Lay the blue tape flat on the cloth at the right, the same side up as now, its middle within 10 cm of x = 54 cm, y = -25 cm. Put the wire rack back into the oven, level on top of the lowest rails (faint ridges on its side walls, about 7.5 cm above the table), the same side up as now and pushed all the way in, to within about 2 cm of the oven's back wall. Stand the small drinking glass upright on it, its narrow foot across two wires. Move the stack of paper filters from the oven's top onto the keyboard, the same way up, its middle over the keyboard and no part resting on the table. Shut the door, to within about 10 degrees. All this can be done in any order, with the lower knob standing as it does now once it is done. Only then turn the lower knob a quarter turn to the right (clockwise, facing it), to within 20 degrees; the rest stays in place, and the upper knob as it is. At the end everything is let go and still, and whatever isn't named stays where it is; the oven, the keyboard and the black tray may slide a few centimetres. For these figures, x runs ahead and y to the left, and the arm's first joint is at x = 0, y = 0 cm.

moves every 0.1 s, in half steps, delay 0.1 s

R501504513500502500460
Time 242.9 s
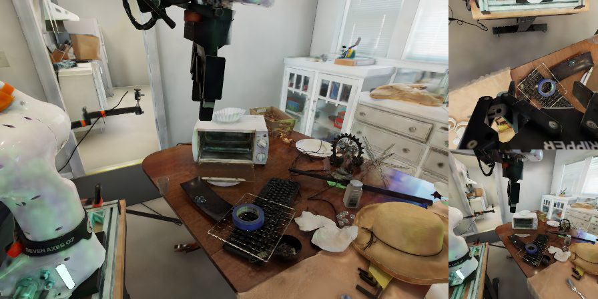C527 R487540353484599506475490596088e378473337

R500506527503504500460
R500516566504508498460
R504522603508514496469
R503532642511518495480
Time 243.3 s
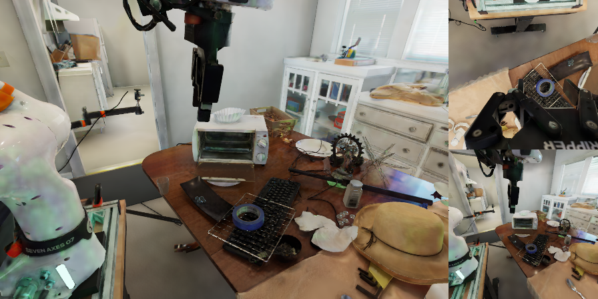C527 R487541357484599507476489596060e378473337

R503538663512522494490
R502542675513524495500
R502544678513526495500
R504544676513526495500
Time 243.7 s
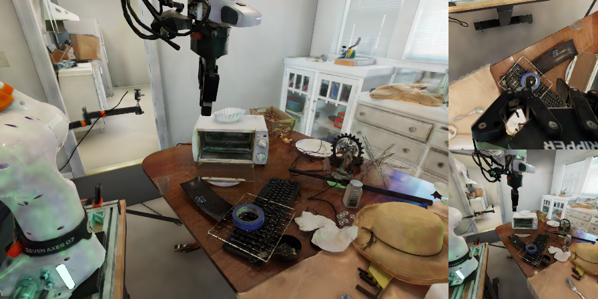C527 R487546381488598514484484598045e380473338

R505544674513528495500
R505544674513528495500
R505544674515528496500
R504542676515526496500
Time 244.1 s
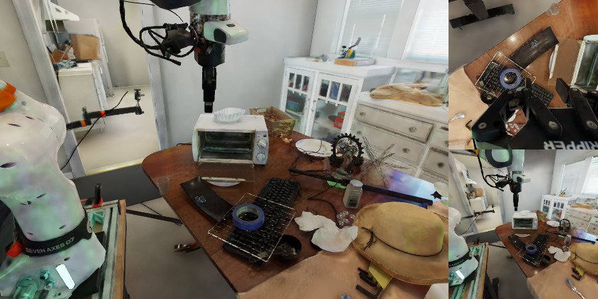C527 R487553410494597522497478597045e384471342

R505542677515526496500
R505542677515526496500
R506542680517526497500
R509538682516526499500
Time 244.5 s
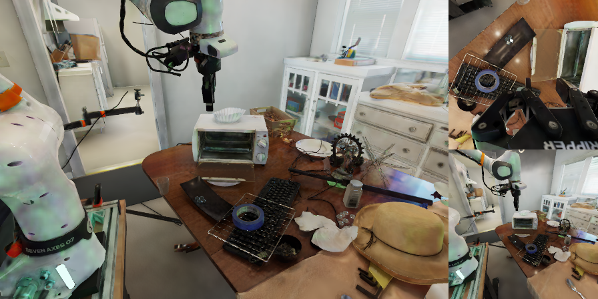C527 R487560435501596529507471596045e392469348

R511536686516526499500
R512536689517526500500
R512538692517526500500
R515540691516524499500
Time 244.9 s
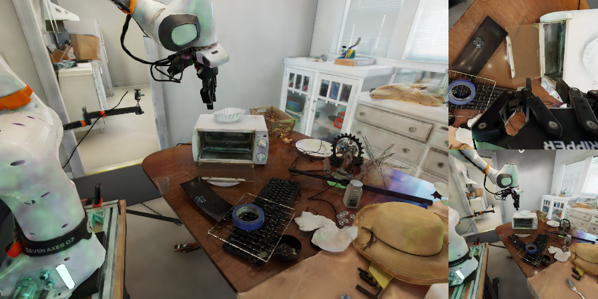C527 R487565458507594534516465592045e402469355

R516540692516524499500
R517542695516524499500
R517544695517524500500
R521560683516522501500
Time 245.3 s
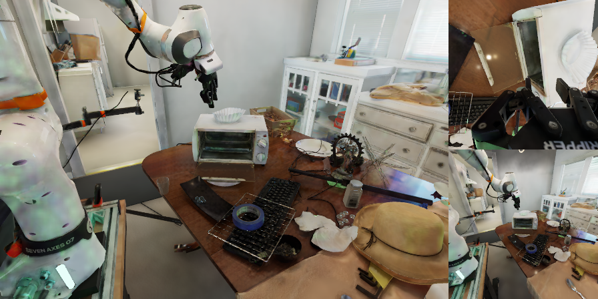C527 R487571483515591539525459587045e418471366

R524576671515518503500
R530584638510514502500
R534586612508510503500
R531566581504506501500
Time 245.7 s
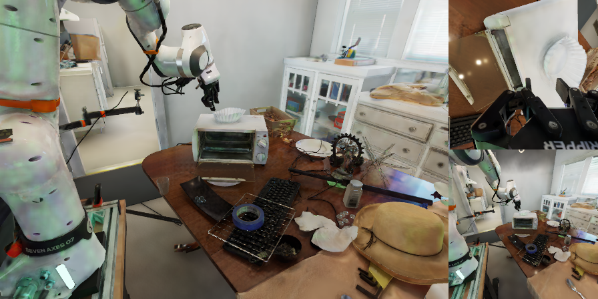C527 R488582504517589542532454583045e433479378

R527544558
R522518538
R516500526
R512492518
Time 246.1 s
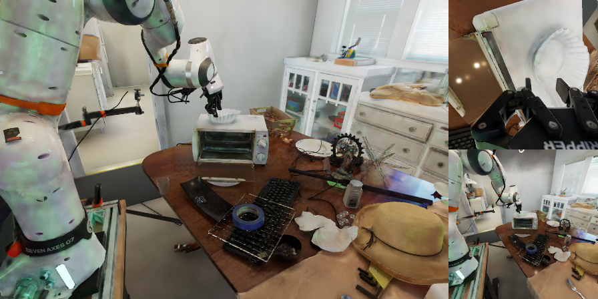C527 R490590511516589543534454582045e440486385

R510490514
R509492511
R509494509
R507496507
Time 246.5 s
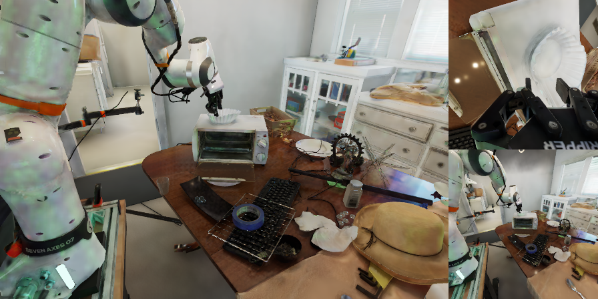C527 R491589512518588543534453582045e440487386

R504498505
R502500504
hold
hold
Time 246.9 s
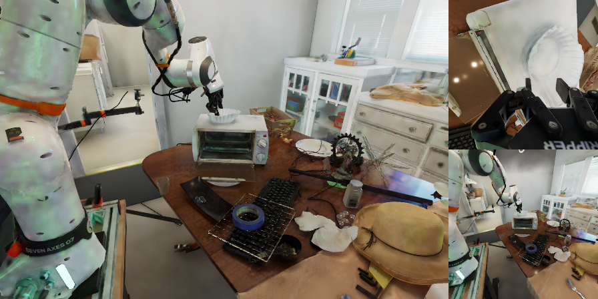C527 R492589513518588544534453581045e440487387

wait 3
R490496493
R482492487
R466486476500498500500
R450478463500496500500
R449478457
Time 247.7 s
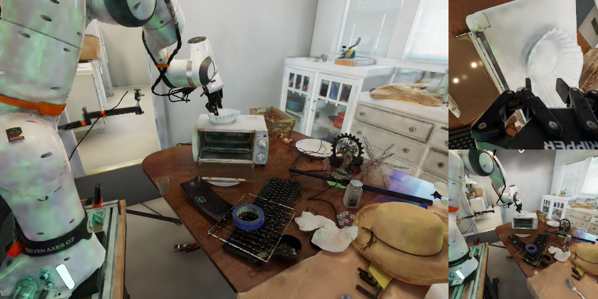C527 R490589514518588544533452581045e439486386

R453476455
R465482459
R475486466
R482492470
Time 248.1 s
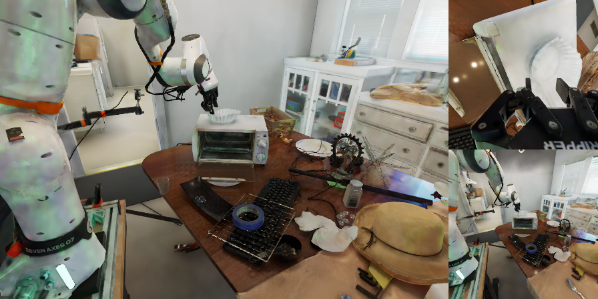C527 R486587511518588544531452582045e436484384

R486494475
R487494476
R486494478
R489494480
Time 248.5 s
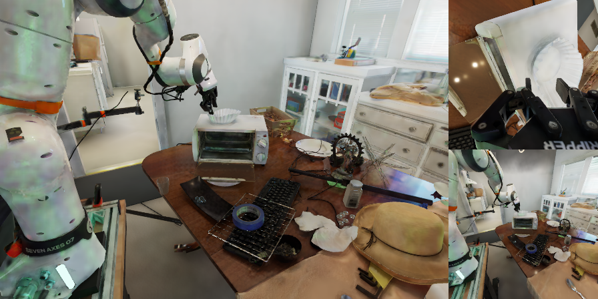C527 R485587510518588544532453582045e436483383

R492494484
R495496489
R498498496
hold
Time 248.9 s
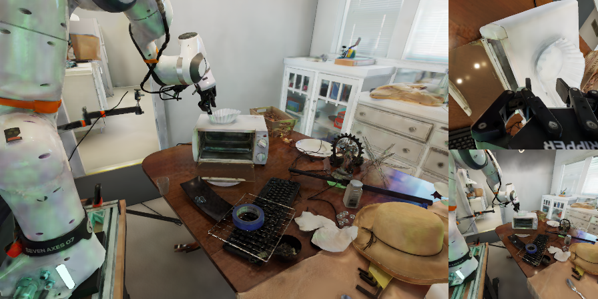C527 R484586508518588544533453582045e434481382

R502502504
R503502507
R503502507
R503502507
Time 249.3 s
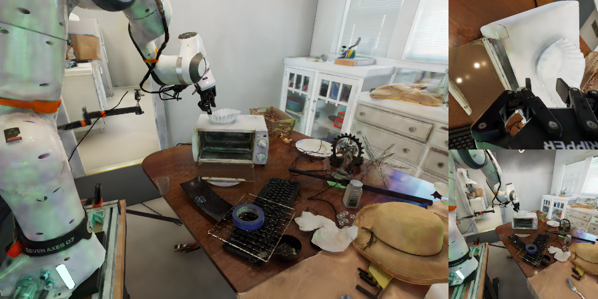C527 R484586507518588544533453582045e434481381

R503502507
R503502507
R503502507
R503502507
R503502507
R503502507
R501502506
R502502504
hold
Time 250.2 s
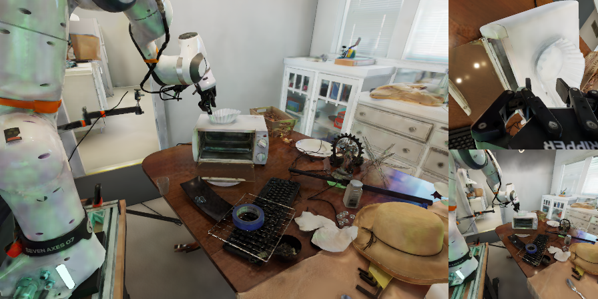C527 R484586508517588544533453582045e434481381

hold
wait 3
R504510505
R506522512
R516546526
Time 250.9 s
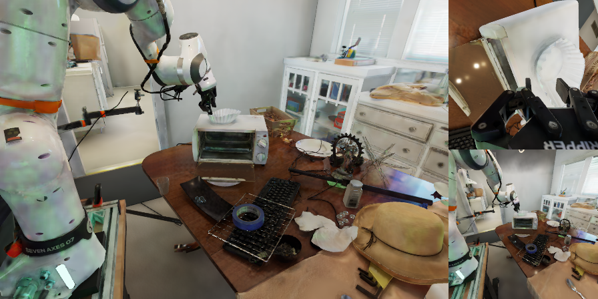C527 R484586508517588544533453582045e435482382

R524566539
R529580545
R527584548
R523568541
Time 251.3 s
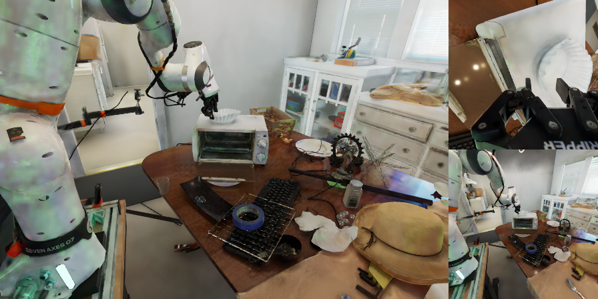C527 R487596513516588544532453582045e439487388

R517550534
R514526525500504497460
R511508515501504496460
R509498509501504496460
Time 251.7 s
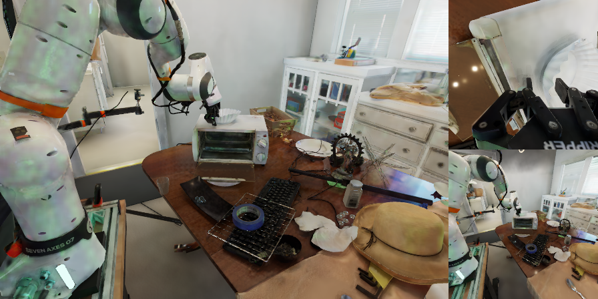C527 R488603516515588544532453582032e442493393

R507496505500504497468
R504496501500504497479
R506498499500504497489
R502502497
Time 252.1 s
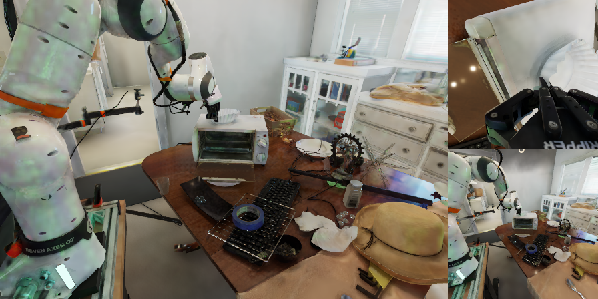C527 R489602518516588545532452582002e442493393

R502504494
R500486493
R501470491
R509454480498502499498
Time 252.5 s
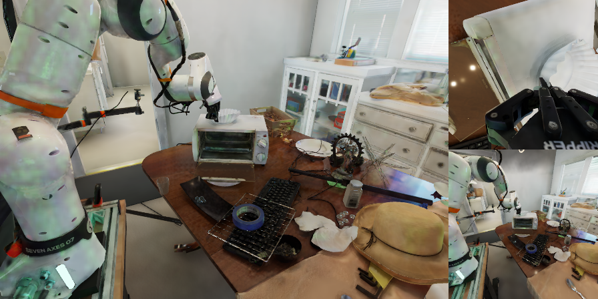C527 R489602518517588545532452582002e442493393

R517440468497506500498
R539448434497512500498
R554464406496516502498
R572484370497522505498
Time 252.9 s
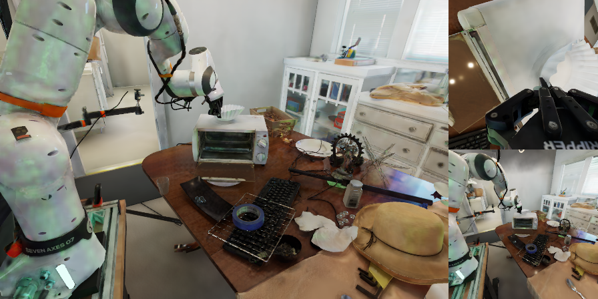C527 R494596515520587545534451580002e442491391

R582498348497524505498
R588502337498526503498
R589500335499524502498
R587498338500524500498
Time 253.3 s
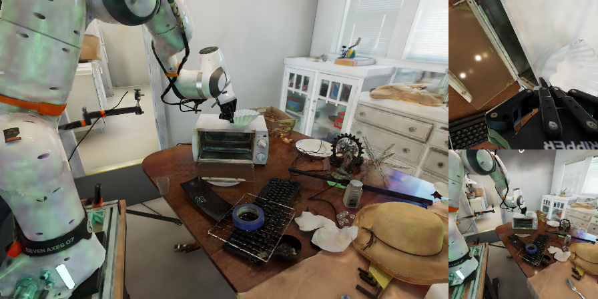C527 R509597497525588540546453575002e443487384

R585498340502524501498
R582510345502524501498
R580524348502522501498
R571558364500520500498
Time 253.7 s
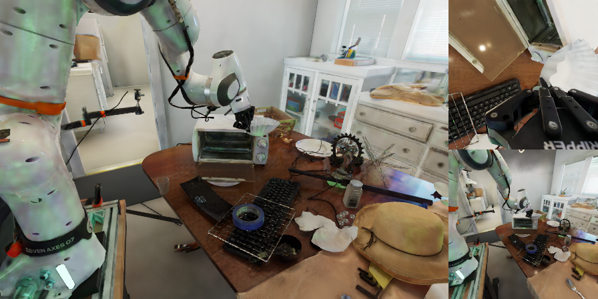C527 R526599474530588536557453568002e444484377

R563586378501518498498
R553616400503514500498
R549640420503512500498
R547648433502510501498
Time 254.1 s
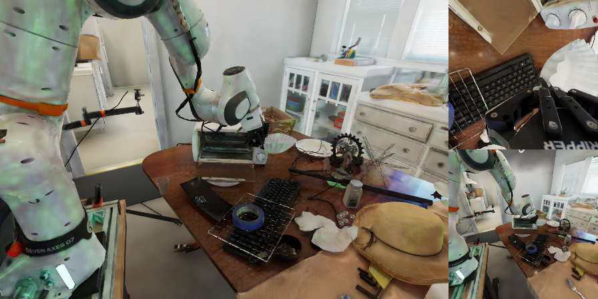C527 R537611455535588531564453561002e449487376

R547646440503510500498
R543624459503508500498
R538604473504506498498
R531586487
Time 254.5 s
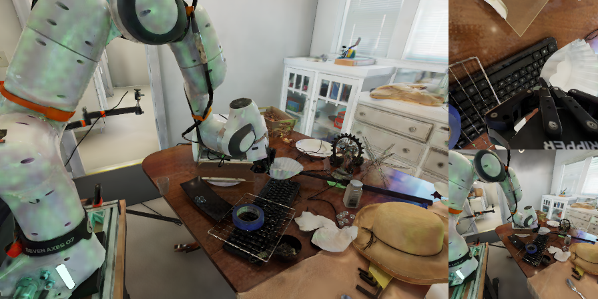C527 R543633444535589529568454557002e459497380

R525574496
R519556501
R515544503
R514524505
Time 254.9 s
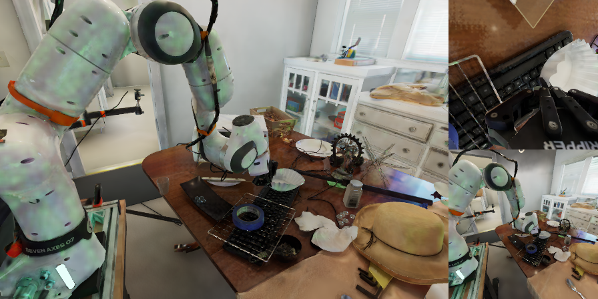C527 R545644443536589529569454555002e465506382

R512510504
R510502502
R509498501
R507498500
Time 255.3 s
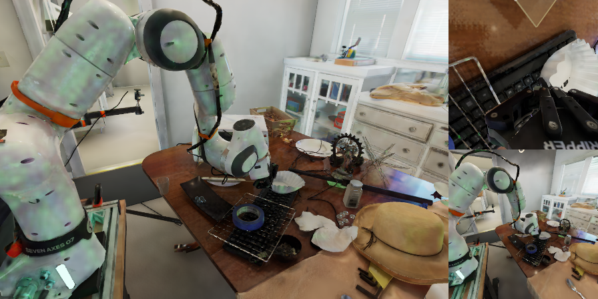C527 R546646443536589530569453555002e466508383

hold
hold
R497502505
R497500505
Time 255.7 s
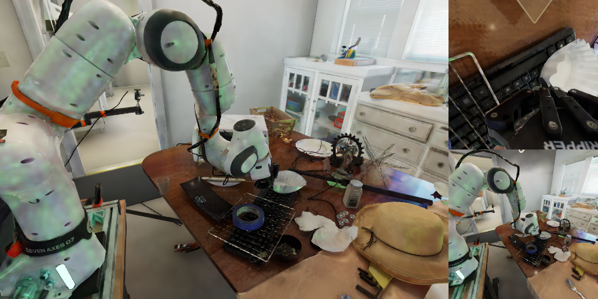C527 R547646443537588530568453556002e466509383

hold
hold
hold
hold
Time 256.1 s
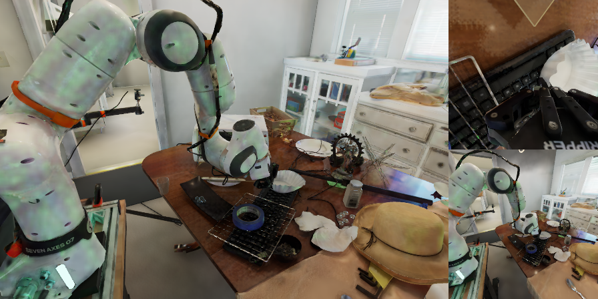C527 R546646443537588530568452556002e466509383

hold
R500500497500500500533
R500498497500500500533
R500498497500500500531
R500500497500500500521
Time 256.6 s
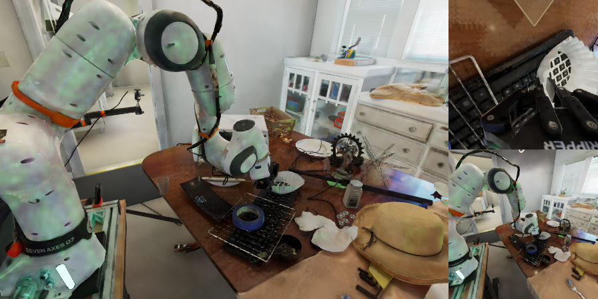C527 R546646443537588530568452556019e466509383

R493486495500500500511
R487474491
R473448479497498500500
R460426467496496502500
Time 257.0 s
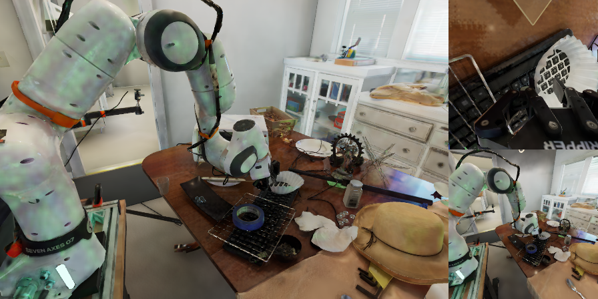C527 R547645443537588531568452555035e466508383

R446426452488484506513
R436436438480472511513
R423458419467452516511
R415472401457438519500
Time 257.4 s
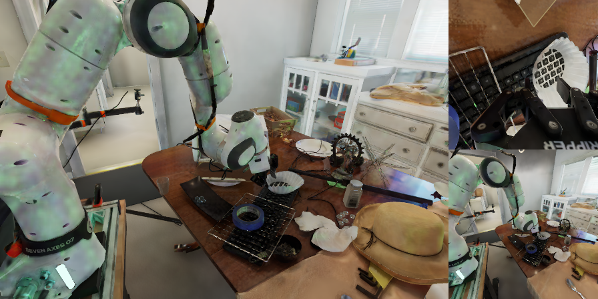C527 R541637439532590530562456565049e463499375

R410480388449428520500
R408482384446422521500
R409484390447422519500
R413484397450426519500
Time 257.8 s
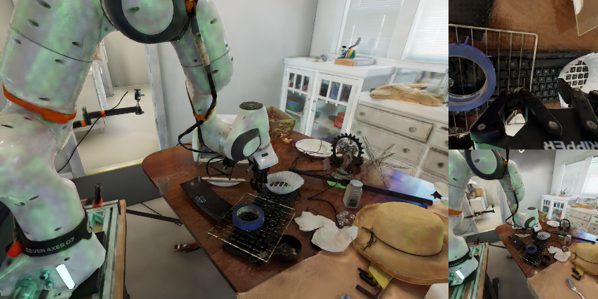C527 R533636427516597519540476589049e462493365

R424484410458436515500
R434486420462446512500
R451486434470462508500
R463488445477472506500
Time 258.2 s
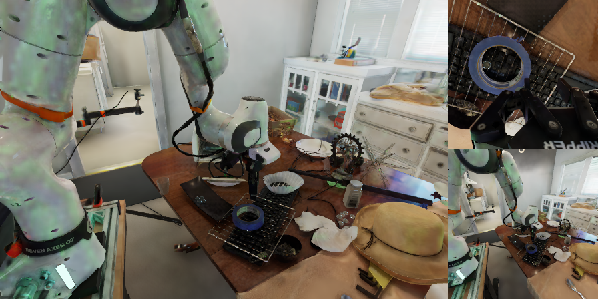C527 R523636416504600503508497600049e458489361

R474488457483484503500
R481488465487490501500
R486488468488494499500
R487488469488496499500
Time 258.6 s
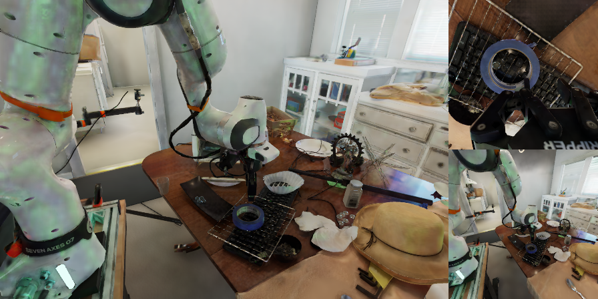C527 R521636415503600500502499600049e457488361

R488488472490498500500
R488488472490498500500
R492488477491500499500
R494490484
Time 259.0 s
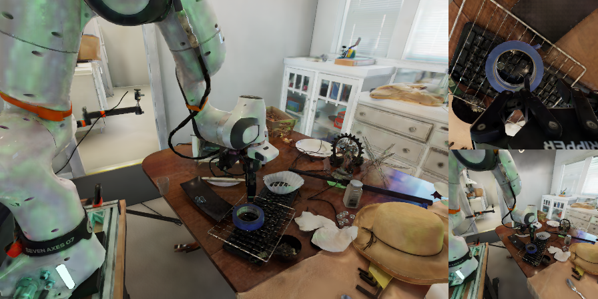C527 R520635412502600497500503600049e456487361

R497494490
hold
hold
R502504501
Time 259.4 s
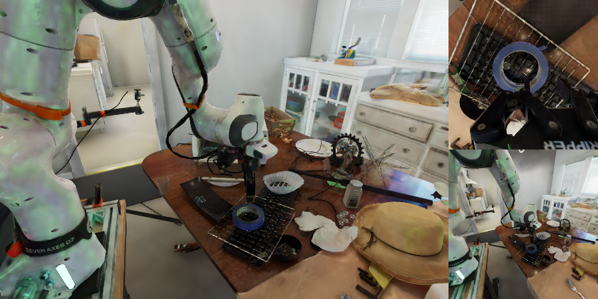C527 R519633411503600495500505600049e454485361

R503506502
R503504502
R502504504
R502504504
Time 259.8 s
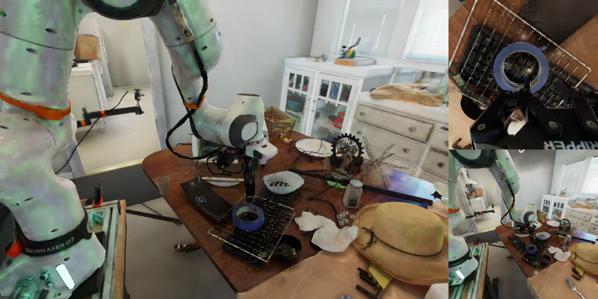C527 R519634411503600495501505600049e454485361

R501504506
R501504506
R501504506
R502504504
R502504504
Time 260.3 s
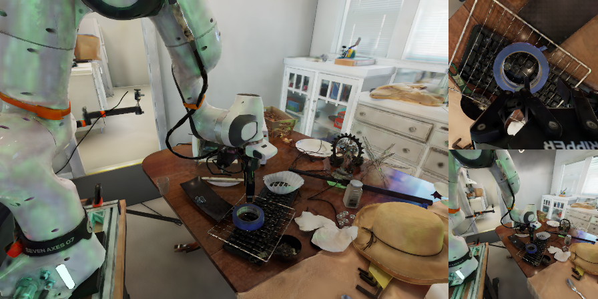C527 R519634411503600495501505600049e454485361

R503504502
R503504502
R505502503
R505502503
R504500505
R502500504
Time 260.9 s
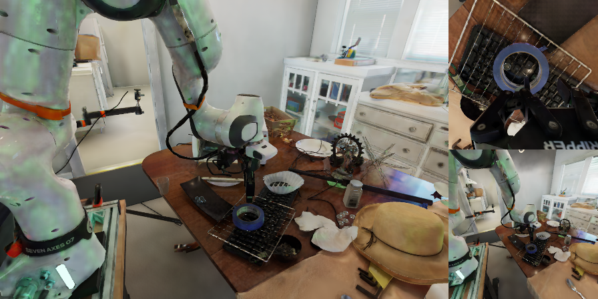C527 R519634411503600495501505600049e455486361

hold
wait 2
R499516504
R497534508
R493562510
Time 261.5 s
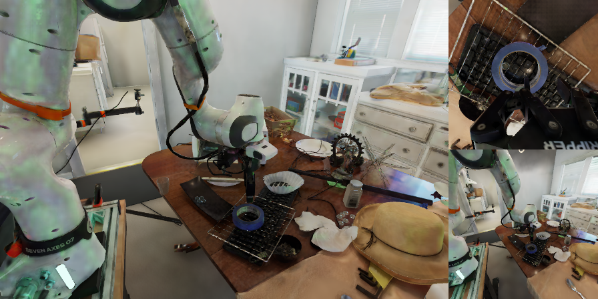C527 R519635411503600495501505600049e455487362

R493584510497500500500
R496580509
R500570507
R505542506
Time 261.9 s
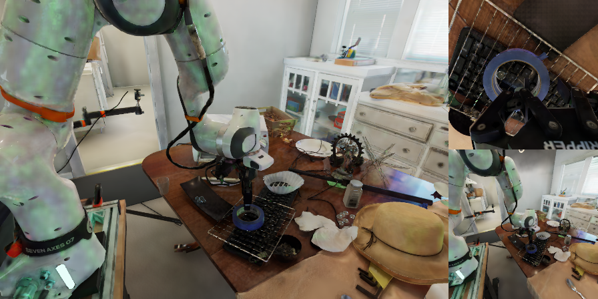C527 R517646412503600494501506600049e460492365

R509520501
R509504501501500498460
R507498500500500497460
R506496499500500497460
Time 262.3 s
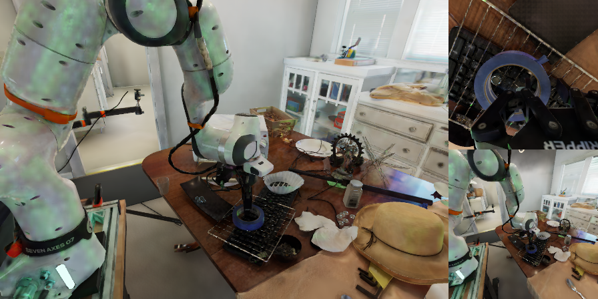C527 R518649413502600494501505600041e463495366

R503496500500500500465
R501498498500500500475
R501498498500500500484
R500482497500500500484
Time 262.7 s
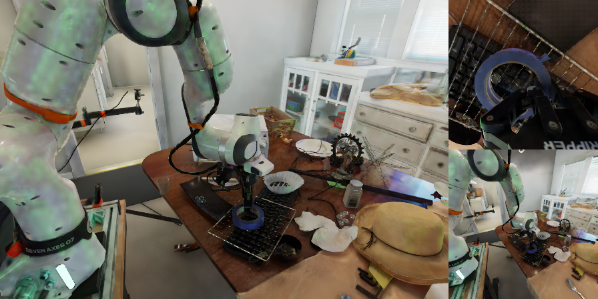C527 R518649413503600494501506600017e463495366

R500468497500500500484
R501444491500496500490
R501422484500494500490
R502424460500482503490
R497436434498472506490
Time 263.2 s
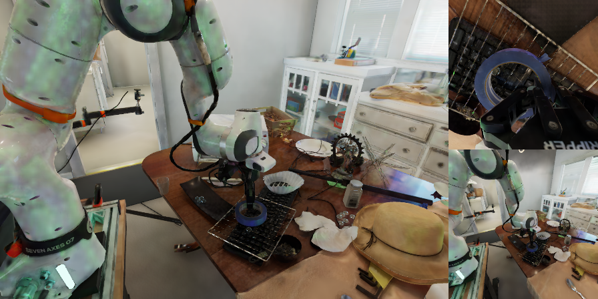C527 R521644414505600496499504600017e461493365

R501460398497456508490
R504480373497442508490
R511494352498428510490
R518498339500418510490
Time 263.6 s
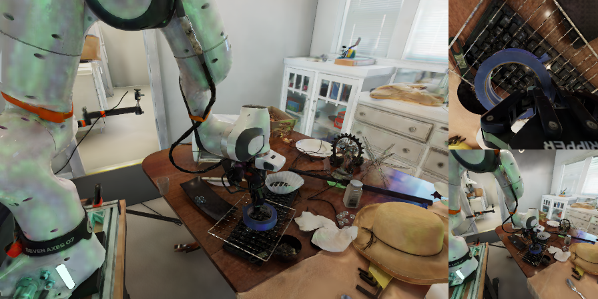C527 R525640400505600495478506597017e459489357

R524500336504412508490
R529500337505410506490
R530504343505408506490
R531508351505408506490
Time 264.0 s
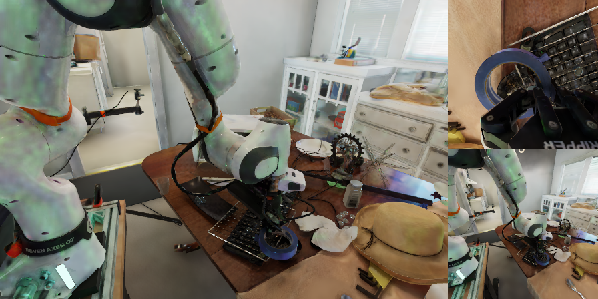C527 R530640374502600496440504580017e460489343

R533516367505414506490
R536522376505422506490
R535540395504440505490
R533556408504454505490
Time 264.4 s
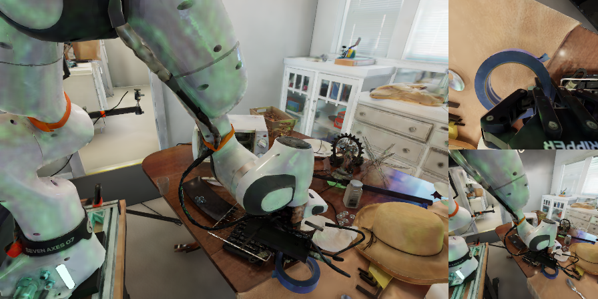C527 R535642351502600498413502550017e460491330

R526566438504470505490
R520570458504482505490
R515560479503490502490
R513546492502492501490
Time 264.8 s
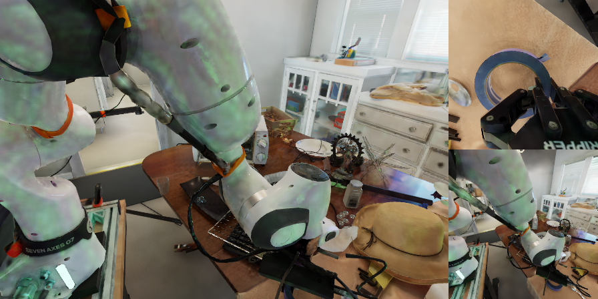C527 R537651340500600499407500538017e464498322

R513526499501494498490
R513512502501494498490
R512502504
R512498501
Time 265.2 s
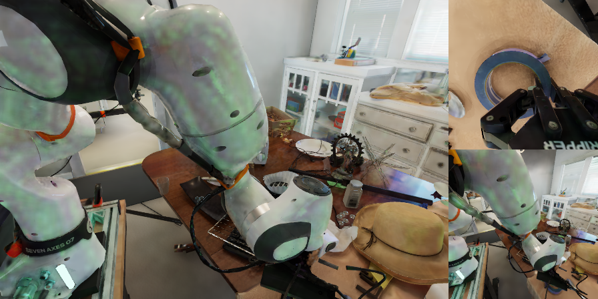C527 R538656339499600500407499537017e467502321

R510496500
R509498501
R507498500
R503498502
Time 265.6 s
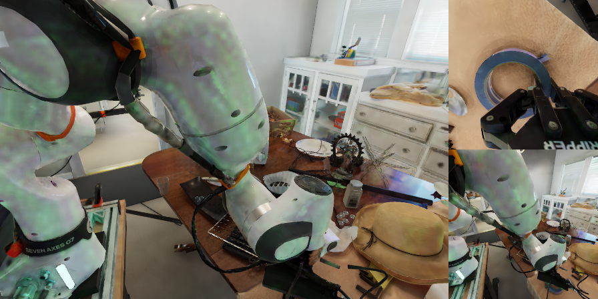C527 R539656339499600500406500535017e467503321

R502500501
hold
hold
R500500503500502500524
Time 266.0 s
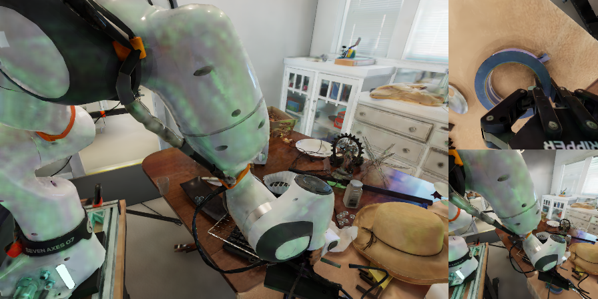C527 R539656339500600500406500534017e467503321

R499500502500502500524
R499500502500502500524
R500500500500502500515
R498486499500502500505
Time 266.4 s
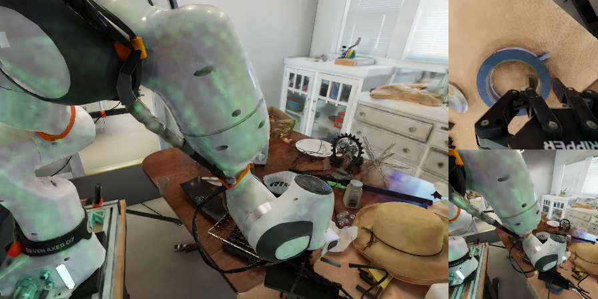C527 R539656339500600500406500534041e467503321

R498472499
R499436502
R496400502502498501500
R494386513505490503500
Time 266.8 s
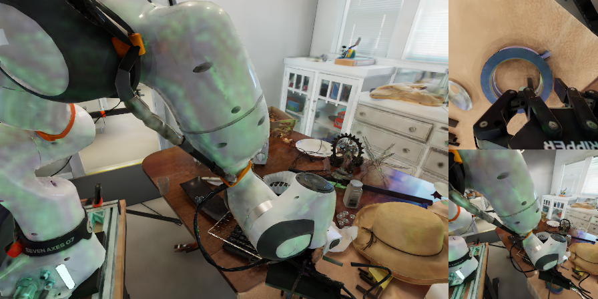C527 R542652340502600501406501535040e465500321

R483386517504482508500
R478414538512464511509
R477444560517450514509
R483474586527434517507
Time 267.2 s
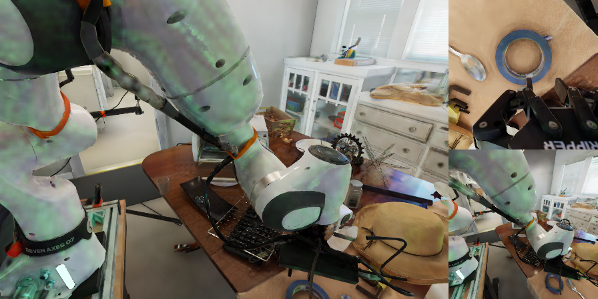C527 R544639344500600505403499525046e461495321

R496492603533424519500
R512502616539418520500
R524508622544416521500
R530510624547414521500
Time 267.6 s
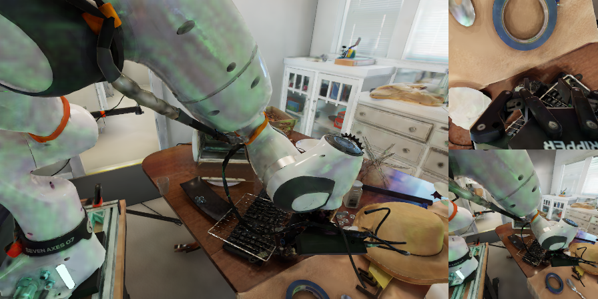C527 R543637359488598516401490486049e463500318

R535512625548414522500
R534512622547416521500
R535510620547420521500
R530508607541430519500
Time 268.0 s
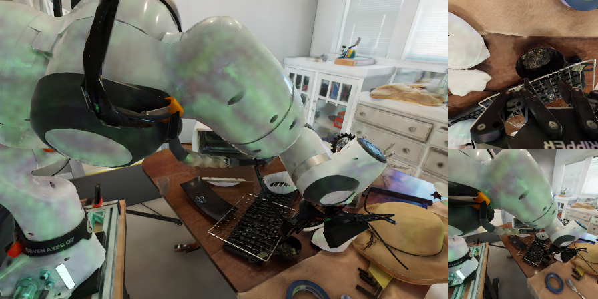C527 R546639379468591526421490439049e474517318

R528506593536440518500
R513518572527456514500
R500528556522468511500
R491528533516480509500
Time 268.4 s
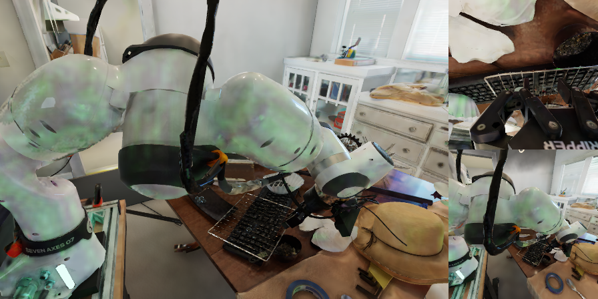C527 R548642391456586527439494421049e482530325

R488524514510488507500
R494510498505494506500
R500496490
R504488488
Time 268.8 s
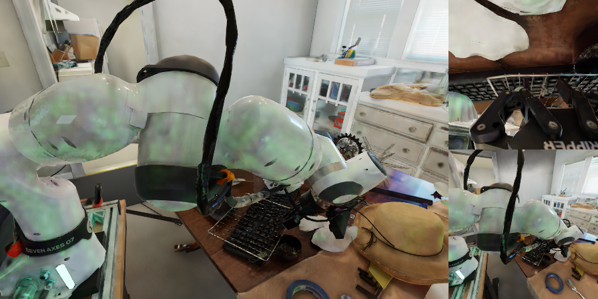C527 R546648396453583530443497418049e484536327

R501484488
R500484490
R500486490
R500486493
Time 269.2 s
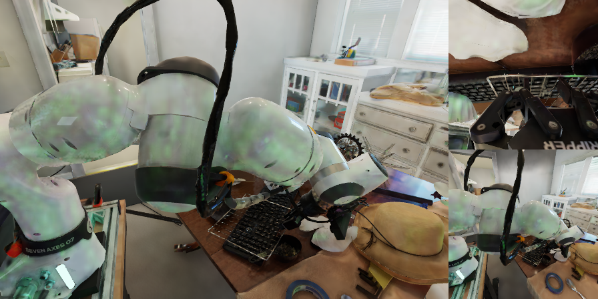C527 R546648395452583529444497417049e484536327

R501490496
R500494500
hold
hold
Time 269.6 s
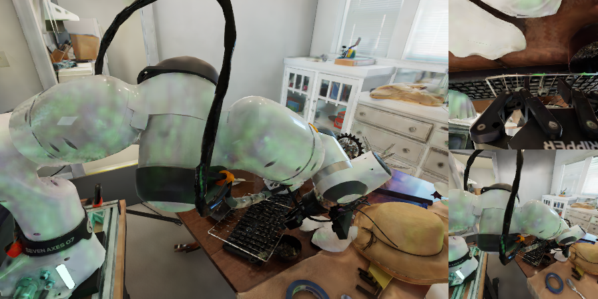C527 R546646394451582529445497417049e484536327

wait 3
R498506503500500497500
R497512505501502496500
R491520509
R488526511502502494500
R486530510502502494500
R485530507502502494500
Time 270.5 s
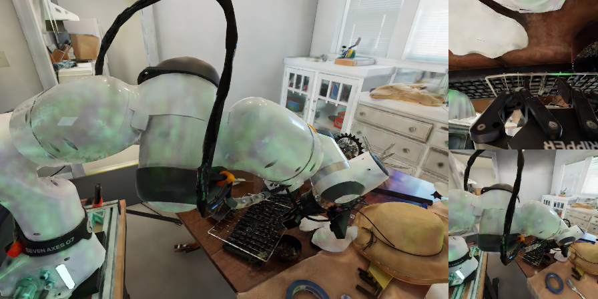C527 R545648396451582530445497416049e484537327

R490524500
R493518495499504494500
R496516495499504494500
R496516495499504494500
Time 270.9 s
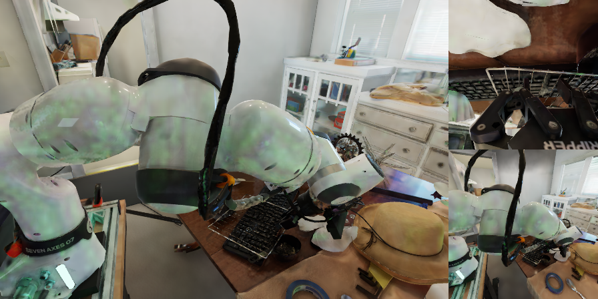C527 R544649397451582530445498416049e484537327

R496516495499504494500
R496516495499504494500
R496516495
R496516495
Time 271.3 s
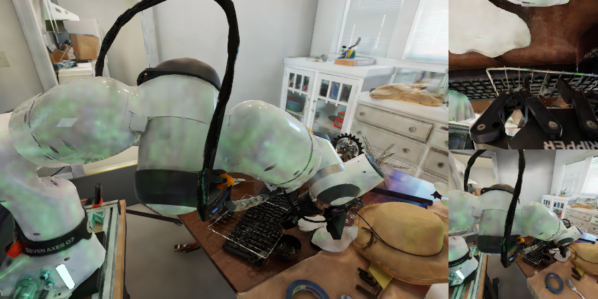C527 R544649397452582531445498417049e484537327

R496516495
R496516495
R500512490492502501500
R504508488488502506500
R502512490486504510500
R502514490485502511500
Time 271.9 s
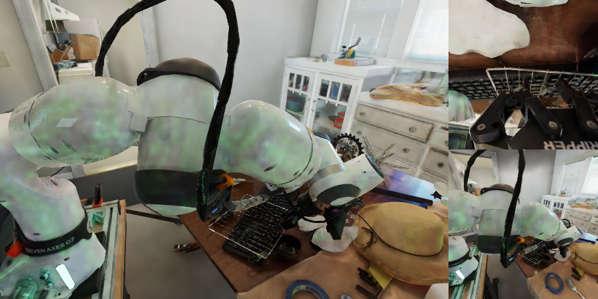C527 R544649396451582529445496417049e484537327

R500520497487504508500
R497520505491504506500
R498516506495504504500
R500510503495504504500
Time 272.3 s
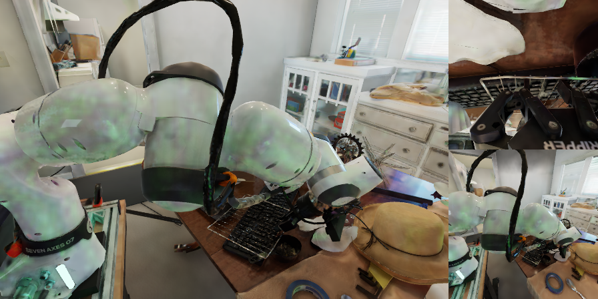C527 R543651396448582526445492417049e485538330

R504506501
R504506501
R504506501
R504504501
R504504501
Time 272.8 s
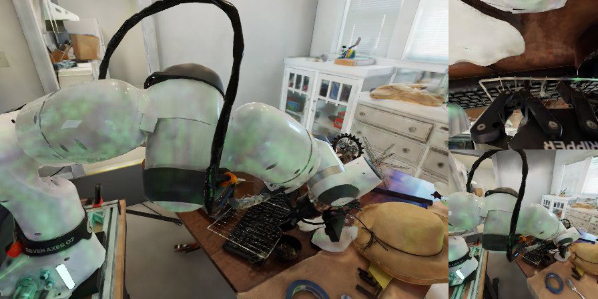C527 R543652396448582526444491417049e485539330

R502504501
hold
hold
hold
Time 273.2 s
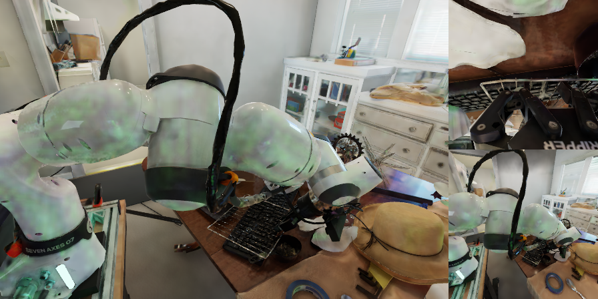C527 R543652396448582525444489418049e485539331

hold
R499502502501500498460
R499502502501500498460
R497502500501500498460
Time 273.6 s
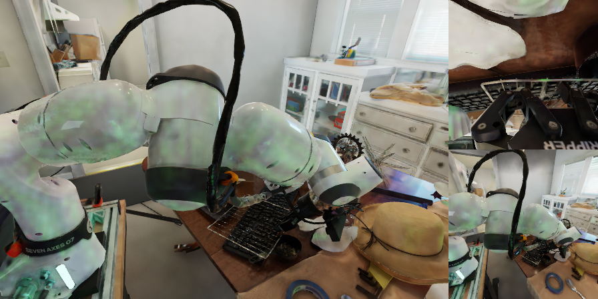C527 R544652396448582525444489418045e485539331

R497504500500500500460
R497490500500500500460
R497476500500500500460
R496442502501500498490
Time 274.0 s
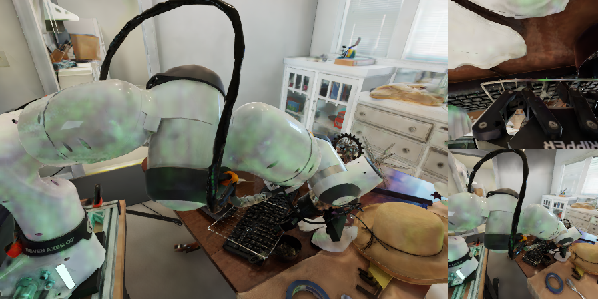C527 R544652396448582525444489418043e485538331

R496410502502502497490
R486384520501504491490
R474368533501504488490
R450378565500506483490
R427396593498508479490
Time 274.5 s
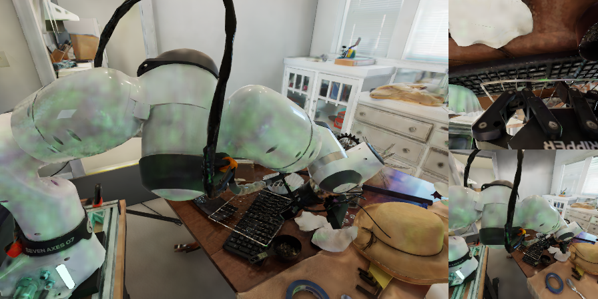C527 R544641401451583528441493419043e484532330

R405420614496514478490
R391434624496520478490
R384448624495534482490
R382454620496546485490
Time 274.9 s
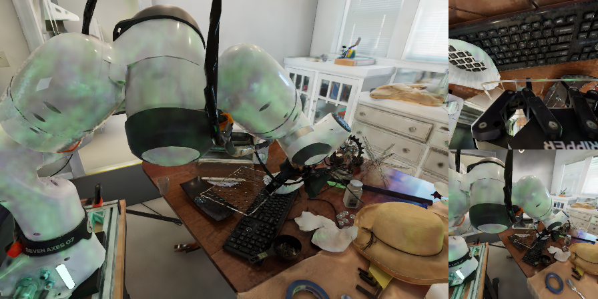C527 R535632422462586533434500425043e480519331

R389466603495558489490
R398476590496568492490
R410486569497572498490
R422494552494576501490
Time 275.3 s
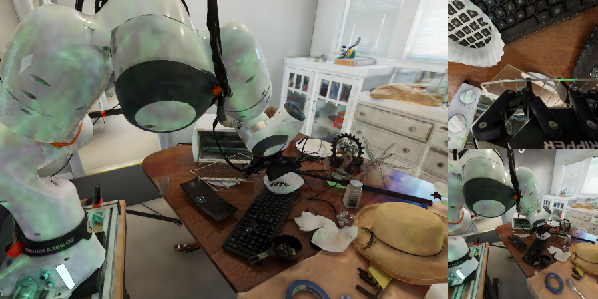C527 R519630444477586545412502452043e476509336

R435500537496574502490
R443502533494574501490
R453498525494564501490
R458492522496556499490
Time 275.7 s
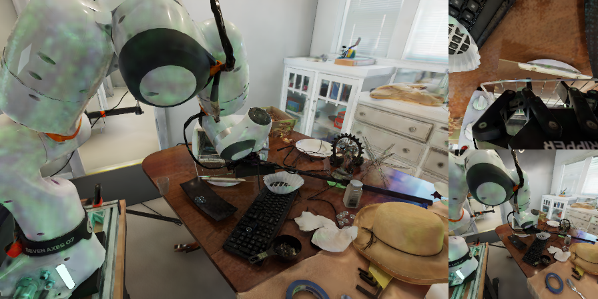C527 R510634452491585551401497487043e474505344

R471484514495540497490
R480480503495528497490
R489476495496516495490
R495476489496510495490
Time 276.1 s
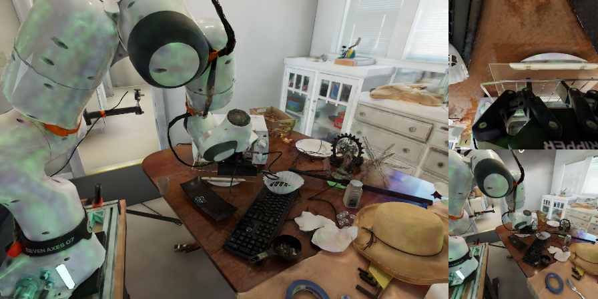C527 R506635456498586551400496504043e472502352

R498476489496504495490
R497478490496502495490
R495476494496502495490
R492476494
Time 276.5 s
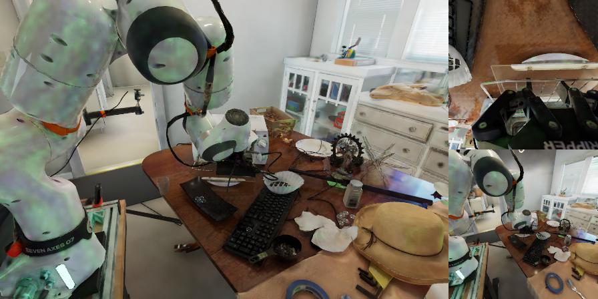C527 R507635455500586551400496507043e471501353

R492478494
R493484495
R495490497
R498496499
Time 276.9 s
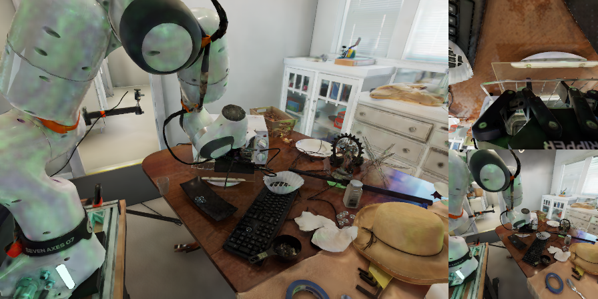C527 R506632454502587550400498507043e469498354

hold
R500504503
R502504504
R502504504
R502504504
R502504504
R502504504
R502504504
R502504504
R502502504
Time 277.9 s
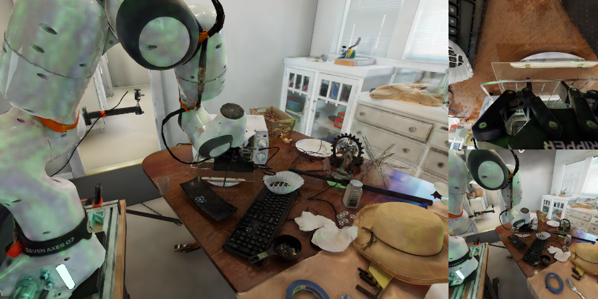C527 R506631454502587549400498507043e468497354

R503502502
R505500503
R504500501
hold
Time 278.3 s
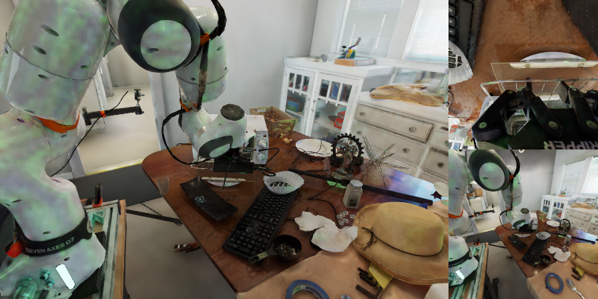C527 R506632454502587550400498508043e468498354

hold
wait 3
R501502506
R502504511
R501504513
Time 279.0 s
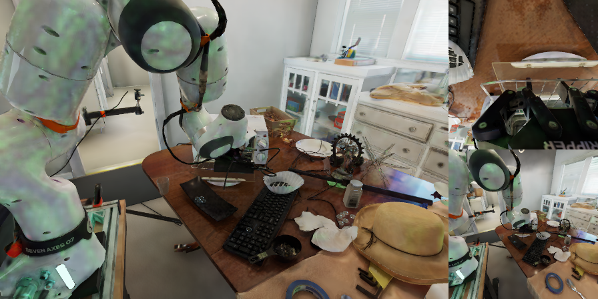C527 R506632454502587550400498508043e469498354

R501506516501498498490
R501508520
R502508518
R504508522
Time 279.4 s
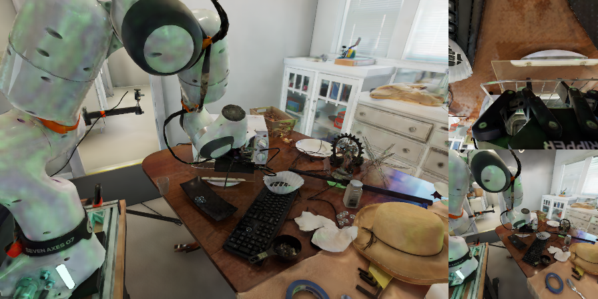C527 R506632456502586551400498507043e469499355

R504508522
R505508521
R504508522
R504506522501500498490
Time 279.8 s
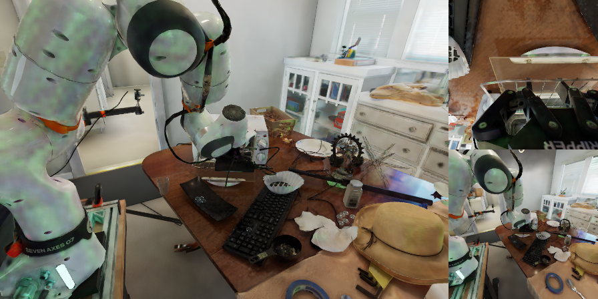C527 R506633458502586551400498506043e470500356

R505506521
R505506521
R505506521
R505506521
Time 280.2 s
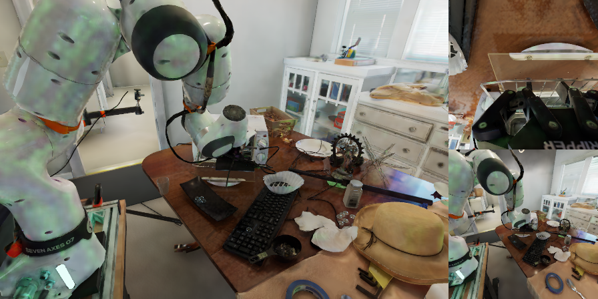C527 R507633461501586552400498506043e471501358

R504506522
R504506522
R505506518
R504504512
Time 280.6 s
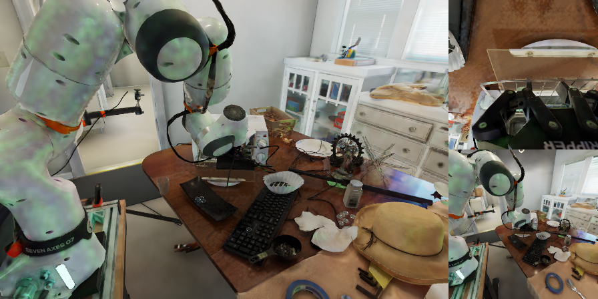C527 R507633464501585552400499505043e471502359

R501504508
R503502507
R503502507
R503502507
R501502508
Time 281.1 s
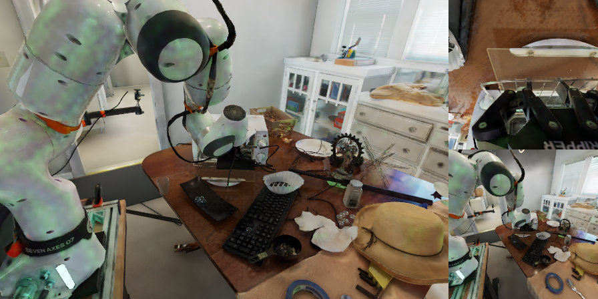C527 R507634464502586552400499505043e471502360

R500500507
R500498507
R500494507
R498494506
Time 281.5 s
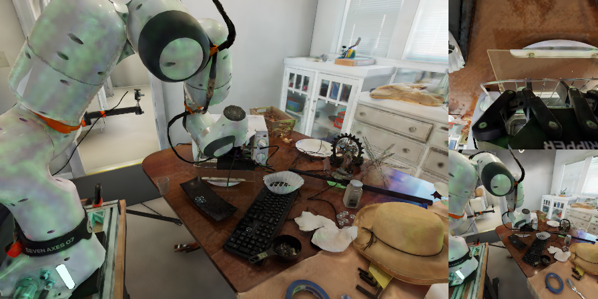C527 R507635464502586551400499505043e471503361

R498494506
R498494506
R501496520504502501490
R502498536504502501490
R503506573510502500490
R505512608514504500490
R503518639518504503490
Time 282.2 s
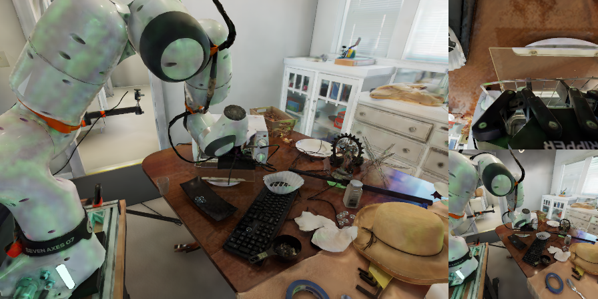C527 R508635466503586551400500505044e471504363

R502522658519504504490
R503522659521506505490
R508520655521508505490
R513518648519508504490
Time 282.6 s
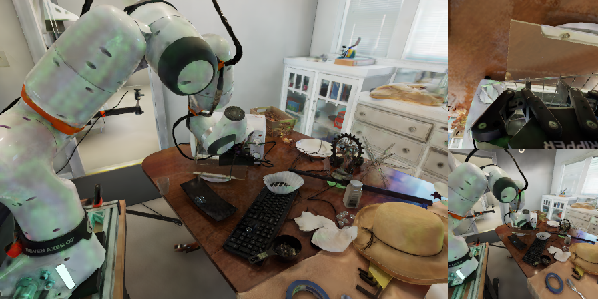C527 R508638482502583555400500503045e473512372

R524508654522506501490
R531496661524506497490
R535488666524506497490
R538482651522506496490
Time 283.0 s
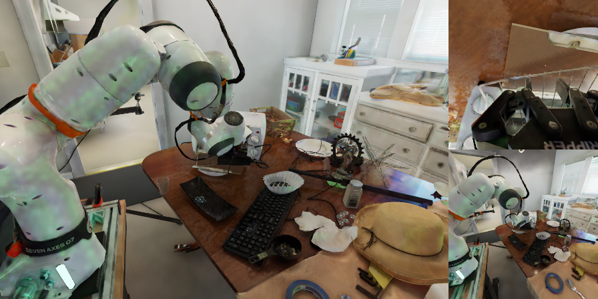C527 R506644496500581558400498504044e475521380

R540478638520506497490
R500500500500500500490
hold
R500500497
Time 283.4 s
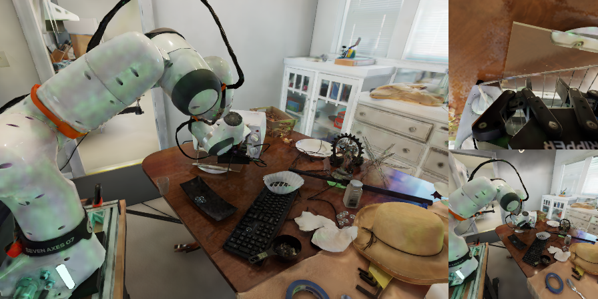C527 R506645500501580559400498504044e474524383

R498498496
R498498496
R498498496
R498498496
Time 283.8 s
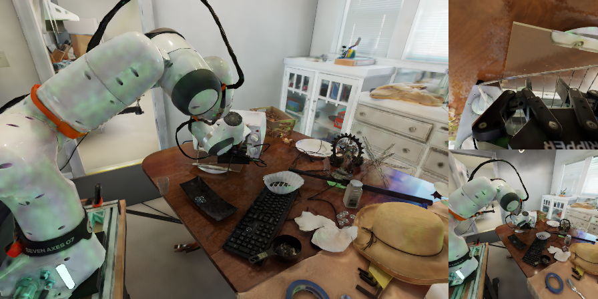C527 R506645500501580559400498504044e474524383

R498498496
R498498496
R498498496
R498498496
R499496484
R497492473497500500490
R494488459494500501490
R493484444492500501490
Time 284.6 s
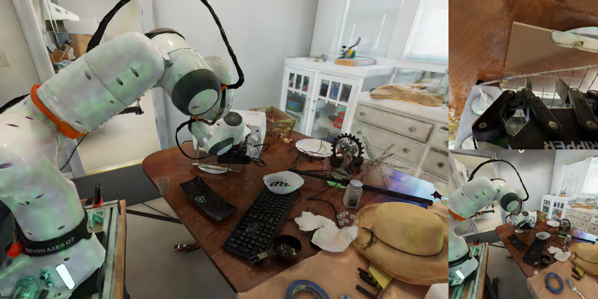C527 R506645500501581559400498504044e474523383

R488478430489502502490
R484476418486504502490
R473474410485508504490
R462474408484510506490
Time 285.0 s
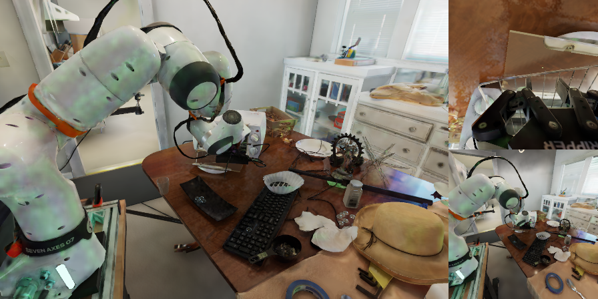C527 R505643496501582557400496508044e473519382

R455474407483512507490
R453474406481514506490
R452478415480518508490
R451482424479520509490
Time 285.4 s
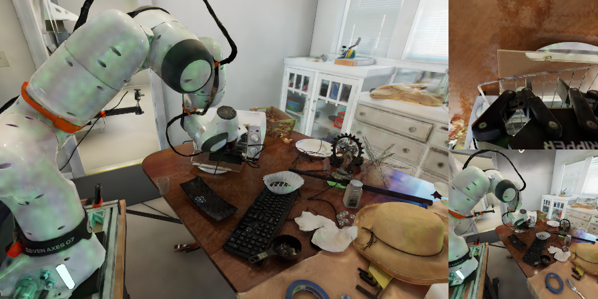C527 R500640489501585553402491515044e469511381

R452486437479520512490
R453490442479520512490
R461494448481516513490
R467496450482514512490
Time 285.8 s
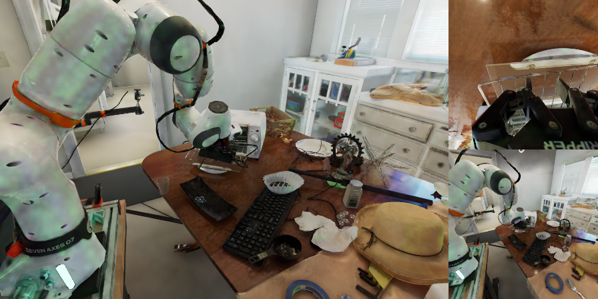C527 R494639486502588547405487527044e463505384

R477498452484506508490
R486498454487502505490
R491500454489498505490
R494502457490498503490
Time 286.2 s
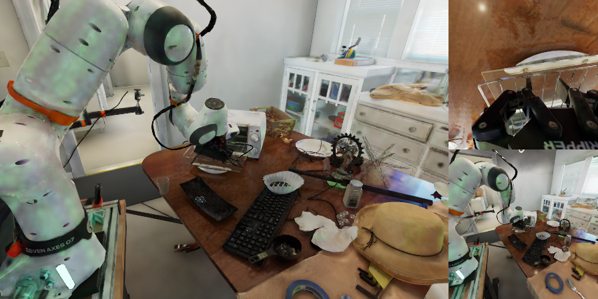C527 R491638485501590544407485533044e459502386

R493502458490496503490
R492502460490496503490
R493498465493496503490
R494496477
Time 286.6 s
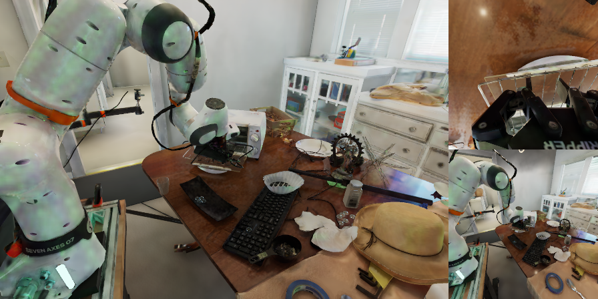C527 R491639482500591542407485534044e459501386

R495496487
R499498494
hold
R499502504
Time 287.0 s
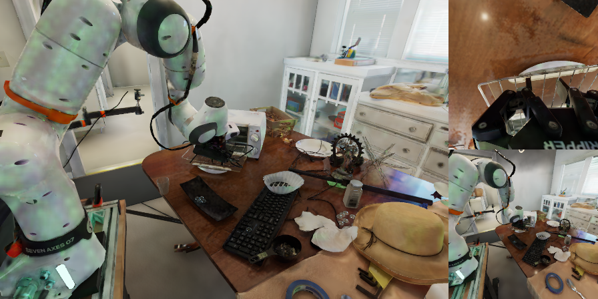C527 R490638479500592540407485533044e457499384

R498502506
R498502506
R500504507
R501504506
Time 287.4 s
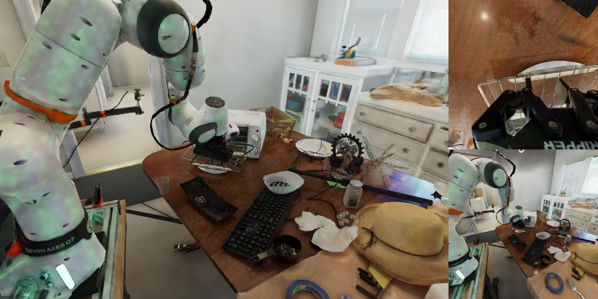C527 R490638479500592540407485533044e458499384

R502506504
R502506504
R502506504
R502504504
R502502504
R504500505
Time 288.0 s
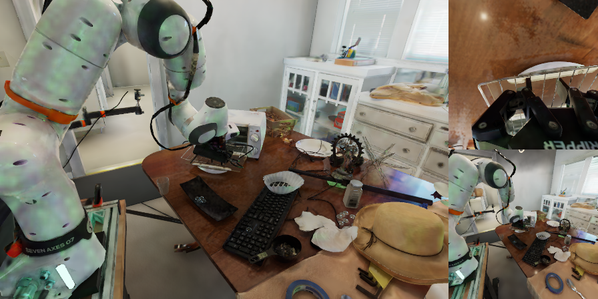C527 R490639479499592540407485533044e458499384

R504500505
R504500505
R504500505
R502500504
hold
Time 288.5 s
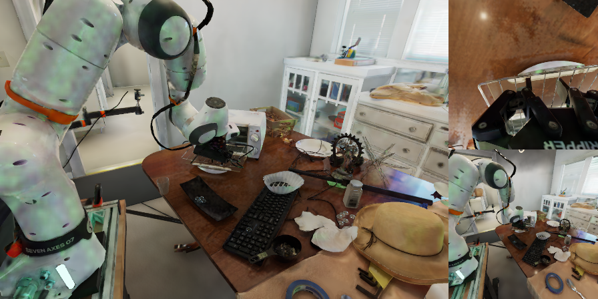C527 R490639479499591541407485533044e458499384

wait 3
R501500506
R505502511
R505502513
R506504516
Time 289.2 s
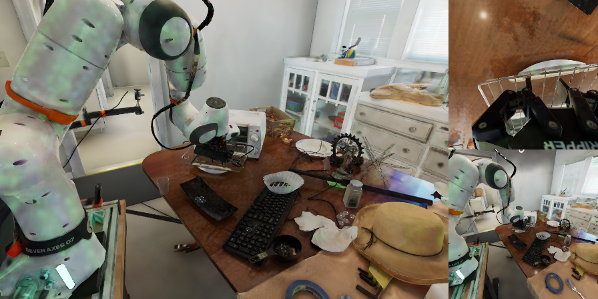C527 R491638480499591541407485533044e458500384

R506504516
R506506516
R507506517
R508506516
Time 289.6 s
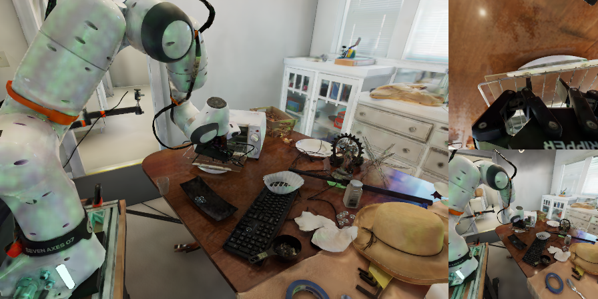C527 R491638483499591542407484532044e459501385

R507506515
R507506515
R507504515
R505504513
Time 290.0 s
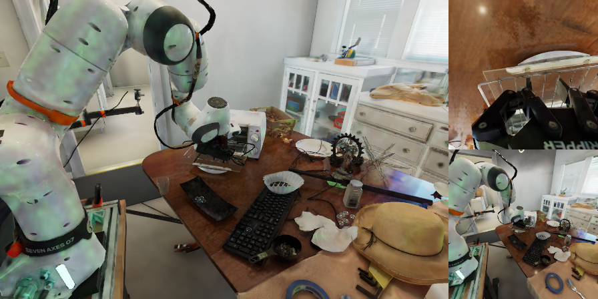C527 R492639486500590543406485532044e459502387

R507504515
R507504515494502501490
R505506513494502501490
R504506515494502501490
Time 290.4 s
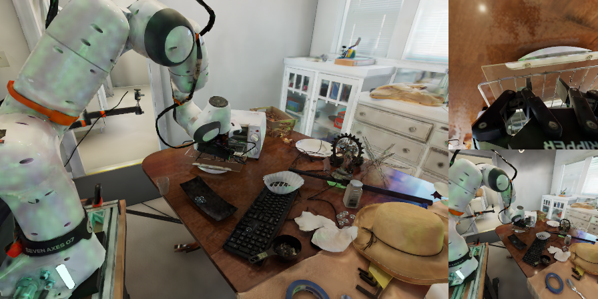C527 R493639488500590543406485531044e459503388

R504504515494504501490
R505504513494504501490
R507504515495504504490
R506504516495502504490
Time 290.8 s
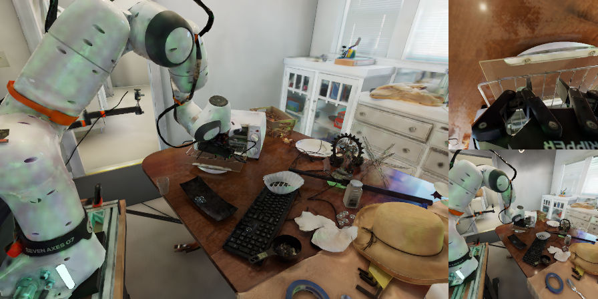C527 R494639490500591542406486531044e458504390

R507504515495502504490
R508504516496504502490
R507506515494504501490
R507506515494504501490
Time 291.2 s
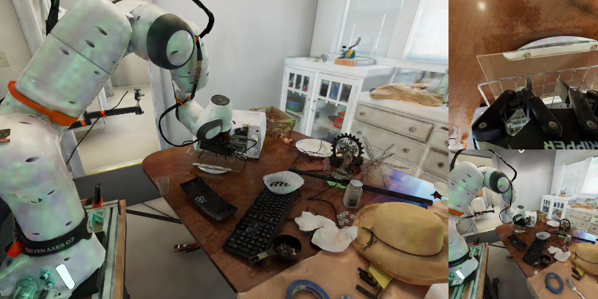C527 R495639493500591543406485531044e458505391

R504506515494502501490
R506504516
R506504512494502501490
R507504505494504501490
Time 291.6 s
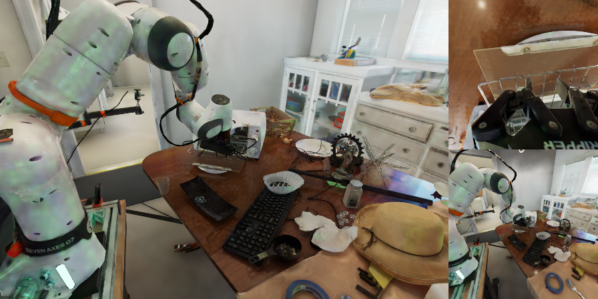C527 R495639496500591542406486531044e457506393

R504504501494504501490
R502504497494504501490
R501504496496502502490
R501504496496502502490
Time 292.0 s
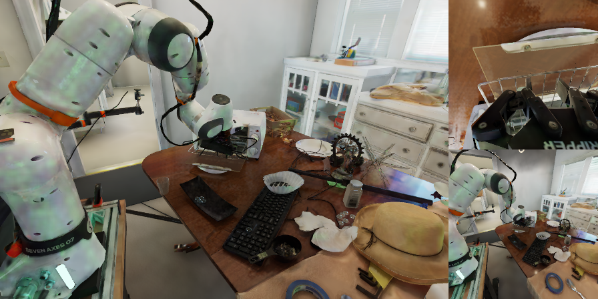C527 R495639496500591542406486532044e457507394

R502502497
hold
hold
hold
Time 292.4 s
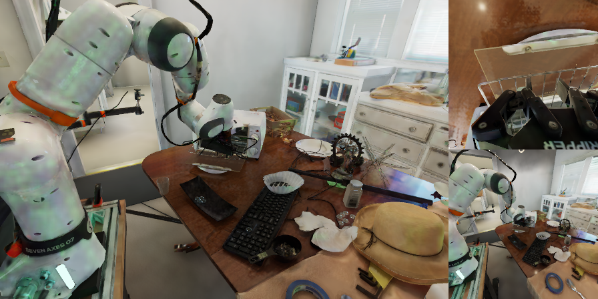C527 R496639496500591541407485533044e457507394

hold
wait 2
R502500511
R507502525
R513502548
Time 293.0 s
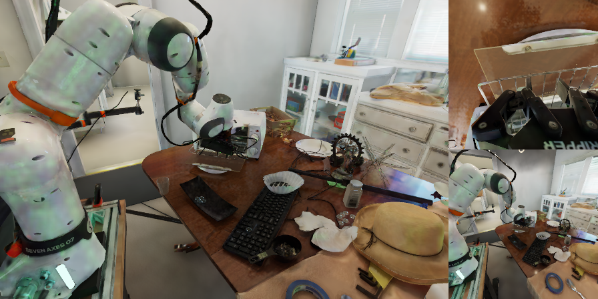C527 R496639497500591541407485532044e457508395

R519504567499500502490
R521508581
R526510589
R527514590
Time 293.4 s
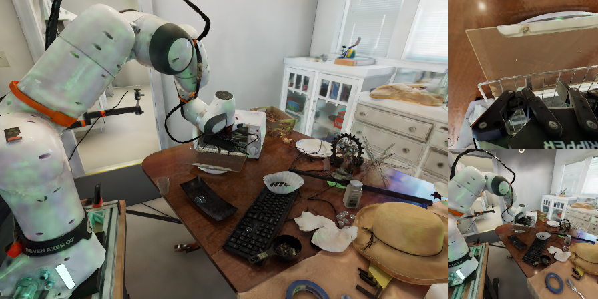C527 R497639504499592540407485532044e456511398

R530516590
R531518588
R532518583500500500490
R528520571
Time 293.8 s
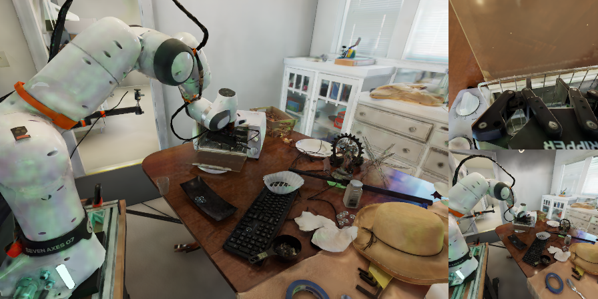C527 R500639516499592539406485532044e455518404

R525520559
R519522545500502500490
R519524535
R514518525
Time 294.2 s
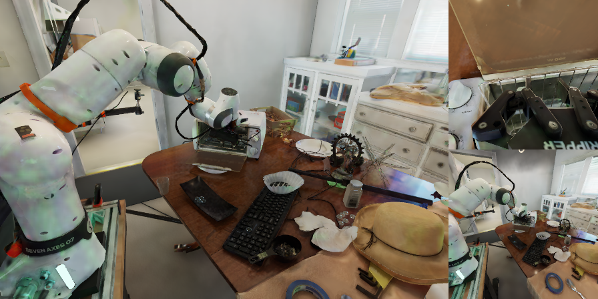C527 R502641523499592538406486532044e454525408

R512514518
R510510510
R508508506
R506506502
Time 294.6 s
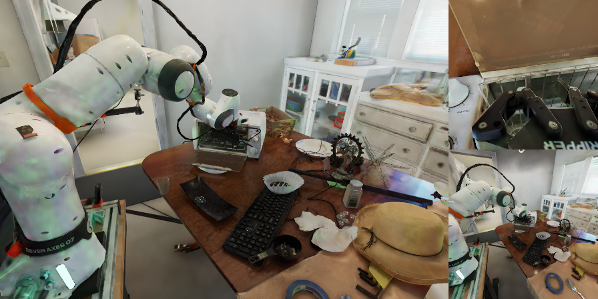C527 R503642526499592538406486532044e454529410

R506506502
R503506502
R502506501
R500504500
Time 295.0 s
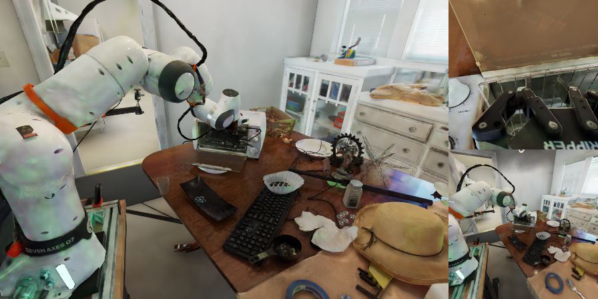C527 R504643526499592539407486533044e454530410

hold
hold
hold
R498500499500500500514
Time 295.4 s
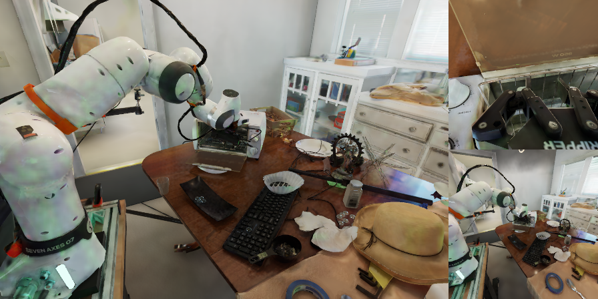C527 R504643526499592539407486533044e454530410

R498500499500500500506
R498500499500500500506
hold
R498500499505500496500
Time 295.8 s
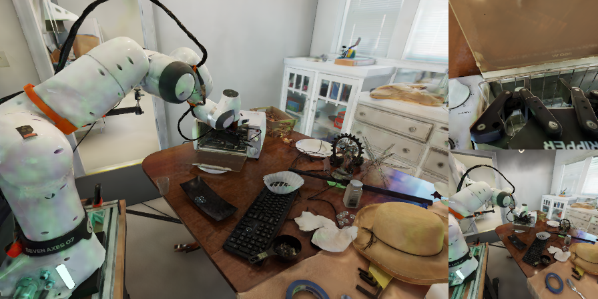C527 R504643526499592539407486533049e454530410

R500500500507498493500
R500500500516498487500
R497500498524496480500
R495500494526494477500
R491498489527492475500
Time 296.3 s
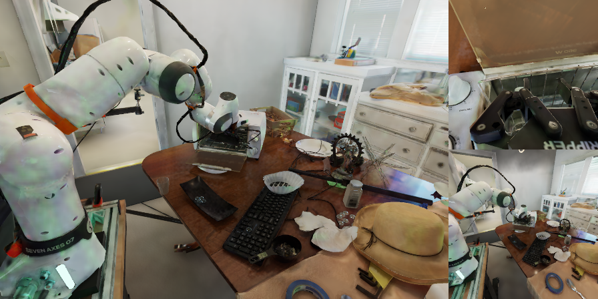C527 R505644528507588546406490532049e454530410

R492494487529492476500
R492490487529492476500
R493490485524492480500
R494490488519494484500
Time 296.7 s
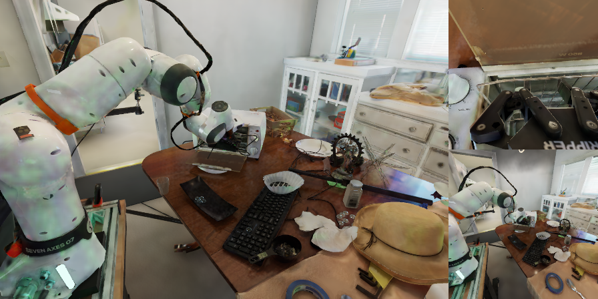C527 R505644527515581557405496530049e456531409

R494488491512494489500
R495486494509494491500
R493486495505494493500
R495486497505496493500
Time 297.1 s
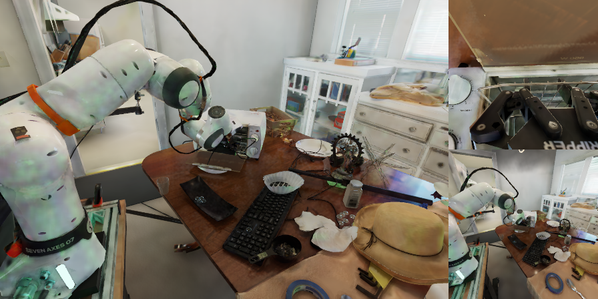C527 R505645526516578560404498529049e457531408

R493486495505496493500
R495490494503496495500
R496494492
R499494492
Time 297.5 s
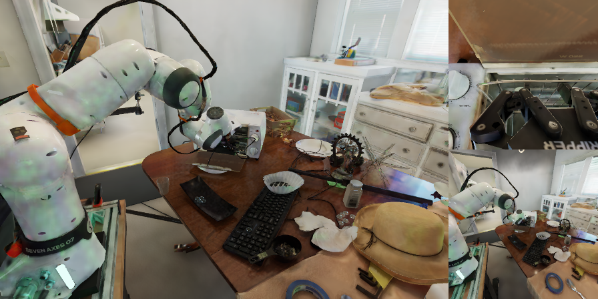C527 R504644527518577562404499528049e458531407

R499494494
R500494497
R498494499
hold
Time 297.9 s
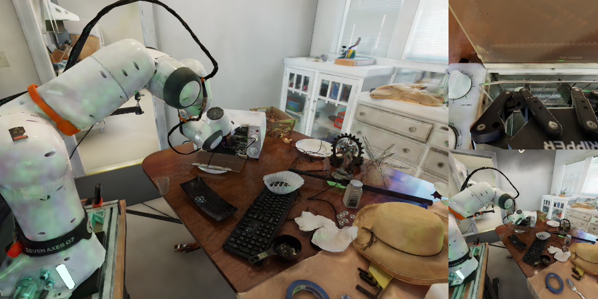C527 R504643526518576562404500527049e458531407

hold
hold
hold
hold
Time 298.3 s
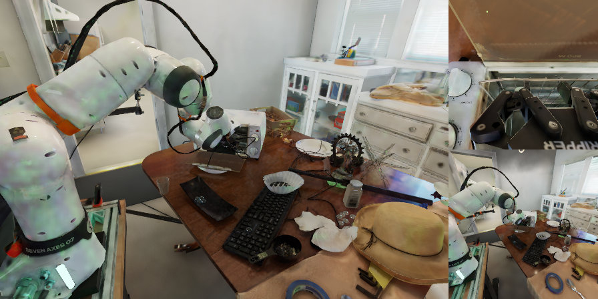C527 R504643526517576562404500527049e458530406

hold
R502502501499502502460
R502502501499502502460
R502502501499502502460
R502502501499502502460
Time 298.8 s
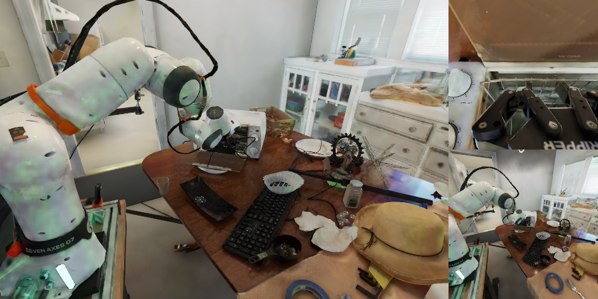C527 R504643526517576562404500527043e458530406

R502492504502500501460
R503482507504500501460
R508482523
R513480541
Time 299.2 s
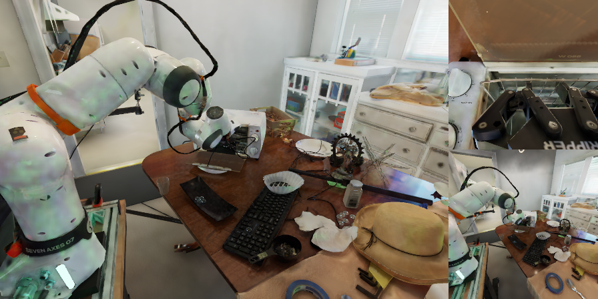C527 R504642526518576562404500527043e458530406

R516484560
R520488575
R522498579
R524510578506502499490
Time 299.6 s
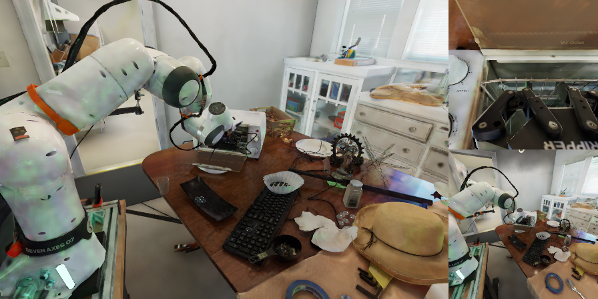C527 R505639531516577562403499526043e457531408

R522520562
R520528548503504500490
R517526534
R516518526
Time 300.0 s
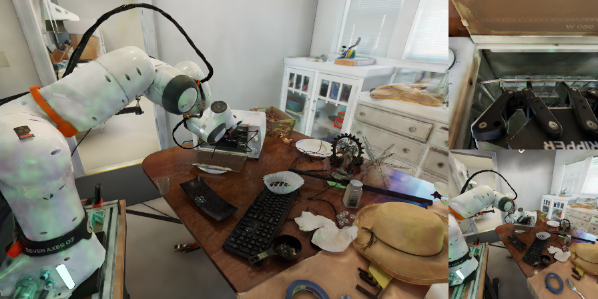C527 R506641537516577562403499526043e455536410

R514510522
R512504518
R510504517
R508504516
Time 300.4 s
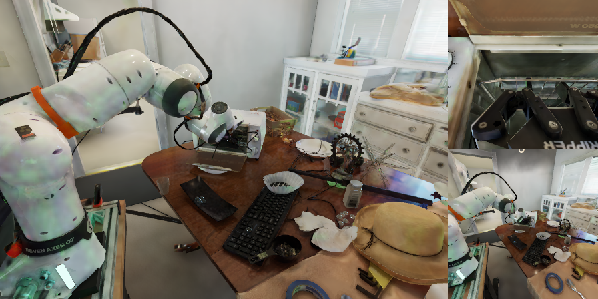C527 R507642538516577562404499526043e455539411

R507504515
R506504512
R505502506
R503502502
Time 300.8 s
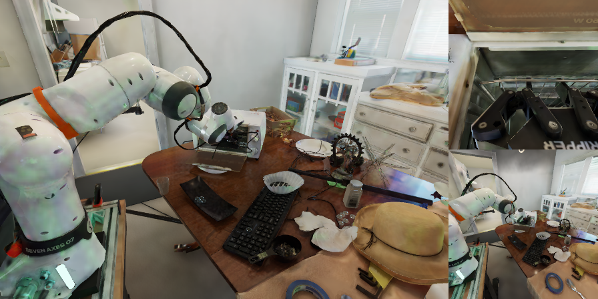C527 R508642540517576563404499527043e454541412

hold
hold
hold
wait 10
R500502497500500500514
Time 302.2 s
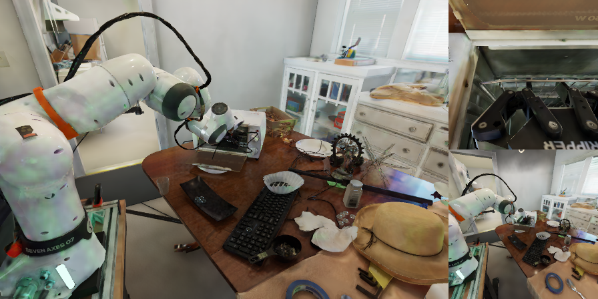C527 R508642540517576563404499527043e454542412

R500502497500500500506
R500500497500500500506
R500500497
R497488505507498497500
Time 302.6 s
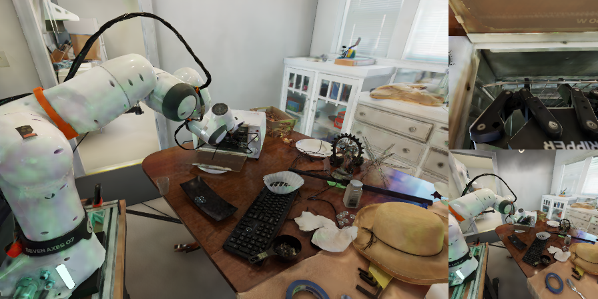C527 R509643540517576563404499528049e454542412

R497480508512498496500
R498466510522498493500
R496454512529498491500
R495450507530496489500
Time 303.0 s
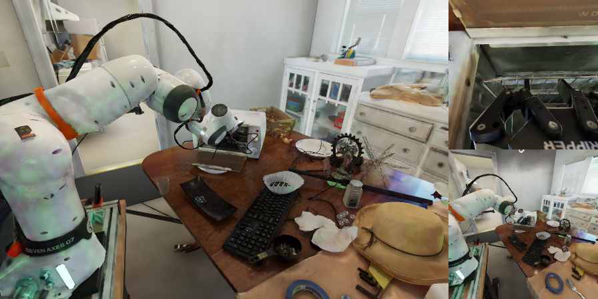C527 R509640541519572567404498529049e455542411

R493450503530496489500
R488454486519496491500
R482456470509496494500
R470460442493494500500
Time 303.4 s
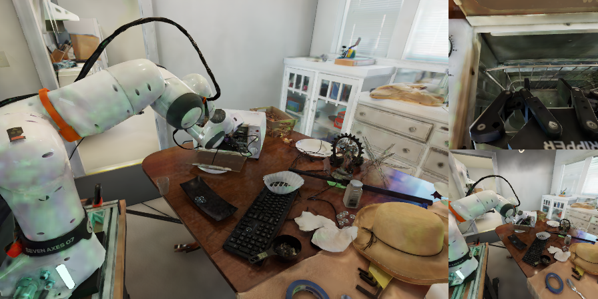C527 R510636540522563574405498530049e460542408

R457456419480492503500
R436446411478492504521
R420442405477496506521
R383438416480496503519
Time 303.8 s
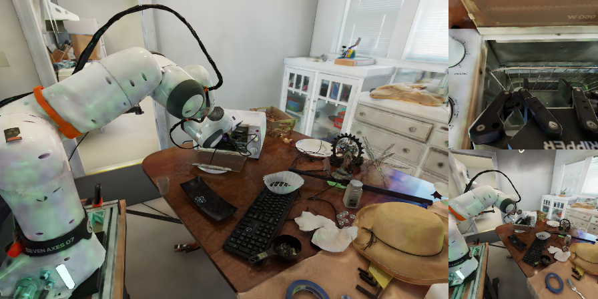C527 R505633532520567571404499528061e459531405

R355434428486498500509
R330428454491500499500
R316426476494500498500
R322430500
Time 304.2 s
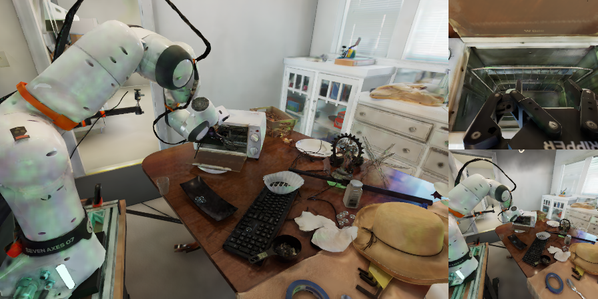C527 R484626528518571568404499527071e449516407

R336434517
R372448525
R402460529
R443490533
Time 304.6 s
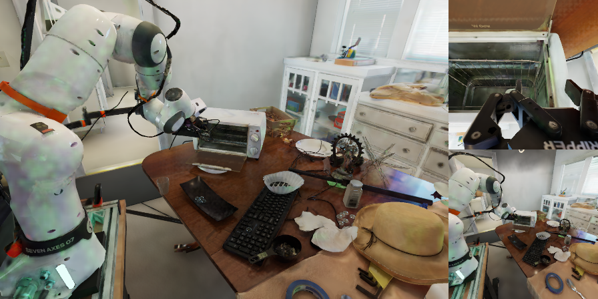C527 R464620532518572567404499527071e434509412

R475512539
R500530549
R511546557
R513546555
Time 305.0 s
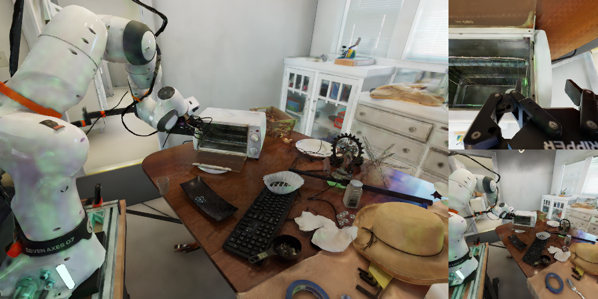C527 R459621537520572567404501527071e427510415

R506540551
R498524540
R493510531
R491502523
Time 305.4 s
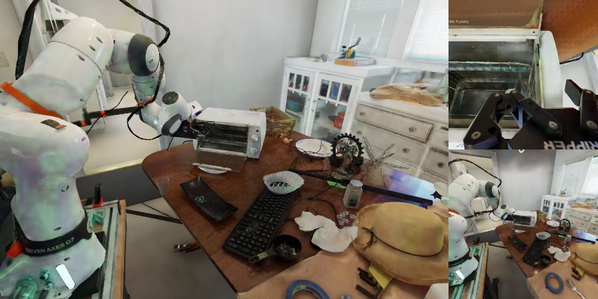C527 R461627541520572566404501528071e427517419

R490498518
R491498513
R491498509
R494500505
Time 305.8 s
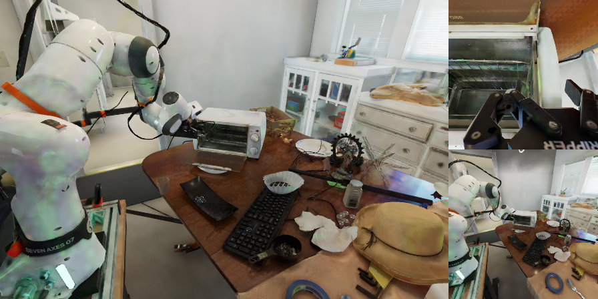C527 R460627543519572567404500528071e427518419

hold
hold
hold
hold
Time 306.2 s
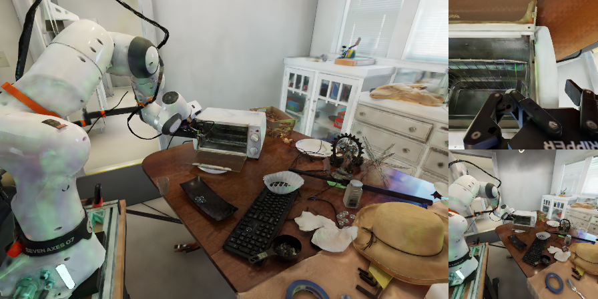C527 R460627544519572567404500528071e426518420

hold
hold
hold
R500498500501500498460
R500498500501500498460
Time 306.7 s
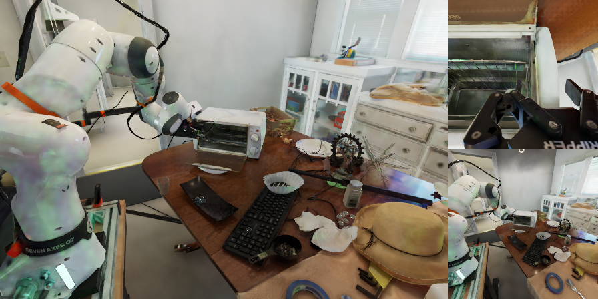C527 R460627544519572567404500528069e426518420

R500500500501500498460
R500500500501500498460
R500500500501500498460
R500498500501500498463
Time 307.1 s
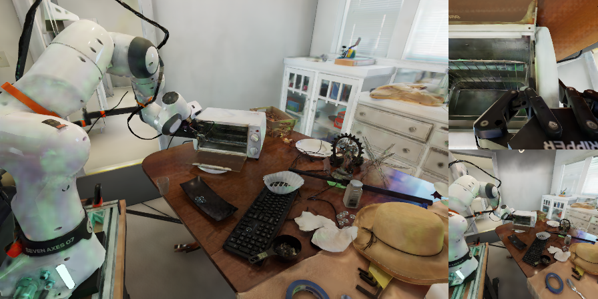C527 R460627544520572567404501528033e426518420

R494500501500500500472
R494498501500500500472
R494498491500498500471
R497498480500496500490
R497498466500492500490
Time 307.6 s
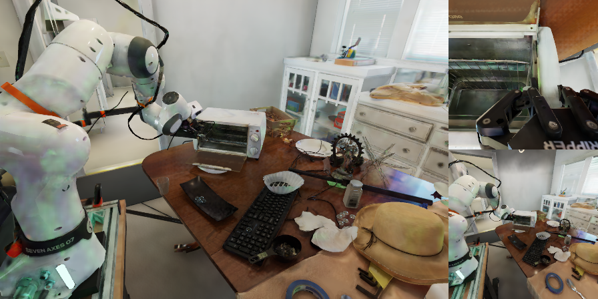C527 R461627543520572567404501528029e427518419

R497498452500490500490
R500498437500488500490
R501498425498488499490
R504498415496486499490
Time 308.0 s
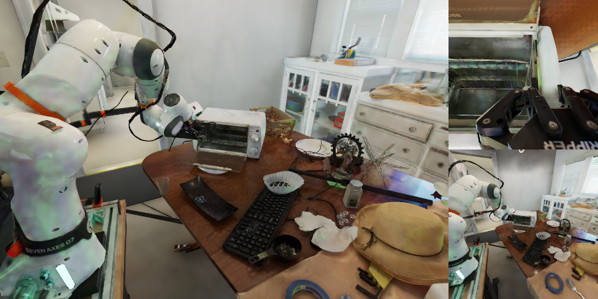C527 R461627542517570570403500524029e432518417

R506500409494486498490
R508500401493488500490
R511500398491488499490
R513500394491488499490
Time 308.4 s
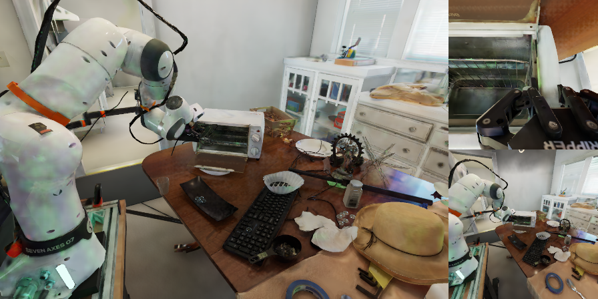C527 R460627537513569571402499519029e439517414

R514500393491490499490
R517500392492490497490
R517498392492490497490
R518498391492490497490
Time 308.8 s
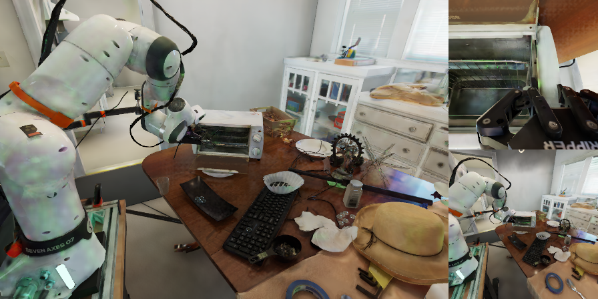C527 R460627530509569572401499514029e445514409

R520498392492490497490
R519498396492490497490
R519498403492492497490
R519498418492496497490
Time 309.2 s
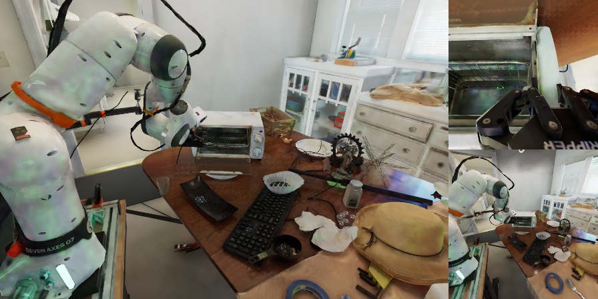C527 R461627523505569572400499508029e451513404

R518496429491498499490
R518496437491500499490
R517496441491502499490
R517496444492502497490
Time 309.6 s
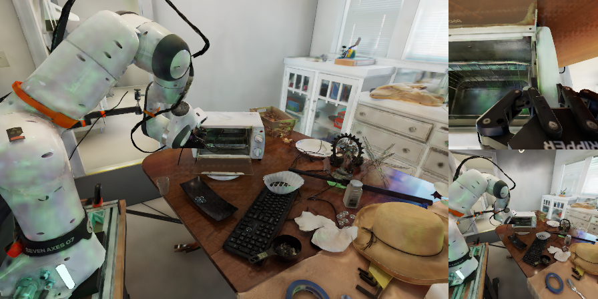C527 R461627521504569572400499506029e453512402

R517496444492502497490
R517496444492502497490
R517496444492502497490
R519496438490508498490
R523498433488514499490
R525498422486520500490
R529498413483526500490
R536498403481524499490
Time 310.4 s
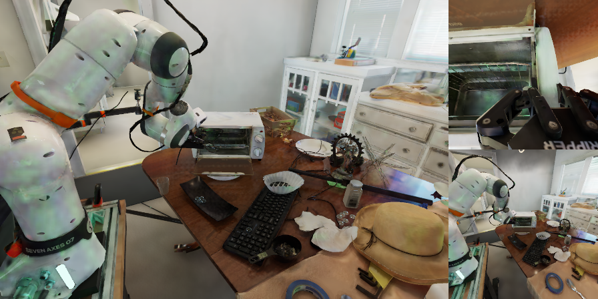C527 R461627520506570571400499510029e451511402

R540498394481520499490
R543498393484516499490
R546498396486516500490
R544496406486514500490
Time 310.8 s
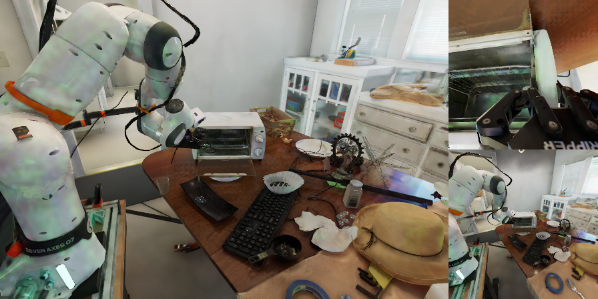C527 R461628515510573568401499515029e448507403

R543496418488514499490
R500500500500500500490
hold
hold
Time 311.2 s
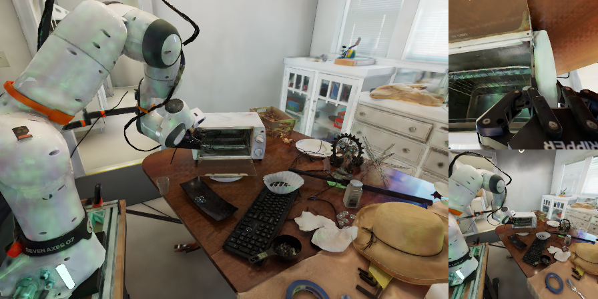C527 R462628514510573568401499515029e447506402

R501498498
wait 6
R501498498500500500540
R501498498500500500540
R501498498500500500540
R501498498500500500540
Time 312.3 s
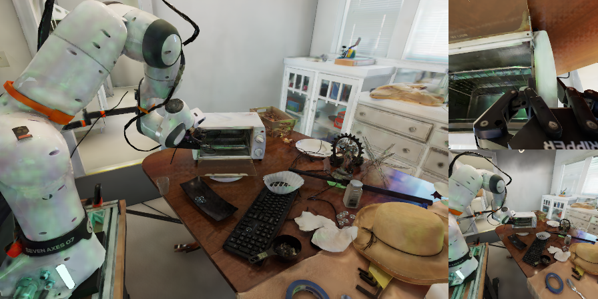C527 R462628514510573568401499515042e447506402

R498486489500500500540
R498474479500500500531
R494452457500500500522
R492428435501500498512
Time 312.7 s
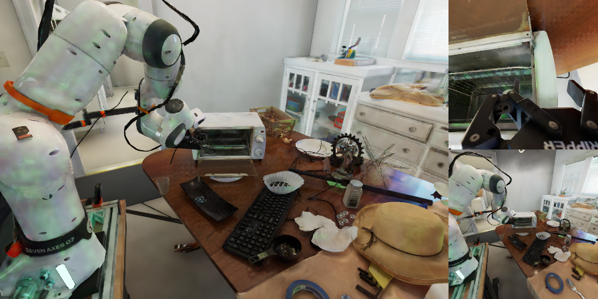C527 R461627514510573568401499516081e447506402

R505418423500498497500
R517414419
R559430434498496499500
R593448448497494500500
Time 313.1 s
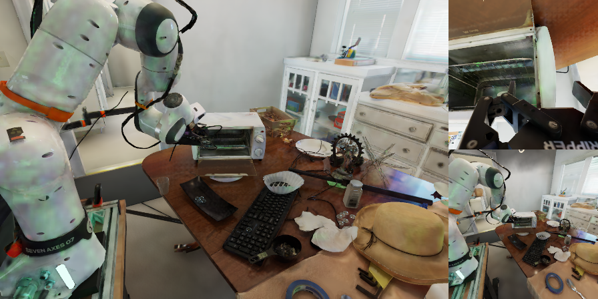C527 R464618508510572569401499515088e448499395

R633464464497492500500
R660472478497490500500
R675472494500490500500
R680474509502490501500
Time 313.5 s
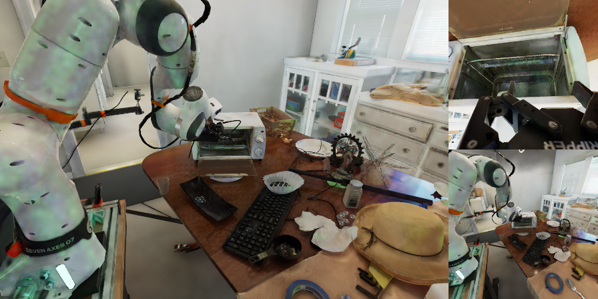C527 R483613501508573568401500512088e458498382

R680476522506488502500
R680476529507486500500
R678476532509486501500
R678474532512486501500
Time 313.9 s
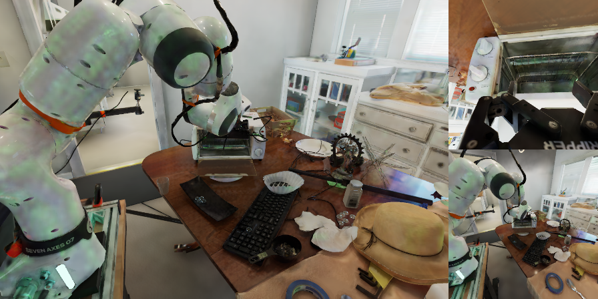C527 R510610500506574567400501508088e472508368

R657478534512488501500
R637482535510488500500
R598502549510490500500
R567516562507492500500
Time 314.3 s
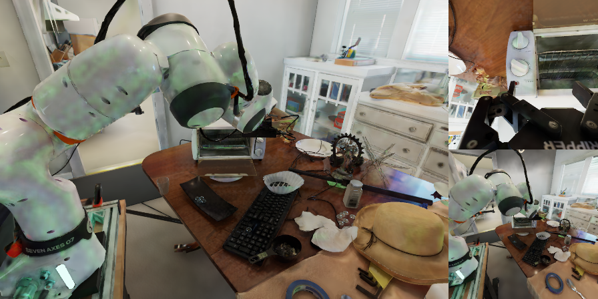C527 R533610501503573568400500505088e481522364

R538520564507492500500
R519518560506494499500
R513506544506494499500
R513494526504496498500
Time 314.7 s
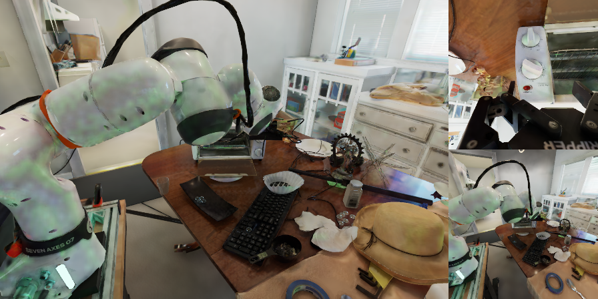C527 R538615508501572569400499503088e483532368

R516486511
R515480506
R514478505501496496500
R509480504501496496500
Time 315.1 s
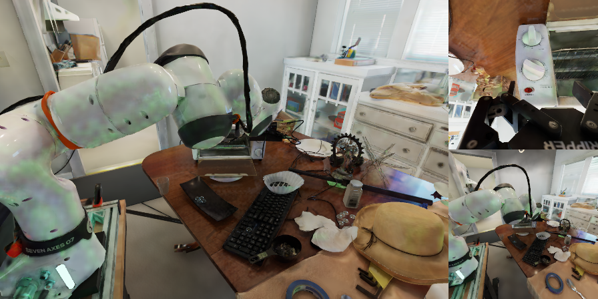C527 R538616510501571570400498503088e483535370

R505482506
R501486506
R499492502
R497496500
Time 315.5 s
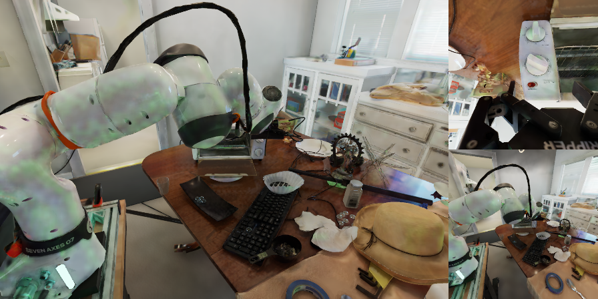C527 R540614511501571570400500502088e482535371

hold
hold
hold
R500508507
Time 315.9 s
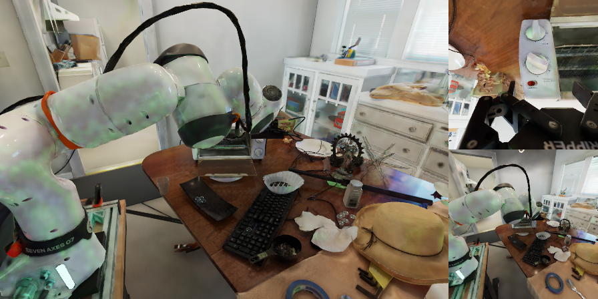C527 R540614511501571570400500501088e482535371

R501516516
R503530531
R507544542
R509548543
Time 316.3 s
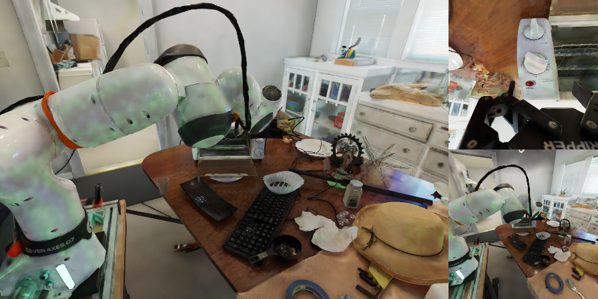C527 R539615513500571570400500501088e482536373

R511546540
R514536525
R515524513
R517516504501502498460
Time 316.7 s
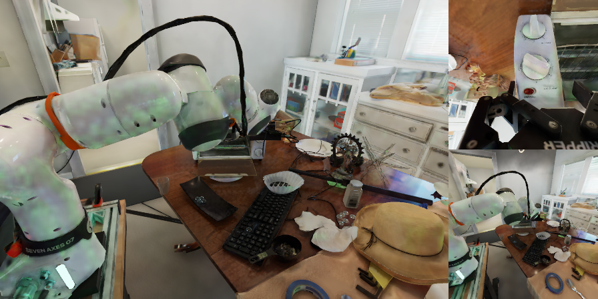C527 R538619518500571570400500500088e481541378

R514512500500502500460
R510512500500502500460
R509512501500502500460
R502514504500500500460
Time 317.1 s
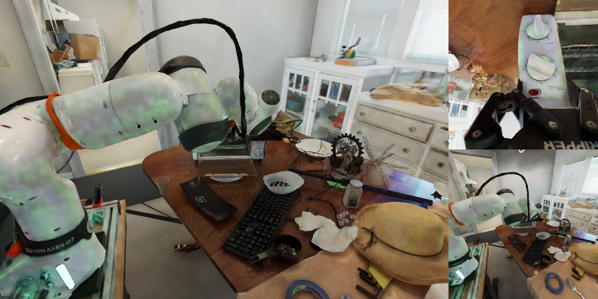C527 R540619518501571570400500501067e481541378

R502514504500500500460
R503514492500502500460
R503512482
R505512469500504500490
R507512456500506500490
R506512443500508500490
R508512430500508500490
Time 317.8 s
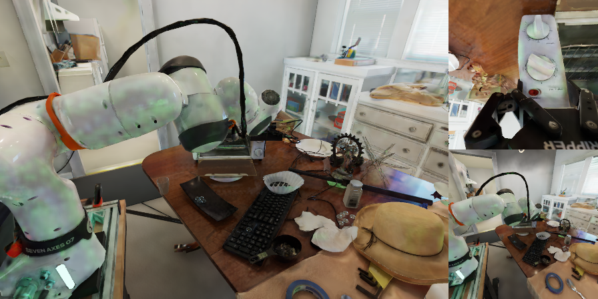C527 R540619518501571570400500501067e481541378

R509512418499510502490
R510512409497510500490
R510512412494508501490
R510512409492508501490
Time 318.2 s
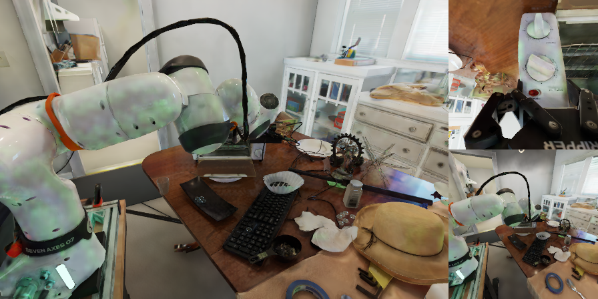C527 R540619516503568573400500504067e482541375

R510512409492506501490
R500500500500500500490
hold
hold
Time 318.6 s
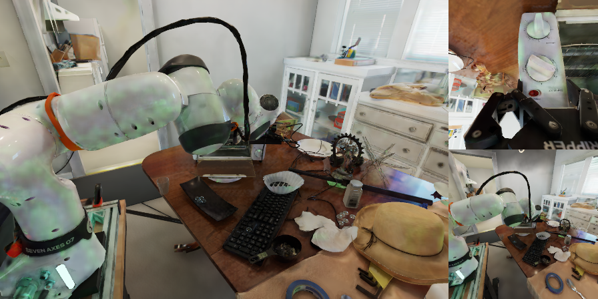C527 R540619515503568573400500504067e482540374

R499498502
R497496500
R498496499
R497494498
R495494497
R495492494
R493492493
R494490491
R492490490
R492490490
R492490490
R492490490
R492490490
R492490490
R492490490
R494482484
R493474478
R495468469
R497462459
R498462450500502500490
R501462440500504500490
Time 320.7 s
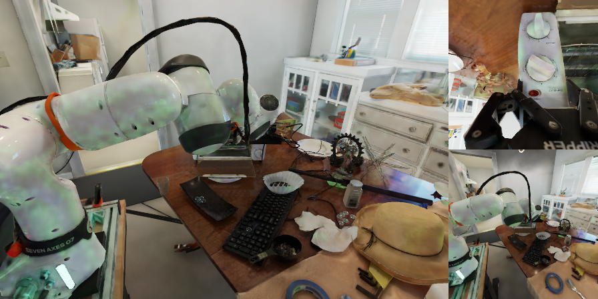C527 R540619514503568573400500504067e482540374

R503462433
R504462432498506499490
R505462437500506497490
R505462440500506497490
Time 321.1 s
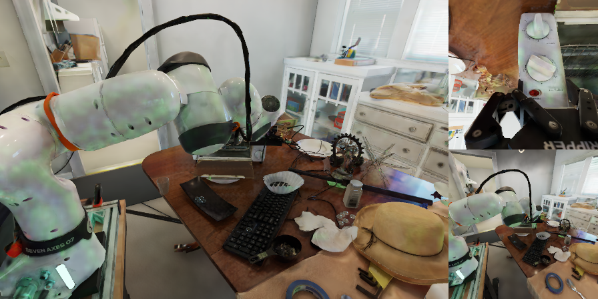C527 R540619510503568573400499505064e483539370

R505466445500506497460
R505466445498506496460
R506464446498506496460
R507464444498506496490
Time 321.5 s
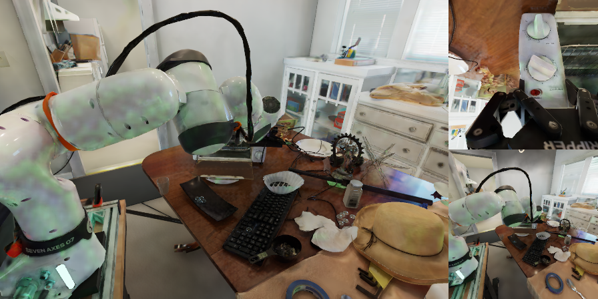C527 R540619508504567574400498506063e484537368

R510464441496506495490
R510464441496506495490
R510464444496506495490
R510464448496504495490
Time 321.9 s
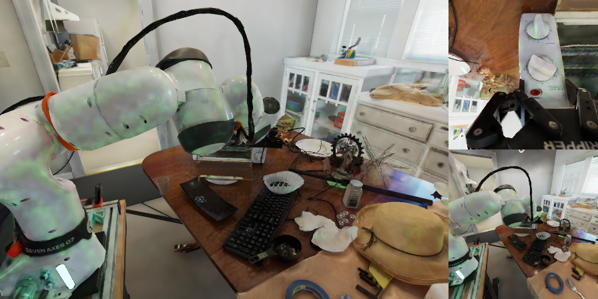C527 R540619506504567574400498508063e484536367

R510464451496504495490
R511464454496504495490
R511464456496504495490
R511464456496504495490
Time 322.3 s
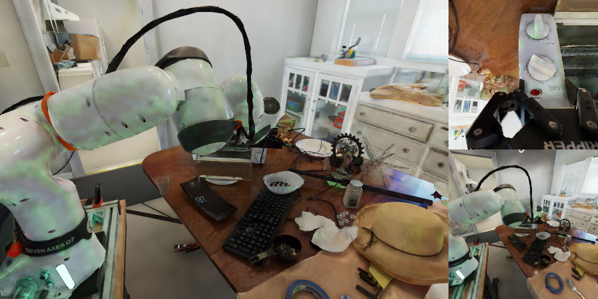C527 R540619506504567574400498508063e484536366

R511464456496504495490
R511464456496504495490
R505464457496504495526
R501464457496504495526
R501464457496504495526
R498468462498504496519
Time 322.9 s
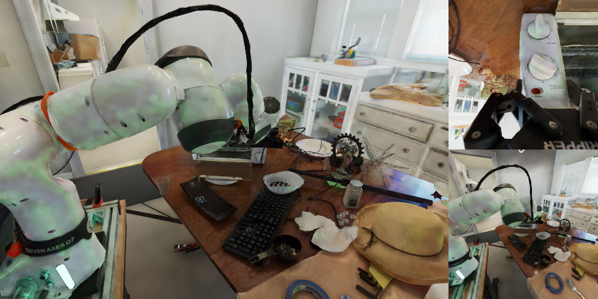C527 R541617505505567574400499508074e484535366

R489468460497502498509
R481466457
R469454437497500500500
R457440416496496499500
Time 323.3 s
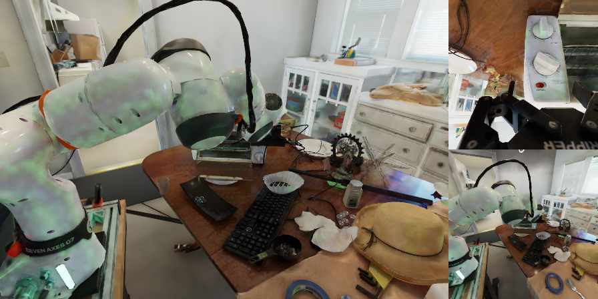C527 R542615501506568573400500508088e484531362

R425446398491488499488
R397460386485478497488
R359482377478466497491
R335496370473460496500
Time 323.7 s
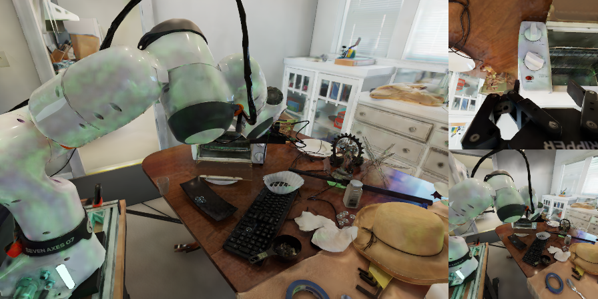C527 R536608491502569572400500503076e483523352

R322506368471456492500
R317510364470454491500
R316518366472452490500
R316524368475450490500
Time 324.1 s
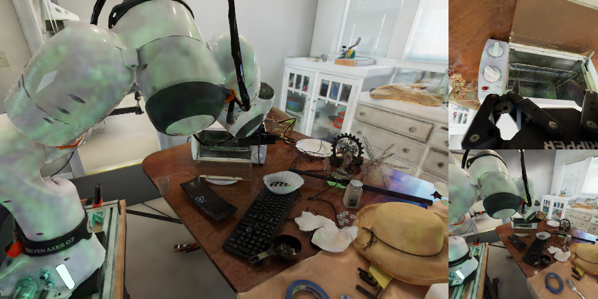C527 R511610475486577562402499478077e478513339

R318532377478450489500
R319540385482450490500
R321550396487448491500
R323556405491448491500
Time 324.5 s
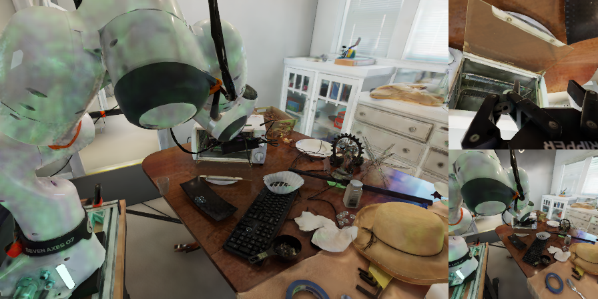C527 R489615462474581552409498458077e474508331

R324564416497448493500
R327568423501448496500
R337570432504452498500
R348566445507454500500
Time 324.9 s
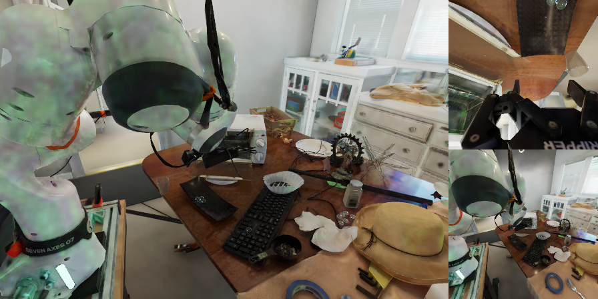C527 R465625451462583541423497436077e474509329

R368556461510462500500
R386544474510468500500
R414528486511478498500
R437514492510484497500
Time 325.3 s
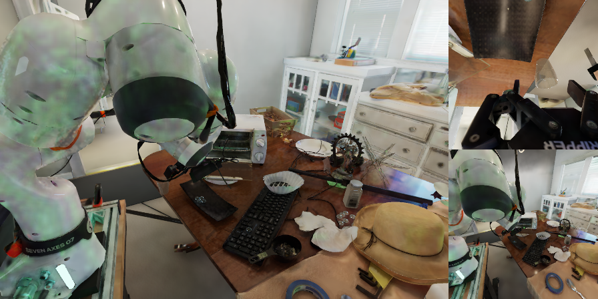C527 R447635444453582533437496422077e476512330

R460502498510490497500
R474496499508494496500
R480492501508498496500
R483492500508498496500
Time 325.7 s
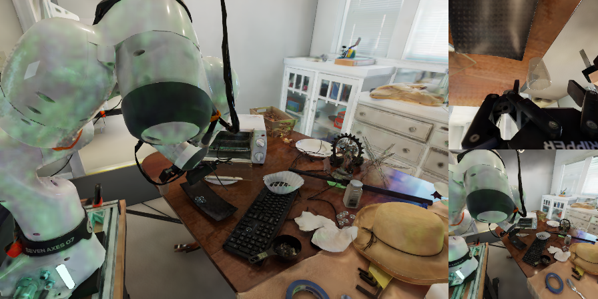C527 R443637444451581532441496419077e478514332

R483492500508498496500
R483490500508498496500
R484492499507500497500
R490494498
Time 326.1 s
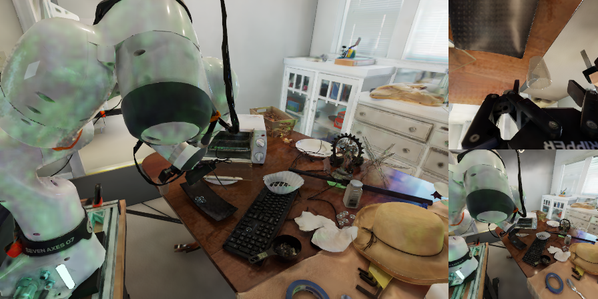C527 R442637444452581533442499418077e478514332

R496496495
R501496496
R505498496
R504498498
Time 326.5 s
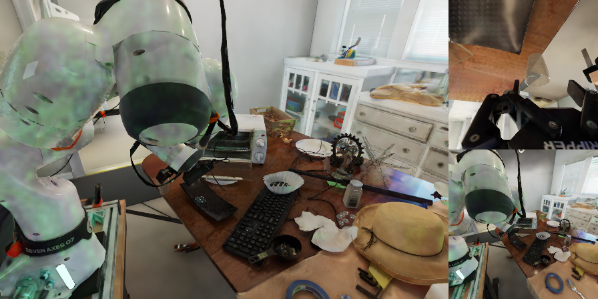C527 R440636444452581535442501418077e477514331

hold
hold
hold
hold
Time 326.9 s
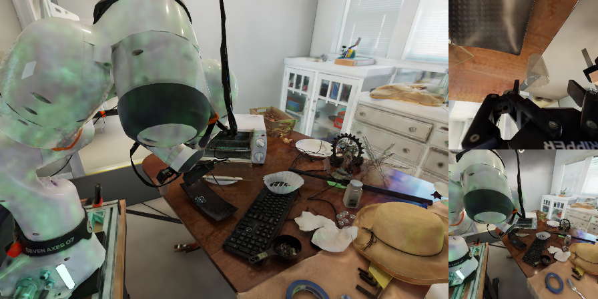C527 R441636444452581535442501419077e477514331

R497508505
R494518508
R486538517498500499500
R480558525
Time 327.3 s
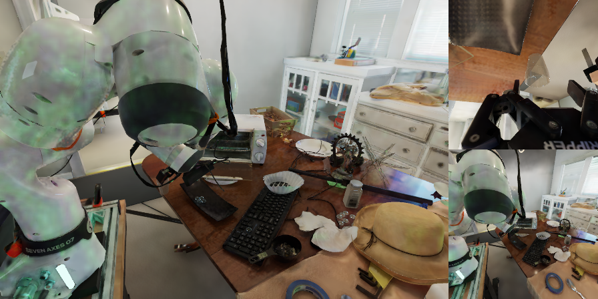C527 R440637444453581535441501419077e478515333

R475568529
R474570533
R476566534
R476566534
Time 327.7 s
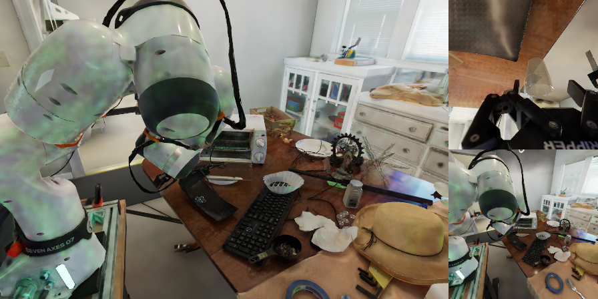C527 R436644446453581534441501419077e480516341

R479558529
R483550525
R489538519
R495528514
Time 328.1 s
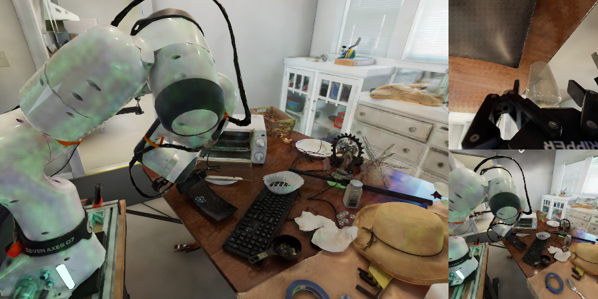C527 R433650449453582534442501419077e481519350

R500522510499502502460
R500520507499502502460
R500518507499500502460
R497516508499500502460
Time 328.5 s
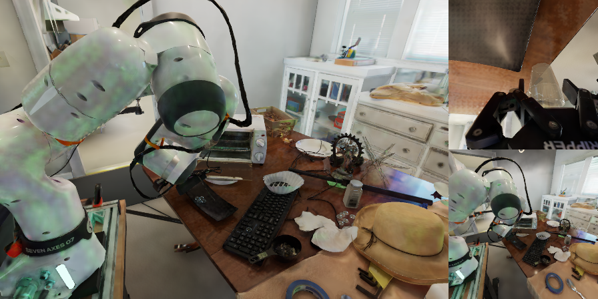C527 R433651450454582534441500419059e482520351

R495512507499500502460
R498508503499500502460
R501508498497498500460
R501508496497498500460
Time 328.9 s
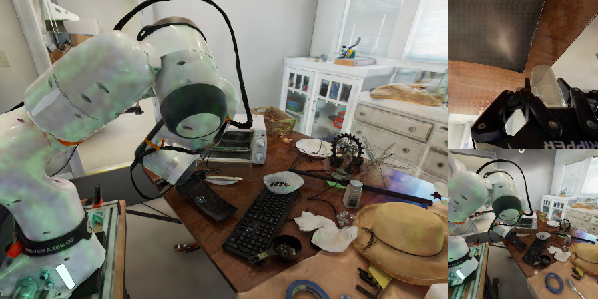C527 R432652451453581535441500419047e482521352

R503490495
R505472493
R510436497497500500490
R514402498497502500490
R533396506496512499490
R547406506491520499490
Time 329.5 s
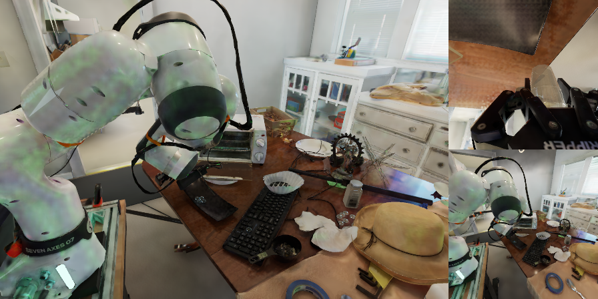C527 R434645455453580537440501420047e482520349

R576434524488534496490
R597456543486544495490
R624468567486556495490
R642472590487562494490
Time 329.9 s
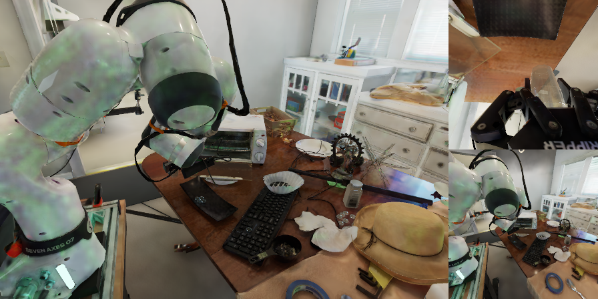C527 R448636463461581544424499435047e479514348

R651476601487566494490
R657476608487568491490
R656474612490570493490
R655470616495570494490
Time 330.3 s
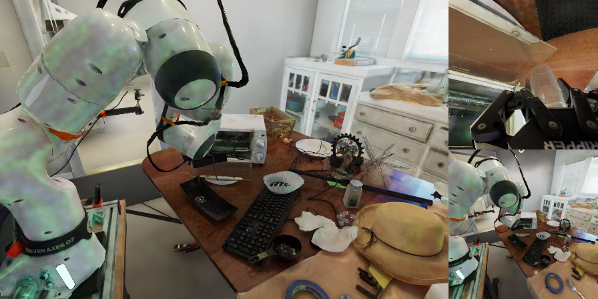C527 R467635477476583551408497461047e476511359

R638470617502564494490
R625470615510560497490
R596476599514550498490
R578480584516542499490
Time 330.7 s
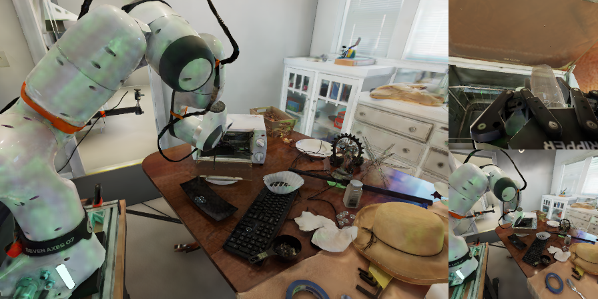C527 R486633495495582557400500491047e471510377

R556488559513532502490
R543496540510524502490
R531500519506516502490
R525500506503510502490
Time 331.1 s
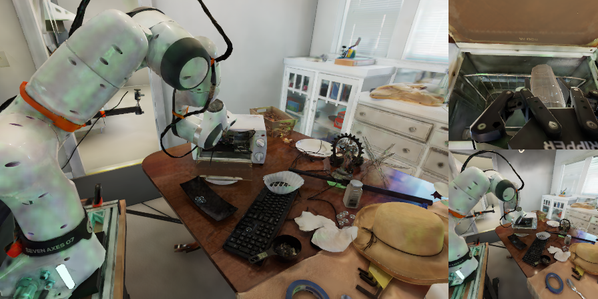C527 R492631505504578563400501506047e468512385

R518498498500508503490
R515496496500506503490
R513496495500506503490
R512496494
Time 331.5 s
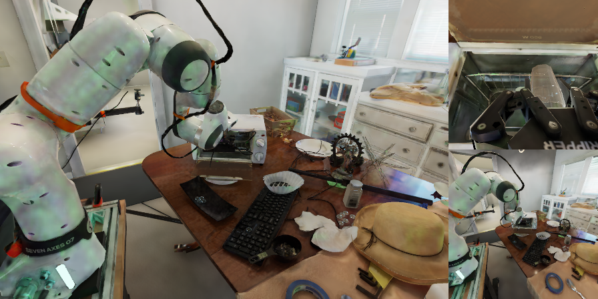C527 R494631506505577563400500507047e468514386

R509496494
R506496495
R502496497
R501496496
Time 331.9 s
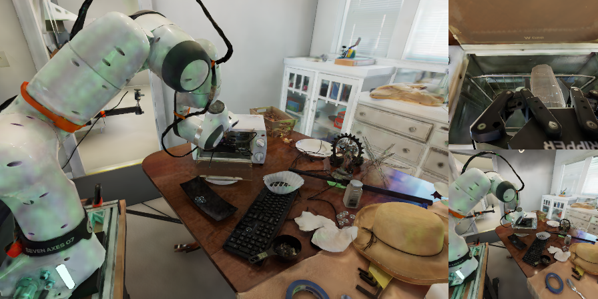C527 R495631506506577563401499510047e468514386

R500496497
R498496499
R497496498
R496498499
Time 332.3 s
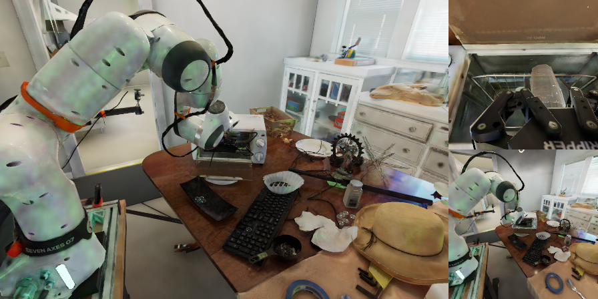C527 R496631506506577564401499510047e468514386

R497500498
R495502497
R496502495
R496502495
R498502496
hold
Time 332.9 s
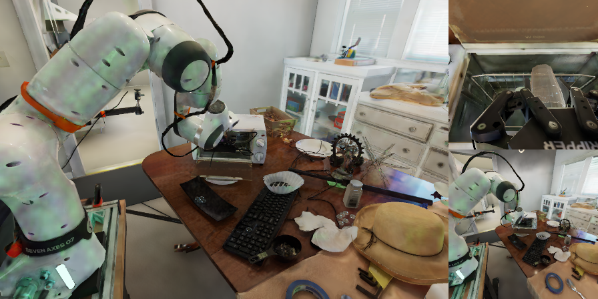C527 R495631506506577564400499510047e468514386

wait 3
R501500516
R504502529501500498490
R508506552503500500490
R512510574
R513516585
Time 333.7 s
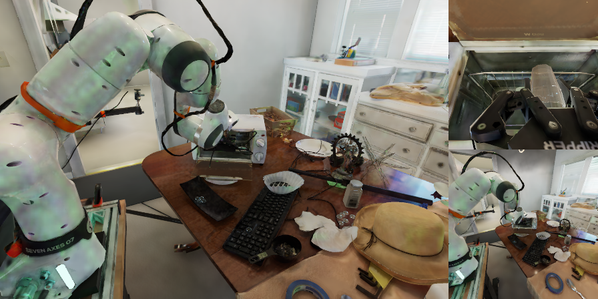C527 R495630509506576564400499509047e467515387

R514524588
R515532569
R516538553
R516536533
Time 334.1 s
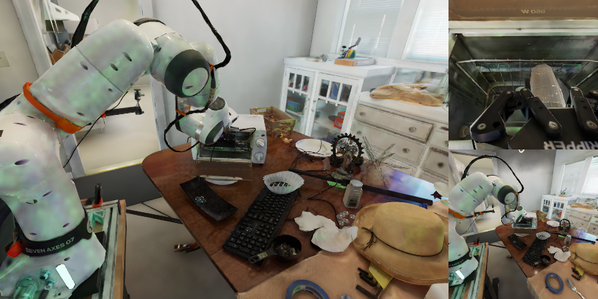C527 R495630518505576565400499509047e466518392

R517532521
R516524516
R514520515
R511518515
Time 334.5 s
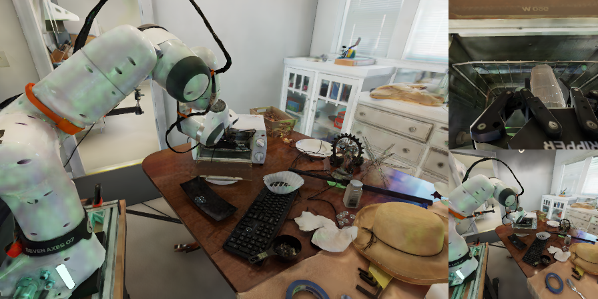C527 R495632519505576565400499509047e467521393

R510518514
R508516513
R505512511
R502510504
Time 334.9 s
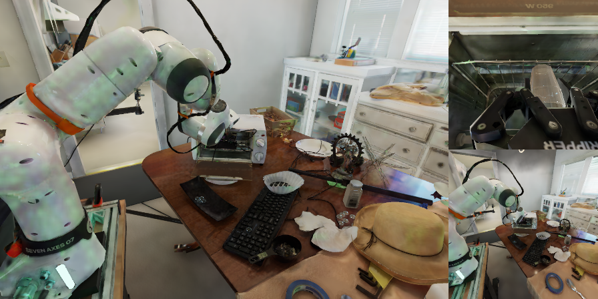C527 R496633520506576565400499509047e466522394

R502504501
R500504497
R499504494
R499504494
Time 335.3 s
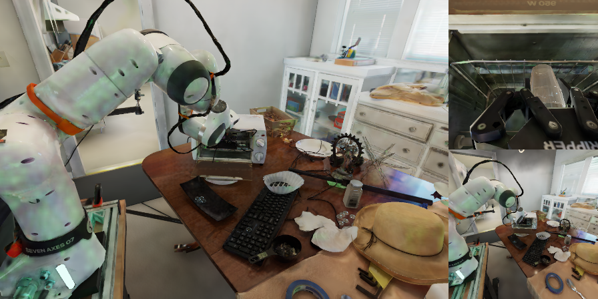C527 R497634521506576565400500509047e466523395

R499504494500500500519
R499502494500500500519
R499502494502500501519
R498500496502500501513
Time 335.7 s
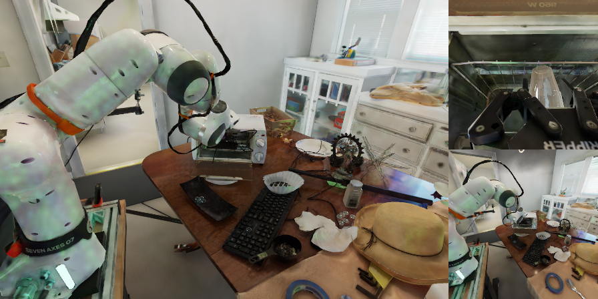C527 R497635521506576564400500510058e466523395

R495486489
R497474480
R494466449
R489460419
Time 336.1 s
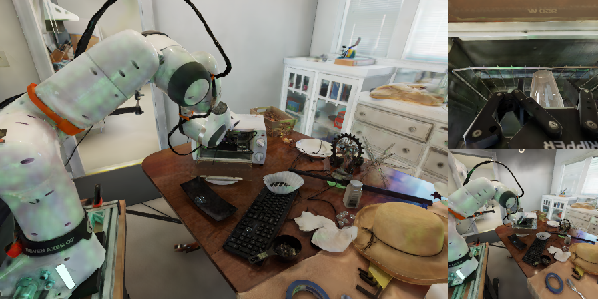C527 R497636520506576564401499510066e467523394

R491460381498502499500
R494462352491504499500
R508472332480510501460
R521478324471516504460
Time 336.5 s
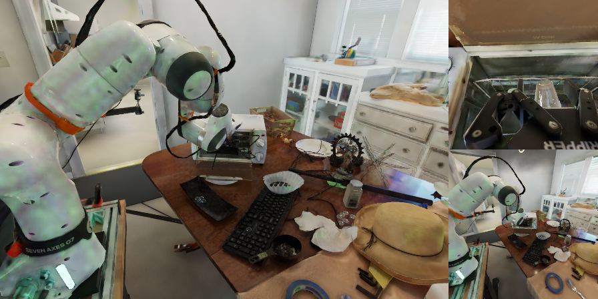C527 R500634503507578562401498513064e469516386

R534486319469524505460
R544494316469530505460
R550500318479534502460
R553506320487536501467
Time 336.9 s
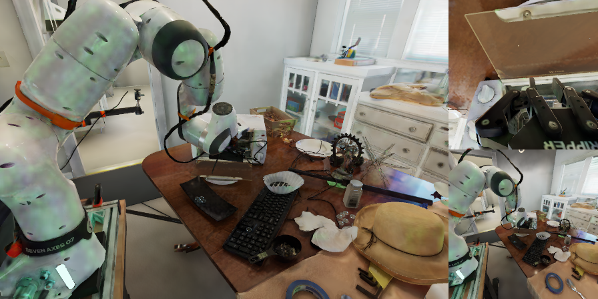C527 R507636482512585552403499523028e467507379

R548512341500536500477
R546516361510534497488
R530532399516528494500
R518548432519520494500
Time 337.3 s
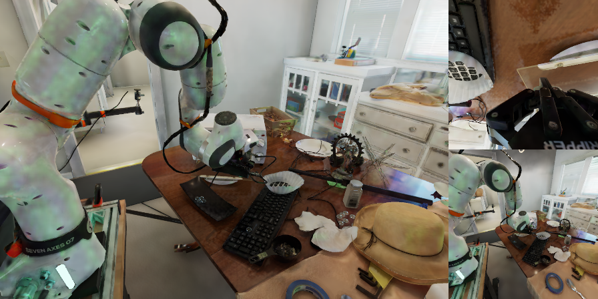C527 R517640459521586547408501539000e468504373

R506564477518512495500
R503572510515506496500
R512566535511502495500
R524556549507500493500
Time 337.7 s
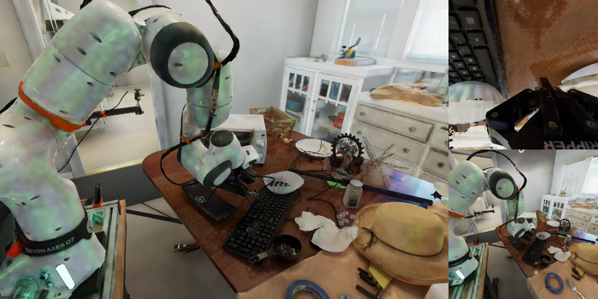C527 R518649452525583550411498546000e473511372

R529536552505498493500
R528520547505498493500
R521506532505500493500
R516500519
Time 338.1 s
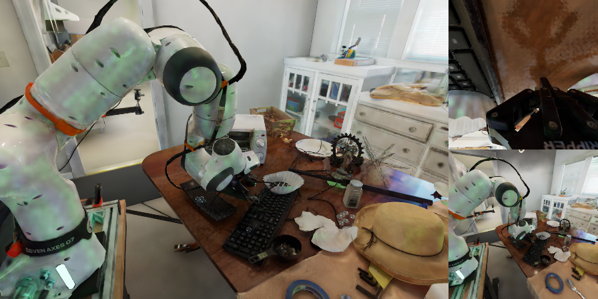C527 R521655458525582552411498546000e476519375

R510498510
R508496506
R507496505
R505496506
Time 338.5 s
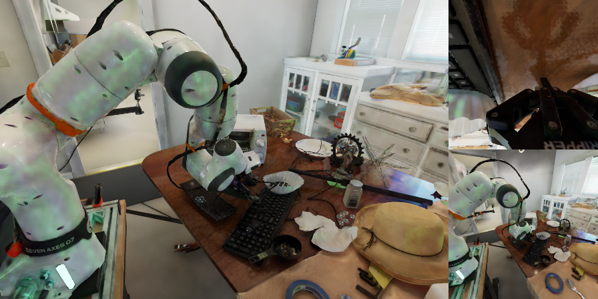C527 R522656459526581553411498546000e476520376

R504496505
R502498504
hold
hold
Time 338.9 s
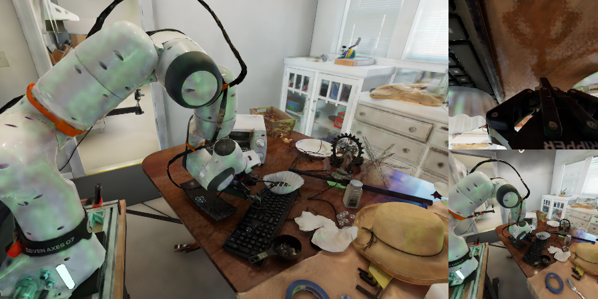C527 R522655460527580553411500546000e476520376

hold
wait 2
R504492505
R506486509
R506474512
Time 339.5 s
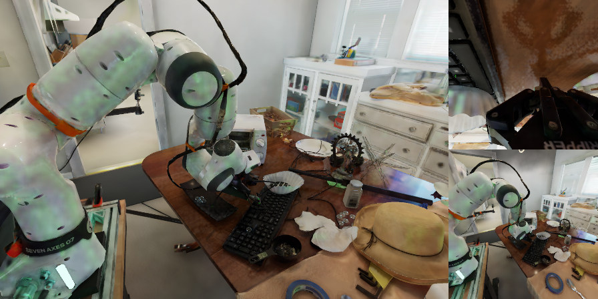C527 R523655460528580553411500546000e476521376

R501466513
R500446514502498501500
R498422520503498500500
R499392533506498499500
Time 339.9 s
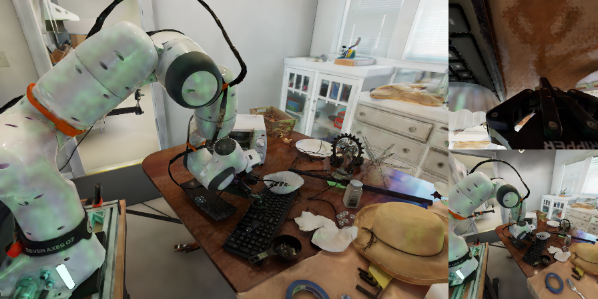C527 R524654460528580553411500547000e476520376

R499364546508498499500
R500350563511492498500
R496344578511484498500
R490354591510474500500
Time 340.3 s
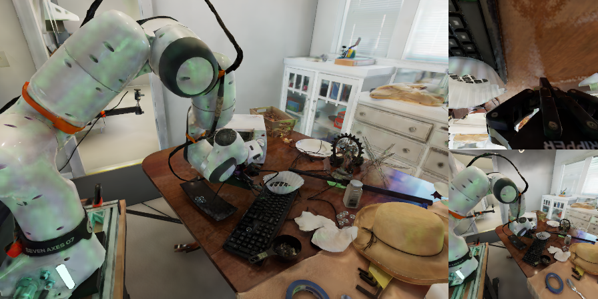C527 R526641465529577557410501545000e474513373

R486368593510466500500
R491388596510462500500
R498406597510462500500
R506424602510462500500
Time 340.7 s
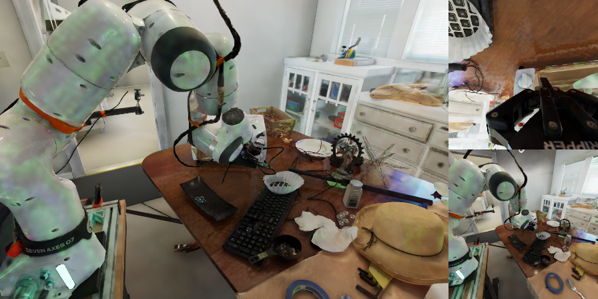C527 R524626477521575563405500531000e474509367

R512438608511460498500
R514452605511468498500
R516462599510476500500
R513474582507486500500
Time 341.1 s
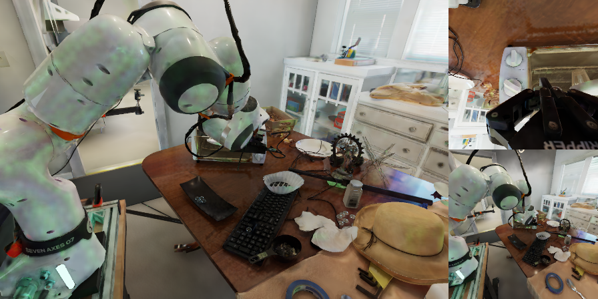C527 R525618490509573568401499514000e479516361

R512478567506490499500
R508484547501494498500
R505486531
R503488520
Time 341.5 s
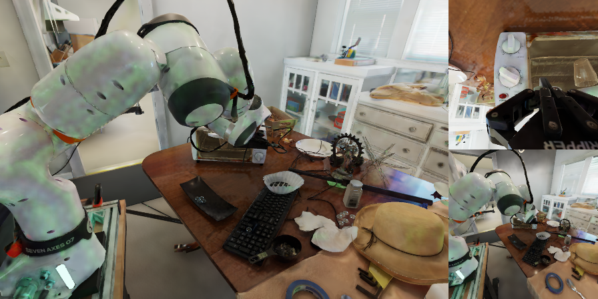C527 R526617497507571570401499511000e480521362

R504488512
R503488510
R503488510
R503488510
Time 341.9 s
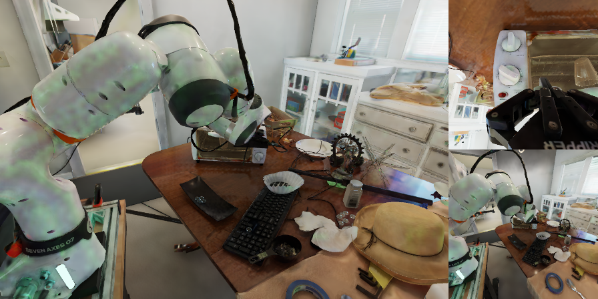C527 R526617498507572569401499510000e480521363

R503490510
R501492506
R499496504
hold
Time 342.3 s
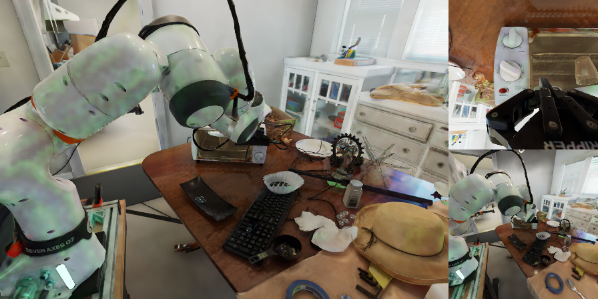C527 R527616499506572569400500509000e481521363

hold
hold
hold
R499502487
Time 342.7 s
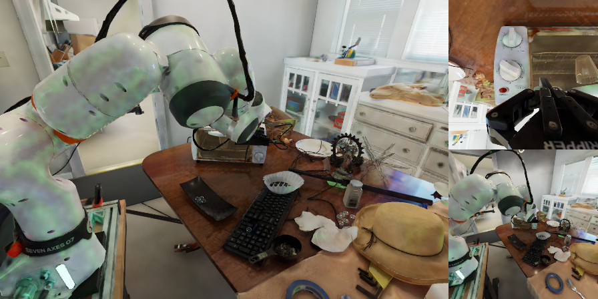C527 R527616499506572569400500510000e481521363

R498504474
R504514452
R508524430
R513548429497496500500
R515570440496494499500
R515592469493492500500
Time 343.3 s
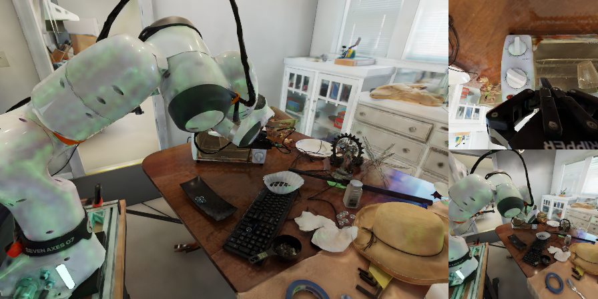C527 R530620492507573569401499511000e482524360

R516608494490492500500
R521600515491492499500
R525588527492492497500
R524562536493494495500
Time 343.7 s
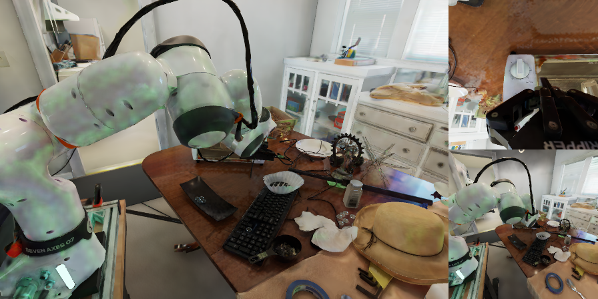C527 R531633494503575566400497508000e484532362

R524544539493496495500
R521528532493496495500
R519520525496496495500
R516516509495498497500
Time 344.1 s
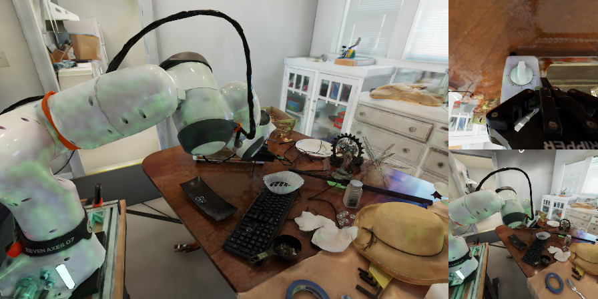C527 R532637500503575566400498507000e484538368

R514512500
R510508500
R507506500
R504508498
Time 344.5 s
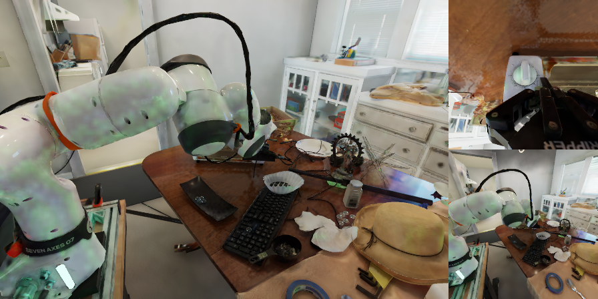C527 R533637501504576565400498507000e483539370

R502510494
R500510493
R500510493
R500508493
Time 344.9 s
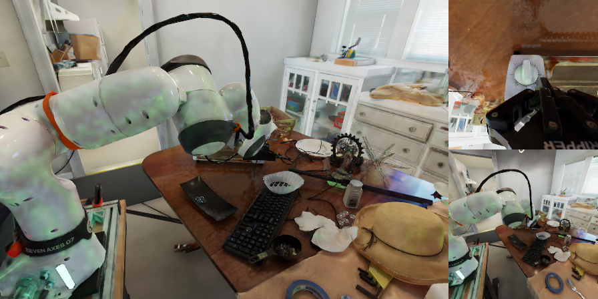C527 R534638501504576565400499507000e483539370

R502504494
R502500494
R503498495
R502498497
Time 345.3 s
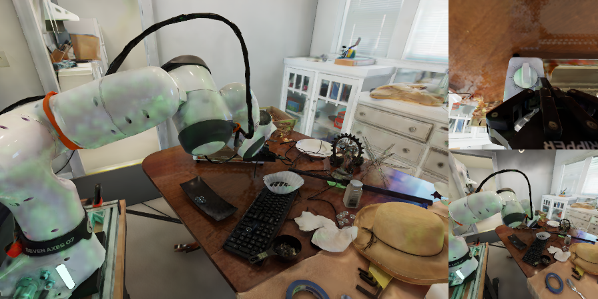C527 R533639501503576564400499506000e483539370

R502496497
R502496497
R501496498
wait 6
R497500498
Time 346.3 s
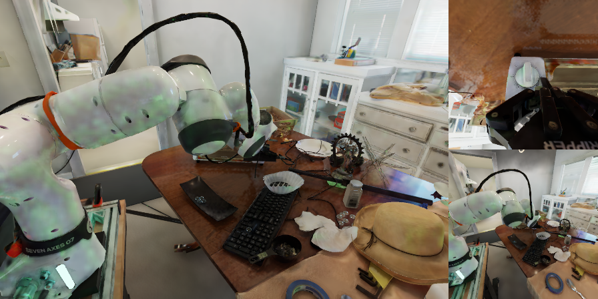C527 R534638501504576564400500506000e483539370

R497502498
R497502498
R504500501
R514498505500502500500
R525498506
R537498506500504500500
R544500507500506500500
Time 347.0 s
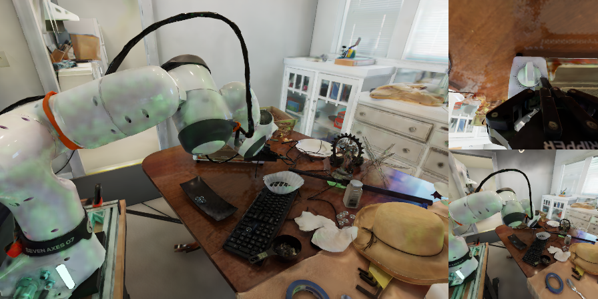C527 R535638500504576564400499507000e483539370

R548504509500506500500
R548508509501506498500
R549516507
R538524505
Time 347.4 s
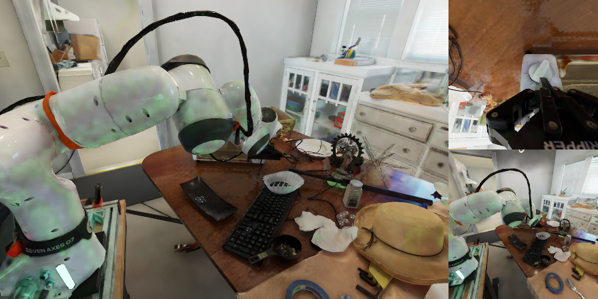C527 R540636500506577564400500510000e483539371

R529528501
R510528502
R496528502
R493526503
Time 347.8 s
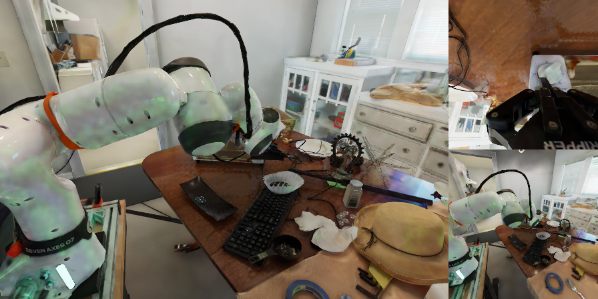C527 R543637500507577564401501511000e483540372

R493526503
R495524504
R495524504
R495524504
R495520504
R494518505
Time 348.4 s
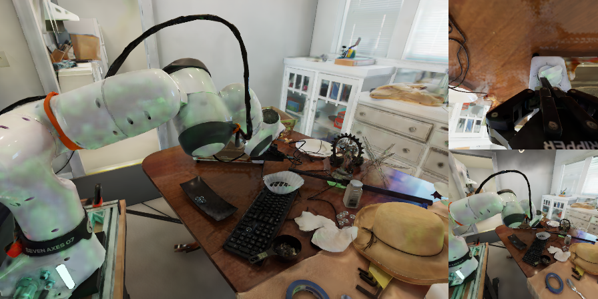C527 R543638499507577564401500511000e483541372

R497514505
R501506506
R502504504
R502504504
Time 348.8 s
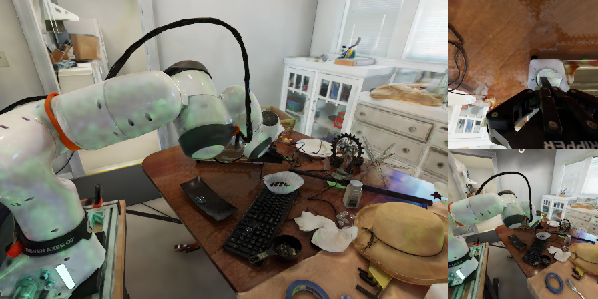C527 R543639500507577564401500511000e483542371

R502504504
R497494500
R492486497
R488474482502498501500
R483460469
R474448436497498500540
R471434409493498500540
R468426392487498501540
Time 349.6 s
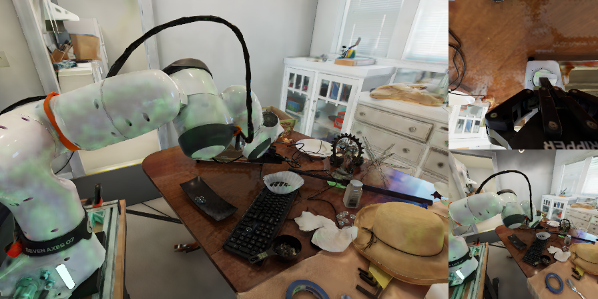C527 R541638496506577564401499511013e484538367

R463424386483498500540
R463434403484498501540
R463446420484500501540
R467460445489500502539
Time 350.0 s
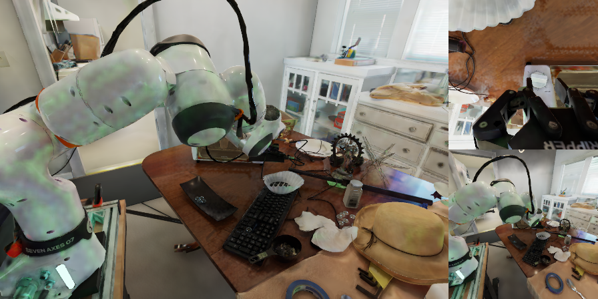C527 R539631485506579561400500509046e483528360

R474470464492500501529
R482476477493502503520
R488478482494502501510
R493478483
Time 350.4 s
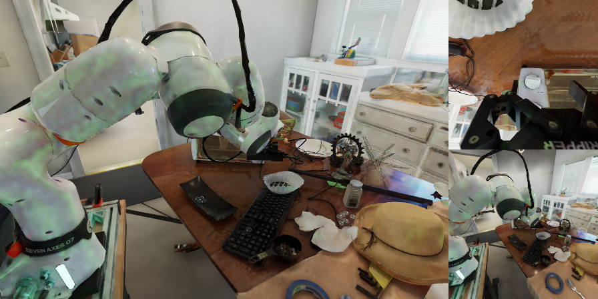C527 R536630481505580559400500508081e482523358

R494476484
R496478485
R496482488
R496492492
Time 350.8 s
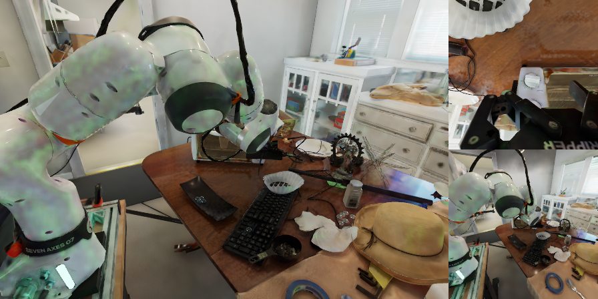C527 R536627480506581558400500510081e481521357

R496498495
hold
R500504503
R501504506
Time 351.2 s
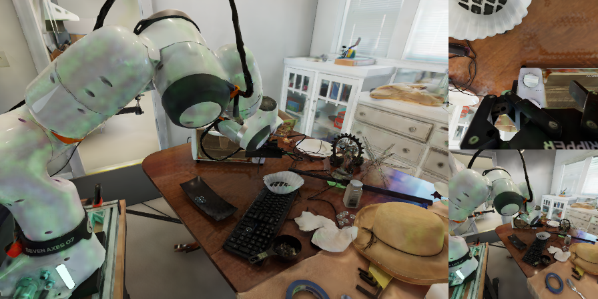C527 R535627478506582557400500510081e481519357

R503502507
R503502507
R503502507
R503502507
R503502507
R504502505
R504502505
R505502503
R505502503
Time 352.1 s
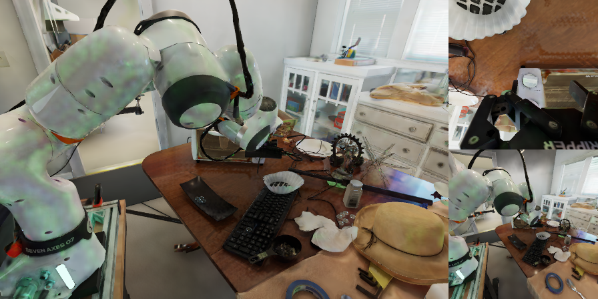C527 R535627479505582557400500509081e481519357

R505500503
hold
hold
hold
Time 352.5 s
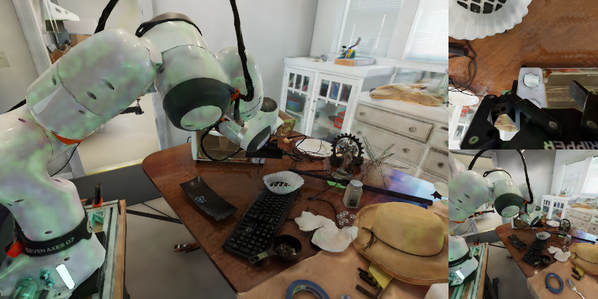C527 R536627479505582558400500510081e481520357

hold
hold
hold
hold
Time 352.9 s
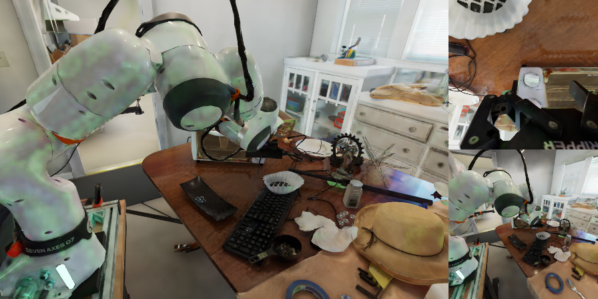C527 R536627479505582558400500510081e481520357

hold
hold
hold
hold
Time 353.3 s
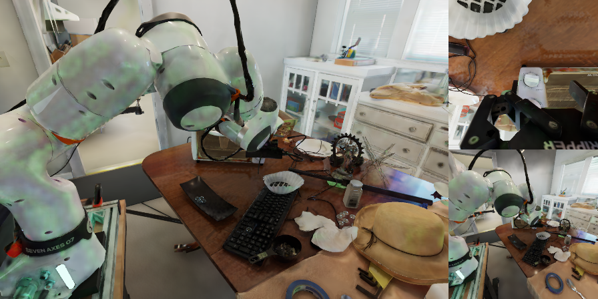C527 R536627479505582558400500510081e481520357

hold
hold
hold
hold
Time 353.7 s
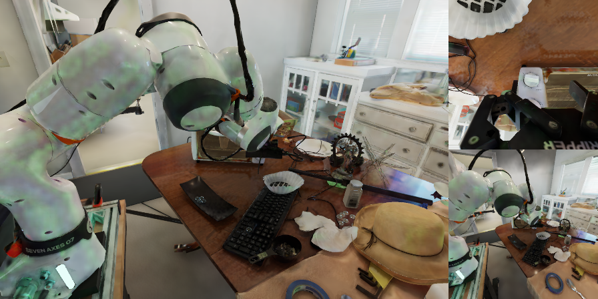C527 R536627479505582558400500510081e481520357

done
